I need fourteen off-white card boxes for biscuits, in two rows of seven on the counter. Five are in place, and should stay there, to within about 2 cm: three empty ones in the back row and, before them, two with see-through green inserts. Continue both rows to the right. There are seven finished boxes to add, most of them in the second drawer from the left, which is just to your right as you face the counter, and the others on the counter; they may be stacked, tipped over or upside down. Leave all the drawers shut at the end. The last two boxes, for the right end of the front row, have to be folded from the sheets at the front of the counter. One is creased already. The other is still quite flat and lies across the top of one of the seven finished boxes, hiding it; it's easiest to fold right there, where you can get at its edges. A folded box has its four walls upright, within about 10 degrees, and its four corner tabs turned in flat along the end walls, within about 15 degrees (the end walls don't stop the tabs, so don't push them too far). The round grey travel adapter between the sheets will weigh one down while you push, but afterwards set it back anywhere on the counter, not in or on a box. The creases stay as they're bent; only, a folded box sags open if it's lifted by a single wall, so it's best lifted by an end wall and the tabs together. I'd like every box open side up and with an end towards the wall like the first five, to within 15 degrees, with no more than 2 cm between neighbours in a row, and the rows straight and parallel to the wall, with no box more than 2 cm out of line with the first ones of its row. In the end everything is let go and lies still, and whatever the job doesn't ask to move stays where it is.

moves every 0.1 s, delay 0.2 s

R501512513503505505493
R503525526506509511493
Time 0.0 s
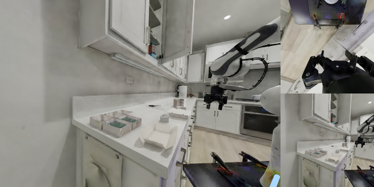C503 R630537405494600503401494491087e643434290

R506543543509515519485
R508557552509519524491
R510565558508520526483
R512568562507520526491
R514569565506520526483
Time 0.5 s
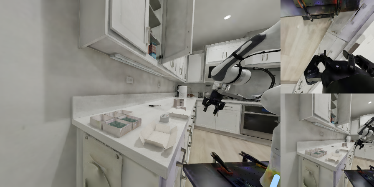C503 R630546417475595516404474504070e645431301

R515565566505519524491e460506635
R516551560505515518492e454510613
R516555568506515521491e442526625
R516561575506515525491e443546635
R516566577505514525485e452563636
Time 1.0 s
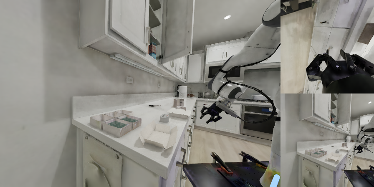C503 R631566434448580531424440525049e642431340

R516571575504512524492
R506566560502507517492
R495557548501504512500
R492537531500501507500
R492517520501500504500
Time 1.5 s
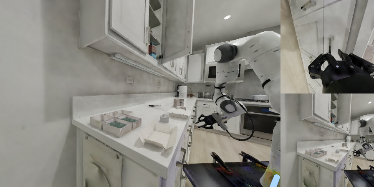C503 R634584455434561545448421532033e631446374

R496502513
R500494508502501502500
R501492505501501503500
R501493503501501503500
R500495501
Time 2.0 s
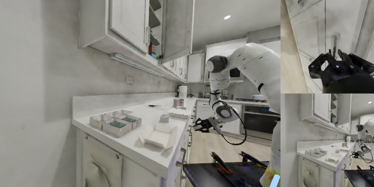C503 R632593461433559544450420532032e629456384

R499496500
R498498500
R497498500
R498498500
R499498500
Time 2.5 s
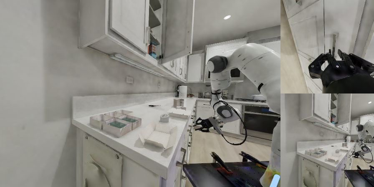C503 R633592462432558545452418532032e630456384

hold
hold
hold
hold
hold
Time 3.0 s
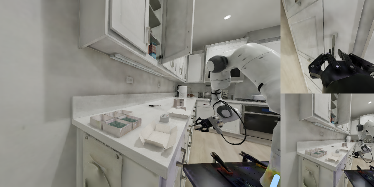C503 R632591462431557545452418532032e630456384

hold
R491507505
R482514511
R478518513
R480522514
R489521511499500497500
R497519507499500496500
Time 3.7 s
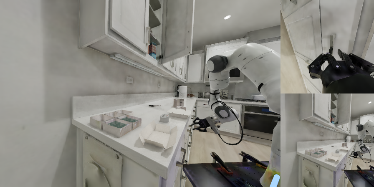C503 R627591464430555546454417531032e629456384

R499515505499499497500
R499514504499499497500
R499513504499499497484
R500513504499499497484
R499511504499499497471
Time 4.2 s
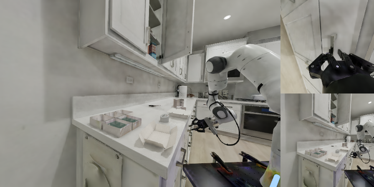C503 R626594465431556546454417532029e628457385

R497507506500499498481
R496505506500499499484
R496505506500499499485
R503505501500499499485
R510505497
R523505488
R537505478
R551505469
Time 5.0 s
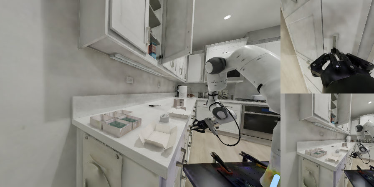C503 R627595465432557546453418533016e628458385

R564505460
R572505455
R575505453
R574505454
R570505456e535501499
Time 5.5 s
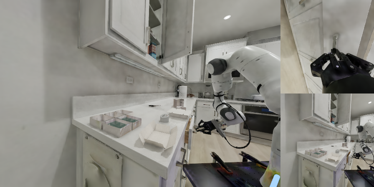C503 R638595457430556545453417531015e633458386

R567505458e535503499
R565505460
R564504460
R564504460
R560504462
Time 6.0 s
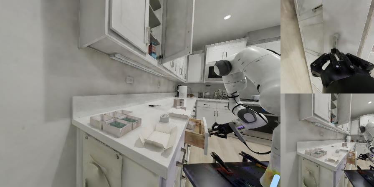C503 R659595443430556545453417531015e644458385

R557504464
R549504470
R542504474
R530504482
R520504489
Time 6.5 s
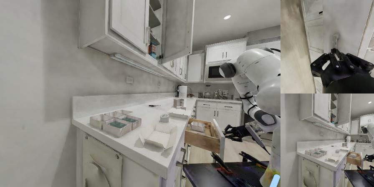C503 R676595432432557546453418531015e653460385

R514504493
R511504495
R510504496499500499515
R509504496499500499515
R510503496499500499517
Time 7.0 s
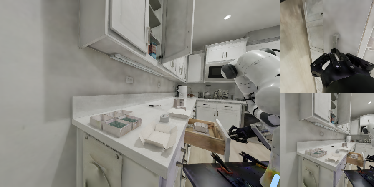C503 R680595429431556546453417531015e656461385

R505501496499500499509
R508489491
R512478485
R513458484
R509440487e502458463
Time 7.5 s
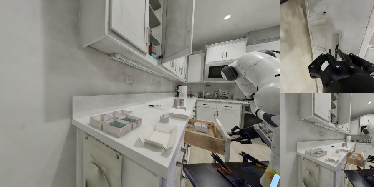C503 R687596427433559545451419533032e657461385

R498422495503498501500e492441447
R488409502504497499500
R470413511508490488500
R455423517511483477500
R440444523512476470500
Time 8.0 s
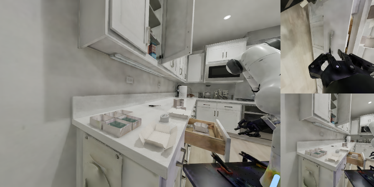C503 R695578424434562543447421531032e656452376

R430460526513471468500
R428474524512467468500
R432482520511465469500
R437485519509462470500
R440486519507461471500
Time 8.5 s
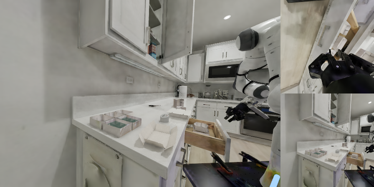C503 R682561435452583530414450501032e645433352

R443486521504459472500
R444487522502458473500
R446489522499457475500
R449489524497457475500
R453490525494458478500
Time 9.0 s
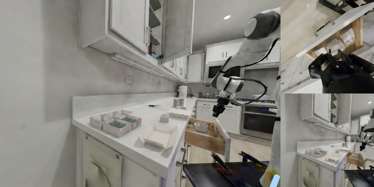C503 R665557445476596514412485454032e642430344

R457492523492460479500
R470497515492472486500
R482500508495482491500
R492502500496490496500
R496501495498493499500
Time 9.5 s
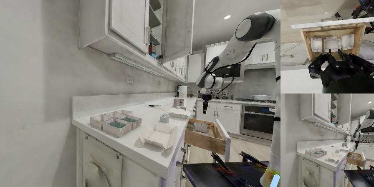C503 R650553454498600502439501421032e635431348

R495500493498494500500
R494499493499495501500
R493498494499496501500
R493498496
R493498496
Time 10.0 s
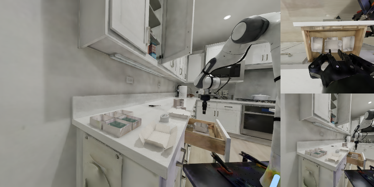C503 R650554455501600500443501418032e633432350

R494498497
R495498498
R497499498
R498500497
R499501498
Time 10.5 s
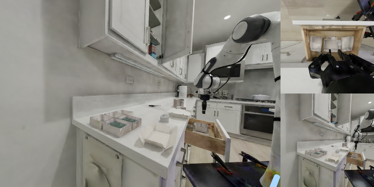C503 R649553454501600500445500417032e633432350

R500501498
hold
hold
hold
hold
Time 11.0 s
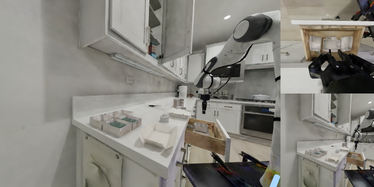C503 R649553453500600500445500417032e633432350

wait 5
R505509512500502500500
R509518521500503499500
R514531533500504499500
R518542544499504498500
R518547542499503498500
R515549537498501497500
R510538527
R505525519
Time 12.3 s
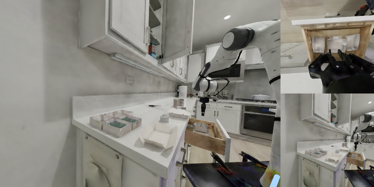C503 R652561461500600500439500420032e629436359

R503513514
R501506511
R501504509
R501505507
R501506506
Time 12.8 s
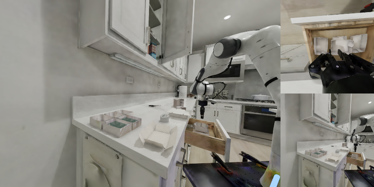C503 R654568465503600499439501421032e625442367

R501506504
R500504502
R499502500
hold
R499498498
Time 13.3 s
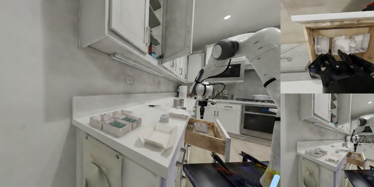C503 R655569467502600499440501420032e625443369

R499498498
R499498498
R499498498
R499498498
R500498498
R500498498
R500498499
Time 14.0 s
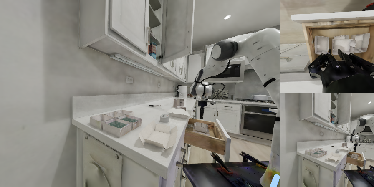C503 R654569467502600499440500420032e624443370

R500510499
R500522499501501500500
R500534499
R502545499
R504546501
R504544502502500498500
R505536503502500498500
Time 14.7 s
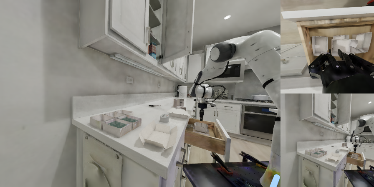C503 R653576466500600498439498421032e624445372

R504530504502499498500
R504520504502499498484
R504514505502499498484
R503509506503499498471
R503506506503499498481
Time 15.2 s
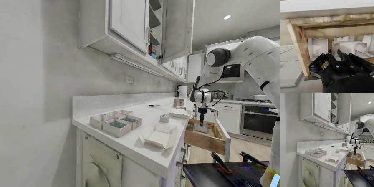C503 R654586465500600498439498421024e622450377

R503506505502499498484
R503507504502499498492
R502492503
R502477502
R501464501
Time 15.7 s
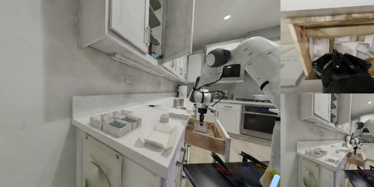C503 R654586466501600500439500420001e622450377

R501452499e510476474
R499458495e510478476
R498469491
R499482489497502501499
R500491488497502500499
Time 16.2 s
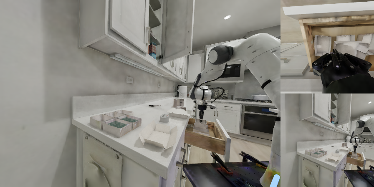C503 R655577469502600502441503419001e623447374

R501495487497502499499
R501495488497502499499
R500494490
R499494493
R498495496
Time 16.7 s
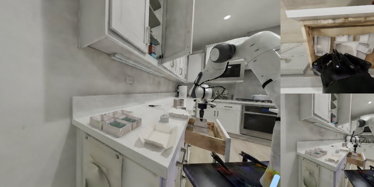C503 R655575468502600501440502420001e624445372

R498497498
hold
hold
R501502501
R501501501
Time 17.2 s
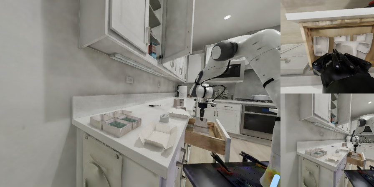C503 R654574466502600500440501420001e625444370

R502501502
R501501502
R501501502
R501501502
R501501502
R501501502
R501482502
R501463502
R500439502
R497421500
R494411498
R493409496500501503499
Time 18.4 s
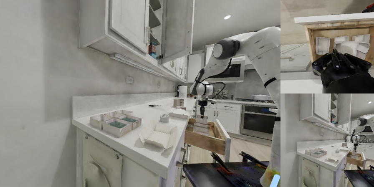C503 R656562467505600500440502420001e626441366

R478417492500505503499
R464425489500510502499
R440449484501516502499
R422469480501520501499
R411487477500522501499
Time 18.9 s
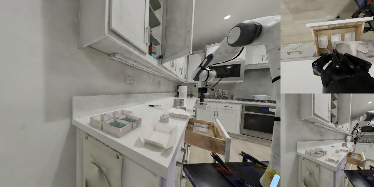C503 R650535466503600500435502424001e632433353

R407497474500523501499
R409500473500524501499
R412500473500525501499
R413498474501525501499
R414497475501525502499
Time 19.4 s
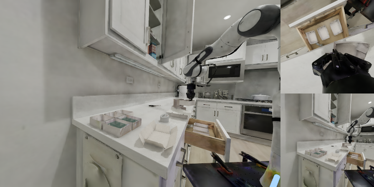C503 R614530458503600499415502448001e631430345

R414497475501525501499
R414498476501525501499
R413498477501526501499
R413498480501526501499
R411499483501526501499
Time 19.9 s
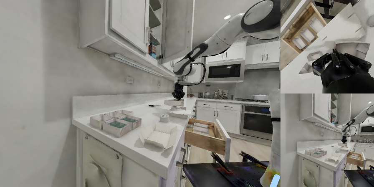C503 R584530450502600499403502474001e626430343

R410501485500526501499
R408503486499526501499
R407504486498526501499
R406504486498526501499e454520521
R406504485498526500499e452524522
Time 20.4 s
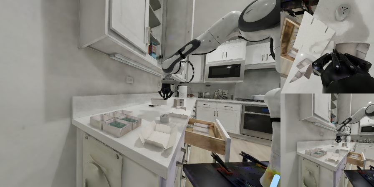C503 R552528441501600502400500506001e617432343

R405504485497526500499
R407504486497526500499
R408508487497525501499
R408511486497525501499
R428528490497519500499
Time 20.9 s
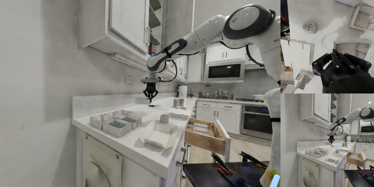C503 R518528433500600503407499537001e602439347

R448543494496513500499
R470553498496507500499
R484555500496504501499
R488545497497502502499
R490536493498502503499
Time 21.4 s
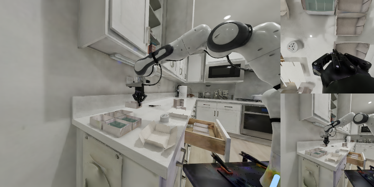C503 R498538429502600502416501554001e588449351

R491527487498501503499
R492521483497501503499
R493515485497501503499
R494511488497501503499
R495508492497501503499
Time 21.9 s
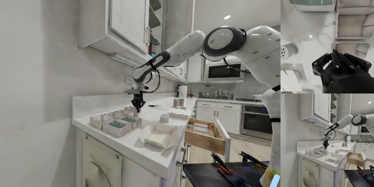C503 R497549428502600502416501555001e585452352

R496507493497501503499
R496506493497501503499
R497506494
R498504496
R499502498
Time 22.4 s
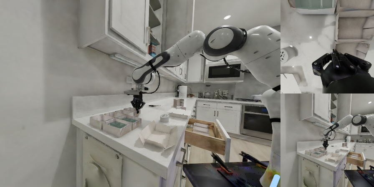C503 R495550426501600501417500555001e585452352

hold
hold
hold
hold
hold
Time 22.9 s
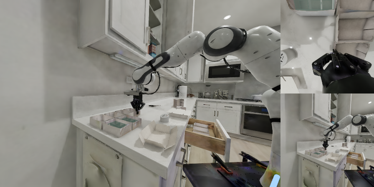C503 R495552425500600499417500556001e585452352

hold
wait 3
R501498501500500500519
R501498501500500500519
R501498500500500499517
R501498500500500499508
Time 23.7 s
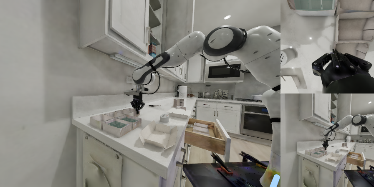C503 R495551425499600499417500555012e585452352

R501497500
R501496500
R501485500
R501476500
R502470499
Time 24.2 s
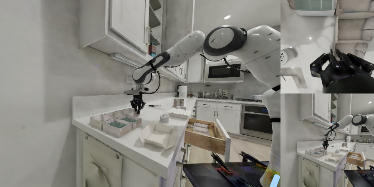C503 R495550426499600500417499555020e585452352

R503468500
R514464501500496498500
R525462503500493498500
R552470505501484498500
R576480507501477497500
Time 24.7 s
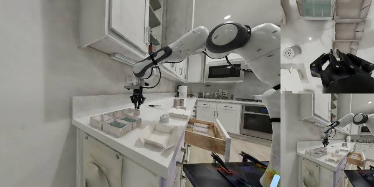C503 R495538425497600499415498553020e590448351

R596491505501472497500
R604498503501469498500
R604501500501468499500
R603502498502467500500
R601502497502467500505
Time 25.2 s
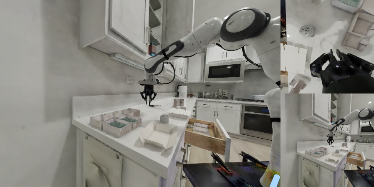C503 R520533430499600498403500526020e603439348

R599501498502467500505
R598500499502467500505
R596499501503467501500
R595499502503467501500
R594499503503467501500
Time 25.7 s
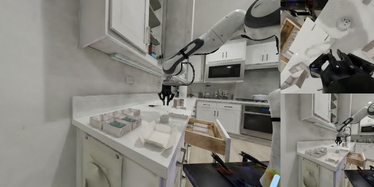C503 R557533432500600497401500485026e623430340

R593499503503467501500
R593498504503467501500
R592498505503467501500
R591497506503467501500
R591500507503468500505e526501479
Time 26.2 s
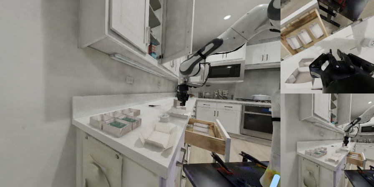C503 R593534433500600497416498446027e639428331

R590502508503468500505e521502483
R577518508503473500500
R563532509503477499500
R540548508503485499500
R523559507502491497500
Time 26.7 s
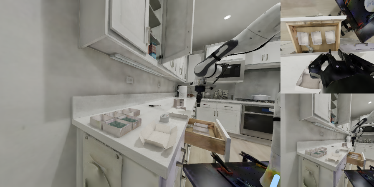C503 R625536434498600498443497418032e647428326

R512566508502495497500
R506569510501498497500
R505569511501499497500
R506569513501500497500
R507563514501500496500
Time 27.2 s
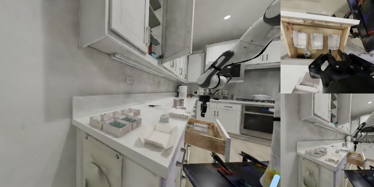C503 R632557433497600499452497412032e643428334

R508558514502500496500
R508539514502500496500
R506522514502500496500
R505508514502500497500
R504500515
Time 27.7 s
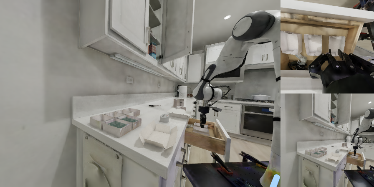C503 R632579432499600498452497412032e630432349

R503497516
R503497515
R503498512
R504500508
R503502504
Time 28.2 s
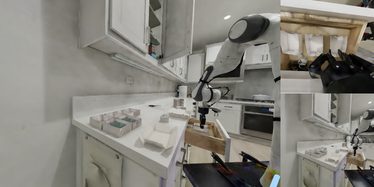C503 R632579435499600500452499412032e628433351

R503502501
R502501500
hold
hold
hold
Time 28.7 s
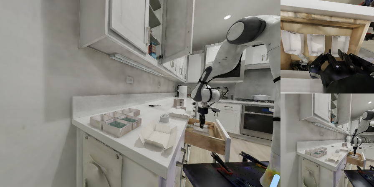C503 R633579436500600500452500412032e627434353

hold
hold
R499499499
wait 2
R499499499
R498511499
R498523499
R498536500
R500546499
R502546499
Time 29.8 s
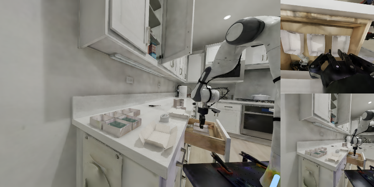C503 R633581437498600501452500412032e626434354

R503542501500500497500
R502534503
R501528504
R500520504500500500485
R500513504499500500485
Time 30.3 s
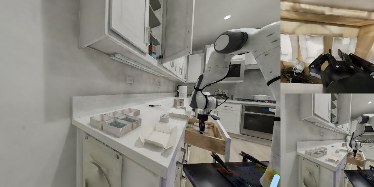C503 R633594436500600501452501412032e620440363

R500508503499501500471
R500505502500501500482
R499505501500501501484
R499506500499501501492
R499490500
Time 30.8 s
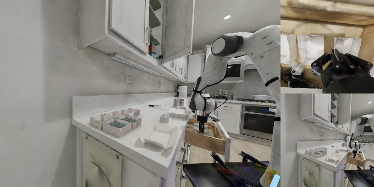C503 R633597436501600501452501412005e619442366

R499475499
R498462498
R497451496
R495459494
R495471490
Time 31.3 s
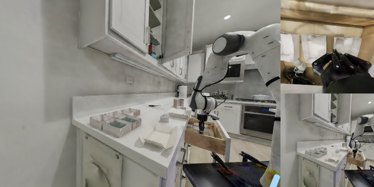C503 R634593438502600501452502412001e620441365

R496484487
R498492486
R498495487
R498495488
R497494491
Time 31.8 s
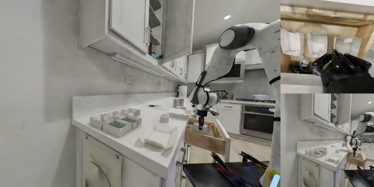C503 R633585439500600502452502412001e623437359

R498494494
R499495497
R500498499
hold
hold
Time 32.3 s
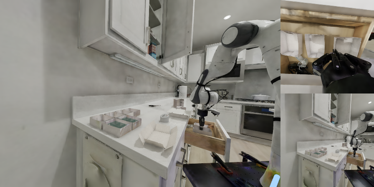C503 R633584436500600500451500413001e624435356

R501502501
R501502502
R501502502
R501502502
R501502502
R501502502
R501502502
R501483502
R501465502
R499441501
R496422500
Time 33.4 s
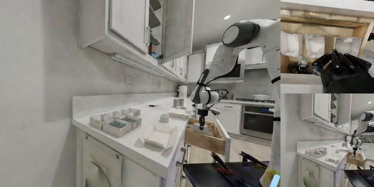C503 R634582437502600500452501412001e627434353

R494411498501501503499
R494408496502501504499
R493409494502501504499
R493411493501501504499
R478419490501501503499
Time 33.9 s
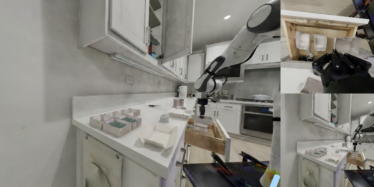C503 R634558438503600500452501412001e639429339

R463426488
R441449484501502500499
R426469480
R416487478
R412496478499502499499
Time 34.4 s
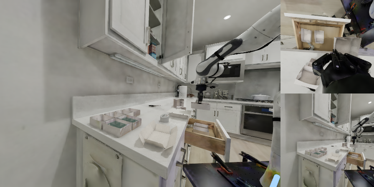C503 R623531435500600501451501413001e650428324

R411500477
R412502478498503501499
R412502480498503501499
R411501483499503501499
R409501485499503501499
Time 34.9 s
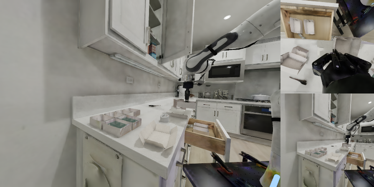C503 R591529426501600501450502413001e646428324

R408502486499503501499
R407502487499503501499
R406503487499503500499
R405503487499503500499
R404504486498503500499
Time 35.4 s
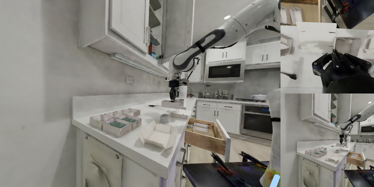C503 R556528417501600501448501415001e633428331

R404504485498503500499
R405504484498503500499
R408508484497502500499
R411512484497502499499
R435529489497502499499
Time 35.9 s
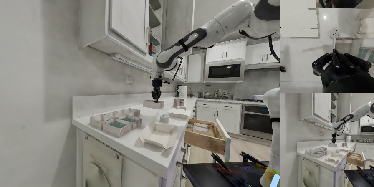C503 R527528411500600502446502416001e617431337

R457543494497502499499e461521522
R476551497497502499499e472517519
R485552500
R487542500
R486533496
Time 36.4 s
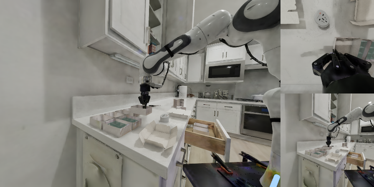C503 R508541407502600500445501416001e602437343

R485525492
R484519490
R488513492
R491508495
R493506497
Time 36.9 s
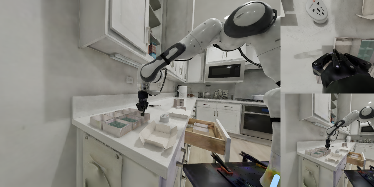C503 R505550406502600500445501417001e598440345

R493504498
R494504497
R494504497
R494504497
R496504498
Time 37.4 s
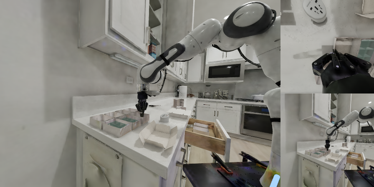C503 R505550406502600500445501417001e597440346

R498503499
hold
hold
hold
R501499501
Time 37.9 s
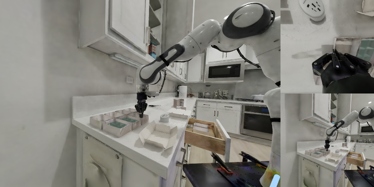C503 R503552406501600500444500417001e597441346

R503498503
R503498503
R503498503
R502498502500500501519
R501498501500499501519
R501498500500499500517
R502498500500499500507
R502496499
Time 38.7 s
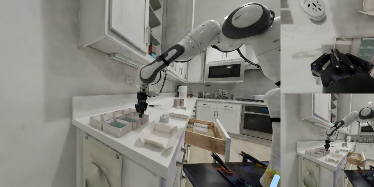C503 R504552406500600500444500417017e597441346

R502494499
R502483499
R502473499
R502467499
R504465498
R514462501
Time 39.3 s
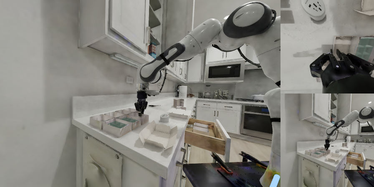C503 R503547407499600501444500417020e599440345

R523459505
R546467515
R566475523
R582487528
R591495527
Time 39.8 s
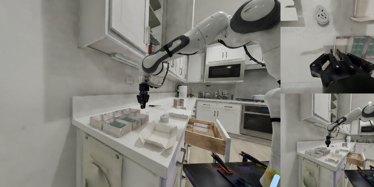C503 R508535410499600501444500417020e604437343

R592499525
R590499523
R587499523500499500505
R585499524501499500505
R584499525
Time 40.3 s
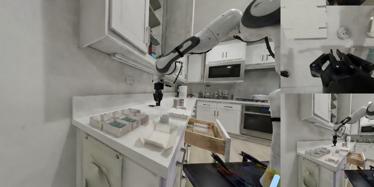C503 R539533424501600499443500418021e617432341

R583499526
R583499527
R583498528
R583498529
R582498529
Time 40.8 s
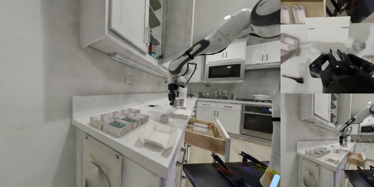C503 R570533436500600498443499418025e627429339

R581499530
R581499531
R580499531502498499505
R580499533501498498505
R579498536501499498505
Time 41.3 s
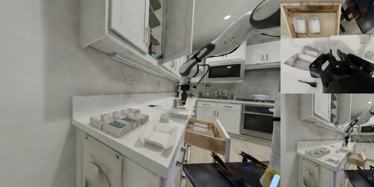C503 R602533448499600499443498418026e633429339

R579499539
R576505540
R574512540
R558528535
R544542529499498498500
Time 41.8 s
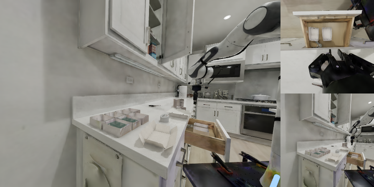C503 R632533458499600501442500418031e635430344

R524555522499498497500
R511562517499498497500
R504565512e490519538
R501566509e492519536
R500566506
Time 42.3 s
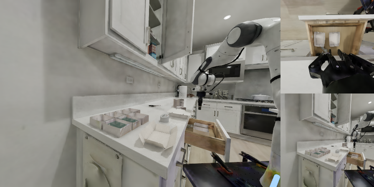C503 R647549465500600499443499418031e632435357

R501565504
R500559503
R500554503
R499536504
R499520504
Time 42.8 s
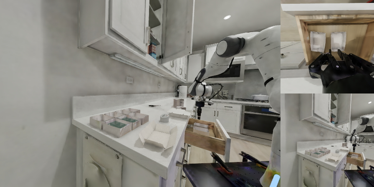C503 R647572466501600499443499418031e629442368

R498507504
R498500505
R498498505
R498498505
R498499504
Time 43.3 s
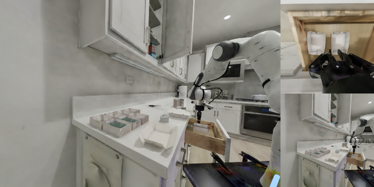C503 R647580466501600499443500418031e628445373

R499499502
hold
hold
hold
R500512499
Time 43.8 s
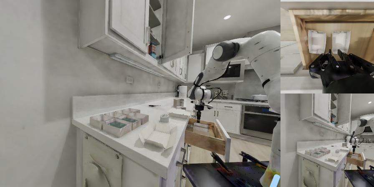C503 R647579467501600499444500417031e628446373

R500524499501499500500
R500535498501498500500
R501544496500497499500
R502542495500497499500
R502537496
R501529497
R501523499
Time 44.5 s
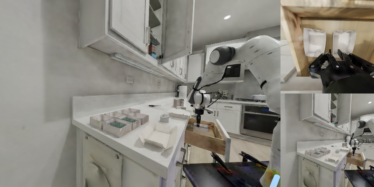C503 R646590466500600501446501416031e628450378

R501515500500500499485
R501509501500500500485
R501505501500500500472
R501503502500500500482
R501502501500500499485
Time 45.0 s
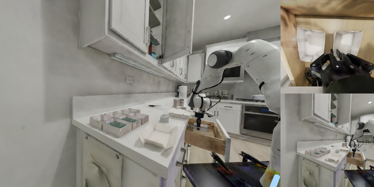C503 R646597466501600501446501416017e628453381

R501503501500500499493
R501488501
R501473501
R501460500
R500450496
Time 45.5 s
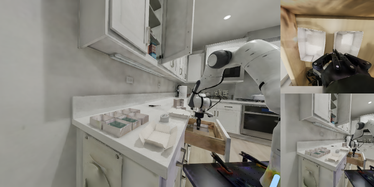C503 R647597466501600501446501416001e628453381

R499458492
R499470489497501500499
R500483487497501499499
R501492485496501499499
R501495485496501498499
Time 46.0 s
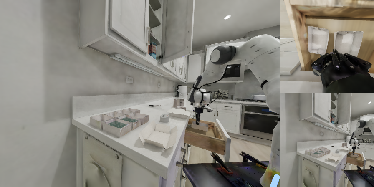C503 R646585470500600504447503415001e628448376

R501495486496501499499
R501494489
R500494492
R500495495
R500497498
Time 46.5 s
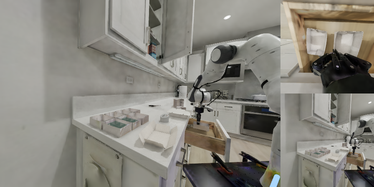C503 R647584467501600500447500415001e628447375

hold
hold
R500502501
R500502501
R500502502
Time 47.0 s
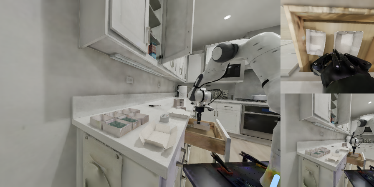C503 R647583466501600500447500415001e629445372

R500501502
R500501502
R500501502
R500501502
R500501502
R500482502
R500463502
R500439502
R499421500
R498411498
R498409496
R496411495
R495414495
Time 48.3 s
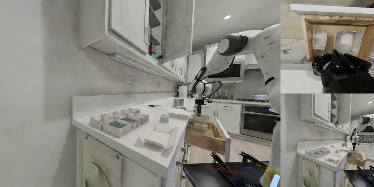C503 R647559467501600500447501415001e631439363

R476426491
R459436487
R436459481
R421477477
R413491475
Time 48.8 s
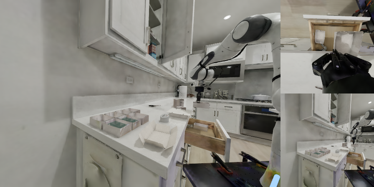C503 R640533465500600500447500415001e634432350

R412499472
R414501471500501500499
R416500471
R418499473
R418498474
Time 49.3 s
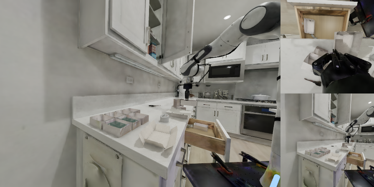C503 R607530457501600499447500415001e631430344

R418498475
R417498476
R416499478
R414499482501502500499
R412501484
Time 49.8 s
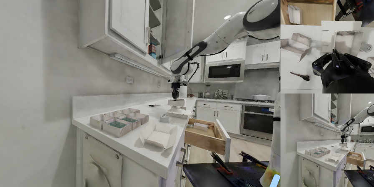C503 R572529444501600499447500415001e625430343

R411503486
R410504486
R410504485
R411507486
R413510486
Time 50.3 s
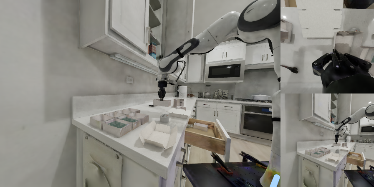C503 R543528436501600501446501416001e616433345

R434526493e464524526
R456541498e471523526
R477550504
R488553509
R489544507
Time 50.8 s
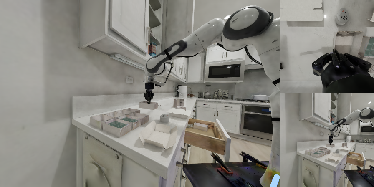C503 R518535428502600500446501416001e604439350

R488535503
R486526498
R485519495
R489513497
R492508499
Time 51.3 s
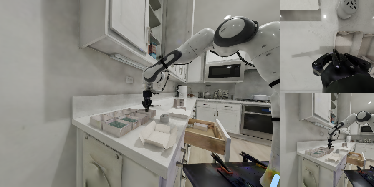C503 R515549429502600499445501416001e599443355

R495506501
R496505502
R496505502
R496505502
R497505501
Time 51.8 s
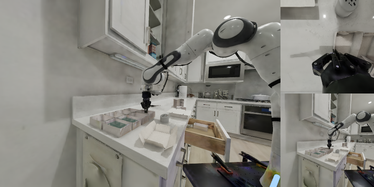C503 R513550428502600499445500416001e599444355

R498504500
R499503500
hold
hold
hold
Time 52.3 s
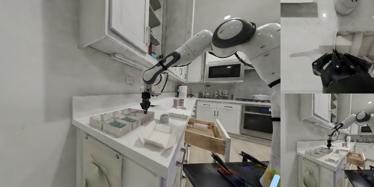C503 R512552428501600500445500416001e598444356

hold
hold
hold
R500498499500500501519
R500498500500500500519
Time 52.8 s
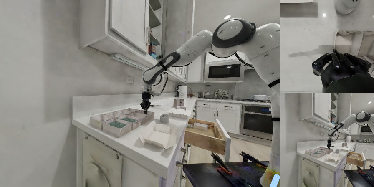C503 R512552429501600500445500417001e598444356

R501498500500500500517
R501498499500500500508
R501496499
R501494499
R501484499
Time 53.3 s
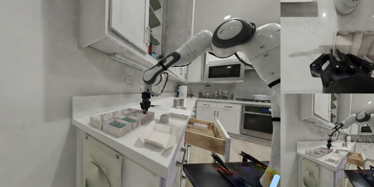C503 R512552429501600500445500417020e598444356

R501474499
R501469499
R502467498
R510461499499505499500
R518457501499510499500
R543464508499525501500
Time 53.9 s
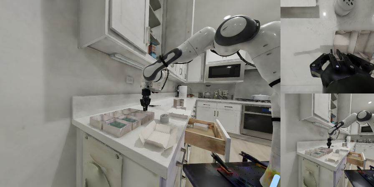C503 R512544429499600501445501417020e601442354

R564472514499538502500
R583484516499548503500
R591493514499552504500
R590498511499554506500
R587499509499555508500
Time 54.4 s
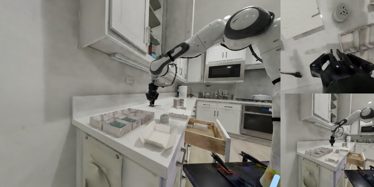C503 R529533437499600503417501444020e610437350

R585499508499555509505
R583498509499555509505
R582498510499555510500
R581497511499555510500
R580497512498555511500
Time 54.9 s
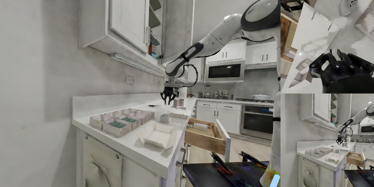C503 R563534445496600506401496510025e623431343

R579497513498554511500
R579497514497554511500
R578497516497554512500
R577497517497555512500
R577497519497555512500
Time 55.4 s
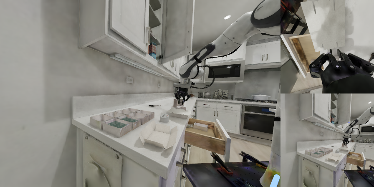C503 R596534452492599509431488572025e633429338

R576497519496554513505
R576496520496554513505
R576496523495554513505
R577496526495554513500
R575503530494553513500
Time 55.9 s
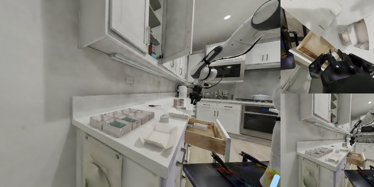C503 R628534458486598513495486599030e638429338

R573511531493551513500
R557529528493540510500
R541543524494530508500
R520555520495518505500
R508561518497510502500
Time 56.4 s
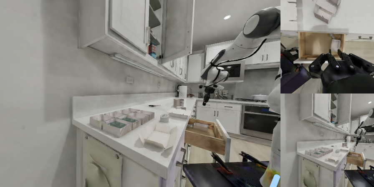C503 R656537465481596518556495583031e640431345

R501563516499505501500
R499563515
R499563512
R500563510
R500558509e500524538
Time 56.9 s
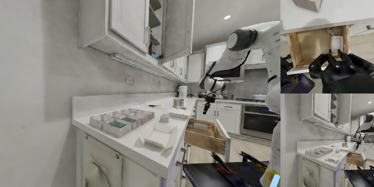C503 R659559467481597517566500575031e637437360

R500553509e502524534
R500534509
R501517510
R500504512
R499497513502498501500
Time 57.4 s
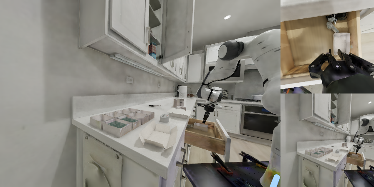C503 R659580467482597516567500575031e636444371

R499496512502498501500
R498497510
R498499507
R498501504
R499502501
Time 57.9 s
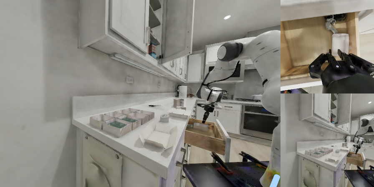C503 R660579469482597518566499575031e636445372

R499502500
hold
hold
hold
hold
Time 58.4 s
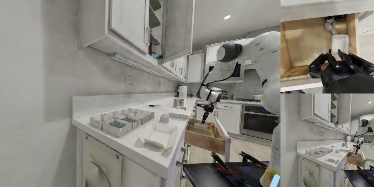C503 R659580470481597517565499576031e636445373

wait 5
R497511501
R495522504
R492533507
R491541510
R493541512
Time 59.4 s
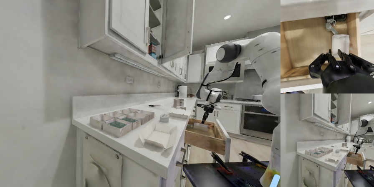C503 R658582470479596517565501576031e636446375

R495538513
R498531512
R499526512
R501517510502501498485
R501511508502501498485
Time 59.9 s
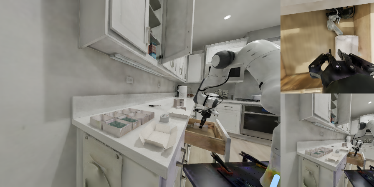C503 R655594471479597515565502576031e635453382

R501506506502500499472
R501503505502500499482
R501502505502500499485
R501503504501500499492
R501488503
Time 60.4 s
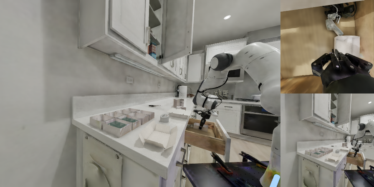C503 R655597473479597516565502576005e635455384

R501474501
R501461500
R501451496
R499459492
R497471488
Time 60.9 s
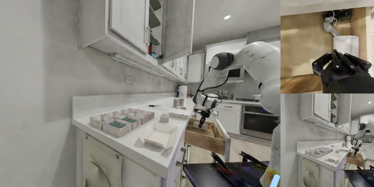C503 R656591476480596518564498576001e635454382

R496485485497501500499
R497493484497502499499
R497496487497501500499
R497496492
R499496497
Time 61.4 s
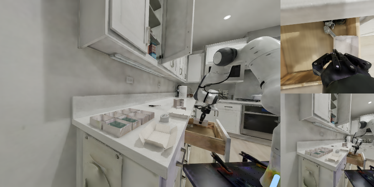C503 R656585474481597517565500576001e635449378

R501497500
R501498501
hold
R500501502
R500501502
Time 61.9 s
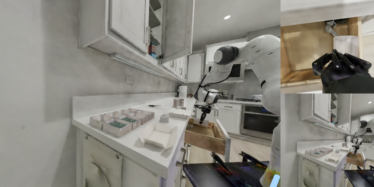C503 R655583473480597517565501576001e635448376

R500501502
R500501502
R500501502
R500501502
R500501502
R500501502
R502482499
R504463496
R506439492
R506420489
R503411483501499500499
R499409477501497500499
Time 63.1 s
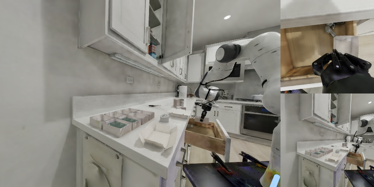C503 R657575473481597516564500577001e635444372

R486416464502484496499
R475424455503471493499
R462441447504457490499
R453455443504448489499
R449468442503442489499
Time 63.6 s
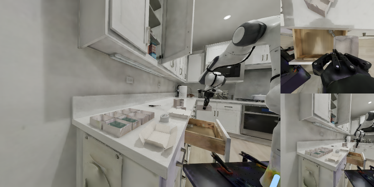C503 R656541464486598513544495589001e639432349

R448475443502439489499
R447479446501437490499
R448479448500436491499
R444481453499436492499
R442481458498436492499
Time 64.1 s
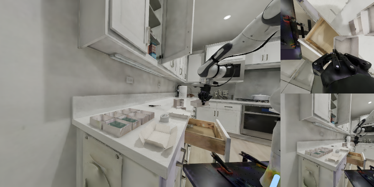C503 R639532446494600505478494597001e642428330

R434484466497436493499
R428487473495435494499
R420492485494437495499
R414496497492439495499
R410499512492444495499
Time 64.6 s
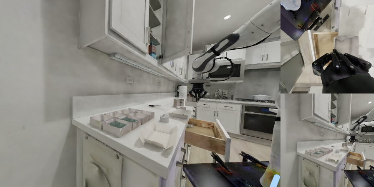C503 R612525431503600498411504545001e643428323

R407504524491449496499
R404508531489452497499
R402511534488453498499
R400512535487454498499
R398512535487454499499
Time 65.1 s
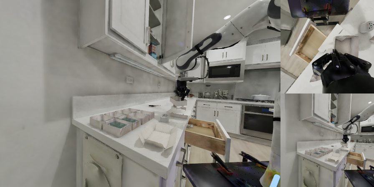C503 R581524433513599494403511480001e630429335

R396512534486455500499
R395512534485455501499
R406518531486461501499
R416525529487466502499
R439538523490476502499
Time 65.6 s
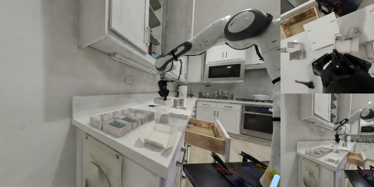C503 R552526441520597489425509435001e610438353

R457547517492484503499
R472551511495491503499
R480551505496495503499
R480543501498496504499
R478536498499497505499
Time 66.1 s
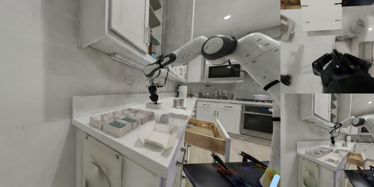C503 R537539446525596486442503418001e596452366

R477529495499497505499
R477524493499498505499
R480518494499498505499
R483514495499499505499
R486511497500500504499
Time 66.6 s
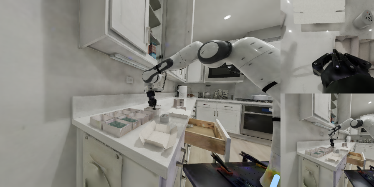C503 R533548446526595485444502417001e594456368

R488510498500500504499
R488510498500500504499
R488510498500500504499
R490509498499500503499
R494507498
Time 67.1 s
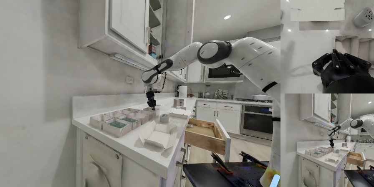C503 R531550446524596485444501417001e593457368

R497504499
hold
hold
hold
hold
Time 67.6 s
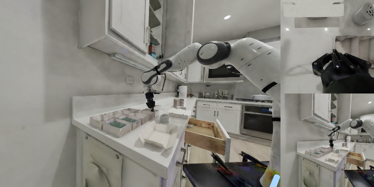C503 R529552445522596484444500417001e592457369

R500499501500499500519
R500498501500499500519
R500498501500499500517
R500498501500499500508
R500496501
R499494502
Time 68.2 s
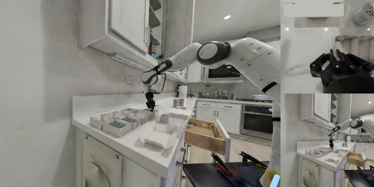C503 R529552445522596484444499417020e592457369

R497485503
R496476504
R496471503
R496469503
R505463500
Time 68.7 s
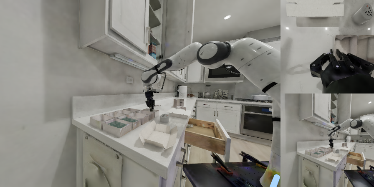C503 R528548446521597486445500417020e593457369

R514458497499500499500
R541464493500500500500
R566470489501500501500
R589481484501501502500
R600489479
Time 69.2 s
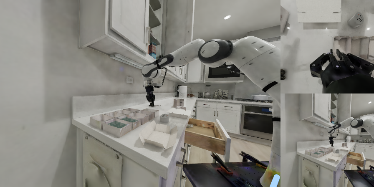C503 R530537447520597486445500417020e596454367

R605495474502500503495
R603498471503499503495
R601500469504499503494
R600499469504499503500
R598499470504499503500
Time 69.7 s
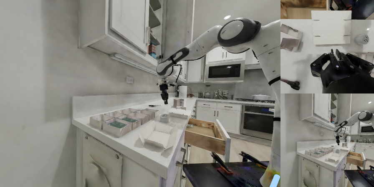C503 R563533446516598486444498418015e613438356

R597498472505498503500
R595498474505498503500
R593498475505498503500
R591497476505499503495
R590497477505499503495
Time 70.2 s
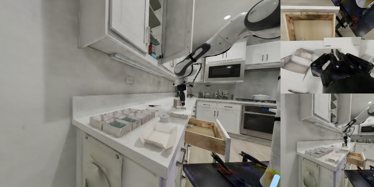C503 R598534439513599489444498417014e630429340

R590497478505499504495
R589497479505498504500
R588497480505498503500
R587497481505498503500
R586497482505499503500
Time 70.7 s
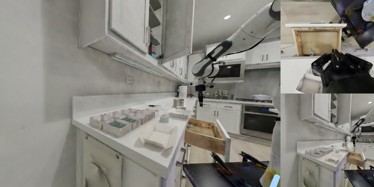C503 R632534433508599492443498418007e642427327

R586496483505499503500
R587497484505499503495
R587497484505498502495
R582508486504498502494
R576518487504499502500
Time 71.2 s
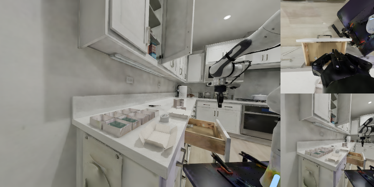C503 R669534427502600496444498417002e649428318

R556537492
R538553496
R519565500
R508572502
R505574504
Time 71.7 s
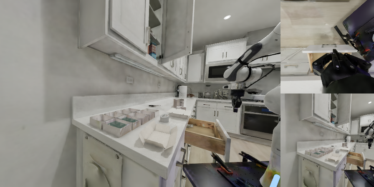C503 R689543422499600501444500417000e651429321

R505573504
R506573504
R508572503499499497500
R508572504499499497500
R506573505499499497500
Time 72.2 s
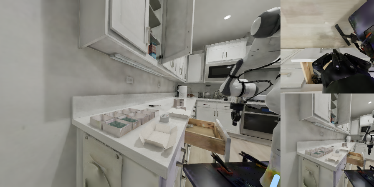C503 R688570422498600501444499417000e646431342

R502566507498499497500
R500558510498499497500
R501537512
R503520513
R505507511
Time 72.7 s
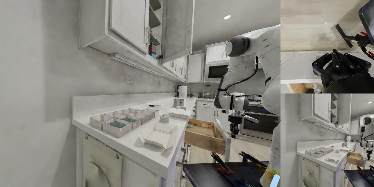C503 R687594422500600499444499417000e641439365

R505499510e507501501
R504497508
R503497507
R502497504
R500498502
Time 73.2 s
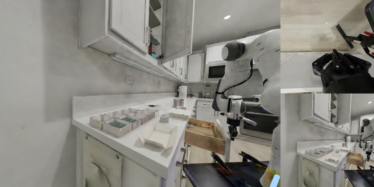C503 R687598424501600499444499417000e641443370

R499498501
R498499500
R499498499
R499498499
R499498499
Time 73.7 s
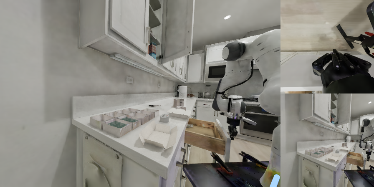C503 R688598425501600499445500417000e642443370

R499499499
R499499499
R499500498
R498500498
R498500498
R499500498
hold
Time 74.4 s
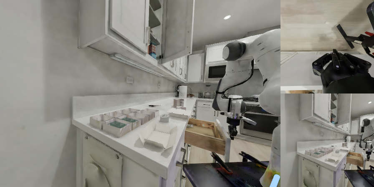C503 R688597425501600500445500417000e642443370

hold
R496500502
R492500505
R489500507
R487500509
R487500509
R487500510
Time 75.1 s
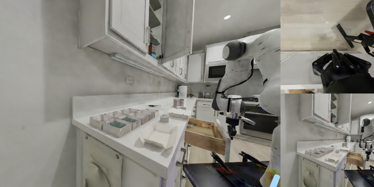C503 R686597426500600500444500417000e642443370

R484501512
R480501516
R471501522
R463501528
R454501534501499503500
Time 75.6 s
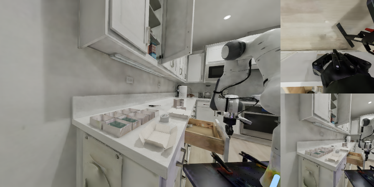C503 R682597428501600500444500417000e640443370

R448502538502499506500
R443503542504499510500
R440503544505500513500
R438503546505500515500
R439504546505499517500
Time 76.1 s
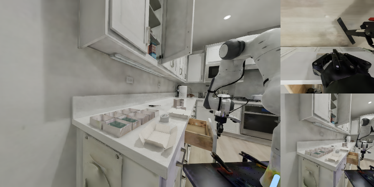C503 R666596438496600504444501417000e637443370

R440505546504498514500
R441507546503498511500
R444508543501498507500
R446509541500499505500
R455510535499500503500
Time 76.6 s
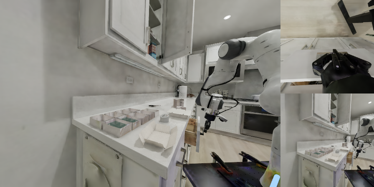C503 R649595450483598509444498417000e636444372

R464510529
R471510524e492515516
R477511520e494514515
R480511518
R481511517
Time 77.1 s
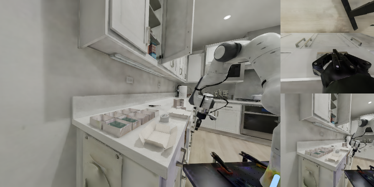C503 R636595459481598510445498417000e632447375

R485511514
R488511512
R490511510
R491511508
R492511508
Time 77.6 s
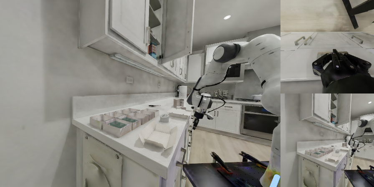C503 R632595461481598510444498417000e631448376

R492511507
R492511507
R494509505
R495507503
R496504502
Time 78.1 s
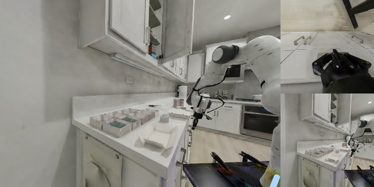C503 R631596463481598509445497417000e631449378

R497502501
R497500501
R497498501
R497497501
R498497501
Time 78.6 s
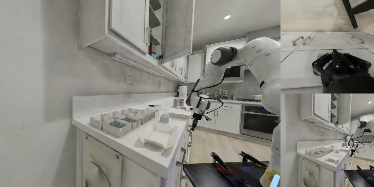C503 R631598463481598508445496417000e630451379

R498497501
R498497501
R498497501
R498497501
R498497501
R511493492
R524489483
R532471478
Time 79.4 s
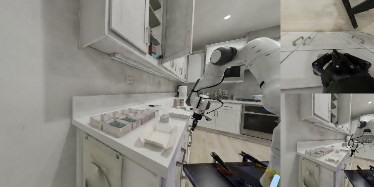C503 R631598463481598508444496417000e630450379

R539455472
R536447470
R530445469
R521442471
R515440473
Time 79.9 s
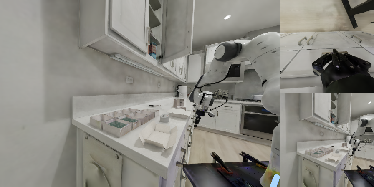C503 R637587463479597510444496417000e633445373

R511433476499501499500
R509426479499503501500
R505425485498514508514
R503427491497525515505
R501440499495534522507
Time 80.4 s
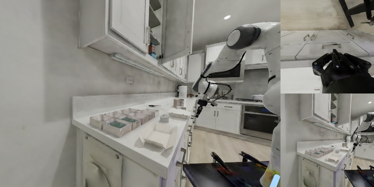C503 R637559461475596511442494419003e636435356

R499454506493539527500
R499467510489540530508
R500476513486540531505
R500479515483539532508
R500480517481537533505
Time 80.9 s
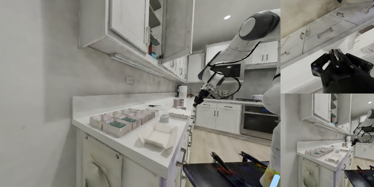C503 R631538465452585520420467449013e639431347

R500482519478535534508
R501483520476533535505
R502485521473530536510
R501486522472528537505
R498493522473523534507
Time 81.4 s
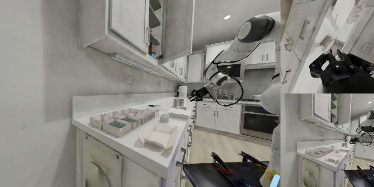C503 R623523474425558531439421501025e641432350

R494499522474519530500
R500508514481512519500
R506514507488507509500
R513516501493504503500
R516515498495503500500
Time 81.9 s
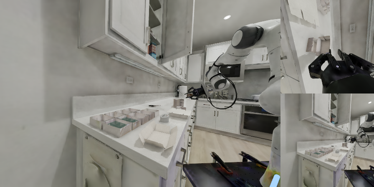C503 R616516482414537536474409531032e641435357

R516515497496503499500
R517515496496503499500
R514515496496502499500
R509513495497501499500
R503509495
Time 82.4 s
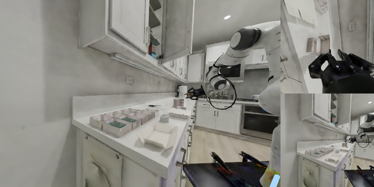C503 R619517482414536537476409534032e641436358

R499504495
R498500496
R499499498
R500498498
R500498499
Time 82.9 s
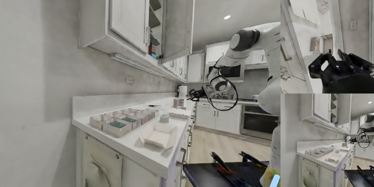C503 R620521482415538536476410537032e642436359

R500497499
R500497499
R500497499
R500498499
hold
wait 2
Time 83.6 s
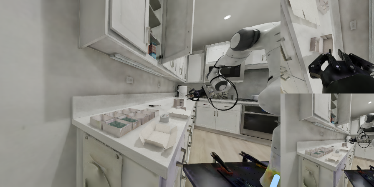C503 R620520481415538536475410536032e642436359

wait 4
R491505505
R480509510
R470513515
R464516519
R466517520501502501500
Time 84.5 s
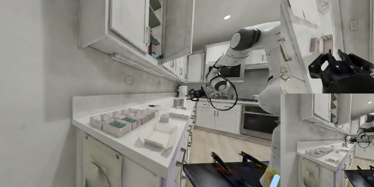C503 R618521481415539536475410536032e641436359

R472517521
R479515519
R483513518
R490509517502501501485
R494506516502500501485
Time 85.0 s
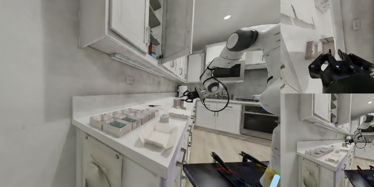C503 R606525484415539536475411538032e638437361

R498504515503500501471
R499503514503500501481
R499504513503501501484
R499505512502500501491
R501495508
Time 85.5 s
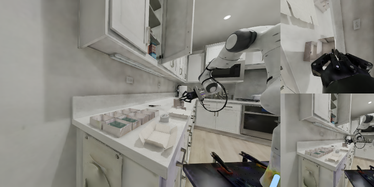C503 R604525486415539536475411537005e637438362

R502481505
R503468503
R505459499
R504464496
R504473493
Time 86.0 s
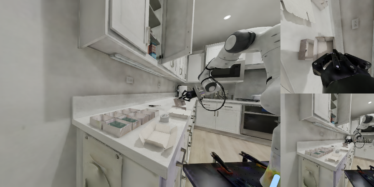C503 R604522489415538538476410535001e637438363

R503483491
R502490490
R502492490
R502492490
R501491491
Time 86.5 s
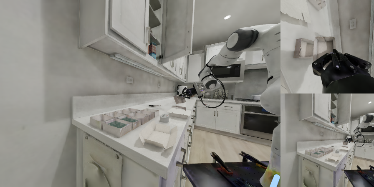C503 R605516490416538538475410535001e638437360

R501492492
R500495494
R500499496
R499501497
R500502499
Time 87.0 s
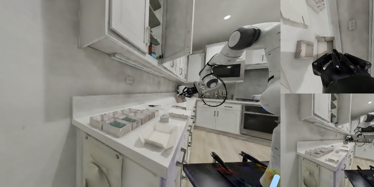C503 R606513488415538537476410536001e638436359

hold
hold
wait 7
R485494498495503499499
R470487495489506499499
R444492490479511498499
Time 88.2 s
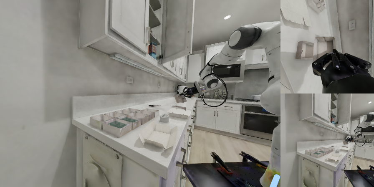C503 R606514487415538537476410537001e638435358

R424500484472516497499
R412510478468519497499
R410516475467522497499
R414520475467524497499
R418521476467526497499
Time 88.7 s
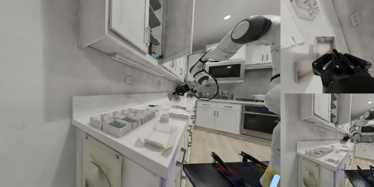C503 R579513484421551535483427566001e632433352

R420520478468527497499
R422519481470528497499
R445515490479522498499
R447516494481522498499
R464514502487517499499
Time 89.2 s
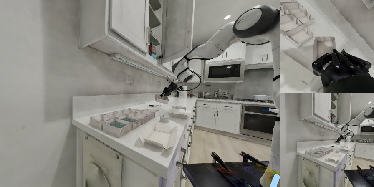C503 R547518473434568533503459591001e623433349

R456515502485520499499
R460512503488517499499
R449513500486519499499
R455511501489517499499
R446513500487520499499
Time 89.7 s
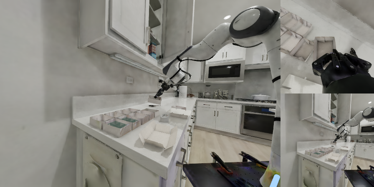C503 R533522469443575532521476595001e617435351

R455512503490518499499
R445515501488521499499
R455513503491517499499
R442516499488521498499
R449528499489519498499
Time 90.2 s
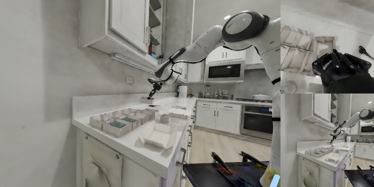C503 R518525467450581532538488591001e609438353

R454539500491517498499
R468548502495511499499
R480553504498507499499
R488545504500504500499
R489535501501503501499
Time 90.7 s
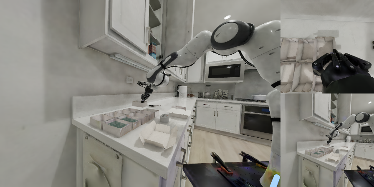C503 R504538463459586530554497584001e597445355

R488524495501502502499
R486517490501502503499
R487510490501501503499
R490506492500501503499
R492504495
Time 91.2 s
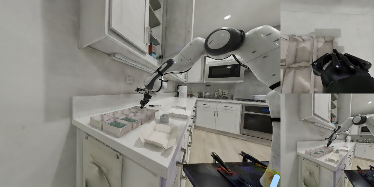C503 R503547463460586531556496583001e593449357

R494503497
R494503497
R494503497
R495503498
R496503498
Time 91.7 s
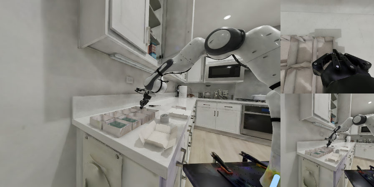C503 R502548462459586531556497583001e593449357

R498503500
R499502500
hold
hold
hold
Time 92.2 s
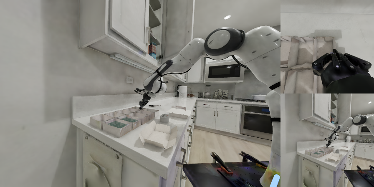C503 R501549462458585531557497582001e592449357

R500500500500500500519
R500500500500500500519
R500499500500500500517
R500499500500500500508
R501497500
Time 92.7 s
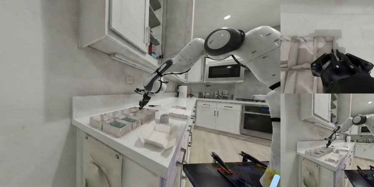C503 R501549462458585531556497582016e592449357

R502495499
R506487496
R510479493
R513473490
R516470487
R531471489500496494500
R546473493501492489500
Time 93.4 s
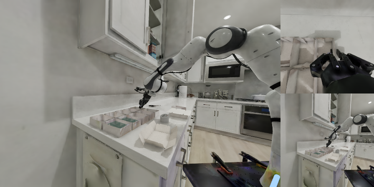C503 R501545462458585533557497582020e593448356

R568479497502485483500
R584484500502481479500
R593488500501478476500
R596489500501476475500
R595490499500475475506
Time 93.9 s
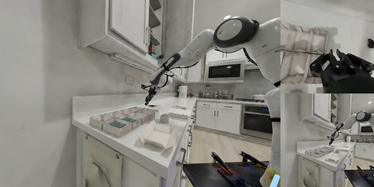C503 R522538464468590531540483590020e602441352

R594490499499474476506
R593490499498474476505
R593489500497474477500
R593489501496474477500
R593489502495474477500
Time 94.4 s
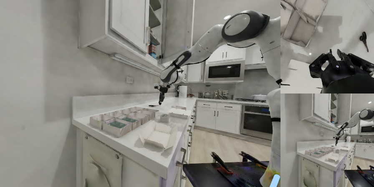C503 R555536467488596525503475597027e612436350

R593489502494473477500
R593488503494473477500
R591489503493474478505
R590489504492475479505
R575496503492480483500
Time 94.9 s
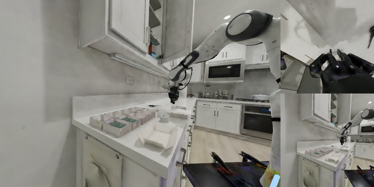C503 R587534471508598518465485592028e619434350

R561503503494484486500
R539502501496490490500
R523501500497495493500
R513499499498498495500
R510498500499499495500
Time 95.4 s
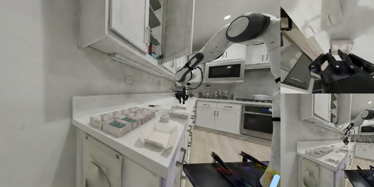C503 R606535472517597515447496585032e622434351

R510497500499500496500
R510496500499500496500
R508496500499500497500
R506496501
R504496502
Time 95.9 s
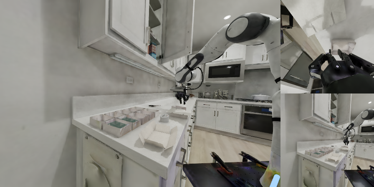C503 R608535471519597514445499583032e622434352

R503497502
R501499501
hold
hold
hold
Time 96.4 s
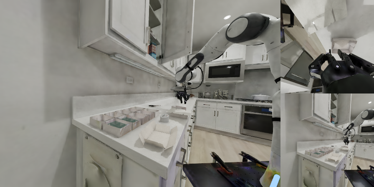C503 R609534472521597514445500584032e622434352

R502512501
R504524503
R507535505500501499500
R507543507
R506542507
R504537506
R501530505502501503500
R500524504502500503500
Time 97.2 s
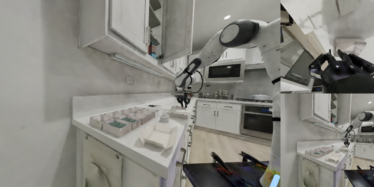C503 R613545473524596512446503584032e619436356

R498516503502500504485
R497510502502500504485
R496506501502500504472
R495504500501500504482
R495504500501500504484
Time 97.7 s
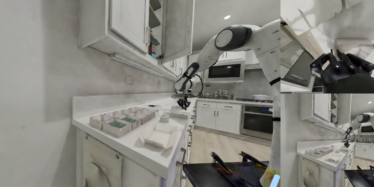C503 R614552474525596512446503584018e617439359

R495504500501500504492
R496489499501499503500
R497474498
R497461496
R497450496
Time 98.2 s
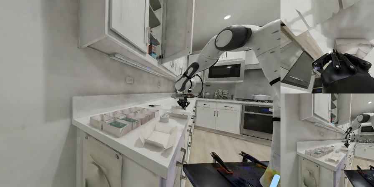C503 R613551475523596514447501584001e617438359

R499458494
R500471493
R502484493
R502493494498500497499
R502495495498500497499
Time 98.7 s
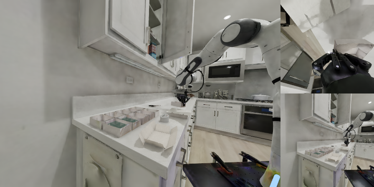C503 R612540475520597515446498584001e620436355

R502495495499500497499
R502494497
R502494498
R502495499
R501497499
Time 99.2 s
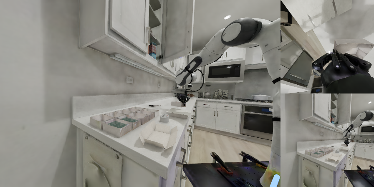C503 R612539474522597514445500584001e620435355

hold
hold
hold
hold
hold
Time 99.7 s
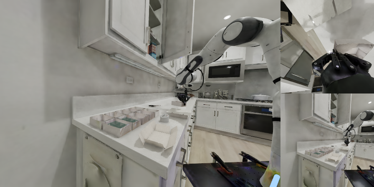C503 R613538474522597514446500584001e621435354

hold
R488491499499498500499
R475480499499496500499
R450479498499493500499
R429482498500490501499
R415490497500489501499
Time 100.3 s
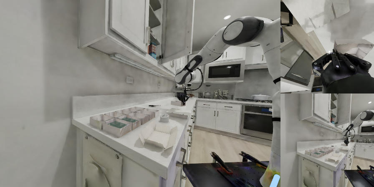C503 R609536474522597514445501583001e620435354

R410497497499488501499
R410502500499489500499
R411505503499489500499
R410507505499489500499
R409508506498489500499
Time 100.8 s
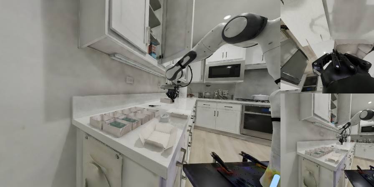C503 R576531470519596518432500573001e612437353

R408508506498489500499
R407509506498489500499
R407510506498489500499
R407512506498488500499
R425524508498490501499
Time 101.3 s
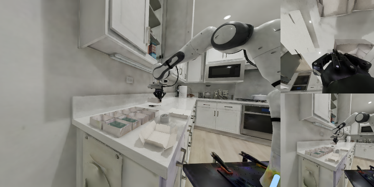C503 R546530468517596521423500564001e601443356

R444536509498492501499
R467547508497495500499
R482553507497496501499
R488547503498497502499e492517514
R489539499498497503499e496511510
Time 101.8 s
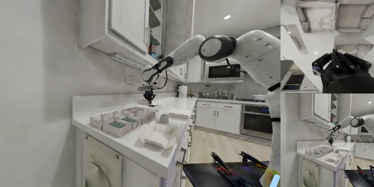C503 R525538468517596522418501557001e590453361

R491531495498498503499
R493525493499499503499
R494518495
R496515497
R497511499
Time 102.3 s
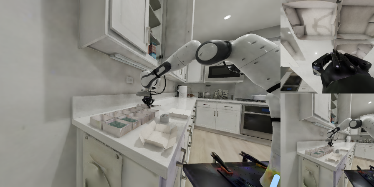C503 R523548466517596521417502556001e587457363

R498510500
R498509500
R498509500
R498508500
R499506500
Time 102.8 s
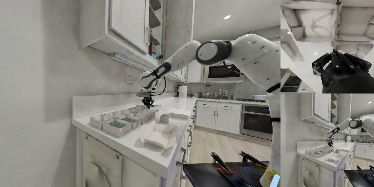C503 R522549466516596521417501556001e587457363

R500503501
hold
hold
hold
hold
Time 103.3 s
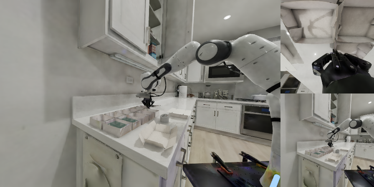C503 R522551466514597521417500555001e588457363

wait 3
R500499500500500500519
R500498500500500500519
R499498500500500500517
R499498500500500500507
R499496499
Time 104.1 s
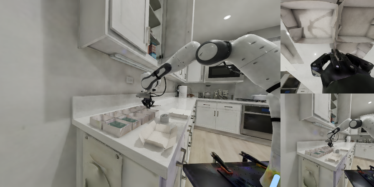C503 R522551466514597521417500555021e588457363

R499494499
R498485496
R497477494
R497473492
R498472490
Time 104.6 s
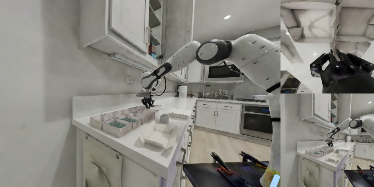C503 R521549466513597522417499555020e588456363

R505472476496490497507
R512473463493479495507
R522479440489463494516
R531484422486452493511
R539489409485445494520
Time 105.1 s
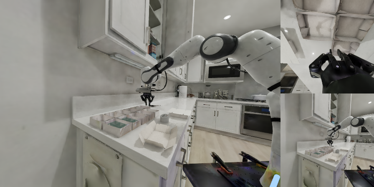C503 R520539460512597520409502541029e593450358

R543491404485441496511
R544492404486439498521
R544493404487438500512
R542495406488439502522
R541496408488440504513
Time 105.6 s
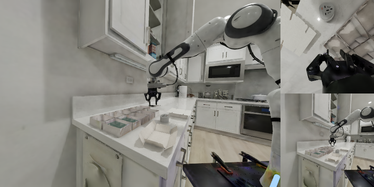C503 R529534432509599510403511477054e608436346

R535502423491450505516
R529507438493460506508
R519508461496475505505
R510506479497486504500
R503503491498493504500
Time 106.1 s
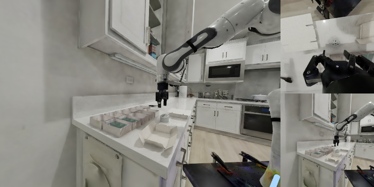C503 R541534404504600502438504422077e625428331

R498501497498497504500
R497500499499498503500
R497499500499499503500
R498499500
hold
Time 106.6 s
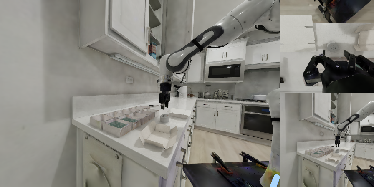C503 R543535400502600501445502417077e629428329

hold
hold
hold
hold
hold
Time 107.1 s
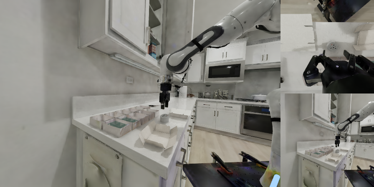C503 R543535400500600500445500417077e630428329

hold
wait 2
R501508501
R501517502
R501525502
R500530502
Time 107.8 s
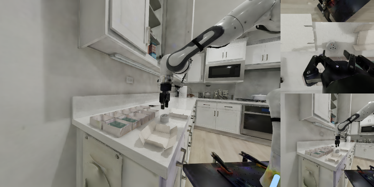C503 R543536400500600500445500416077e629428329

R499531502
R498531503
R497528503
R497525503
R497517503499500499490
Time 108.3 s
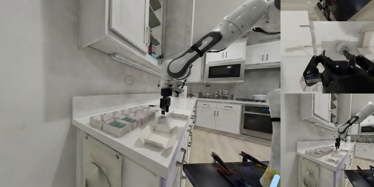C503 R544545400500600501445500417077e628428330

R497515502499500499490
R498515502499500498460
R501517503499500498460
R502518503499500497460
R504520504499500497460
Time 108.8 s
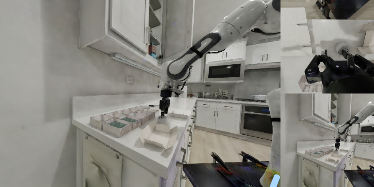C503 R542545400498600501444499417059e627428331

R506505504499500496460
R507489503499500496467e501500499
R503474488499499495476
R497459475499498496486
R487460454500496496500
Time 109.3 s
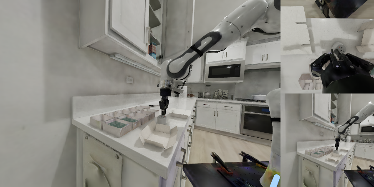C503 R541543399497600500445499417004e628428329

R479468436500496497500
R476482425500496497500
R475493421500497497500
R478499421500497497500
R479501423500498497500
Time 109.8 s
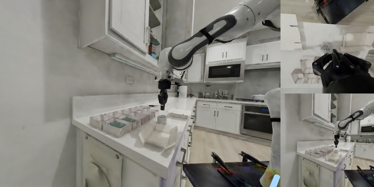C503 R533532381498600500450499413000e633427324

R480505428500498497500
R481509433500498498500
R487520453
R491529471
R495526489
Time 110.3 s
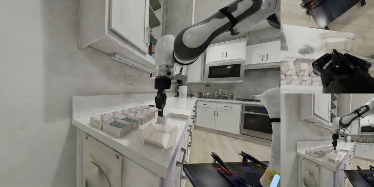C503 R524534352499600500456500410000e633427320

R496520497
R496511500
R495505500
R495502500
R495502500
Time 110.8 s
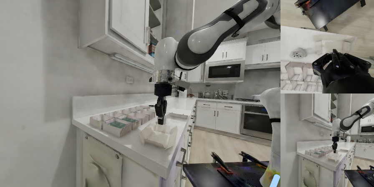C503 R524540347500600500456500410000e631427320

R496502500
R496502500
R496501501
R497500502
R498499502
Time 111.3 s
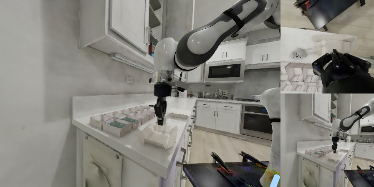C503 R523541347500600500455500411000e630427320

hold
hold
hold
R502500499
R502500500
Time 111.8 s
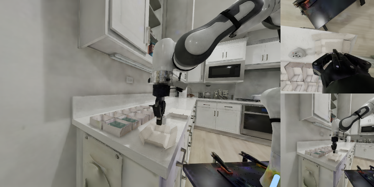C503 R522541347500600500454500411000e629427321

R502500500
R502500500
R502500500
R502500500
R507497516500501499514
R512494533500502499513
R517490554500503499529
R521486568500503500519
R523483575500503500536
R524483575500503500527
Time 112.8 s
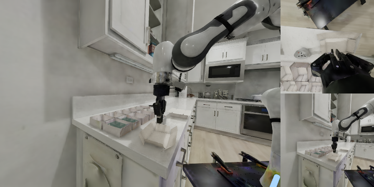C503 R525540359501600500451500413022e629427322

R523483573500503500536
R522485570500503500527
R517493559500502499526
R513502549500501499517
R506506530500500499508
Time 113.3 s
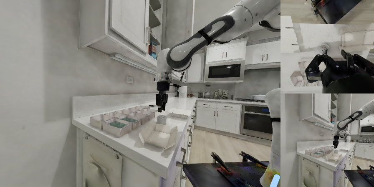C503 R534535384500600500445500416064e630427325

R501507516
R498504507
R497501504
R497500504
R498500504
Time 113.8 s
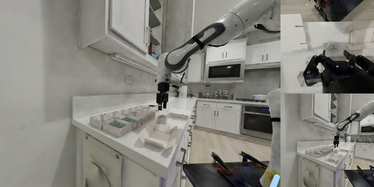C503 R537536393500600499443499418076e628428328

R498500503
R498501502
R499501501
hold
hold
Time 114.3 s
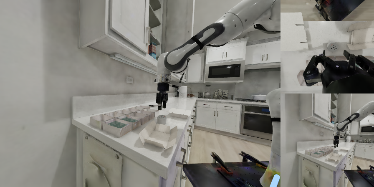C503 R536535394501600500444500417076e628428328

hold
hold
R499510500
R498519499
R499528498
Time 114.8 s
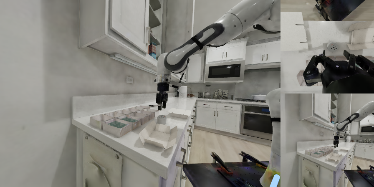C503 R536536394501600500445500417076e627428329

R501534497
R502535497
R503534497
R503529497
R503525497
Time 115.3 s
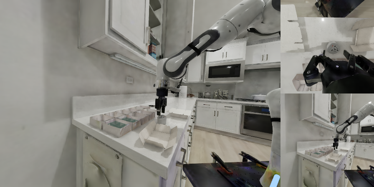C503 R535546394501600500445500416076e623429331

R503516498500500500490
R503509498500500500490
R503503498500500500460
R503500498500501501460
R503500498500501501460
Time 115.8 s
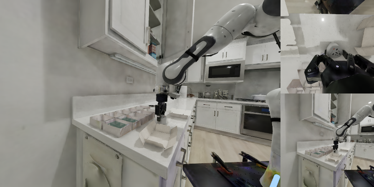C503 R535552394501600500445500416065e620429334

R503501497500501501460
R503482497500501500460
R503462496500501500460
R499444481500499500490
R495431465
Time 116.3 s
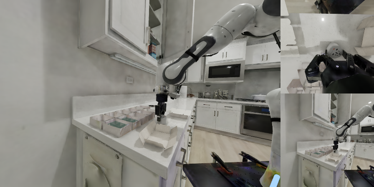C503 R535552394501600500445500416061e621429333

R488442441500497500490
R483459422500496500490
R481478409499496499490
R482492405498496499490
R485505411498497498490
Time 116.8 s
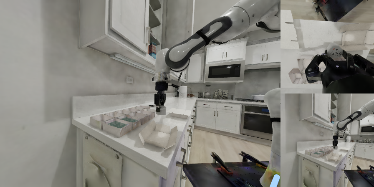C503 R529534379499600501450501413061e629427325

R488513419498498499490
R493524445
R496534467
R499527486
R500518495498503500490
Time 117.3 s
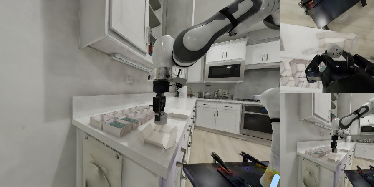C503 R523538350500600501457501410061e630427321

R498507497498503500490
R497500497
R497498497
R497498497
R498498498
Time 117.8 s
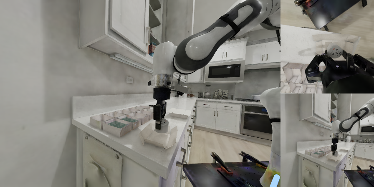C503 R523544348501600501457501410061e628427321

R498498498
R498498499
R499498499
hold
hold
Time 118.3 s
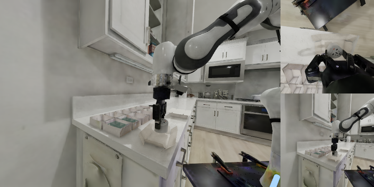C503 R523544347500600500455500411061e628427321

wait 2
R501507500
R501515501
R501520501
R501523501
R500523501
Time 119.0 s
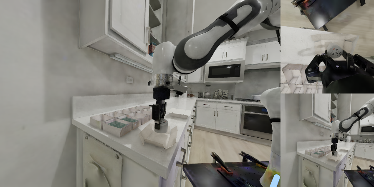C503 R523545347500600499454500411061e627427321

R500521501
R500516501
R501511501
R501506501502499500514
R501504501502499500513
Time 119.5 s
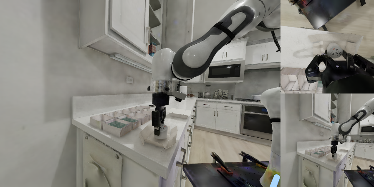C503 R522550347501600498454499411061e624428323

R501502502502499501513
R502501502502499501507
R502491503
R503480502
R503473502
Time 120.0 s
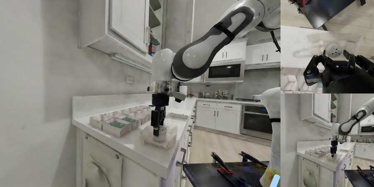C503 R522551347500600499454499411074e624428323

R505468502
R518474495506500501481
R531481489512501503481
R542489483517502504464
R550492480520502506474
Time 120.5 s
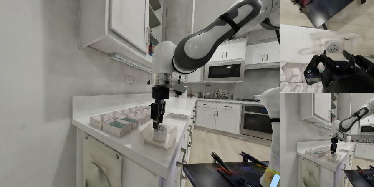C503 R521543347498600501454500411066e629428320

R552494480521501508464
R553494482521501510474
R550498485520501510468
R546502488519501510478
R534502494514501508487
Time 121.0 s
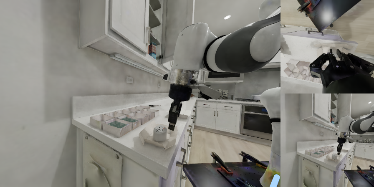C503 R535541338493597522451516414018e647429309

R521501500509500506500
R511498504505499504500
R504498504503499503500
R502499502
hold
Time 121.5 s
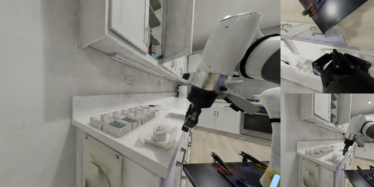C503 R544541336487593535448524418000e662434301

hold
hold
hold
hold
hold
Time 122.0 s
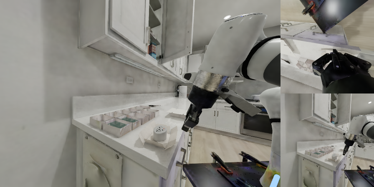C503 R545541336486592537449525418000e663435301

hold
hold
hold
hold
hold
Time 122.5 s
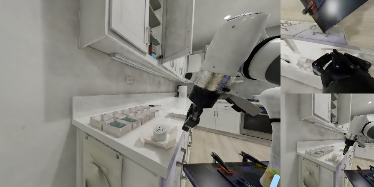C503 R545541336485592537449525418000e664435301

hold
R498520501
R496539502
R495545502
R494543503
R490526503
R486511504
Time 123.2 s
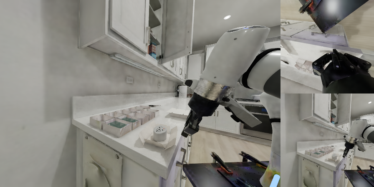C503 R545550337484591537449525418000e658433301

R483498505
R481489505
R479487506
R480488508
R481491510500500497500
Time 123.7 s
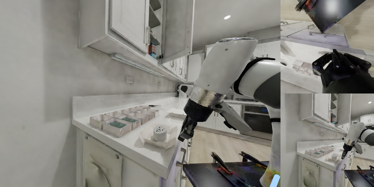C503 R541552338484592537449524418000e652431302

R482494511500500496500
R486496508500500496500
R491499506499500496500
R497499502500499496500
R501498501500499496500
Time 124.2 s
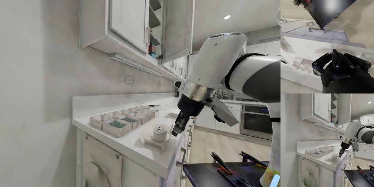C503 R536548340483591537448523418000e649430303

R504487500500499496500
R506476499500500496500
R495468503496500494500
R485464507492500491500
R466472516485499486500
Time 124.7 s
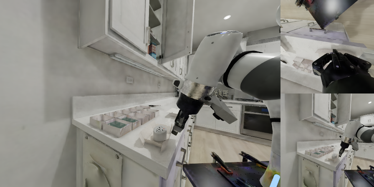C503 R536546341485592537449524418000e648430304

R451483522478499481500
R438496526473499477500
R429507528470500474500
R424513529468500474500
R422516528468499474500
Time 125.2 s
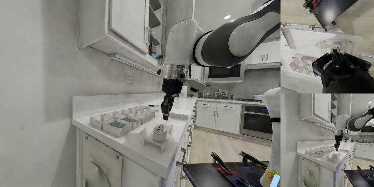C503 R525534349501598519452517414000e634429316

R432520521472499478500
R442523515476499483500
R460518505483499489500
R475510498488499494500
R487501494491499497500
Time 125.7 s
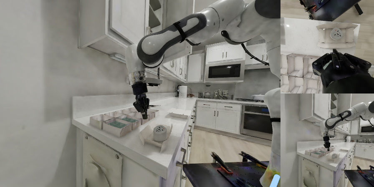C503 R506540359524597494454506412000e603435335

R494495492493499498500
R497493491494499498500
R498495492494499499500
R498498493495499499500
R498502496497499499500
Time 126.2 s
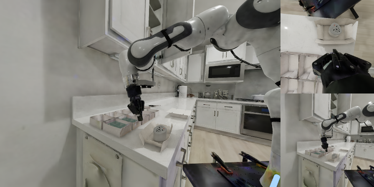C503 R502541359527595488454502411000e595440340

R499503499
R500503500
hold
hold
R501498501
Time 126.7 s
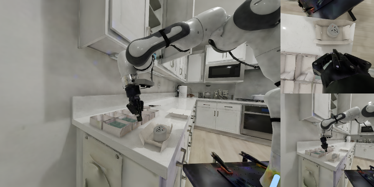C503 R501541358529595486455500411000e594441341

R501498500
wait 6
R504515500
R506531499
R507538498
R506540498
R506527498
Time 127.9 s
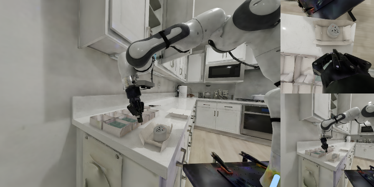C503 R503545358529594485455500411000e593441341

R508514498
R508502498
R509495498502500503500
R512492496502501503500
R514492495501501503500
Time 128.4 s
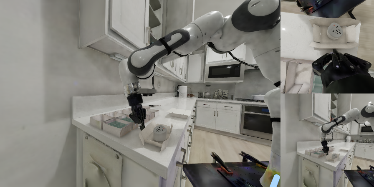C503 R506551356531594485455500410000e594441341

R515494494501501503500
R514497494
R510499496
R506501497
R500501499
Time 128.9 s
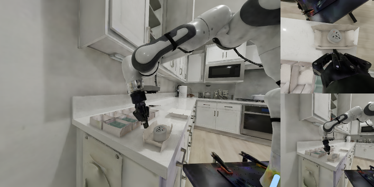C503 R510548355530594485455501411000e597439339

R496500501
R493490502
R491479503
R500479509502514504500
R512482514504528505500
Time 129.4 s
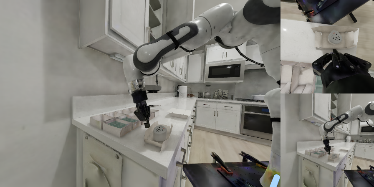C503 R510547354530594486455501411000e599437338

R525488519506542505500
R533494522507550506500
R537496522506555506500
R539497521505557505500
R540496520503557504500
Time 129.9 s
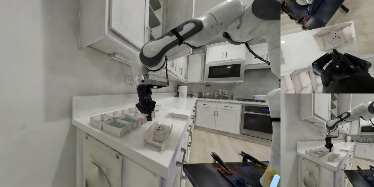C503 R514541360519596480424502435000e607434336

R539496520501558504500
R538496519499558503500
R537497520497558503500
R533502518496552502500
R529506516496546501500
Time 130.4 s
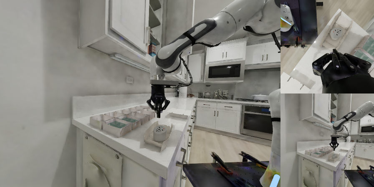C503 R527539369500596473400500499000e621429330

R519507509497531501500
R510505504499519501500
R503502501501510501500
R500500501501506501500
R499499501502504501500
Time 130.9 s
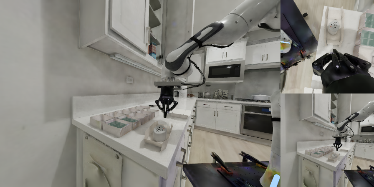C503 R536541373488595470409502541000e629427326

R498500501502504501500
R499500500501503501500
hold
hold
hold
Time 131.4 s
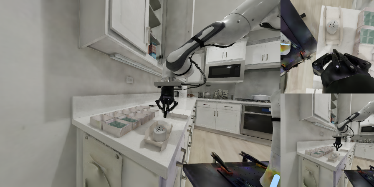C503 R535541373487595472411501545000e630427325

hold
hold
hold
hold
hold
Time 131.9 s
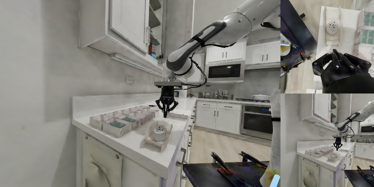C503 R535541373486595472411500545000e630427324

hold
R499518497
R498535493
R497541492
R496541492
R494526492
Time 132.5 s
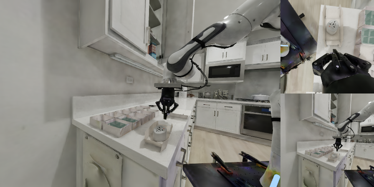C503 R535545372485595472411500546000e630427325

R492511492
R490498490
R489491489
R489489487
R489487485
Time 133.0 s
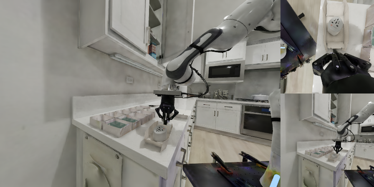C503 R534552368486595472411501546000e627428327

R489488484
R490490484
R493493489
R496495493
R502496504500496501500
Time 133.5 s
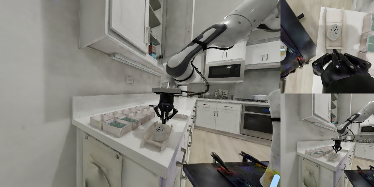C503 R531549363486595472411500545000e628427325

R506497512500492502500
R511498524500474508500
R515498534500459512500
R509500540500446515500
R502501532499455512500
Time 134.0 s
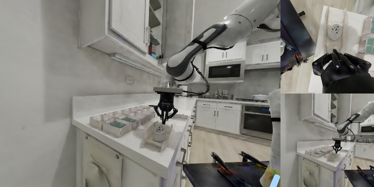C503 R532549366485595472406495534000e627428326

R491504533498449514500
R475507529497442515500
R474507523496452512500
R463508526495447514500
R459510518494444516500
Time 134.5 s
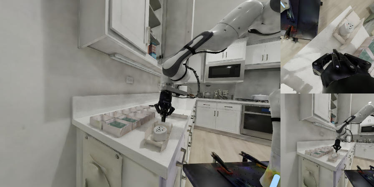C503 R533548377487593465407476473000e623429332

R454510511492439518500
R462512498492451514500
R470512488493464510500
R487511485495478505500
R501507485496487503500
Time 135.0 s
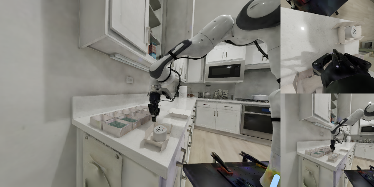C503 R520551379495589454450458424000e609435344

R511503488497493501500
R517500490498495500500
R521499488498497500500
R523497486498497501500
R523496484
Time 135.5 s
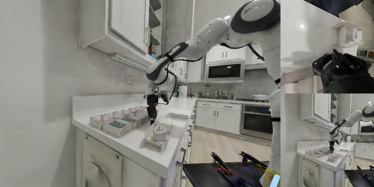C503 R520553375499588452457456421000e607436345

R521496483
R516497482502499503500
R511498481504501504500
R505500481507501505500
R502500482508502505500
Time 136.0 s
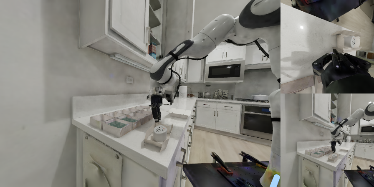C503 R525553370498587451458455421000e610434341

R501500487509502503500
R500499492509502502500
R498499497507501501500
R497499501506500499500
R498500502505500499500
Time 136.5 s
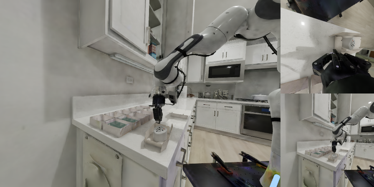C503 R525553365493591459458460419000e615431336

R500501503504500498500
R501501502503499498500
R502501502503499498500
R502501502502499499500
R502501502
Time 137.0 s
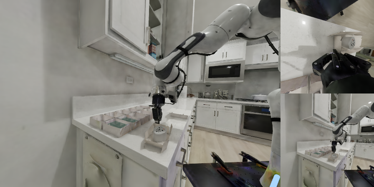C503 R524553365492592461457462418000e616431335

R501500502
R501500502
R501500502
R501500502
hold
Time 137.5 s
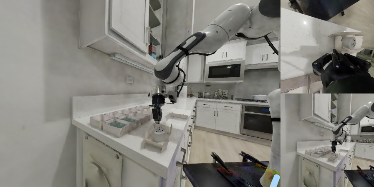C503 R524553365493593463458464417000e616431335

hold
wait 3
R505498504499499503500
R509496509499498506500
R523495517497499510500
R535494522496502513500
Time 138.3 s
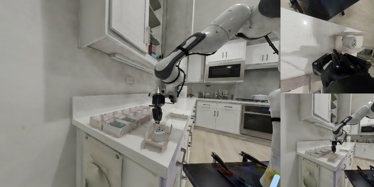C503 R524553366493593463458464417000e616430335

R547495520497504515500
R554494515499505515500
R555495498501505514500
R554495484503505513500
R544495470504505513500
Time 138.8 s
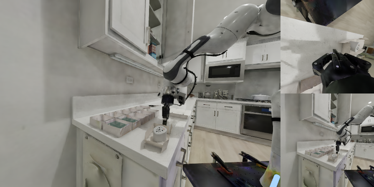C503 R538552375480590461460457419000e625428331

R534495461505505513500
R516496461505504512500
R500497464504502510500
R487498476503501507500
R479499488502500505500
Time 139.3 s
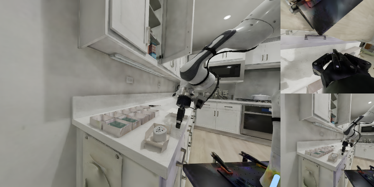C503 R552553366467588467460455420000e640427318

R475499499501500504500
R474499505
R472500507
R470500507
R468501505
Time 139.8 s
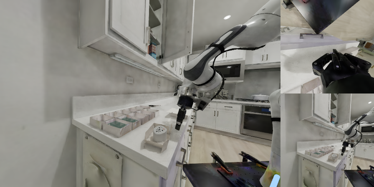C503 R548552362464588470461457419000e643428315

R466502503
R467502498498499499500
R469503494497498496500
R473503491498497493500
R478503490500497491500
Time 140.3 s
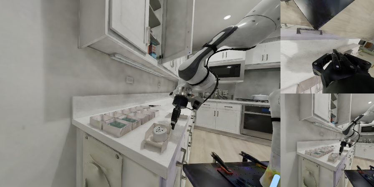C503 R541552363464588470462457418000e638427318

R484502492501497491500
R489501493501498492500
R494501494501499494500
R498501494500499496500
R498500495
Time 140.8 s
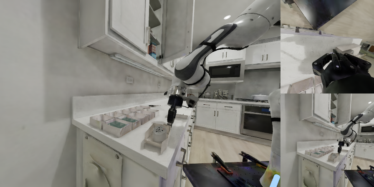C503 R537553360473592472460463416000e634427320

R497500497
R497499497
R497499497
R497499497
R497499497
R497499497
R497499497
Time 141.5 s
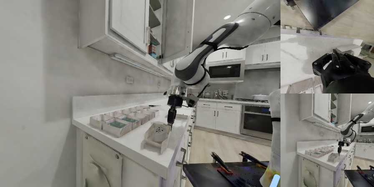C503 R537553360475593473460465415000e634427320

R497499498
R497500500
R498500501
R499501502
hold
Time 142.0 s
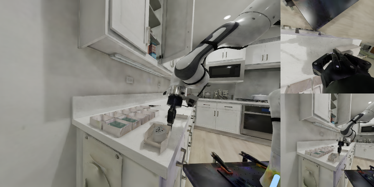C503 R537553359476593472460464416000e634427320

hold
hold
hold
hold
hold
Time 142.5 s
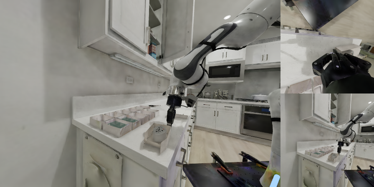C503 R537553359476593472460464416000e633427320

R503496502501500499500
R505492505502500498500
R505479507503500494500
R504467508504499492500
R502460507507499490500
R500459505510500488500
R492470488514486492500
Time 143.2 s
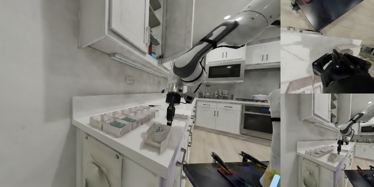C503 R537549361483595474460469414000e634427320

R483482472517472496500
R476492458517460498500
R472497450518452497500
R469498449517447496500
R466499450516445494500
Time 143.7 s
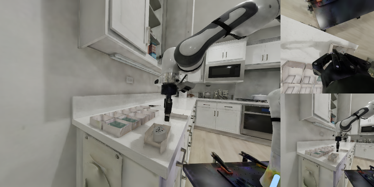C503 R532540355497599490483489402000e635427316

R464500451513444491500
R463501451512445488500
R462502451510445485500
R461503450509445483500
R463508453506451483500
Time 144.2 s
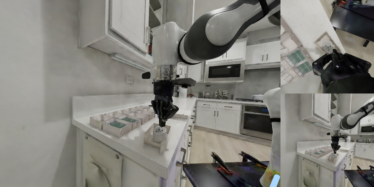C503 R522538336506599513550509414000e628428316

R466512457505457483500
R475512471502471488500
R484509483499483492500
R491505492498492495500
R495501496498495497500
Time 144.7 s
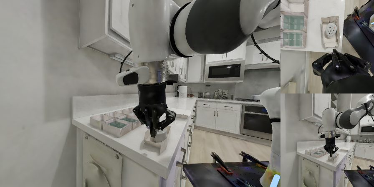C503 R511540322512595529587504452000e613430320

R497499496498497499500
R498499495498497499500
R500500496
R501501496
R501501497
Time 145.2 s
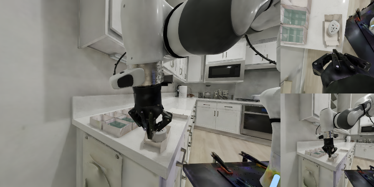C503 R509541321514595529590501456000e610431321

R501501497
R501501498
R501501498
hold
hold
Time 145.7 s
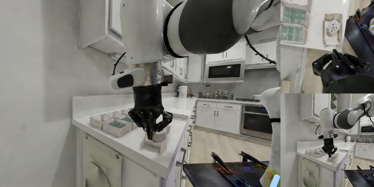C503 R509541321514595529590500457000e609431322

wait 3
R501517502
R502534505
R502540507
R501541509
R502526512502500503500
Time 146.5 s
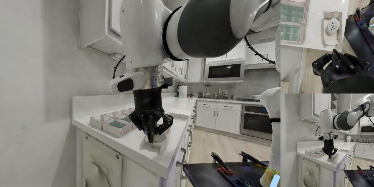C503 R510546320516595527590497457000e608432322

R502511515502500503500
R503498516503500504500
R504490518503500504500
R506488520503499504500
R509487521503499504500
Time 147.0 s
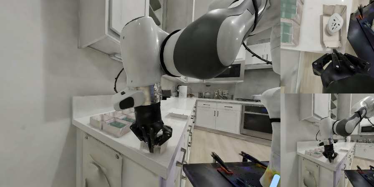C503 R511552323517595526590496456000e605433324

R511489521503499503500
R512492519502499503500
R510494514502499503500
R508496509
R502498498502504504500
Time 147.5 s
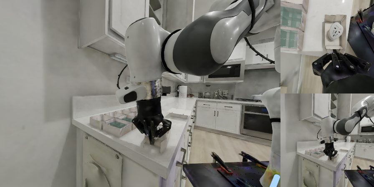C503 R512549329516595527590497457000e608432324

R498498489503508505500
R491500478507525508500
R485500468510540511500
R474502470514553512500
R476504480512543509500
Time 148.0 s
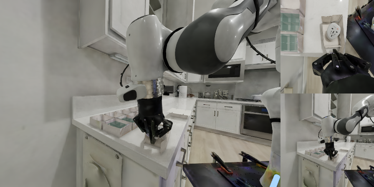C503 R512548325516595528580504441000e607432323

R467507488515550509500
R458509505518558510500
R448509516522568511500
R450511527524569510500
R456513535524566508500
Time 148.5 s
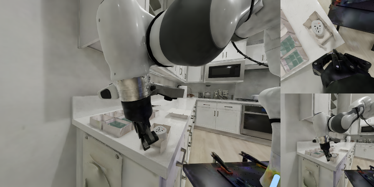C503 R505548319523593530533521408000e597437324

R475514535520550505500
R491512532516536503500
R505508519511520502500
R515503508508511501500
R519499498506505501500
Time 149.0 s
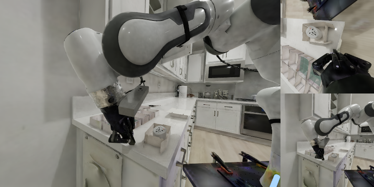C503 R495553331538588528466541416000e581448327

R524499494505503501500
R528497494505502501500
R529496494504502501500
R530496497503502502500
R529497499503502503500
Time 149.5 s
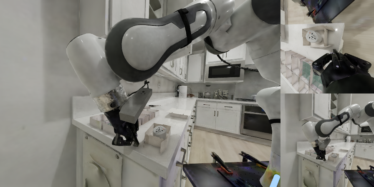C503 R499553330540587529464544418000e581448327

R527499505503500506500
R526500510503499508500
R523500513502498510500
R521499515501498511500
R517498514500498511500
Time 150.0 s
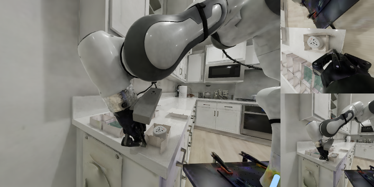C503 R505553329538588530463544418000e587443326

R513498511499498510500
R508498509498498508500
R505499508498499506500
R504499506498499504500
R504500505499499503500
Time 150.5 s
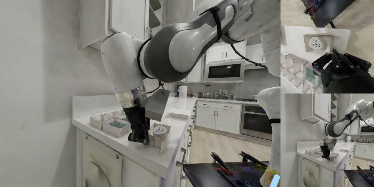C503 R507553332529592528460538416000e595438326

R505500503
R505500502
R506500502
R506500502
R506499503
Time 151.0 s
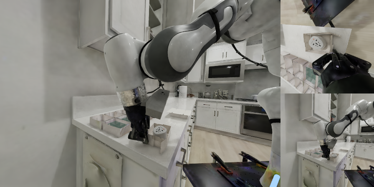C503 R507553333527592527460536416000e596437326

R505498502
R503498502
hold
hold
R499501499
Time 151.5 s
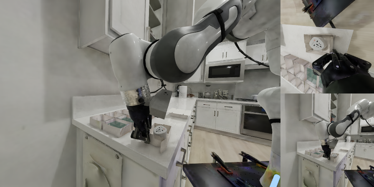C503 R509553334525593527460536416000e598436326

R498501498
R498501499
R498501499
R498501499
R498501500
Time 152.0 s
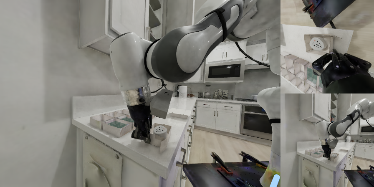C503 R509553334525593528460536416000e599436325

R498501500
R498501500
R496499494503500501500
R495497488506500502500
R497496472510499504500
R500495460513498505500
R509494453514497507500
R520494452513496507500
R535495463512496508500
R546494474511496510500
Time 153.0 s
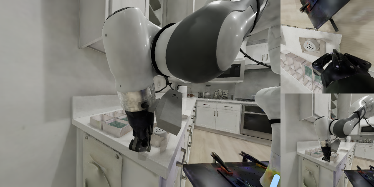C503 R509553317519591537461541418000e601435320

R550493492510495512500
R551494505509495513500
R541495521507496512500
R531496531506497510500
R513497532505498507500
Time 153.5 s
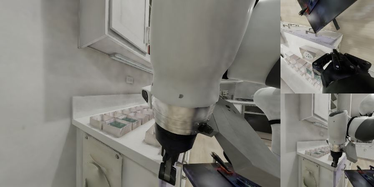C503 R523553309508589545462545419000e611431316

R499498530504499505500
R489498524503499504500
R483499519502499503500
R481499516
R480500515
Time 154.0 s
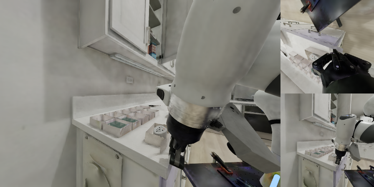C503 R526553317504588548460545420000e619429316

R479500516
R479501518
R483501520499500499500
R487502522497501497500
R491502520495501496500
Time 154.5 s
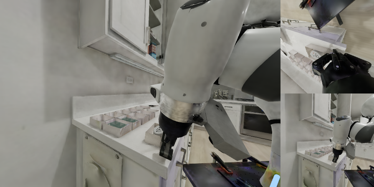C503 R521552322503588548459545420000e617429317

R495502516493502496500
R498502510492502497500
R499502505492501498500
R501501501493500500500
R504500499495500501500
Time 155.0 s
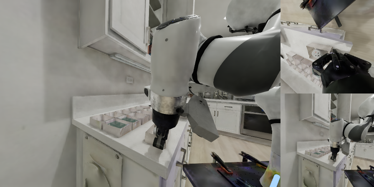C503 R520553328508591540459540418000e616430319

R505499499
R505498500
R505497502
R504497502
R504497502
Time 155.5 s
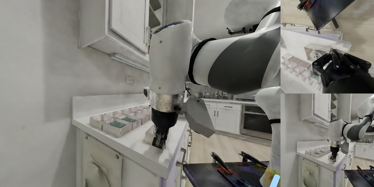C503 R520554328508593536458536417000e616429319

R504497502
R504497502
R503497502
R502498501
hold
hold
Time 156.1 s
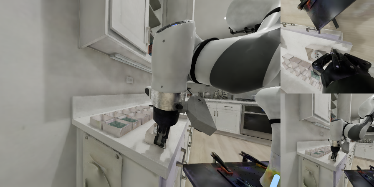C503 R521553328507593536458536416000e618429319

hold
hold
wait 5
R497497497499499499500
R496494494497499498500
R493481492494500498500
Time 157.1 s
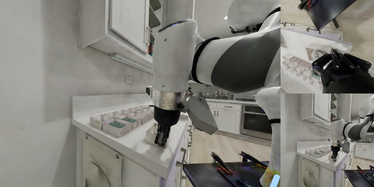C503 R522553328507593536459536416000e619429319

R492469493491501497500
R493461497488502498500
R495458501486502498500
R500465515487501500520
R505473527489501501520
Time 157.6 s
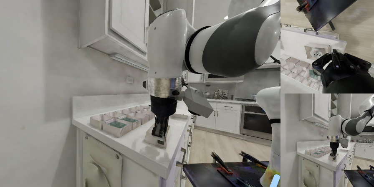C503 R519546325508596525458526413000e620429319

R509480536490500502538
R512484539491500502528
R513487539491500503539
R512488538491500504529
R511494534491500504536
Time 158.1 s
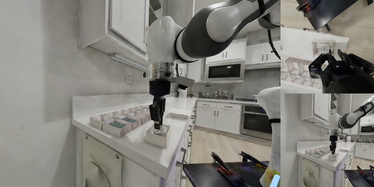C503 R519537337505599509457511410040e627427320

R509500531492500504527
R507503519495500503517
R505503509497500502508
R503502501
R502500498
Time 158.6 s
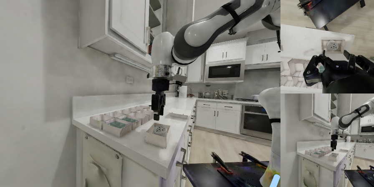C503 R522535348501600500456501410076e631427321

R502500499
R502500499
R502500499
hold
hold
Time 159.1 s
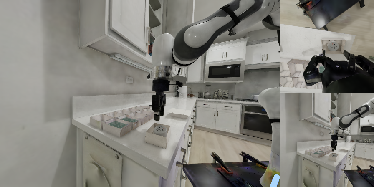C503 R522536348501600500457500410076e631427321

hold
hold
hold
hold
R500510499
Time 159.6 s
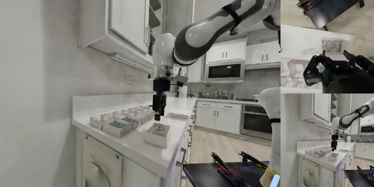C503 R523536348500600500457500410076e632427321

R501519499
R502528498
R501533499
R499535499
R497535500
R496531500
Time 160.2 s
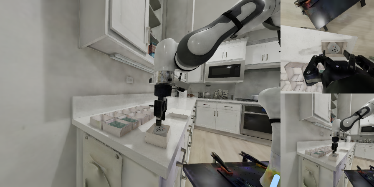C503 R524542347499600500457500410076e630427322

R496528500
R496519500500500499490
R496512500501500499490
R496506500501500499460
R496503500501500499460
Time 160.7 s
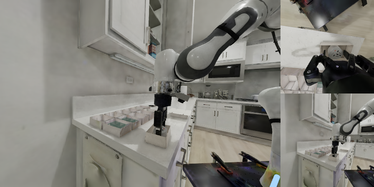C503 R524551347500600499457499410070e626428323

R497503501501500499460
R497504501501500499460
R497485501501500499460
R497467502501500499460
R505448513
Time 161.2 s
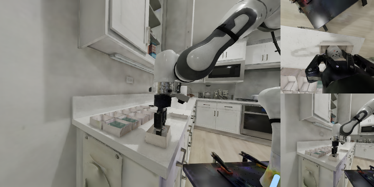C503 R524552347500600499457499410060e626428323

R516433523
R533440544501502499490
R547452561
R556470571500503499490
R561482574
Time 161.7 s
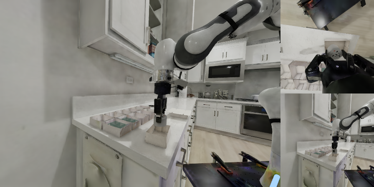C503 R527535356499600500455500411060e634427322

R562489572500502498490
R561491569500502498490
R559490567
R558489566500501499490
R558489567500502499490
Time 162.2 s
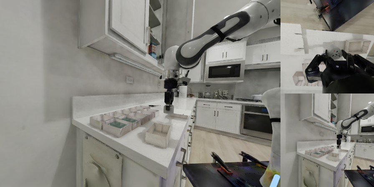C503 R545532383500600500451500413060e642427322

R557488568
R556486569500502499490
R554486571
R552490571499502498490
R550494571499502497490
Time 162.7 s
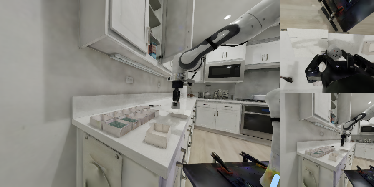C503 R568529411498600501447500415060e644427324

R539507557499501497490
R528517543499500496490
R514516525499499497490
R503510515
R499502510
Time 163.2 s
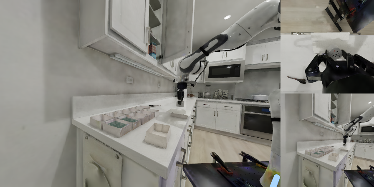C503 R582531429500600500445500416060e640428329

R498496508
R499494506
R499494505
R499495504
R500497502
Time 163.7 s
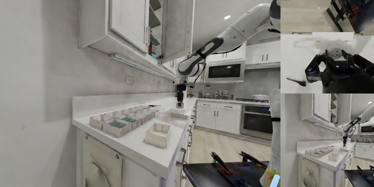C503 R583534431501600500446501416060e638428332

hold
hold
R501501499
R501501498
hold
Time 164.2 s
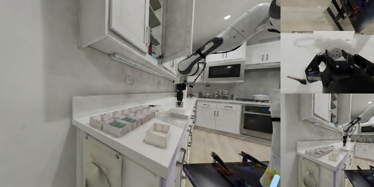C503 R583533432500600501446501416060e637428332

hold
hold
hold
hold
R500507499
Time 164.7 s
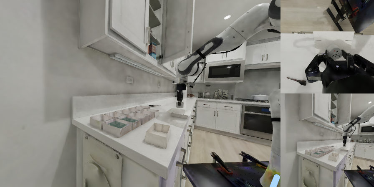C503 R583533432501600500446500416060e637428332

R499514499
R499519499
R499522499
R499522500
R499520501
R499515501
R500510501
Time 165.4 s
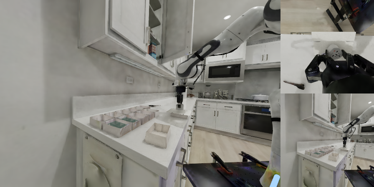C503 R583538431502600498446500416060e635428334

R500505501502500502514
R500503501502500502514
R499501501502500502514
R499500501502500502508
R500490500
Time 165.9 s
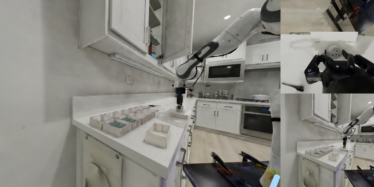C503 R583540431502600498446500416070e634428335

R500480499
R500472499
R501468497
R513472488501499508485
R525477480502498514485
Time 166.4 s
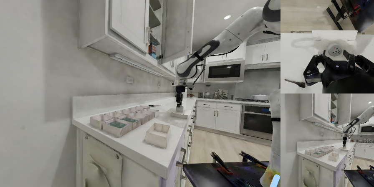C503 R582536433500600500446500416074e636428333

R538485471502497522469
R546492464504497528479
R547497460505496531463
R544500456506496533471
R539505455507496534463
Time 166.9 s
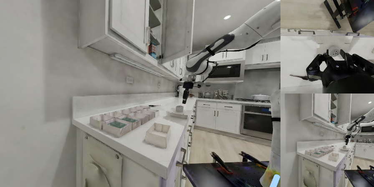C503 R593529430482598501448491415046e649429324

R535508456508496534473
R522519464507497527479
R510526472506498520489
R497521482504499512500
R492514490503499506500
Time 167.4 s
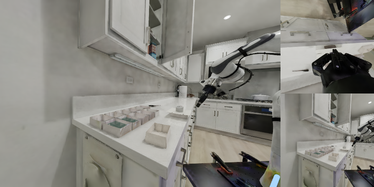C503 R611533418449586505457479412002e672437306

R491506496502499503500
R492502499
R493501500
R495501500
R496501500
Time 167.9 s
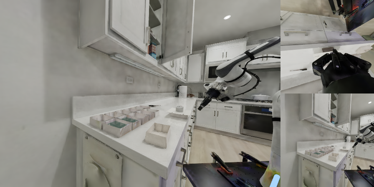C503 R610537414443582506459478411000e676441303

R497501499
R498500499
hold
hold
hold
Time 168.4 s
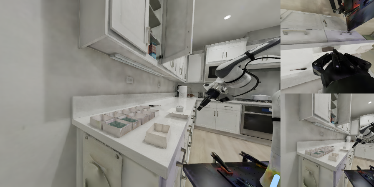C503 R609538414442581506460478411000e677441304

hold
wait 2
R493517505
R484533510
R478544514
R477549515
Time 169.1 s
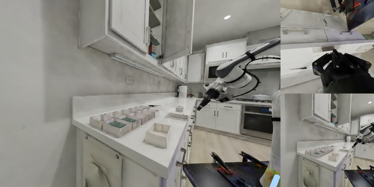C503 R608538415441580507460478411000e678441305

R484538515499500496500
R491525514499500495500
R497510513500500496500
R500500513500500497500
R502492511
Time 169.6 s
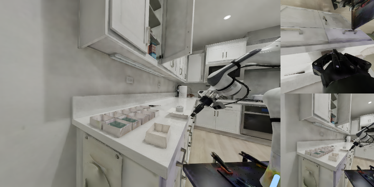C503 R599551417440580507460477411000e677438320

R503488509
R502483507
R501479504
R499474504
R498472504
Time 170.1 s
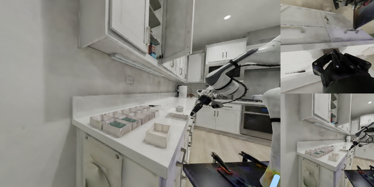C503 R599549420441580508460479411000e675437321

R496472505
R494475505
R493480505
R492485506498500498500
R493490505498500498500
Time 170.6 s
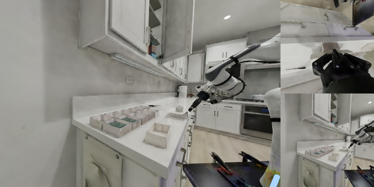C503 R596541422441580509460480411000e675437319

R492493505497500498500
R494495503497500498500
R496497502497500498500
R503498499497500497500
R509499495497500497500
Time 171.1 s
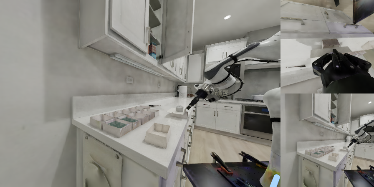C503 R594538424440580509460480411000e674437319

R513488493497500497500
R515476491497500497500
R506465497496500493500
R496457503495500489500
R480465513492500480500
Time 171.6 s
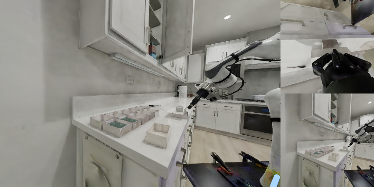C503 R596536423441581508460479411000e674437317

R469477520488500471500
R462493527486501464500
R458504534485501460500
R455511538485501457500
R456513540485501456500
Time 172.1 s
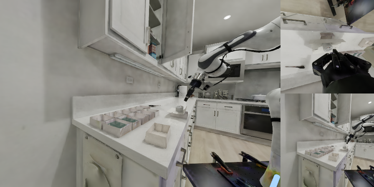C503 R588522426458591500456480412000e662433320

R456512542486501456500
R455510542486501456500
R455510542487501457500
R455511541488501458500
R465512533491501467500
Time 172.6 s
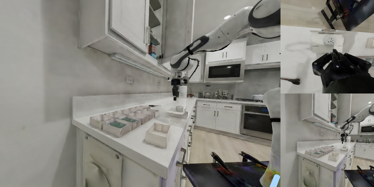C503 R572523436501599484449487415000e625431342

R466522531492501469500
R469527528492501471500
R477525521493502477500
R483533516495501483500
R489540509496502489500
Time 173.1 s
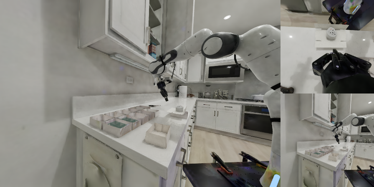C503 R559527446536590474447497415000e594450360

R494531503497502493500
R497520498497503495500
R497510495497503497500
R496506493497503498500
R496506492497503498500
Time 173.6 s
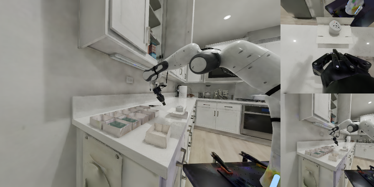C503 R557536451545585473448501415000e586463368

R496507491497503497500
R497508493497502498500
R498508496
R499505499
hold
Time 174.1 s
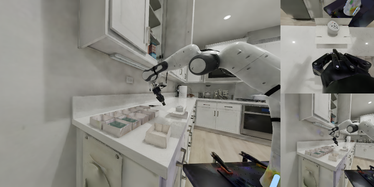C503 R556536449546584471446500416000e585465369

hold
R500497500
R500498499
hold
hold
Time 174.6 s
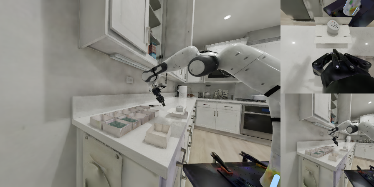C503 R556538449546583470446500416000e585466370

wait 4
R509515492
R517531486
R523541483
R526544480
R524530482
R520515485
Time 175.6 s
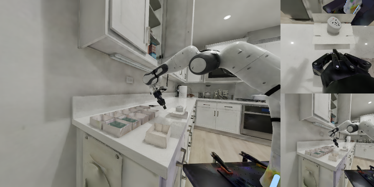C503 R559546447546583469445498416000e586464368

R516500490503498499500
R513491494504498499500
R509486498504498500500
R507484500504498500500
R507481502503499499500
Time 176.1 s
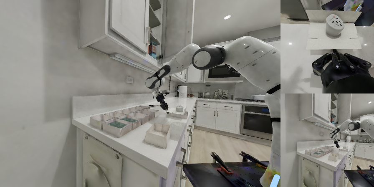C503 R564552442546583467445497416000e587459365

R507478503503499499500
R510476501503499498500
R512473499502499498500
R514473497502498497500
R516474495502498498500
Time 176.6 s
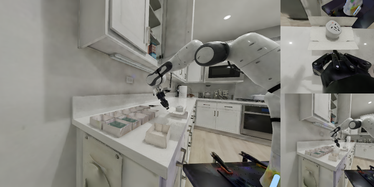C503 R564546442544584468445497416000e589455363

R518480493502498498500
R519484492501499498500
R519489492
R517493493501499498500
R514495496502498498500
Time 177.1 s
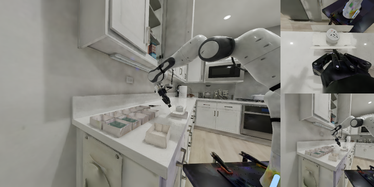C503 R568539440544584468445498417000e592451360

R511496498502498498500
R503496504503498498500
R496497509503498498500
R493486512503498498500
R490475514503498498500
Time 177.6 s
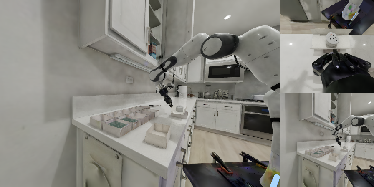C503 R569538438544583468445497417000e594449359

R491471503503487502500
R493472491503476506500
R497480476503463509500
R498487464504455512500
R501493454504450512500
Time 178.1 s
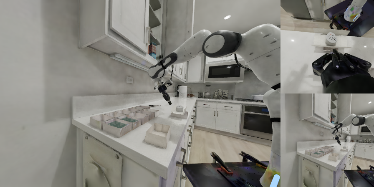C503 R565531438546586477459497409000e598445354

R503497449504447511500
R505499447504446508500
R506500448504445505500
R505501450505445502500
R504501452506445499500
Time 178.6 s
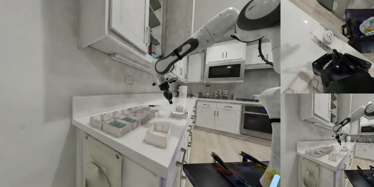C503 R563529424543590504513498401000e614432340

R502504454507445496500
R501506456507446493500
R501518466506457493500
R501528476505468495500
R501523490503480497500
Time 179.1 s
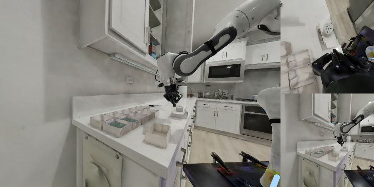C503 R562531406536586536570501428000e635427329

R501513500501488499500
R498502506501493500500
R496495508501494501500
R495494509501495501500
R496494508501495501500
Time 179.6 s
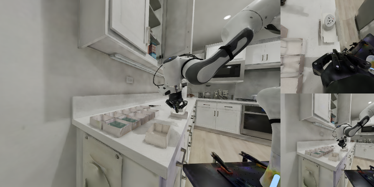C503 R564538399532583544582499443000e639427327

R497495507500497501500
R499497505
R500499504
R500500502
hold
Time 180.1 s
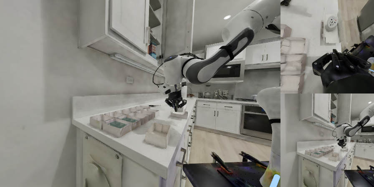C503 R563537401530584546584500446000e640427327

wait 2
R504516509
R509532518
R514544524
R517549526
R513538520
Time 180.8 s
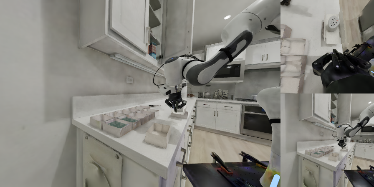C503 R564540404528584546585500447000e639427327

R508524514
R504510509
R502501507
R500494505
R499489504
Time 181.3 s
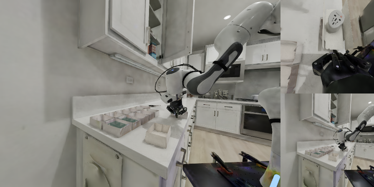C503 R569551410529584545585498448000e633427330

R500483504
R501478503
R505474504
R507472505
R509473506
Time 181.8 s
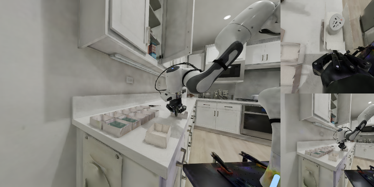C503 R568546412528584547585501447000e635427330

R510475507
R511481507
R511486508
R511491507
R510494507
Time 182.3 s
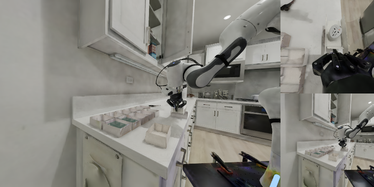C503 R570539415528583548585501448000e640427328

R508496504
R505496502
R499501493500505501500
R494505485501509503500
R486506474505525511500
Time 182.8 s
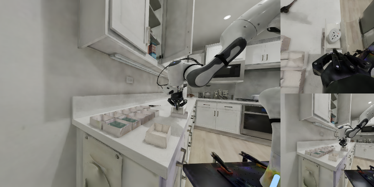C503 R572538418528584547585501447000e641427328

R479507465508539518500
R469507467511554523500
R463508474513563524500
R457508495514570522500
R451509512515573520500
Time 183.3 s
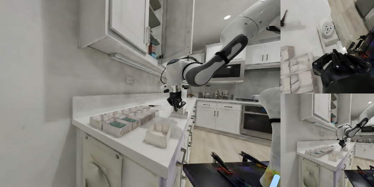C503 R565539409527586543551525417000e636428328

R457511527515571516500
R464513536514568512500
R483515535510553506500
R498515531507538502500
R510513516503523500500
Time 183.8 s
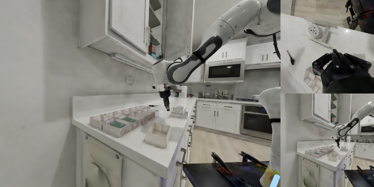C503 R553540415535588533474542413000e622429333

R516510502501514499500
R517506490499509499500
R517504483499506499500
R519503480499505499500
R522501479499504499500
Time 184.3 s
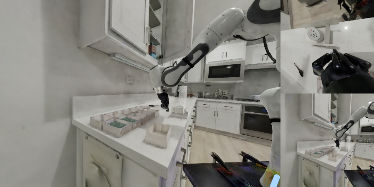C503 R556543423540587528454546424000e614431337

R524500482499503499500
R526499485
R526500491501501501500
R525501496501500503500
R520502500500499507500
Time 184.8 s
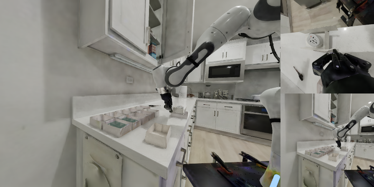C503 R562544419541587526453545424000e619430336

R516502502499498509500
R511502500498498508500
R507502498497498507500
R501502497496499505500
R497503497496499504500
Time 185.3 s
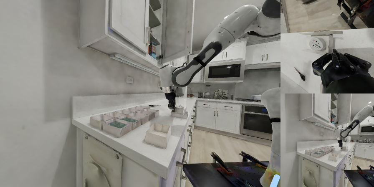C503 R567544422533590527451541423000e626429334

R496503496496500503500
R497503495497500502500
R498503495497501501500
R498503494
R498503494
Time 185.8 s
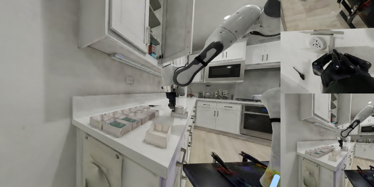C503 R567544423529592526451538422000e627428334

R499503495
R499502496
R500502497
R500501498
hold
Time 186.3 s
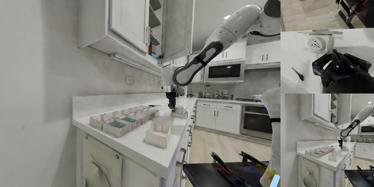C503 R567544422528593524450536421000e627428334

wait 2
R501499494504501501500
R501498490507502502500
R501496474511501503500
R500493459514499503500
R505492447513497505500
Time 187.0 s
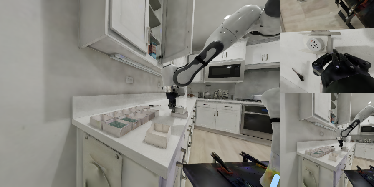C503 R567545420529592526449538423000e630428332

R512491441512496506500
R527492447510496508500
R539493454509496509500
R546495470508496510500
R548496482508496511500
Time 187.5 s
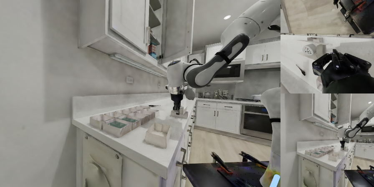C503 R569544404526589537451545425000e641428325

R538498499507497510500
R528500511505498509500
R510501517504498507500
R497501520503498505500
R488501518502498503500
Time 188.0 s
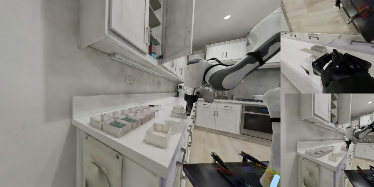C503 R584544400519589543450546427000e660431315

R483501518
R481500520
R480500522
R481500524
R482501525
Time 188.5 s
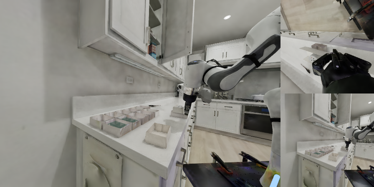C503 R581544405515589544449545427000e657430316

R487501526499500500500
R491501527498501499500
R496501524495501500500
R498501521494501500500
R499501515493501501500
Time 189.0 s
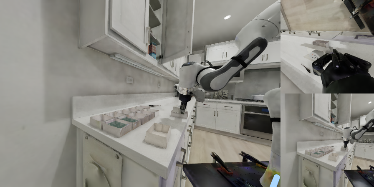C503 R579544411517589542449545427000e651429320

R498501510493501502500
R500500505495500502500
R501500501496500502500
hold
hold
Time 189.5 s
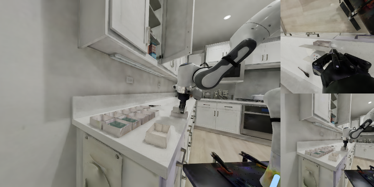C503 R580545414516592534447538424000e648428323

R498498501
R498498501
R498497501
R498497501
R499497501
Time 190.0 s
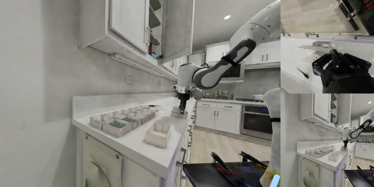C503 R580545414516593533447536424000e649428324

R500498500
hold
hold
hold
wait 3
R500497495499499500500
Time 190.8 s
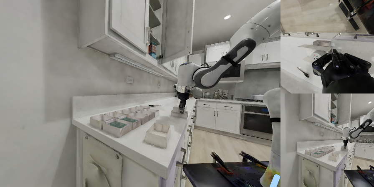C503 R580544415515593533447536423000e649428324

R500493491497498500500
R498481489494499500500
R496469490492500500500
R495462495489501502500
R494461500487501503500
R501462512488508506500
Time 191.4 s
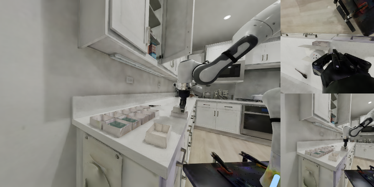C503 R579538411514596526447529421000e653429323

R507463522489515508500
R515473537488527510500
R521482547486536512500
R525492556484543511500
R526499563482547508500
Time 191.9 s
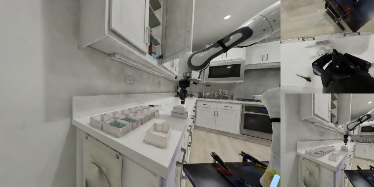C503 R582525417503600506429506430000e654429325

R525503565480549504500
R523505567478549501500
R523506569476548497500
R523507571474547494500
R524510572472546491500
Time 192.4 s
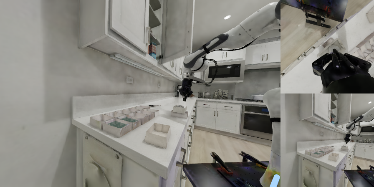C503 R592523432484597484405480477000e644429334

R524514573470545489500
R523527570470541487500
R523540567469537485500
R516552550476525486500
R509560535484515488500
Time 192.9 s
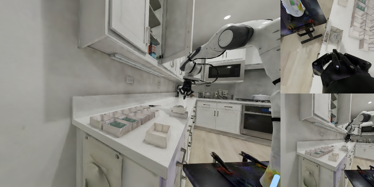C503 R601521452468587464409482538000e620438358

R502549520490507491500
R498532510493504493500
R498516506495503495500
R500508505497504496500
R501508504497504496500
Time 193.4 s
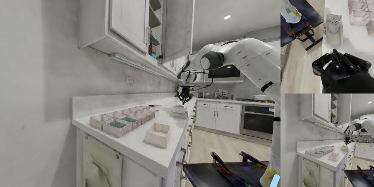C503 R604535462468584455415496552000e613453377

R502510503497504497500
R501511501497503497500
R501510501497502498500
R501507501
R500503501
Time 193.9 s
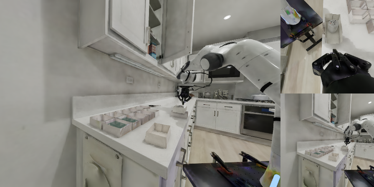C503 R604536463469584455417498555000e613454378

hold
R500498500
R500497499
R501498499
hold
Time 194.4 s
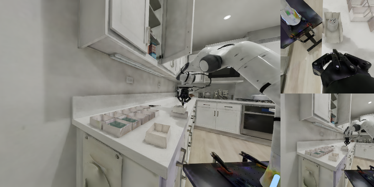C503 R604538463469583454417500556000e613455379

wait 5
R493515490
R486531481
R481542475
R479547472
R483534476
R488520481503499501500
R492504487504500502500
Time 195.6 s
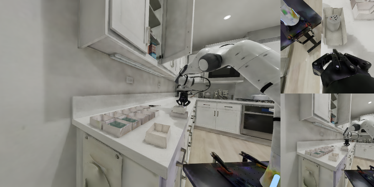C503 R599550457471583452417503555000e610454377

R495496490504500502500
R498489494504500502500
R500487496503500501500
R501484497503500501500
R501482496
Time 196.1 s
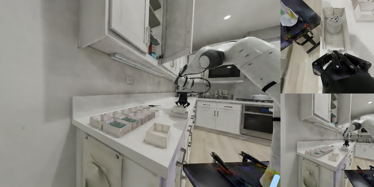C503 R596550454470583452417502555000e609452374

R500479493
R499477490
R496477487
R495479485
R494484483
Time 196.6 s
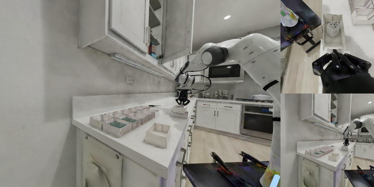C503 R596542454469583454416499555000e611449371

R494489482
R495494482
R496497483
R498499488
R500500492
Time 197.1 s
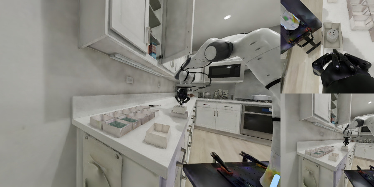C503 R593537449469583453416500555000e612445367

R506505503503497500500
R512510512505494502500
R518511524511478509500
R523511535516464515500
R516512545519449520500
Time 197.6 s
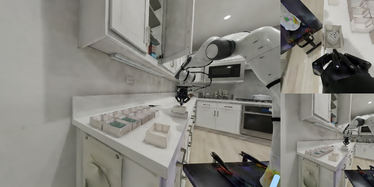C503 R593537448469582453414497551000e612445367

R506513551520439522500
R486514549518432522500
R471515546516428521500
R461516534512430519500
R459516523509433518500
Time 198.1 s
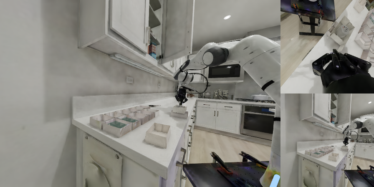C503 R595538461475585454407466487000e614451375

R469516507506449513500
R480515495503463509500
R497512489502478505500
R509508486501488502500
R516506486501494501500
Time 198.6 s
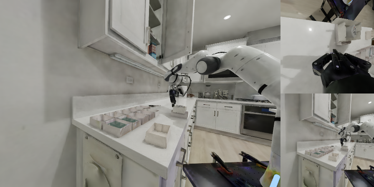C503 R581543464492587451446455429000e609461383

R519505485501496501500
R520504485502497502500
R519503484502498501500
R517503482502498501500
R514504479503498501500
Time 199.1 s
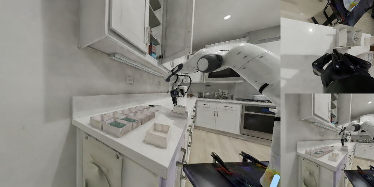C503 R587543460493586449449453428000e610457380

R509505478505499502500e510469472
R505505477507500503500
R500504478509501504500
R497504478510502504500
R496503482511501503500
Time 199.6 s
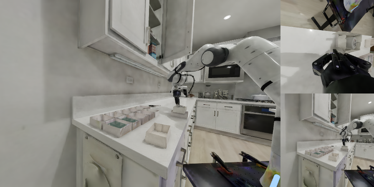C503 R590544455491588452449455427000e612450374

R496503486511501501500
R495503491509501500500
R494504495507501499500
R497504498505501499500
R499505499504501499500
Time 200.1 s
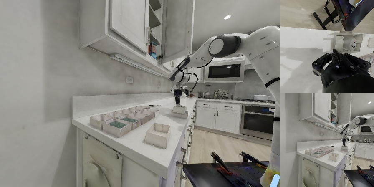C503 R587543451489591460449461424000e615444367

R501505500503500499500
R502504500503500499500
R501504500503500499500
R501504500503500499500
R501503499
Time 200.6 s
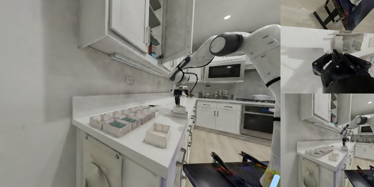C503 R587544451489592462449462423000e615443365

hold
hold
hold
hold
hold
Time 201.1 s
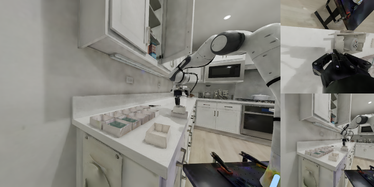C503 R587545451490593464449464422000e615442364

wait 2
R504498505499498503500
R508497509499496506500
R522495516498497510500
R534494522497499514500
R546494521497502516500
R552496518499503516500
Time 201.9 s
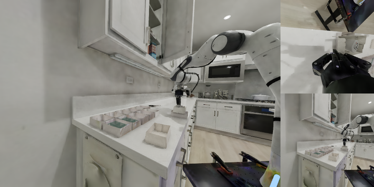C503 R591544452487593465451463421000e617441364

R550499504501503515500
R545500491502503514500
R531501475503503513500
R519499465505503513500
R500498465506503512500
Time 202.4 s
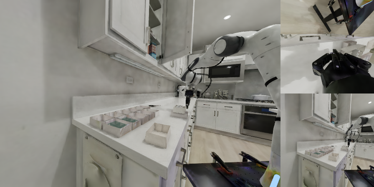C503 R612544455472590466452456424000e625441365

R486498467505502511500
R476498479504501508500
R472499491504500506500
R472499503503499504500
R474499510502500503500
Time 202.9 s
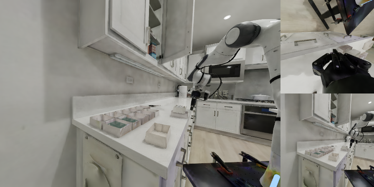C503 R614544444463588470453454425000e630435356

R476498514502501503500
R477498516501501502500
R477499515
R476499514
R476500511501500499500
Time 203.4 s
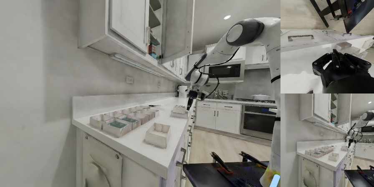C503 R606544444462588471455455423000e629434355

R477501508500499497500
R481502504501498494500
R486502502501497492500
R492501502503497492500
R496500502504498493500
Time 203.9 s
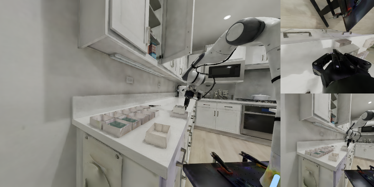C503 R598545443466589471454457422000e627434354

R501498501504499495500
R505497498504500497500
R505497498503500498500
R504496499
R501496500
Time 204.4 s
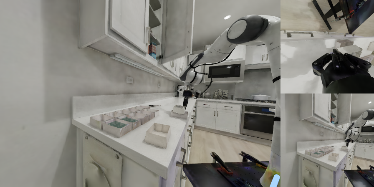C503 R598546443473593473453463420000e627434353

R500497502
R499497502
R499498502
R499498502
R499498502
R500499502
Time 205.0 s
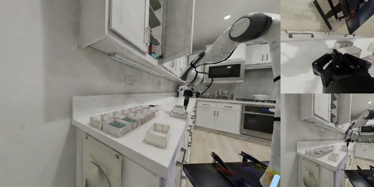C503 R599545443474593474453464419000e628433351

hold
hold
hold
R504496505500501499500
R506492510500502497500
R506480512501501494500
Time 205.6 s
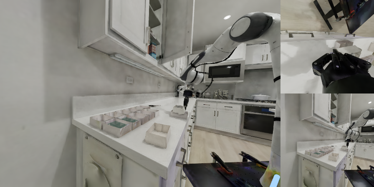C503 R598545443474593475452465419000e628433351

R504468513503499491500
R500463508505498489500
R496461503506497487500
R494470495503512487514
R493480490500526488506
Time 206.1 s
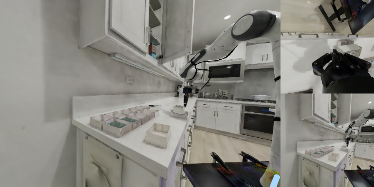C503 R601537448483597480449474418000e629432349

R495488486499540489510
R497494483499548489500
R497496482500552490513
R495496481502554491507
R495496481503555492513
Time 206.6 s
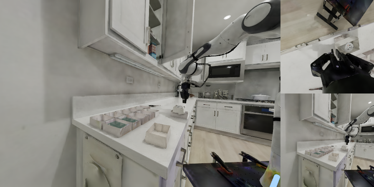C503 R599529446493599487418487444014e631430342

R495495481503555493507
R495496481504555494513
R495497481504556494508
R496504483504549496510
R498510485503542497500
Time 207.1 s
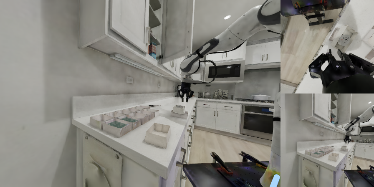C503 R597527441497600495401498511033e636428335

R501511489501527498500
R504509493500515499500
R504506496499507500500
R504504498499503500500
R503504498
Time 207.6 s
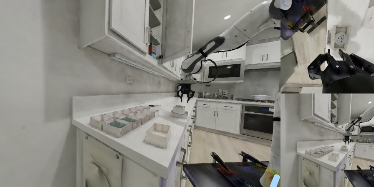C503 R595528438500600500414500551040e638427330

R502504497
R502503497
R501502498
hold
hold
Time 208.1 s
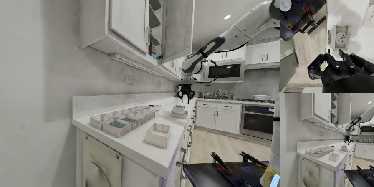C503 R596529437500600499415500552040e638427330

hold
R498509497500500500489
R496518494500500500489
R496527494500500500491
R496532496
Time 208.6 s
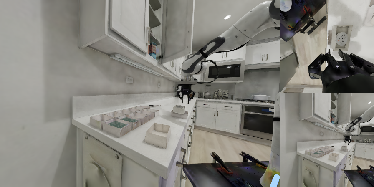C503 R596529437500600499415500552033e638427330

R496530499
R496527502
R497518503500500500494
R497511503500500500494
R498506503500501500488
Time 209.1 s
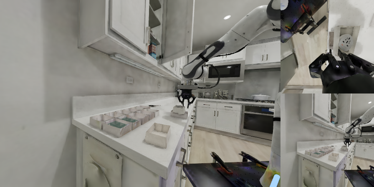C503 R596539434500600500415500552027e637428331

R499504503500501500492
R500503502500500500486
R500503502500500500492
R501503502500500500490
R501503502
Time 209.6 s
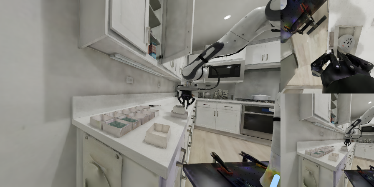C503 R596540434500600500415500552009e637428332

R501502502500500500495
R501502502
R501502502
R501502502
R501499502500500500519
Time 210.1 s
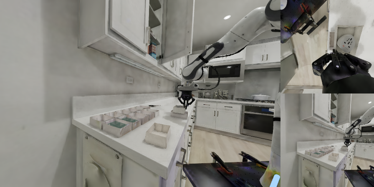C503 R596540434500600500415500552001e637428332

R501497502500500500519
R501496502500500500517
R500496502500500500507
R500494502
R499492501
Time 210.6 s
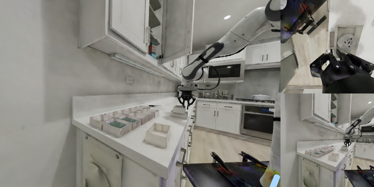C503 R596540434500600500415500553020e637428332

R499482501
R499471501
R500465500
R500463498
R496469496498486499509
R491477495498472499509
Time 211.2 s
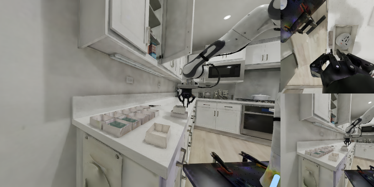C503 R596535436499600501415499553020e638427330

R486483494498457498517
R482486493498449498510
R481486493498444498518
R481486494498443498510
R482485495498442498519
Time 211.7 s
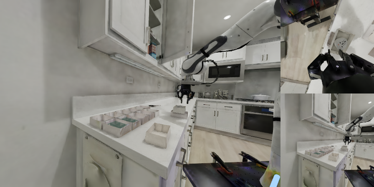C503 R592528434499600501400499509041e639427328

R482486495498442499510
R482487496498441499520
R482488496498441499511
R484494496498449499515
R485500497498457499506
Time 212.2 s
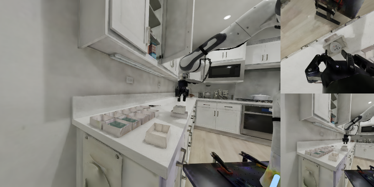C503 R585525433500600501420501440070e639427329

R490502498498472499505
R493502500498483499500
R495500501498491499500
R496499501498495499500
R496498502498496499500
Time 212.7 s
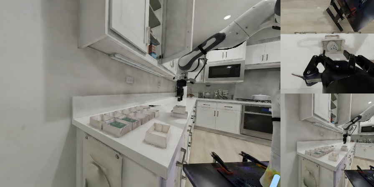C503 R583525432500600501444501417076e639427329

R496498502498497500500
R497498501
R497498501
R498499500
hold
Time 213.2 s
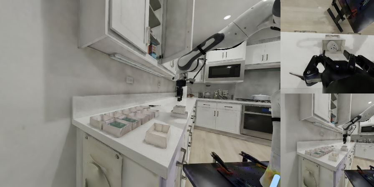C503 R582525433501600500448501415076e638427330

hold
hold
hold
hold
R500509499
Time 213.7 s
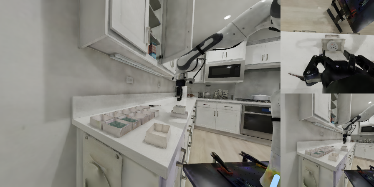C503 R582525433500600499448500415076e637428331

R501519499
R501528499
R501534500
R500536501
R499536501
R499531501
R499527501
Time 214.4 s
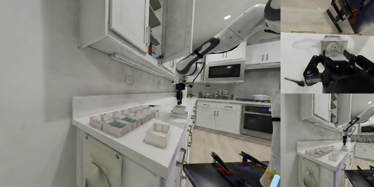C503 R582535432501600497448499415076e634428334

R500518501503500501491
R500511501503500501491
R500505501503500501460
R500502501503500501460
R500502500502500501460
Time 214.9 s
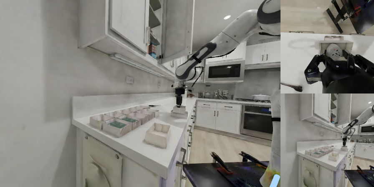C503 R582541432502600498448499415064e632428336

R500503500502500501460
R500484500502500501460
R500466499502500501460
R492447488
R485432477
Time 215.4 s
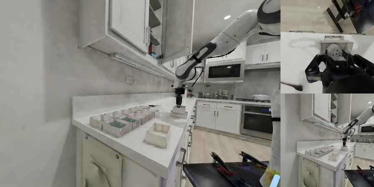C503 R582540433501600499448499415060e633428334

R470440457
R460455442
R454476432
R453491428500502497490
R463507437500502497490
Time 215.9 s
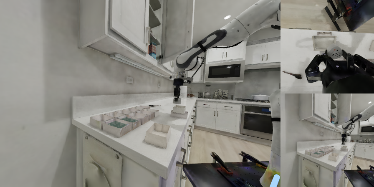C503 R571524423498600500449499414060e639427328

R471517447500502497490
R483526465
R490532478
R496537489
R499541495
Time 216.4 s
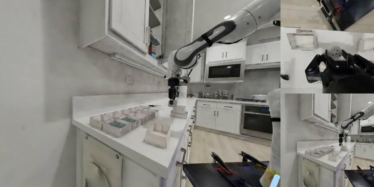C503 R556528402501600500450500414060e639427324

R499543498
R499543499
R498536500
R498529500
R498521501
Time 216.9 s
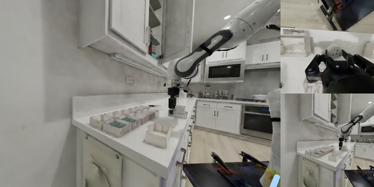C503 R556545400501600500450501414060e635427327

R498516501
R499509501
R499504501
hold
hold
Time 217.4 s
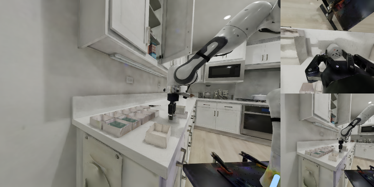C503 R556552400501600500450501414060e631427329

hold
hold
hold
hold
hold
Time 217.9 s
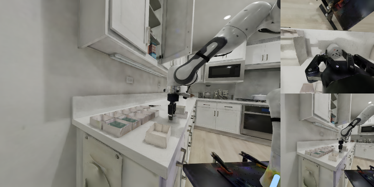C503 R556552400501600500448500414060e631427329

hold
hold
hold
hold
hold
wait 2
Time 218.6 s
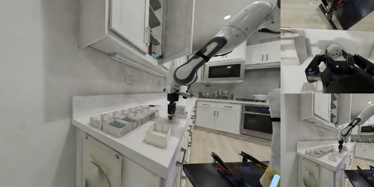C503 R555551400501600500448500415060e631427329

R501500499500500500514
R500500499500500500514
R500499499500500500514
R501498499500500500508
R501487499
R501477499
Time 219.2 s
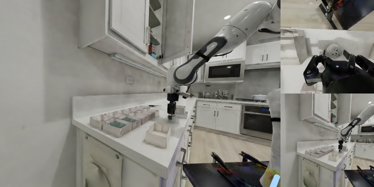C503 R555551400500600500448500415075e631427329

R502470499
R503467498
R513466505500500500491
R522467513500500500491
R534462524500499499480
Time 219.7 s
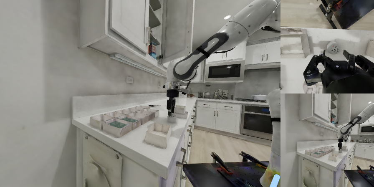C503 R554544401500600500447500415073e634427327

R542457533500498499486
R547454538500497499476
R548454540500497499486
R541468533500497499481
R533482526500496499490
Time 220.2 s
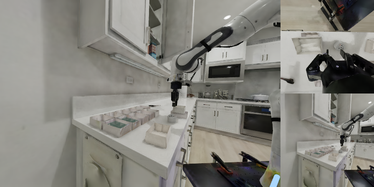C503 R565530411499600499446499416047e639427324

R521495515500496498494
R513501507500496497500
R508503502501497497500
R506502502501497497500
R505502502501497498500
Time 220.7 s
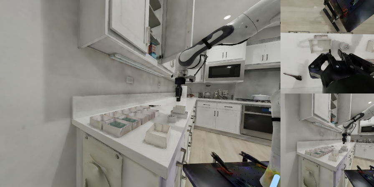C503 R574523419498600499446499416032e642427324

R505502501500497498500
R504502501500497498500
R503502500
R501502500
hold
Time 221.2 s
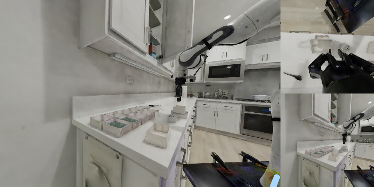C503 R575523419500600500448500415032e642427324

hold
hold
hold
hold
hold
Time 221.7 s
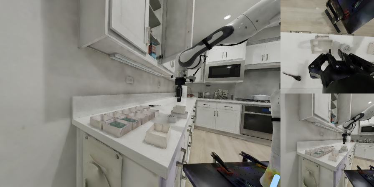C503 R575524419501600500449500414032e642427324

R500512501
R500525501
R500537501
R498545502
R498545502
R497542501501501502500
R497534501
R497527501501501503500
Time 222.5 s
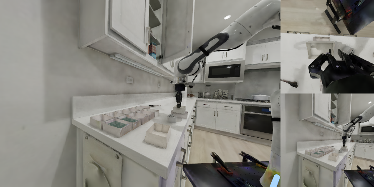C503 R576537419503600499449500414032e638427328

R497517501501501503484
R496509500501501503484
R496504500501501503471
R496501500501501504480
R496501500501501504484
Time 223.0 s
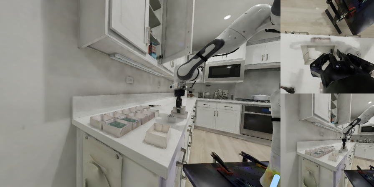C503 R576544419504600499449501414018e635427331

R496502500501501503492
R497487499501501503500
R498472498
R499460498
R500451497
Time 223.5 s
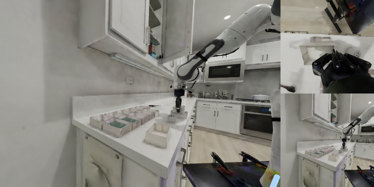C503 R575543420502600500448501414001e636427330

R501460496
R501473495
R501486495
R501494495
R501496497
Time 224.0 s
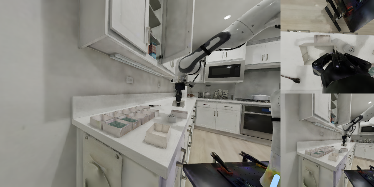C503 R575532420499600501448500415001e640427326

R501497499
R501497501
R502498501
R502499501
hold
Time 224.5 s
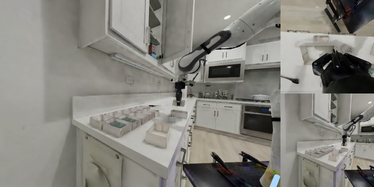C503 R575531419500600500449500414001e640427326

hold
hold
hold
hold
R495495508500489500499
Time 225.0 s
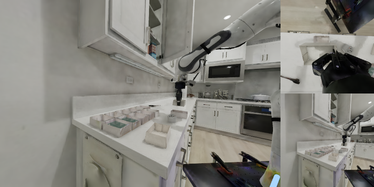C503 R575531419500600500448500415001e640427326

R489489516500477500499
R480494529500459500499
R471504540499446499499
R465516548499438499499
R462525553498435498499
R461528556498433499499
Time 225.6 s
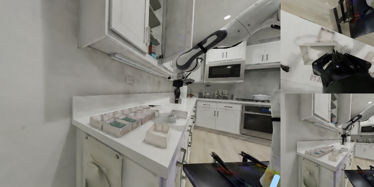C503 R570527427500600502492502400001e635428331

R460529558499432499499
R461530556500435500499
R463532554500438500499
R471540541500456500499
R478546529500472501499
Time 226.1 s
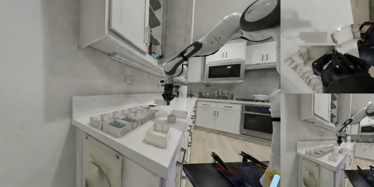C503 R559535441501600500561500421001e620432344

R482545517500485501499
R484539508501491502499
R483529504501495502499
R483522501501496502499
R487515501501497502499
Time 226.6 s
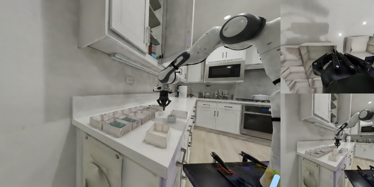C503 R553548448502600499582498442001e610438353

R490510503501498503499
R493508504502498503499
R494507505502499502499
R495507504
R495507504
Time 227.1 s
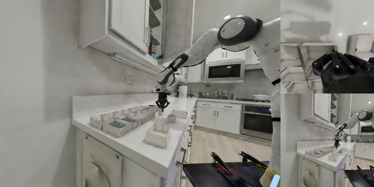C503 R551551447502600499582498443001e608439354

R496507503
R497506501
R499504500
hold
hold
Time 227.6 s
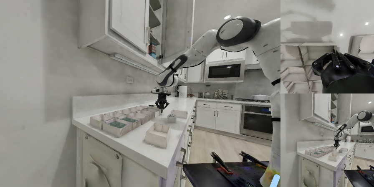C503 R549553448501600501583500444001e607439355

R502498500
R502498500
R501498499
hold
R500498499
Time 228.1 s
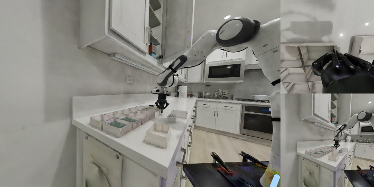C503 R549553448501600501583500444001e607440355

R500498499
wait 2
R500499499499500501519
R500501499499500501519
R501503499500500500517
R502506500500500500508
R502508500
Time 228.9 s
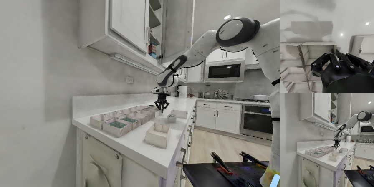C503 R549553448500600500583500444020e607440355

R501509500
R501507501
R500506501
R500490502
R499475502
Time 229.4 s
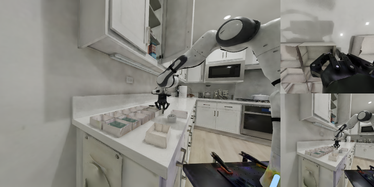C503 R550555448500600500583500444020e607439354

R500464502
R501457500
R517463491
R533472482499499498500
R553479470499498497505
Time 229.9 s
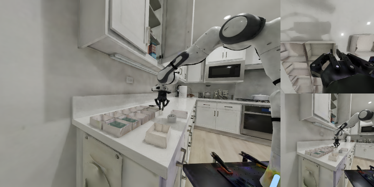C503 R549546448498600501583503444020e610437352

R568482460499498497505
R577481452499498497506
R580478448500498498500
R580477447500497499505
R579478447
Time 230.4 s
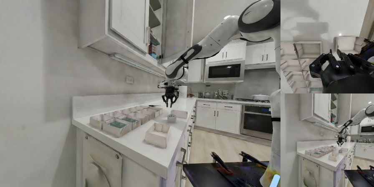C503 R569537438500600500583500445028e625431340

R566488455
R553497463
R534501476
R520502488501499498500
R511500498502499497500
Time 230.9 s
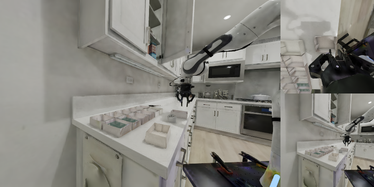C503 R590534423498600499584501446030e643427325

R507499504502499497500
R506498506502499497500
R506497507503500497500
R505497506502500498500
R503497505
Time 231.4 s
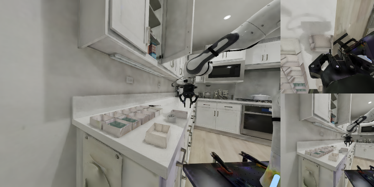C503 R592535421499600499585500448030e646428322

R501497504
R500497503
R499498502
hold
hold
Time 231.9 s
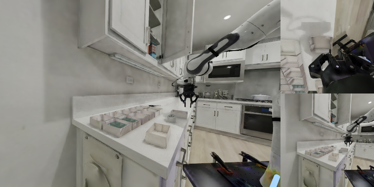C503 R593534422500600500585500448030e646428322

hold
hold
R500512500
R500524500
R500536500
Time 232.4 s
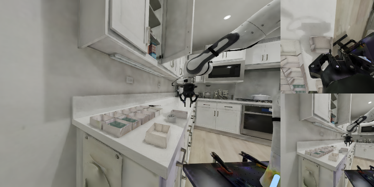C503 R593534422500600501585500447030e646428322

R500545500500501499500
R500544500
R501540500
R501532500
R501527500
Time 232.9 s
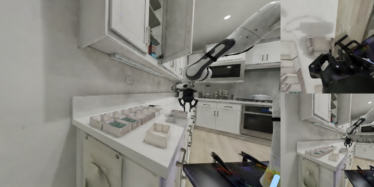C503 R593544422501600501585500447030e643427326

R501518500499501501486
R501513500499501502486
R501508500499501502472
R500505499499501502482
R500505498499501502484
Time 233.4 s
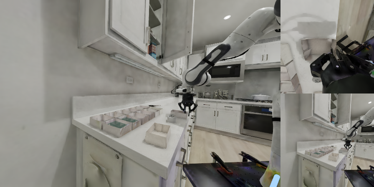C503 R593551422502600501585499447017e639427329

R499505498499501502493
R500490498
R500475497
R500462497
R500451497
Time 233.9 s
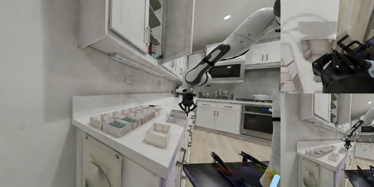C503 R593551423501600501584500446001e640427329

R500458497
R500470496
R500484494
R500492494
R500494495
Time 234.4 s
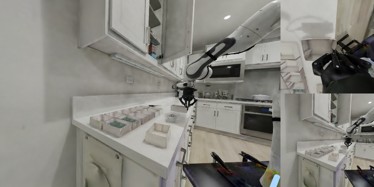C503 R593540423499600502584502445001e644428325

R500494497
R500494499
R501495500
R501497500
hold
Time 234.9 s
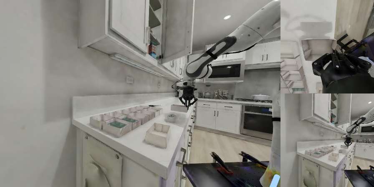C503 R593539422500600500584500446001e644428324

hold
hold
hold
hold
hold
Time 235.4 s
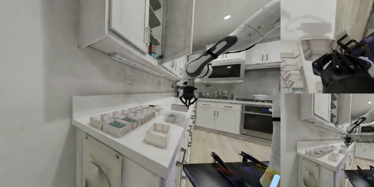C503 R593538422500600501584500446001e644428324

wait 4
R492492509
R483482518
R465481537
R450486554
R439496565
R435505572
R433510575497500498499
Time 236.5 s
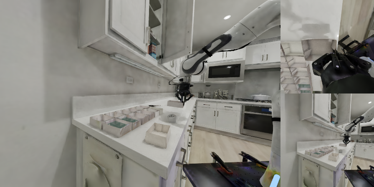C503 R583530432499600503584503446001e638428330

R433511577498500498499
R433510578
R433509578
R432508577
R432509578498498500499
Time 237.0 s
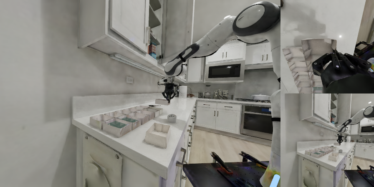C503 R563531453501600503583501444001e617434349

R434511577498498500499
R439513573
R451515559
R460522549
R467528538500499503499
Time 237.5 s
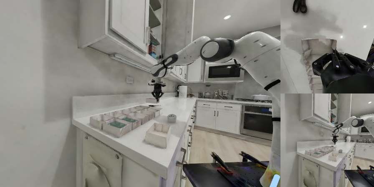C503 R543532475503600502582498443001e599453368

R478539522499499503499
R485549512498499503499
R489546503498499503499
R490538499499500504499
R491529494500500504499
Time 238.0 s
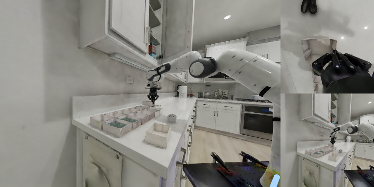C503 R535542484504600502583498444001e593469379

R492524490499500504499
R494518490499500503499e503491496
R496512491499500503499
R499507494499500503499
R501505496
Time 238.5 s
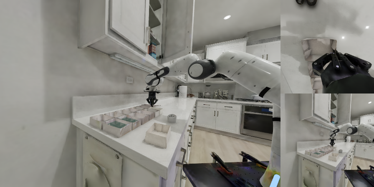C503 R532550483503600502583499444001e591471379

R502505497
R502506498
R503506498
R502505498
R501503498
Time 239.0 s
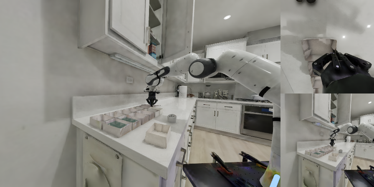C503 R532550482501600502583500444001e592470379

hold
hold
hold
hold
hold
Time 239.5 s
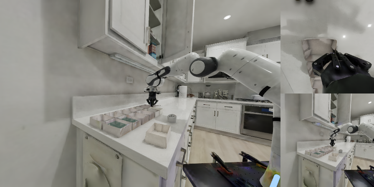C503 R532551482500600502583500444001e593468379

R500501501500499500519
R500501501500499500519
R500500501500500500517
R499499501500500500508
R499496502
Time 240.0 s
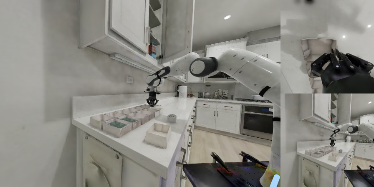C503 R532552482501600501583500445021e593468379

R499494502
R499484502
R499474502
R499468501
R501466500
R502468483499506499500
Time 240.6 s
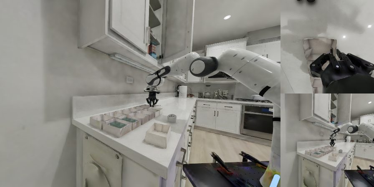C503 R532549482500600502583501445020e593467378

R502471467499512499500
R502477441499521499500
R503483420499527498500
R505487407500530499500
R508490400500532499500
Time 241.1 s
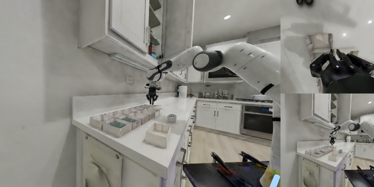C503 R529539472500600501575501434020e595458370

R513492398499533499504
R516495398499534500500
R515494403500534500505
R513492406501534501500
R511490408502534501500
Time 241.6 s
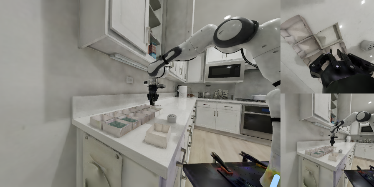C503 R528536440502600500548499413025e602441352

R510489410502534502500
R508488411502534502500
R507488413502535502500
R506487414502535502500
R505487416502535502500
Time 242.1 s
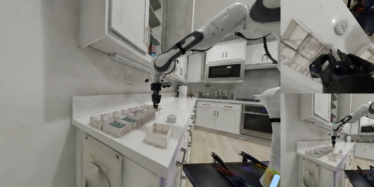C503 R529535404503600498511498401026e617431336

R503488419503534502505
R502489421503534502505
R502496437503529502505
R501504453502524502500e518499482
R501504477501516502500e509500488
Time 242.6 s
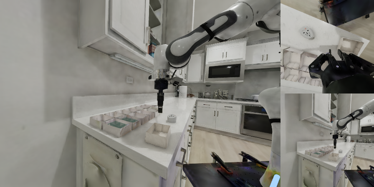C503 R529533367502600499470499405031e631427325

R499501494501511502500
R497496504500508502500
R495493507499507502500
R494492506499506502500
R494492504499505503500
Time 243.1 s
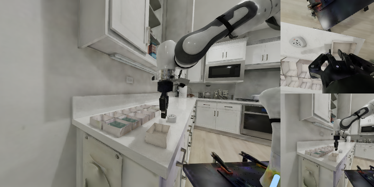C503 R531536360503600501461502408032e635427322

R494492503499504502500
R495493501
R496495501
R498498500
hold
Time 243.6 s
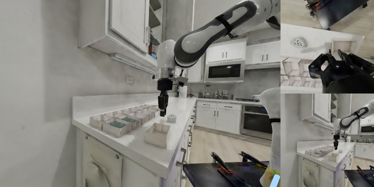C503 R530534361500600500457500410032e635427321

hold
R501502500
R501502500
hold
hold
hold
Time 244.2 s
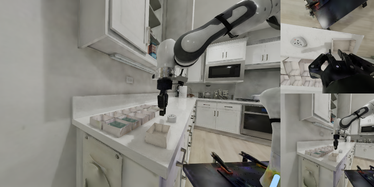C503 R529534361500600500456500410032e635427321

hold
hold
hold
hold
hold
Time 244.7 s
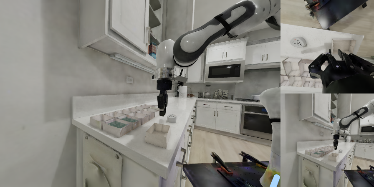C503 R529534361501600499456500410032e634427322

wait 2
R501512500
R501524500
R500536500
R499544500
R499544500
R499540500
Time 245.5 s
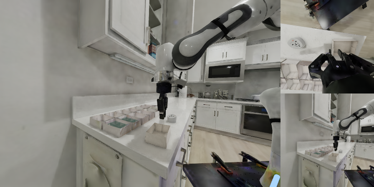C503 R529539361502600499456500410032e632427323

R499532500
R499525500501499503500
R499516500502499503484
R499510500502499503484
R500505500502499503471
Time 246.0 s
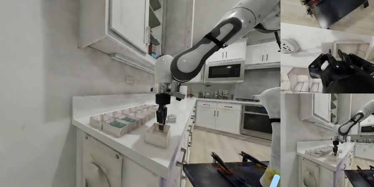C503 R529552361503600498456500410030e625428326

R500502500501499502481
R501502501501499502484
R501502501501499502492
R501487501
R501472500
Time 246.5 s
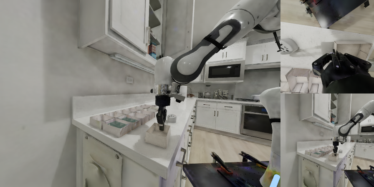C503 R529553361502600499456500410001e625428326

R502459500
R503449500
R504458499
R505472499
R506486499
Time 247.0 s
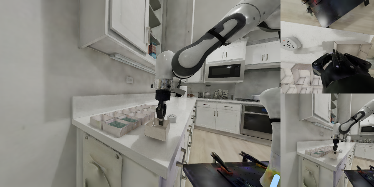C503 R528543362499600500456500410001e629427324

R505494499
R505496499
R505496499
R503495499
R502495500
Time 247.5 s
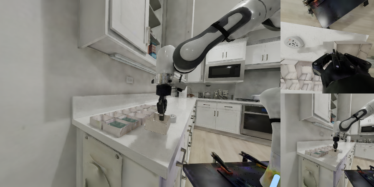C503 R529541361500600500457500410001e632427323

R500496500
R500497501
hold
hold
hold
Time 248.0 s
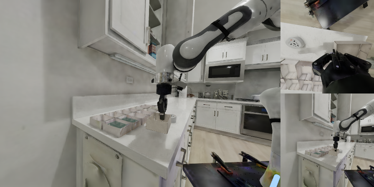C503 R529539361501600499457500410001e632427323

hold
R504489510500505500499
R507477520500510500499
R515476545501521500499
R521480564501530500499
R526490577501536500499
R528498582501539499499
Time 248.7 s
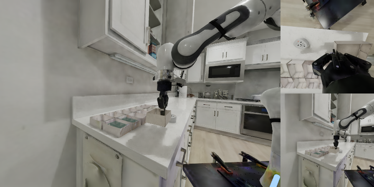C503 R532534368501600499448499415001e634427323

R527502583501540499499
R524505583501540498499
R521506584501540498499
R519507585500540498499
R519507586500540497499
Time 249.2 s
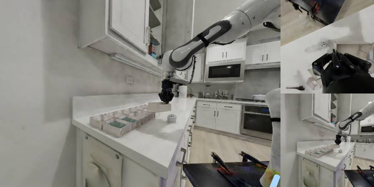C503 R544531399498600499414498448001e633427327

R519508587500541497499
R519508587500541497499
R518508587500541498499
R517509587499541498499
R516509587499541499499
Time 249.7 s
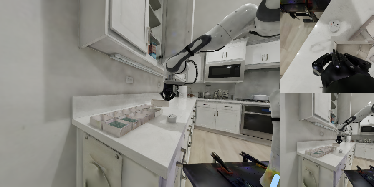C503 R556531430499600501400499495001e625429337

R515511587499540499499
R514513586499539499499
R507527567499530499499
R500541548499522499499
R492551526499513498499
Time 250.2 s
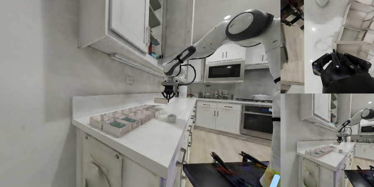C503 R567531463499600501411498546001e616436353

R487555512499508499499
R484547505500505499499e487515518
R482538501501503500499e490511513
R482529498502503501499
R484523497502503500499
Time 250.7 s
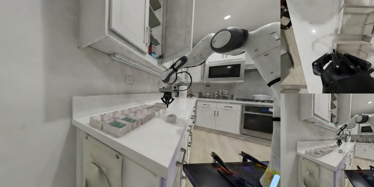C503 R567545467501600499416502554001e610442362

R488518497502503500499
R492514499
R495512500
R496511500
R496511500
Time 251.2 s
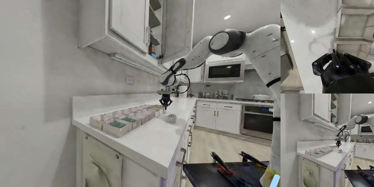C503 R563550466500600499416501554001e608444363

R496511500
R496511500
R498508500
R499504500
hold
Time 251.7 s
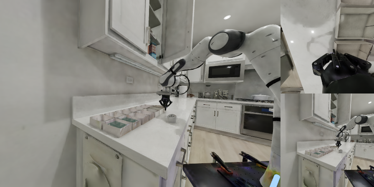C503 R562552466500600500417500556001e608444363

hold
hold
R500499500500499500520
R500498500500499500519
R500498500500499500517
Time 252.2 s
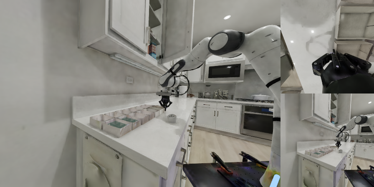C503 R562553467500600500417500556002e608444364

R500498500500499500508
R500496500
R500494500
R500483500
R500472499
R500465498
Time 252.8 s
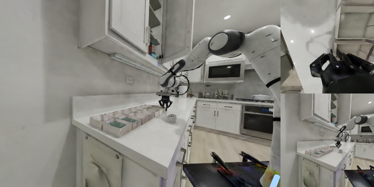C503 R562553467501600501417500556020e608444363

R501462496
R497464493498487499510
R493466490498473499510
R488467488497459499520
R485467487497451499512
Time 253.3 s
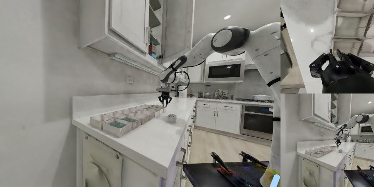C503 R561541467500600503412499547030e610442361

R485465487497446499523
R486464488497444499513
R487464488497443499524
R487464489497443499516
R486464489498443499525
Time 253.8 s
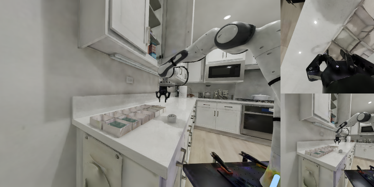C503 R553530463500600502401500484055e611440359

R486464489498443499518
R488468490498449499517
R490472491497455499508
R496481495498470499507
R500489498498482499500
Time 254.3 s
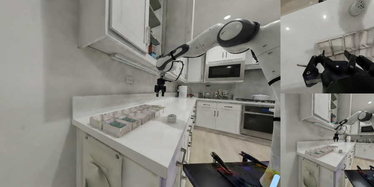C503 R547518460500600502432501426087e611439358

R503495499498491499500
R504497499497495499500
R504498499498496500500
R504498500498497500500
R503498500
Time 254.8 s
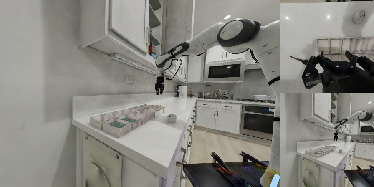C503 R546516459501600501443501418087e612439358

hold
hold
R498500500
R497501500
R498501500
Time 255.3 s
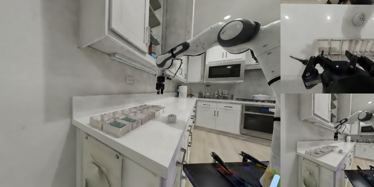C503 R547515459501600500445501417087e612439358

R498502500
R499501500
R499501500
hold
hold
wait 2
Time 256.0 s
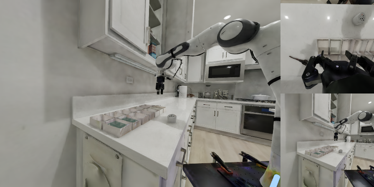C503 R547516459501600500445500417087e612439358

hold
hold
hold
hold
hold
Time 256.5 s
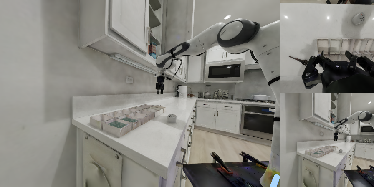C503 R547516459500600500445500417087e612439358

hold
hold
hold
hold
hold
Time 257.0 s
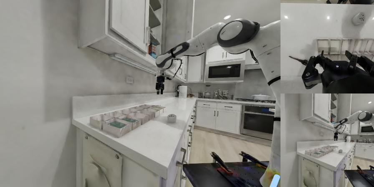C503 R547516459500600500445500417087e612439358

hold
hold
hold
hold
hold
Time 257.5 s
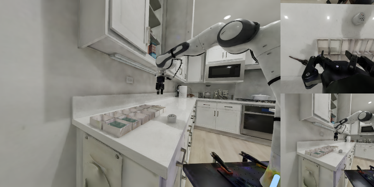C503 R547516459501600500445500417087e612439358

done
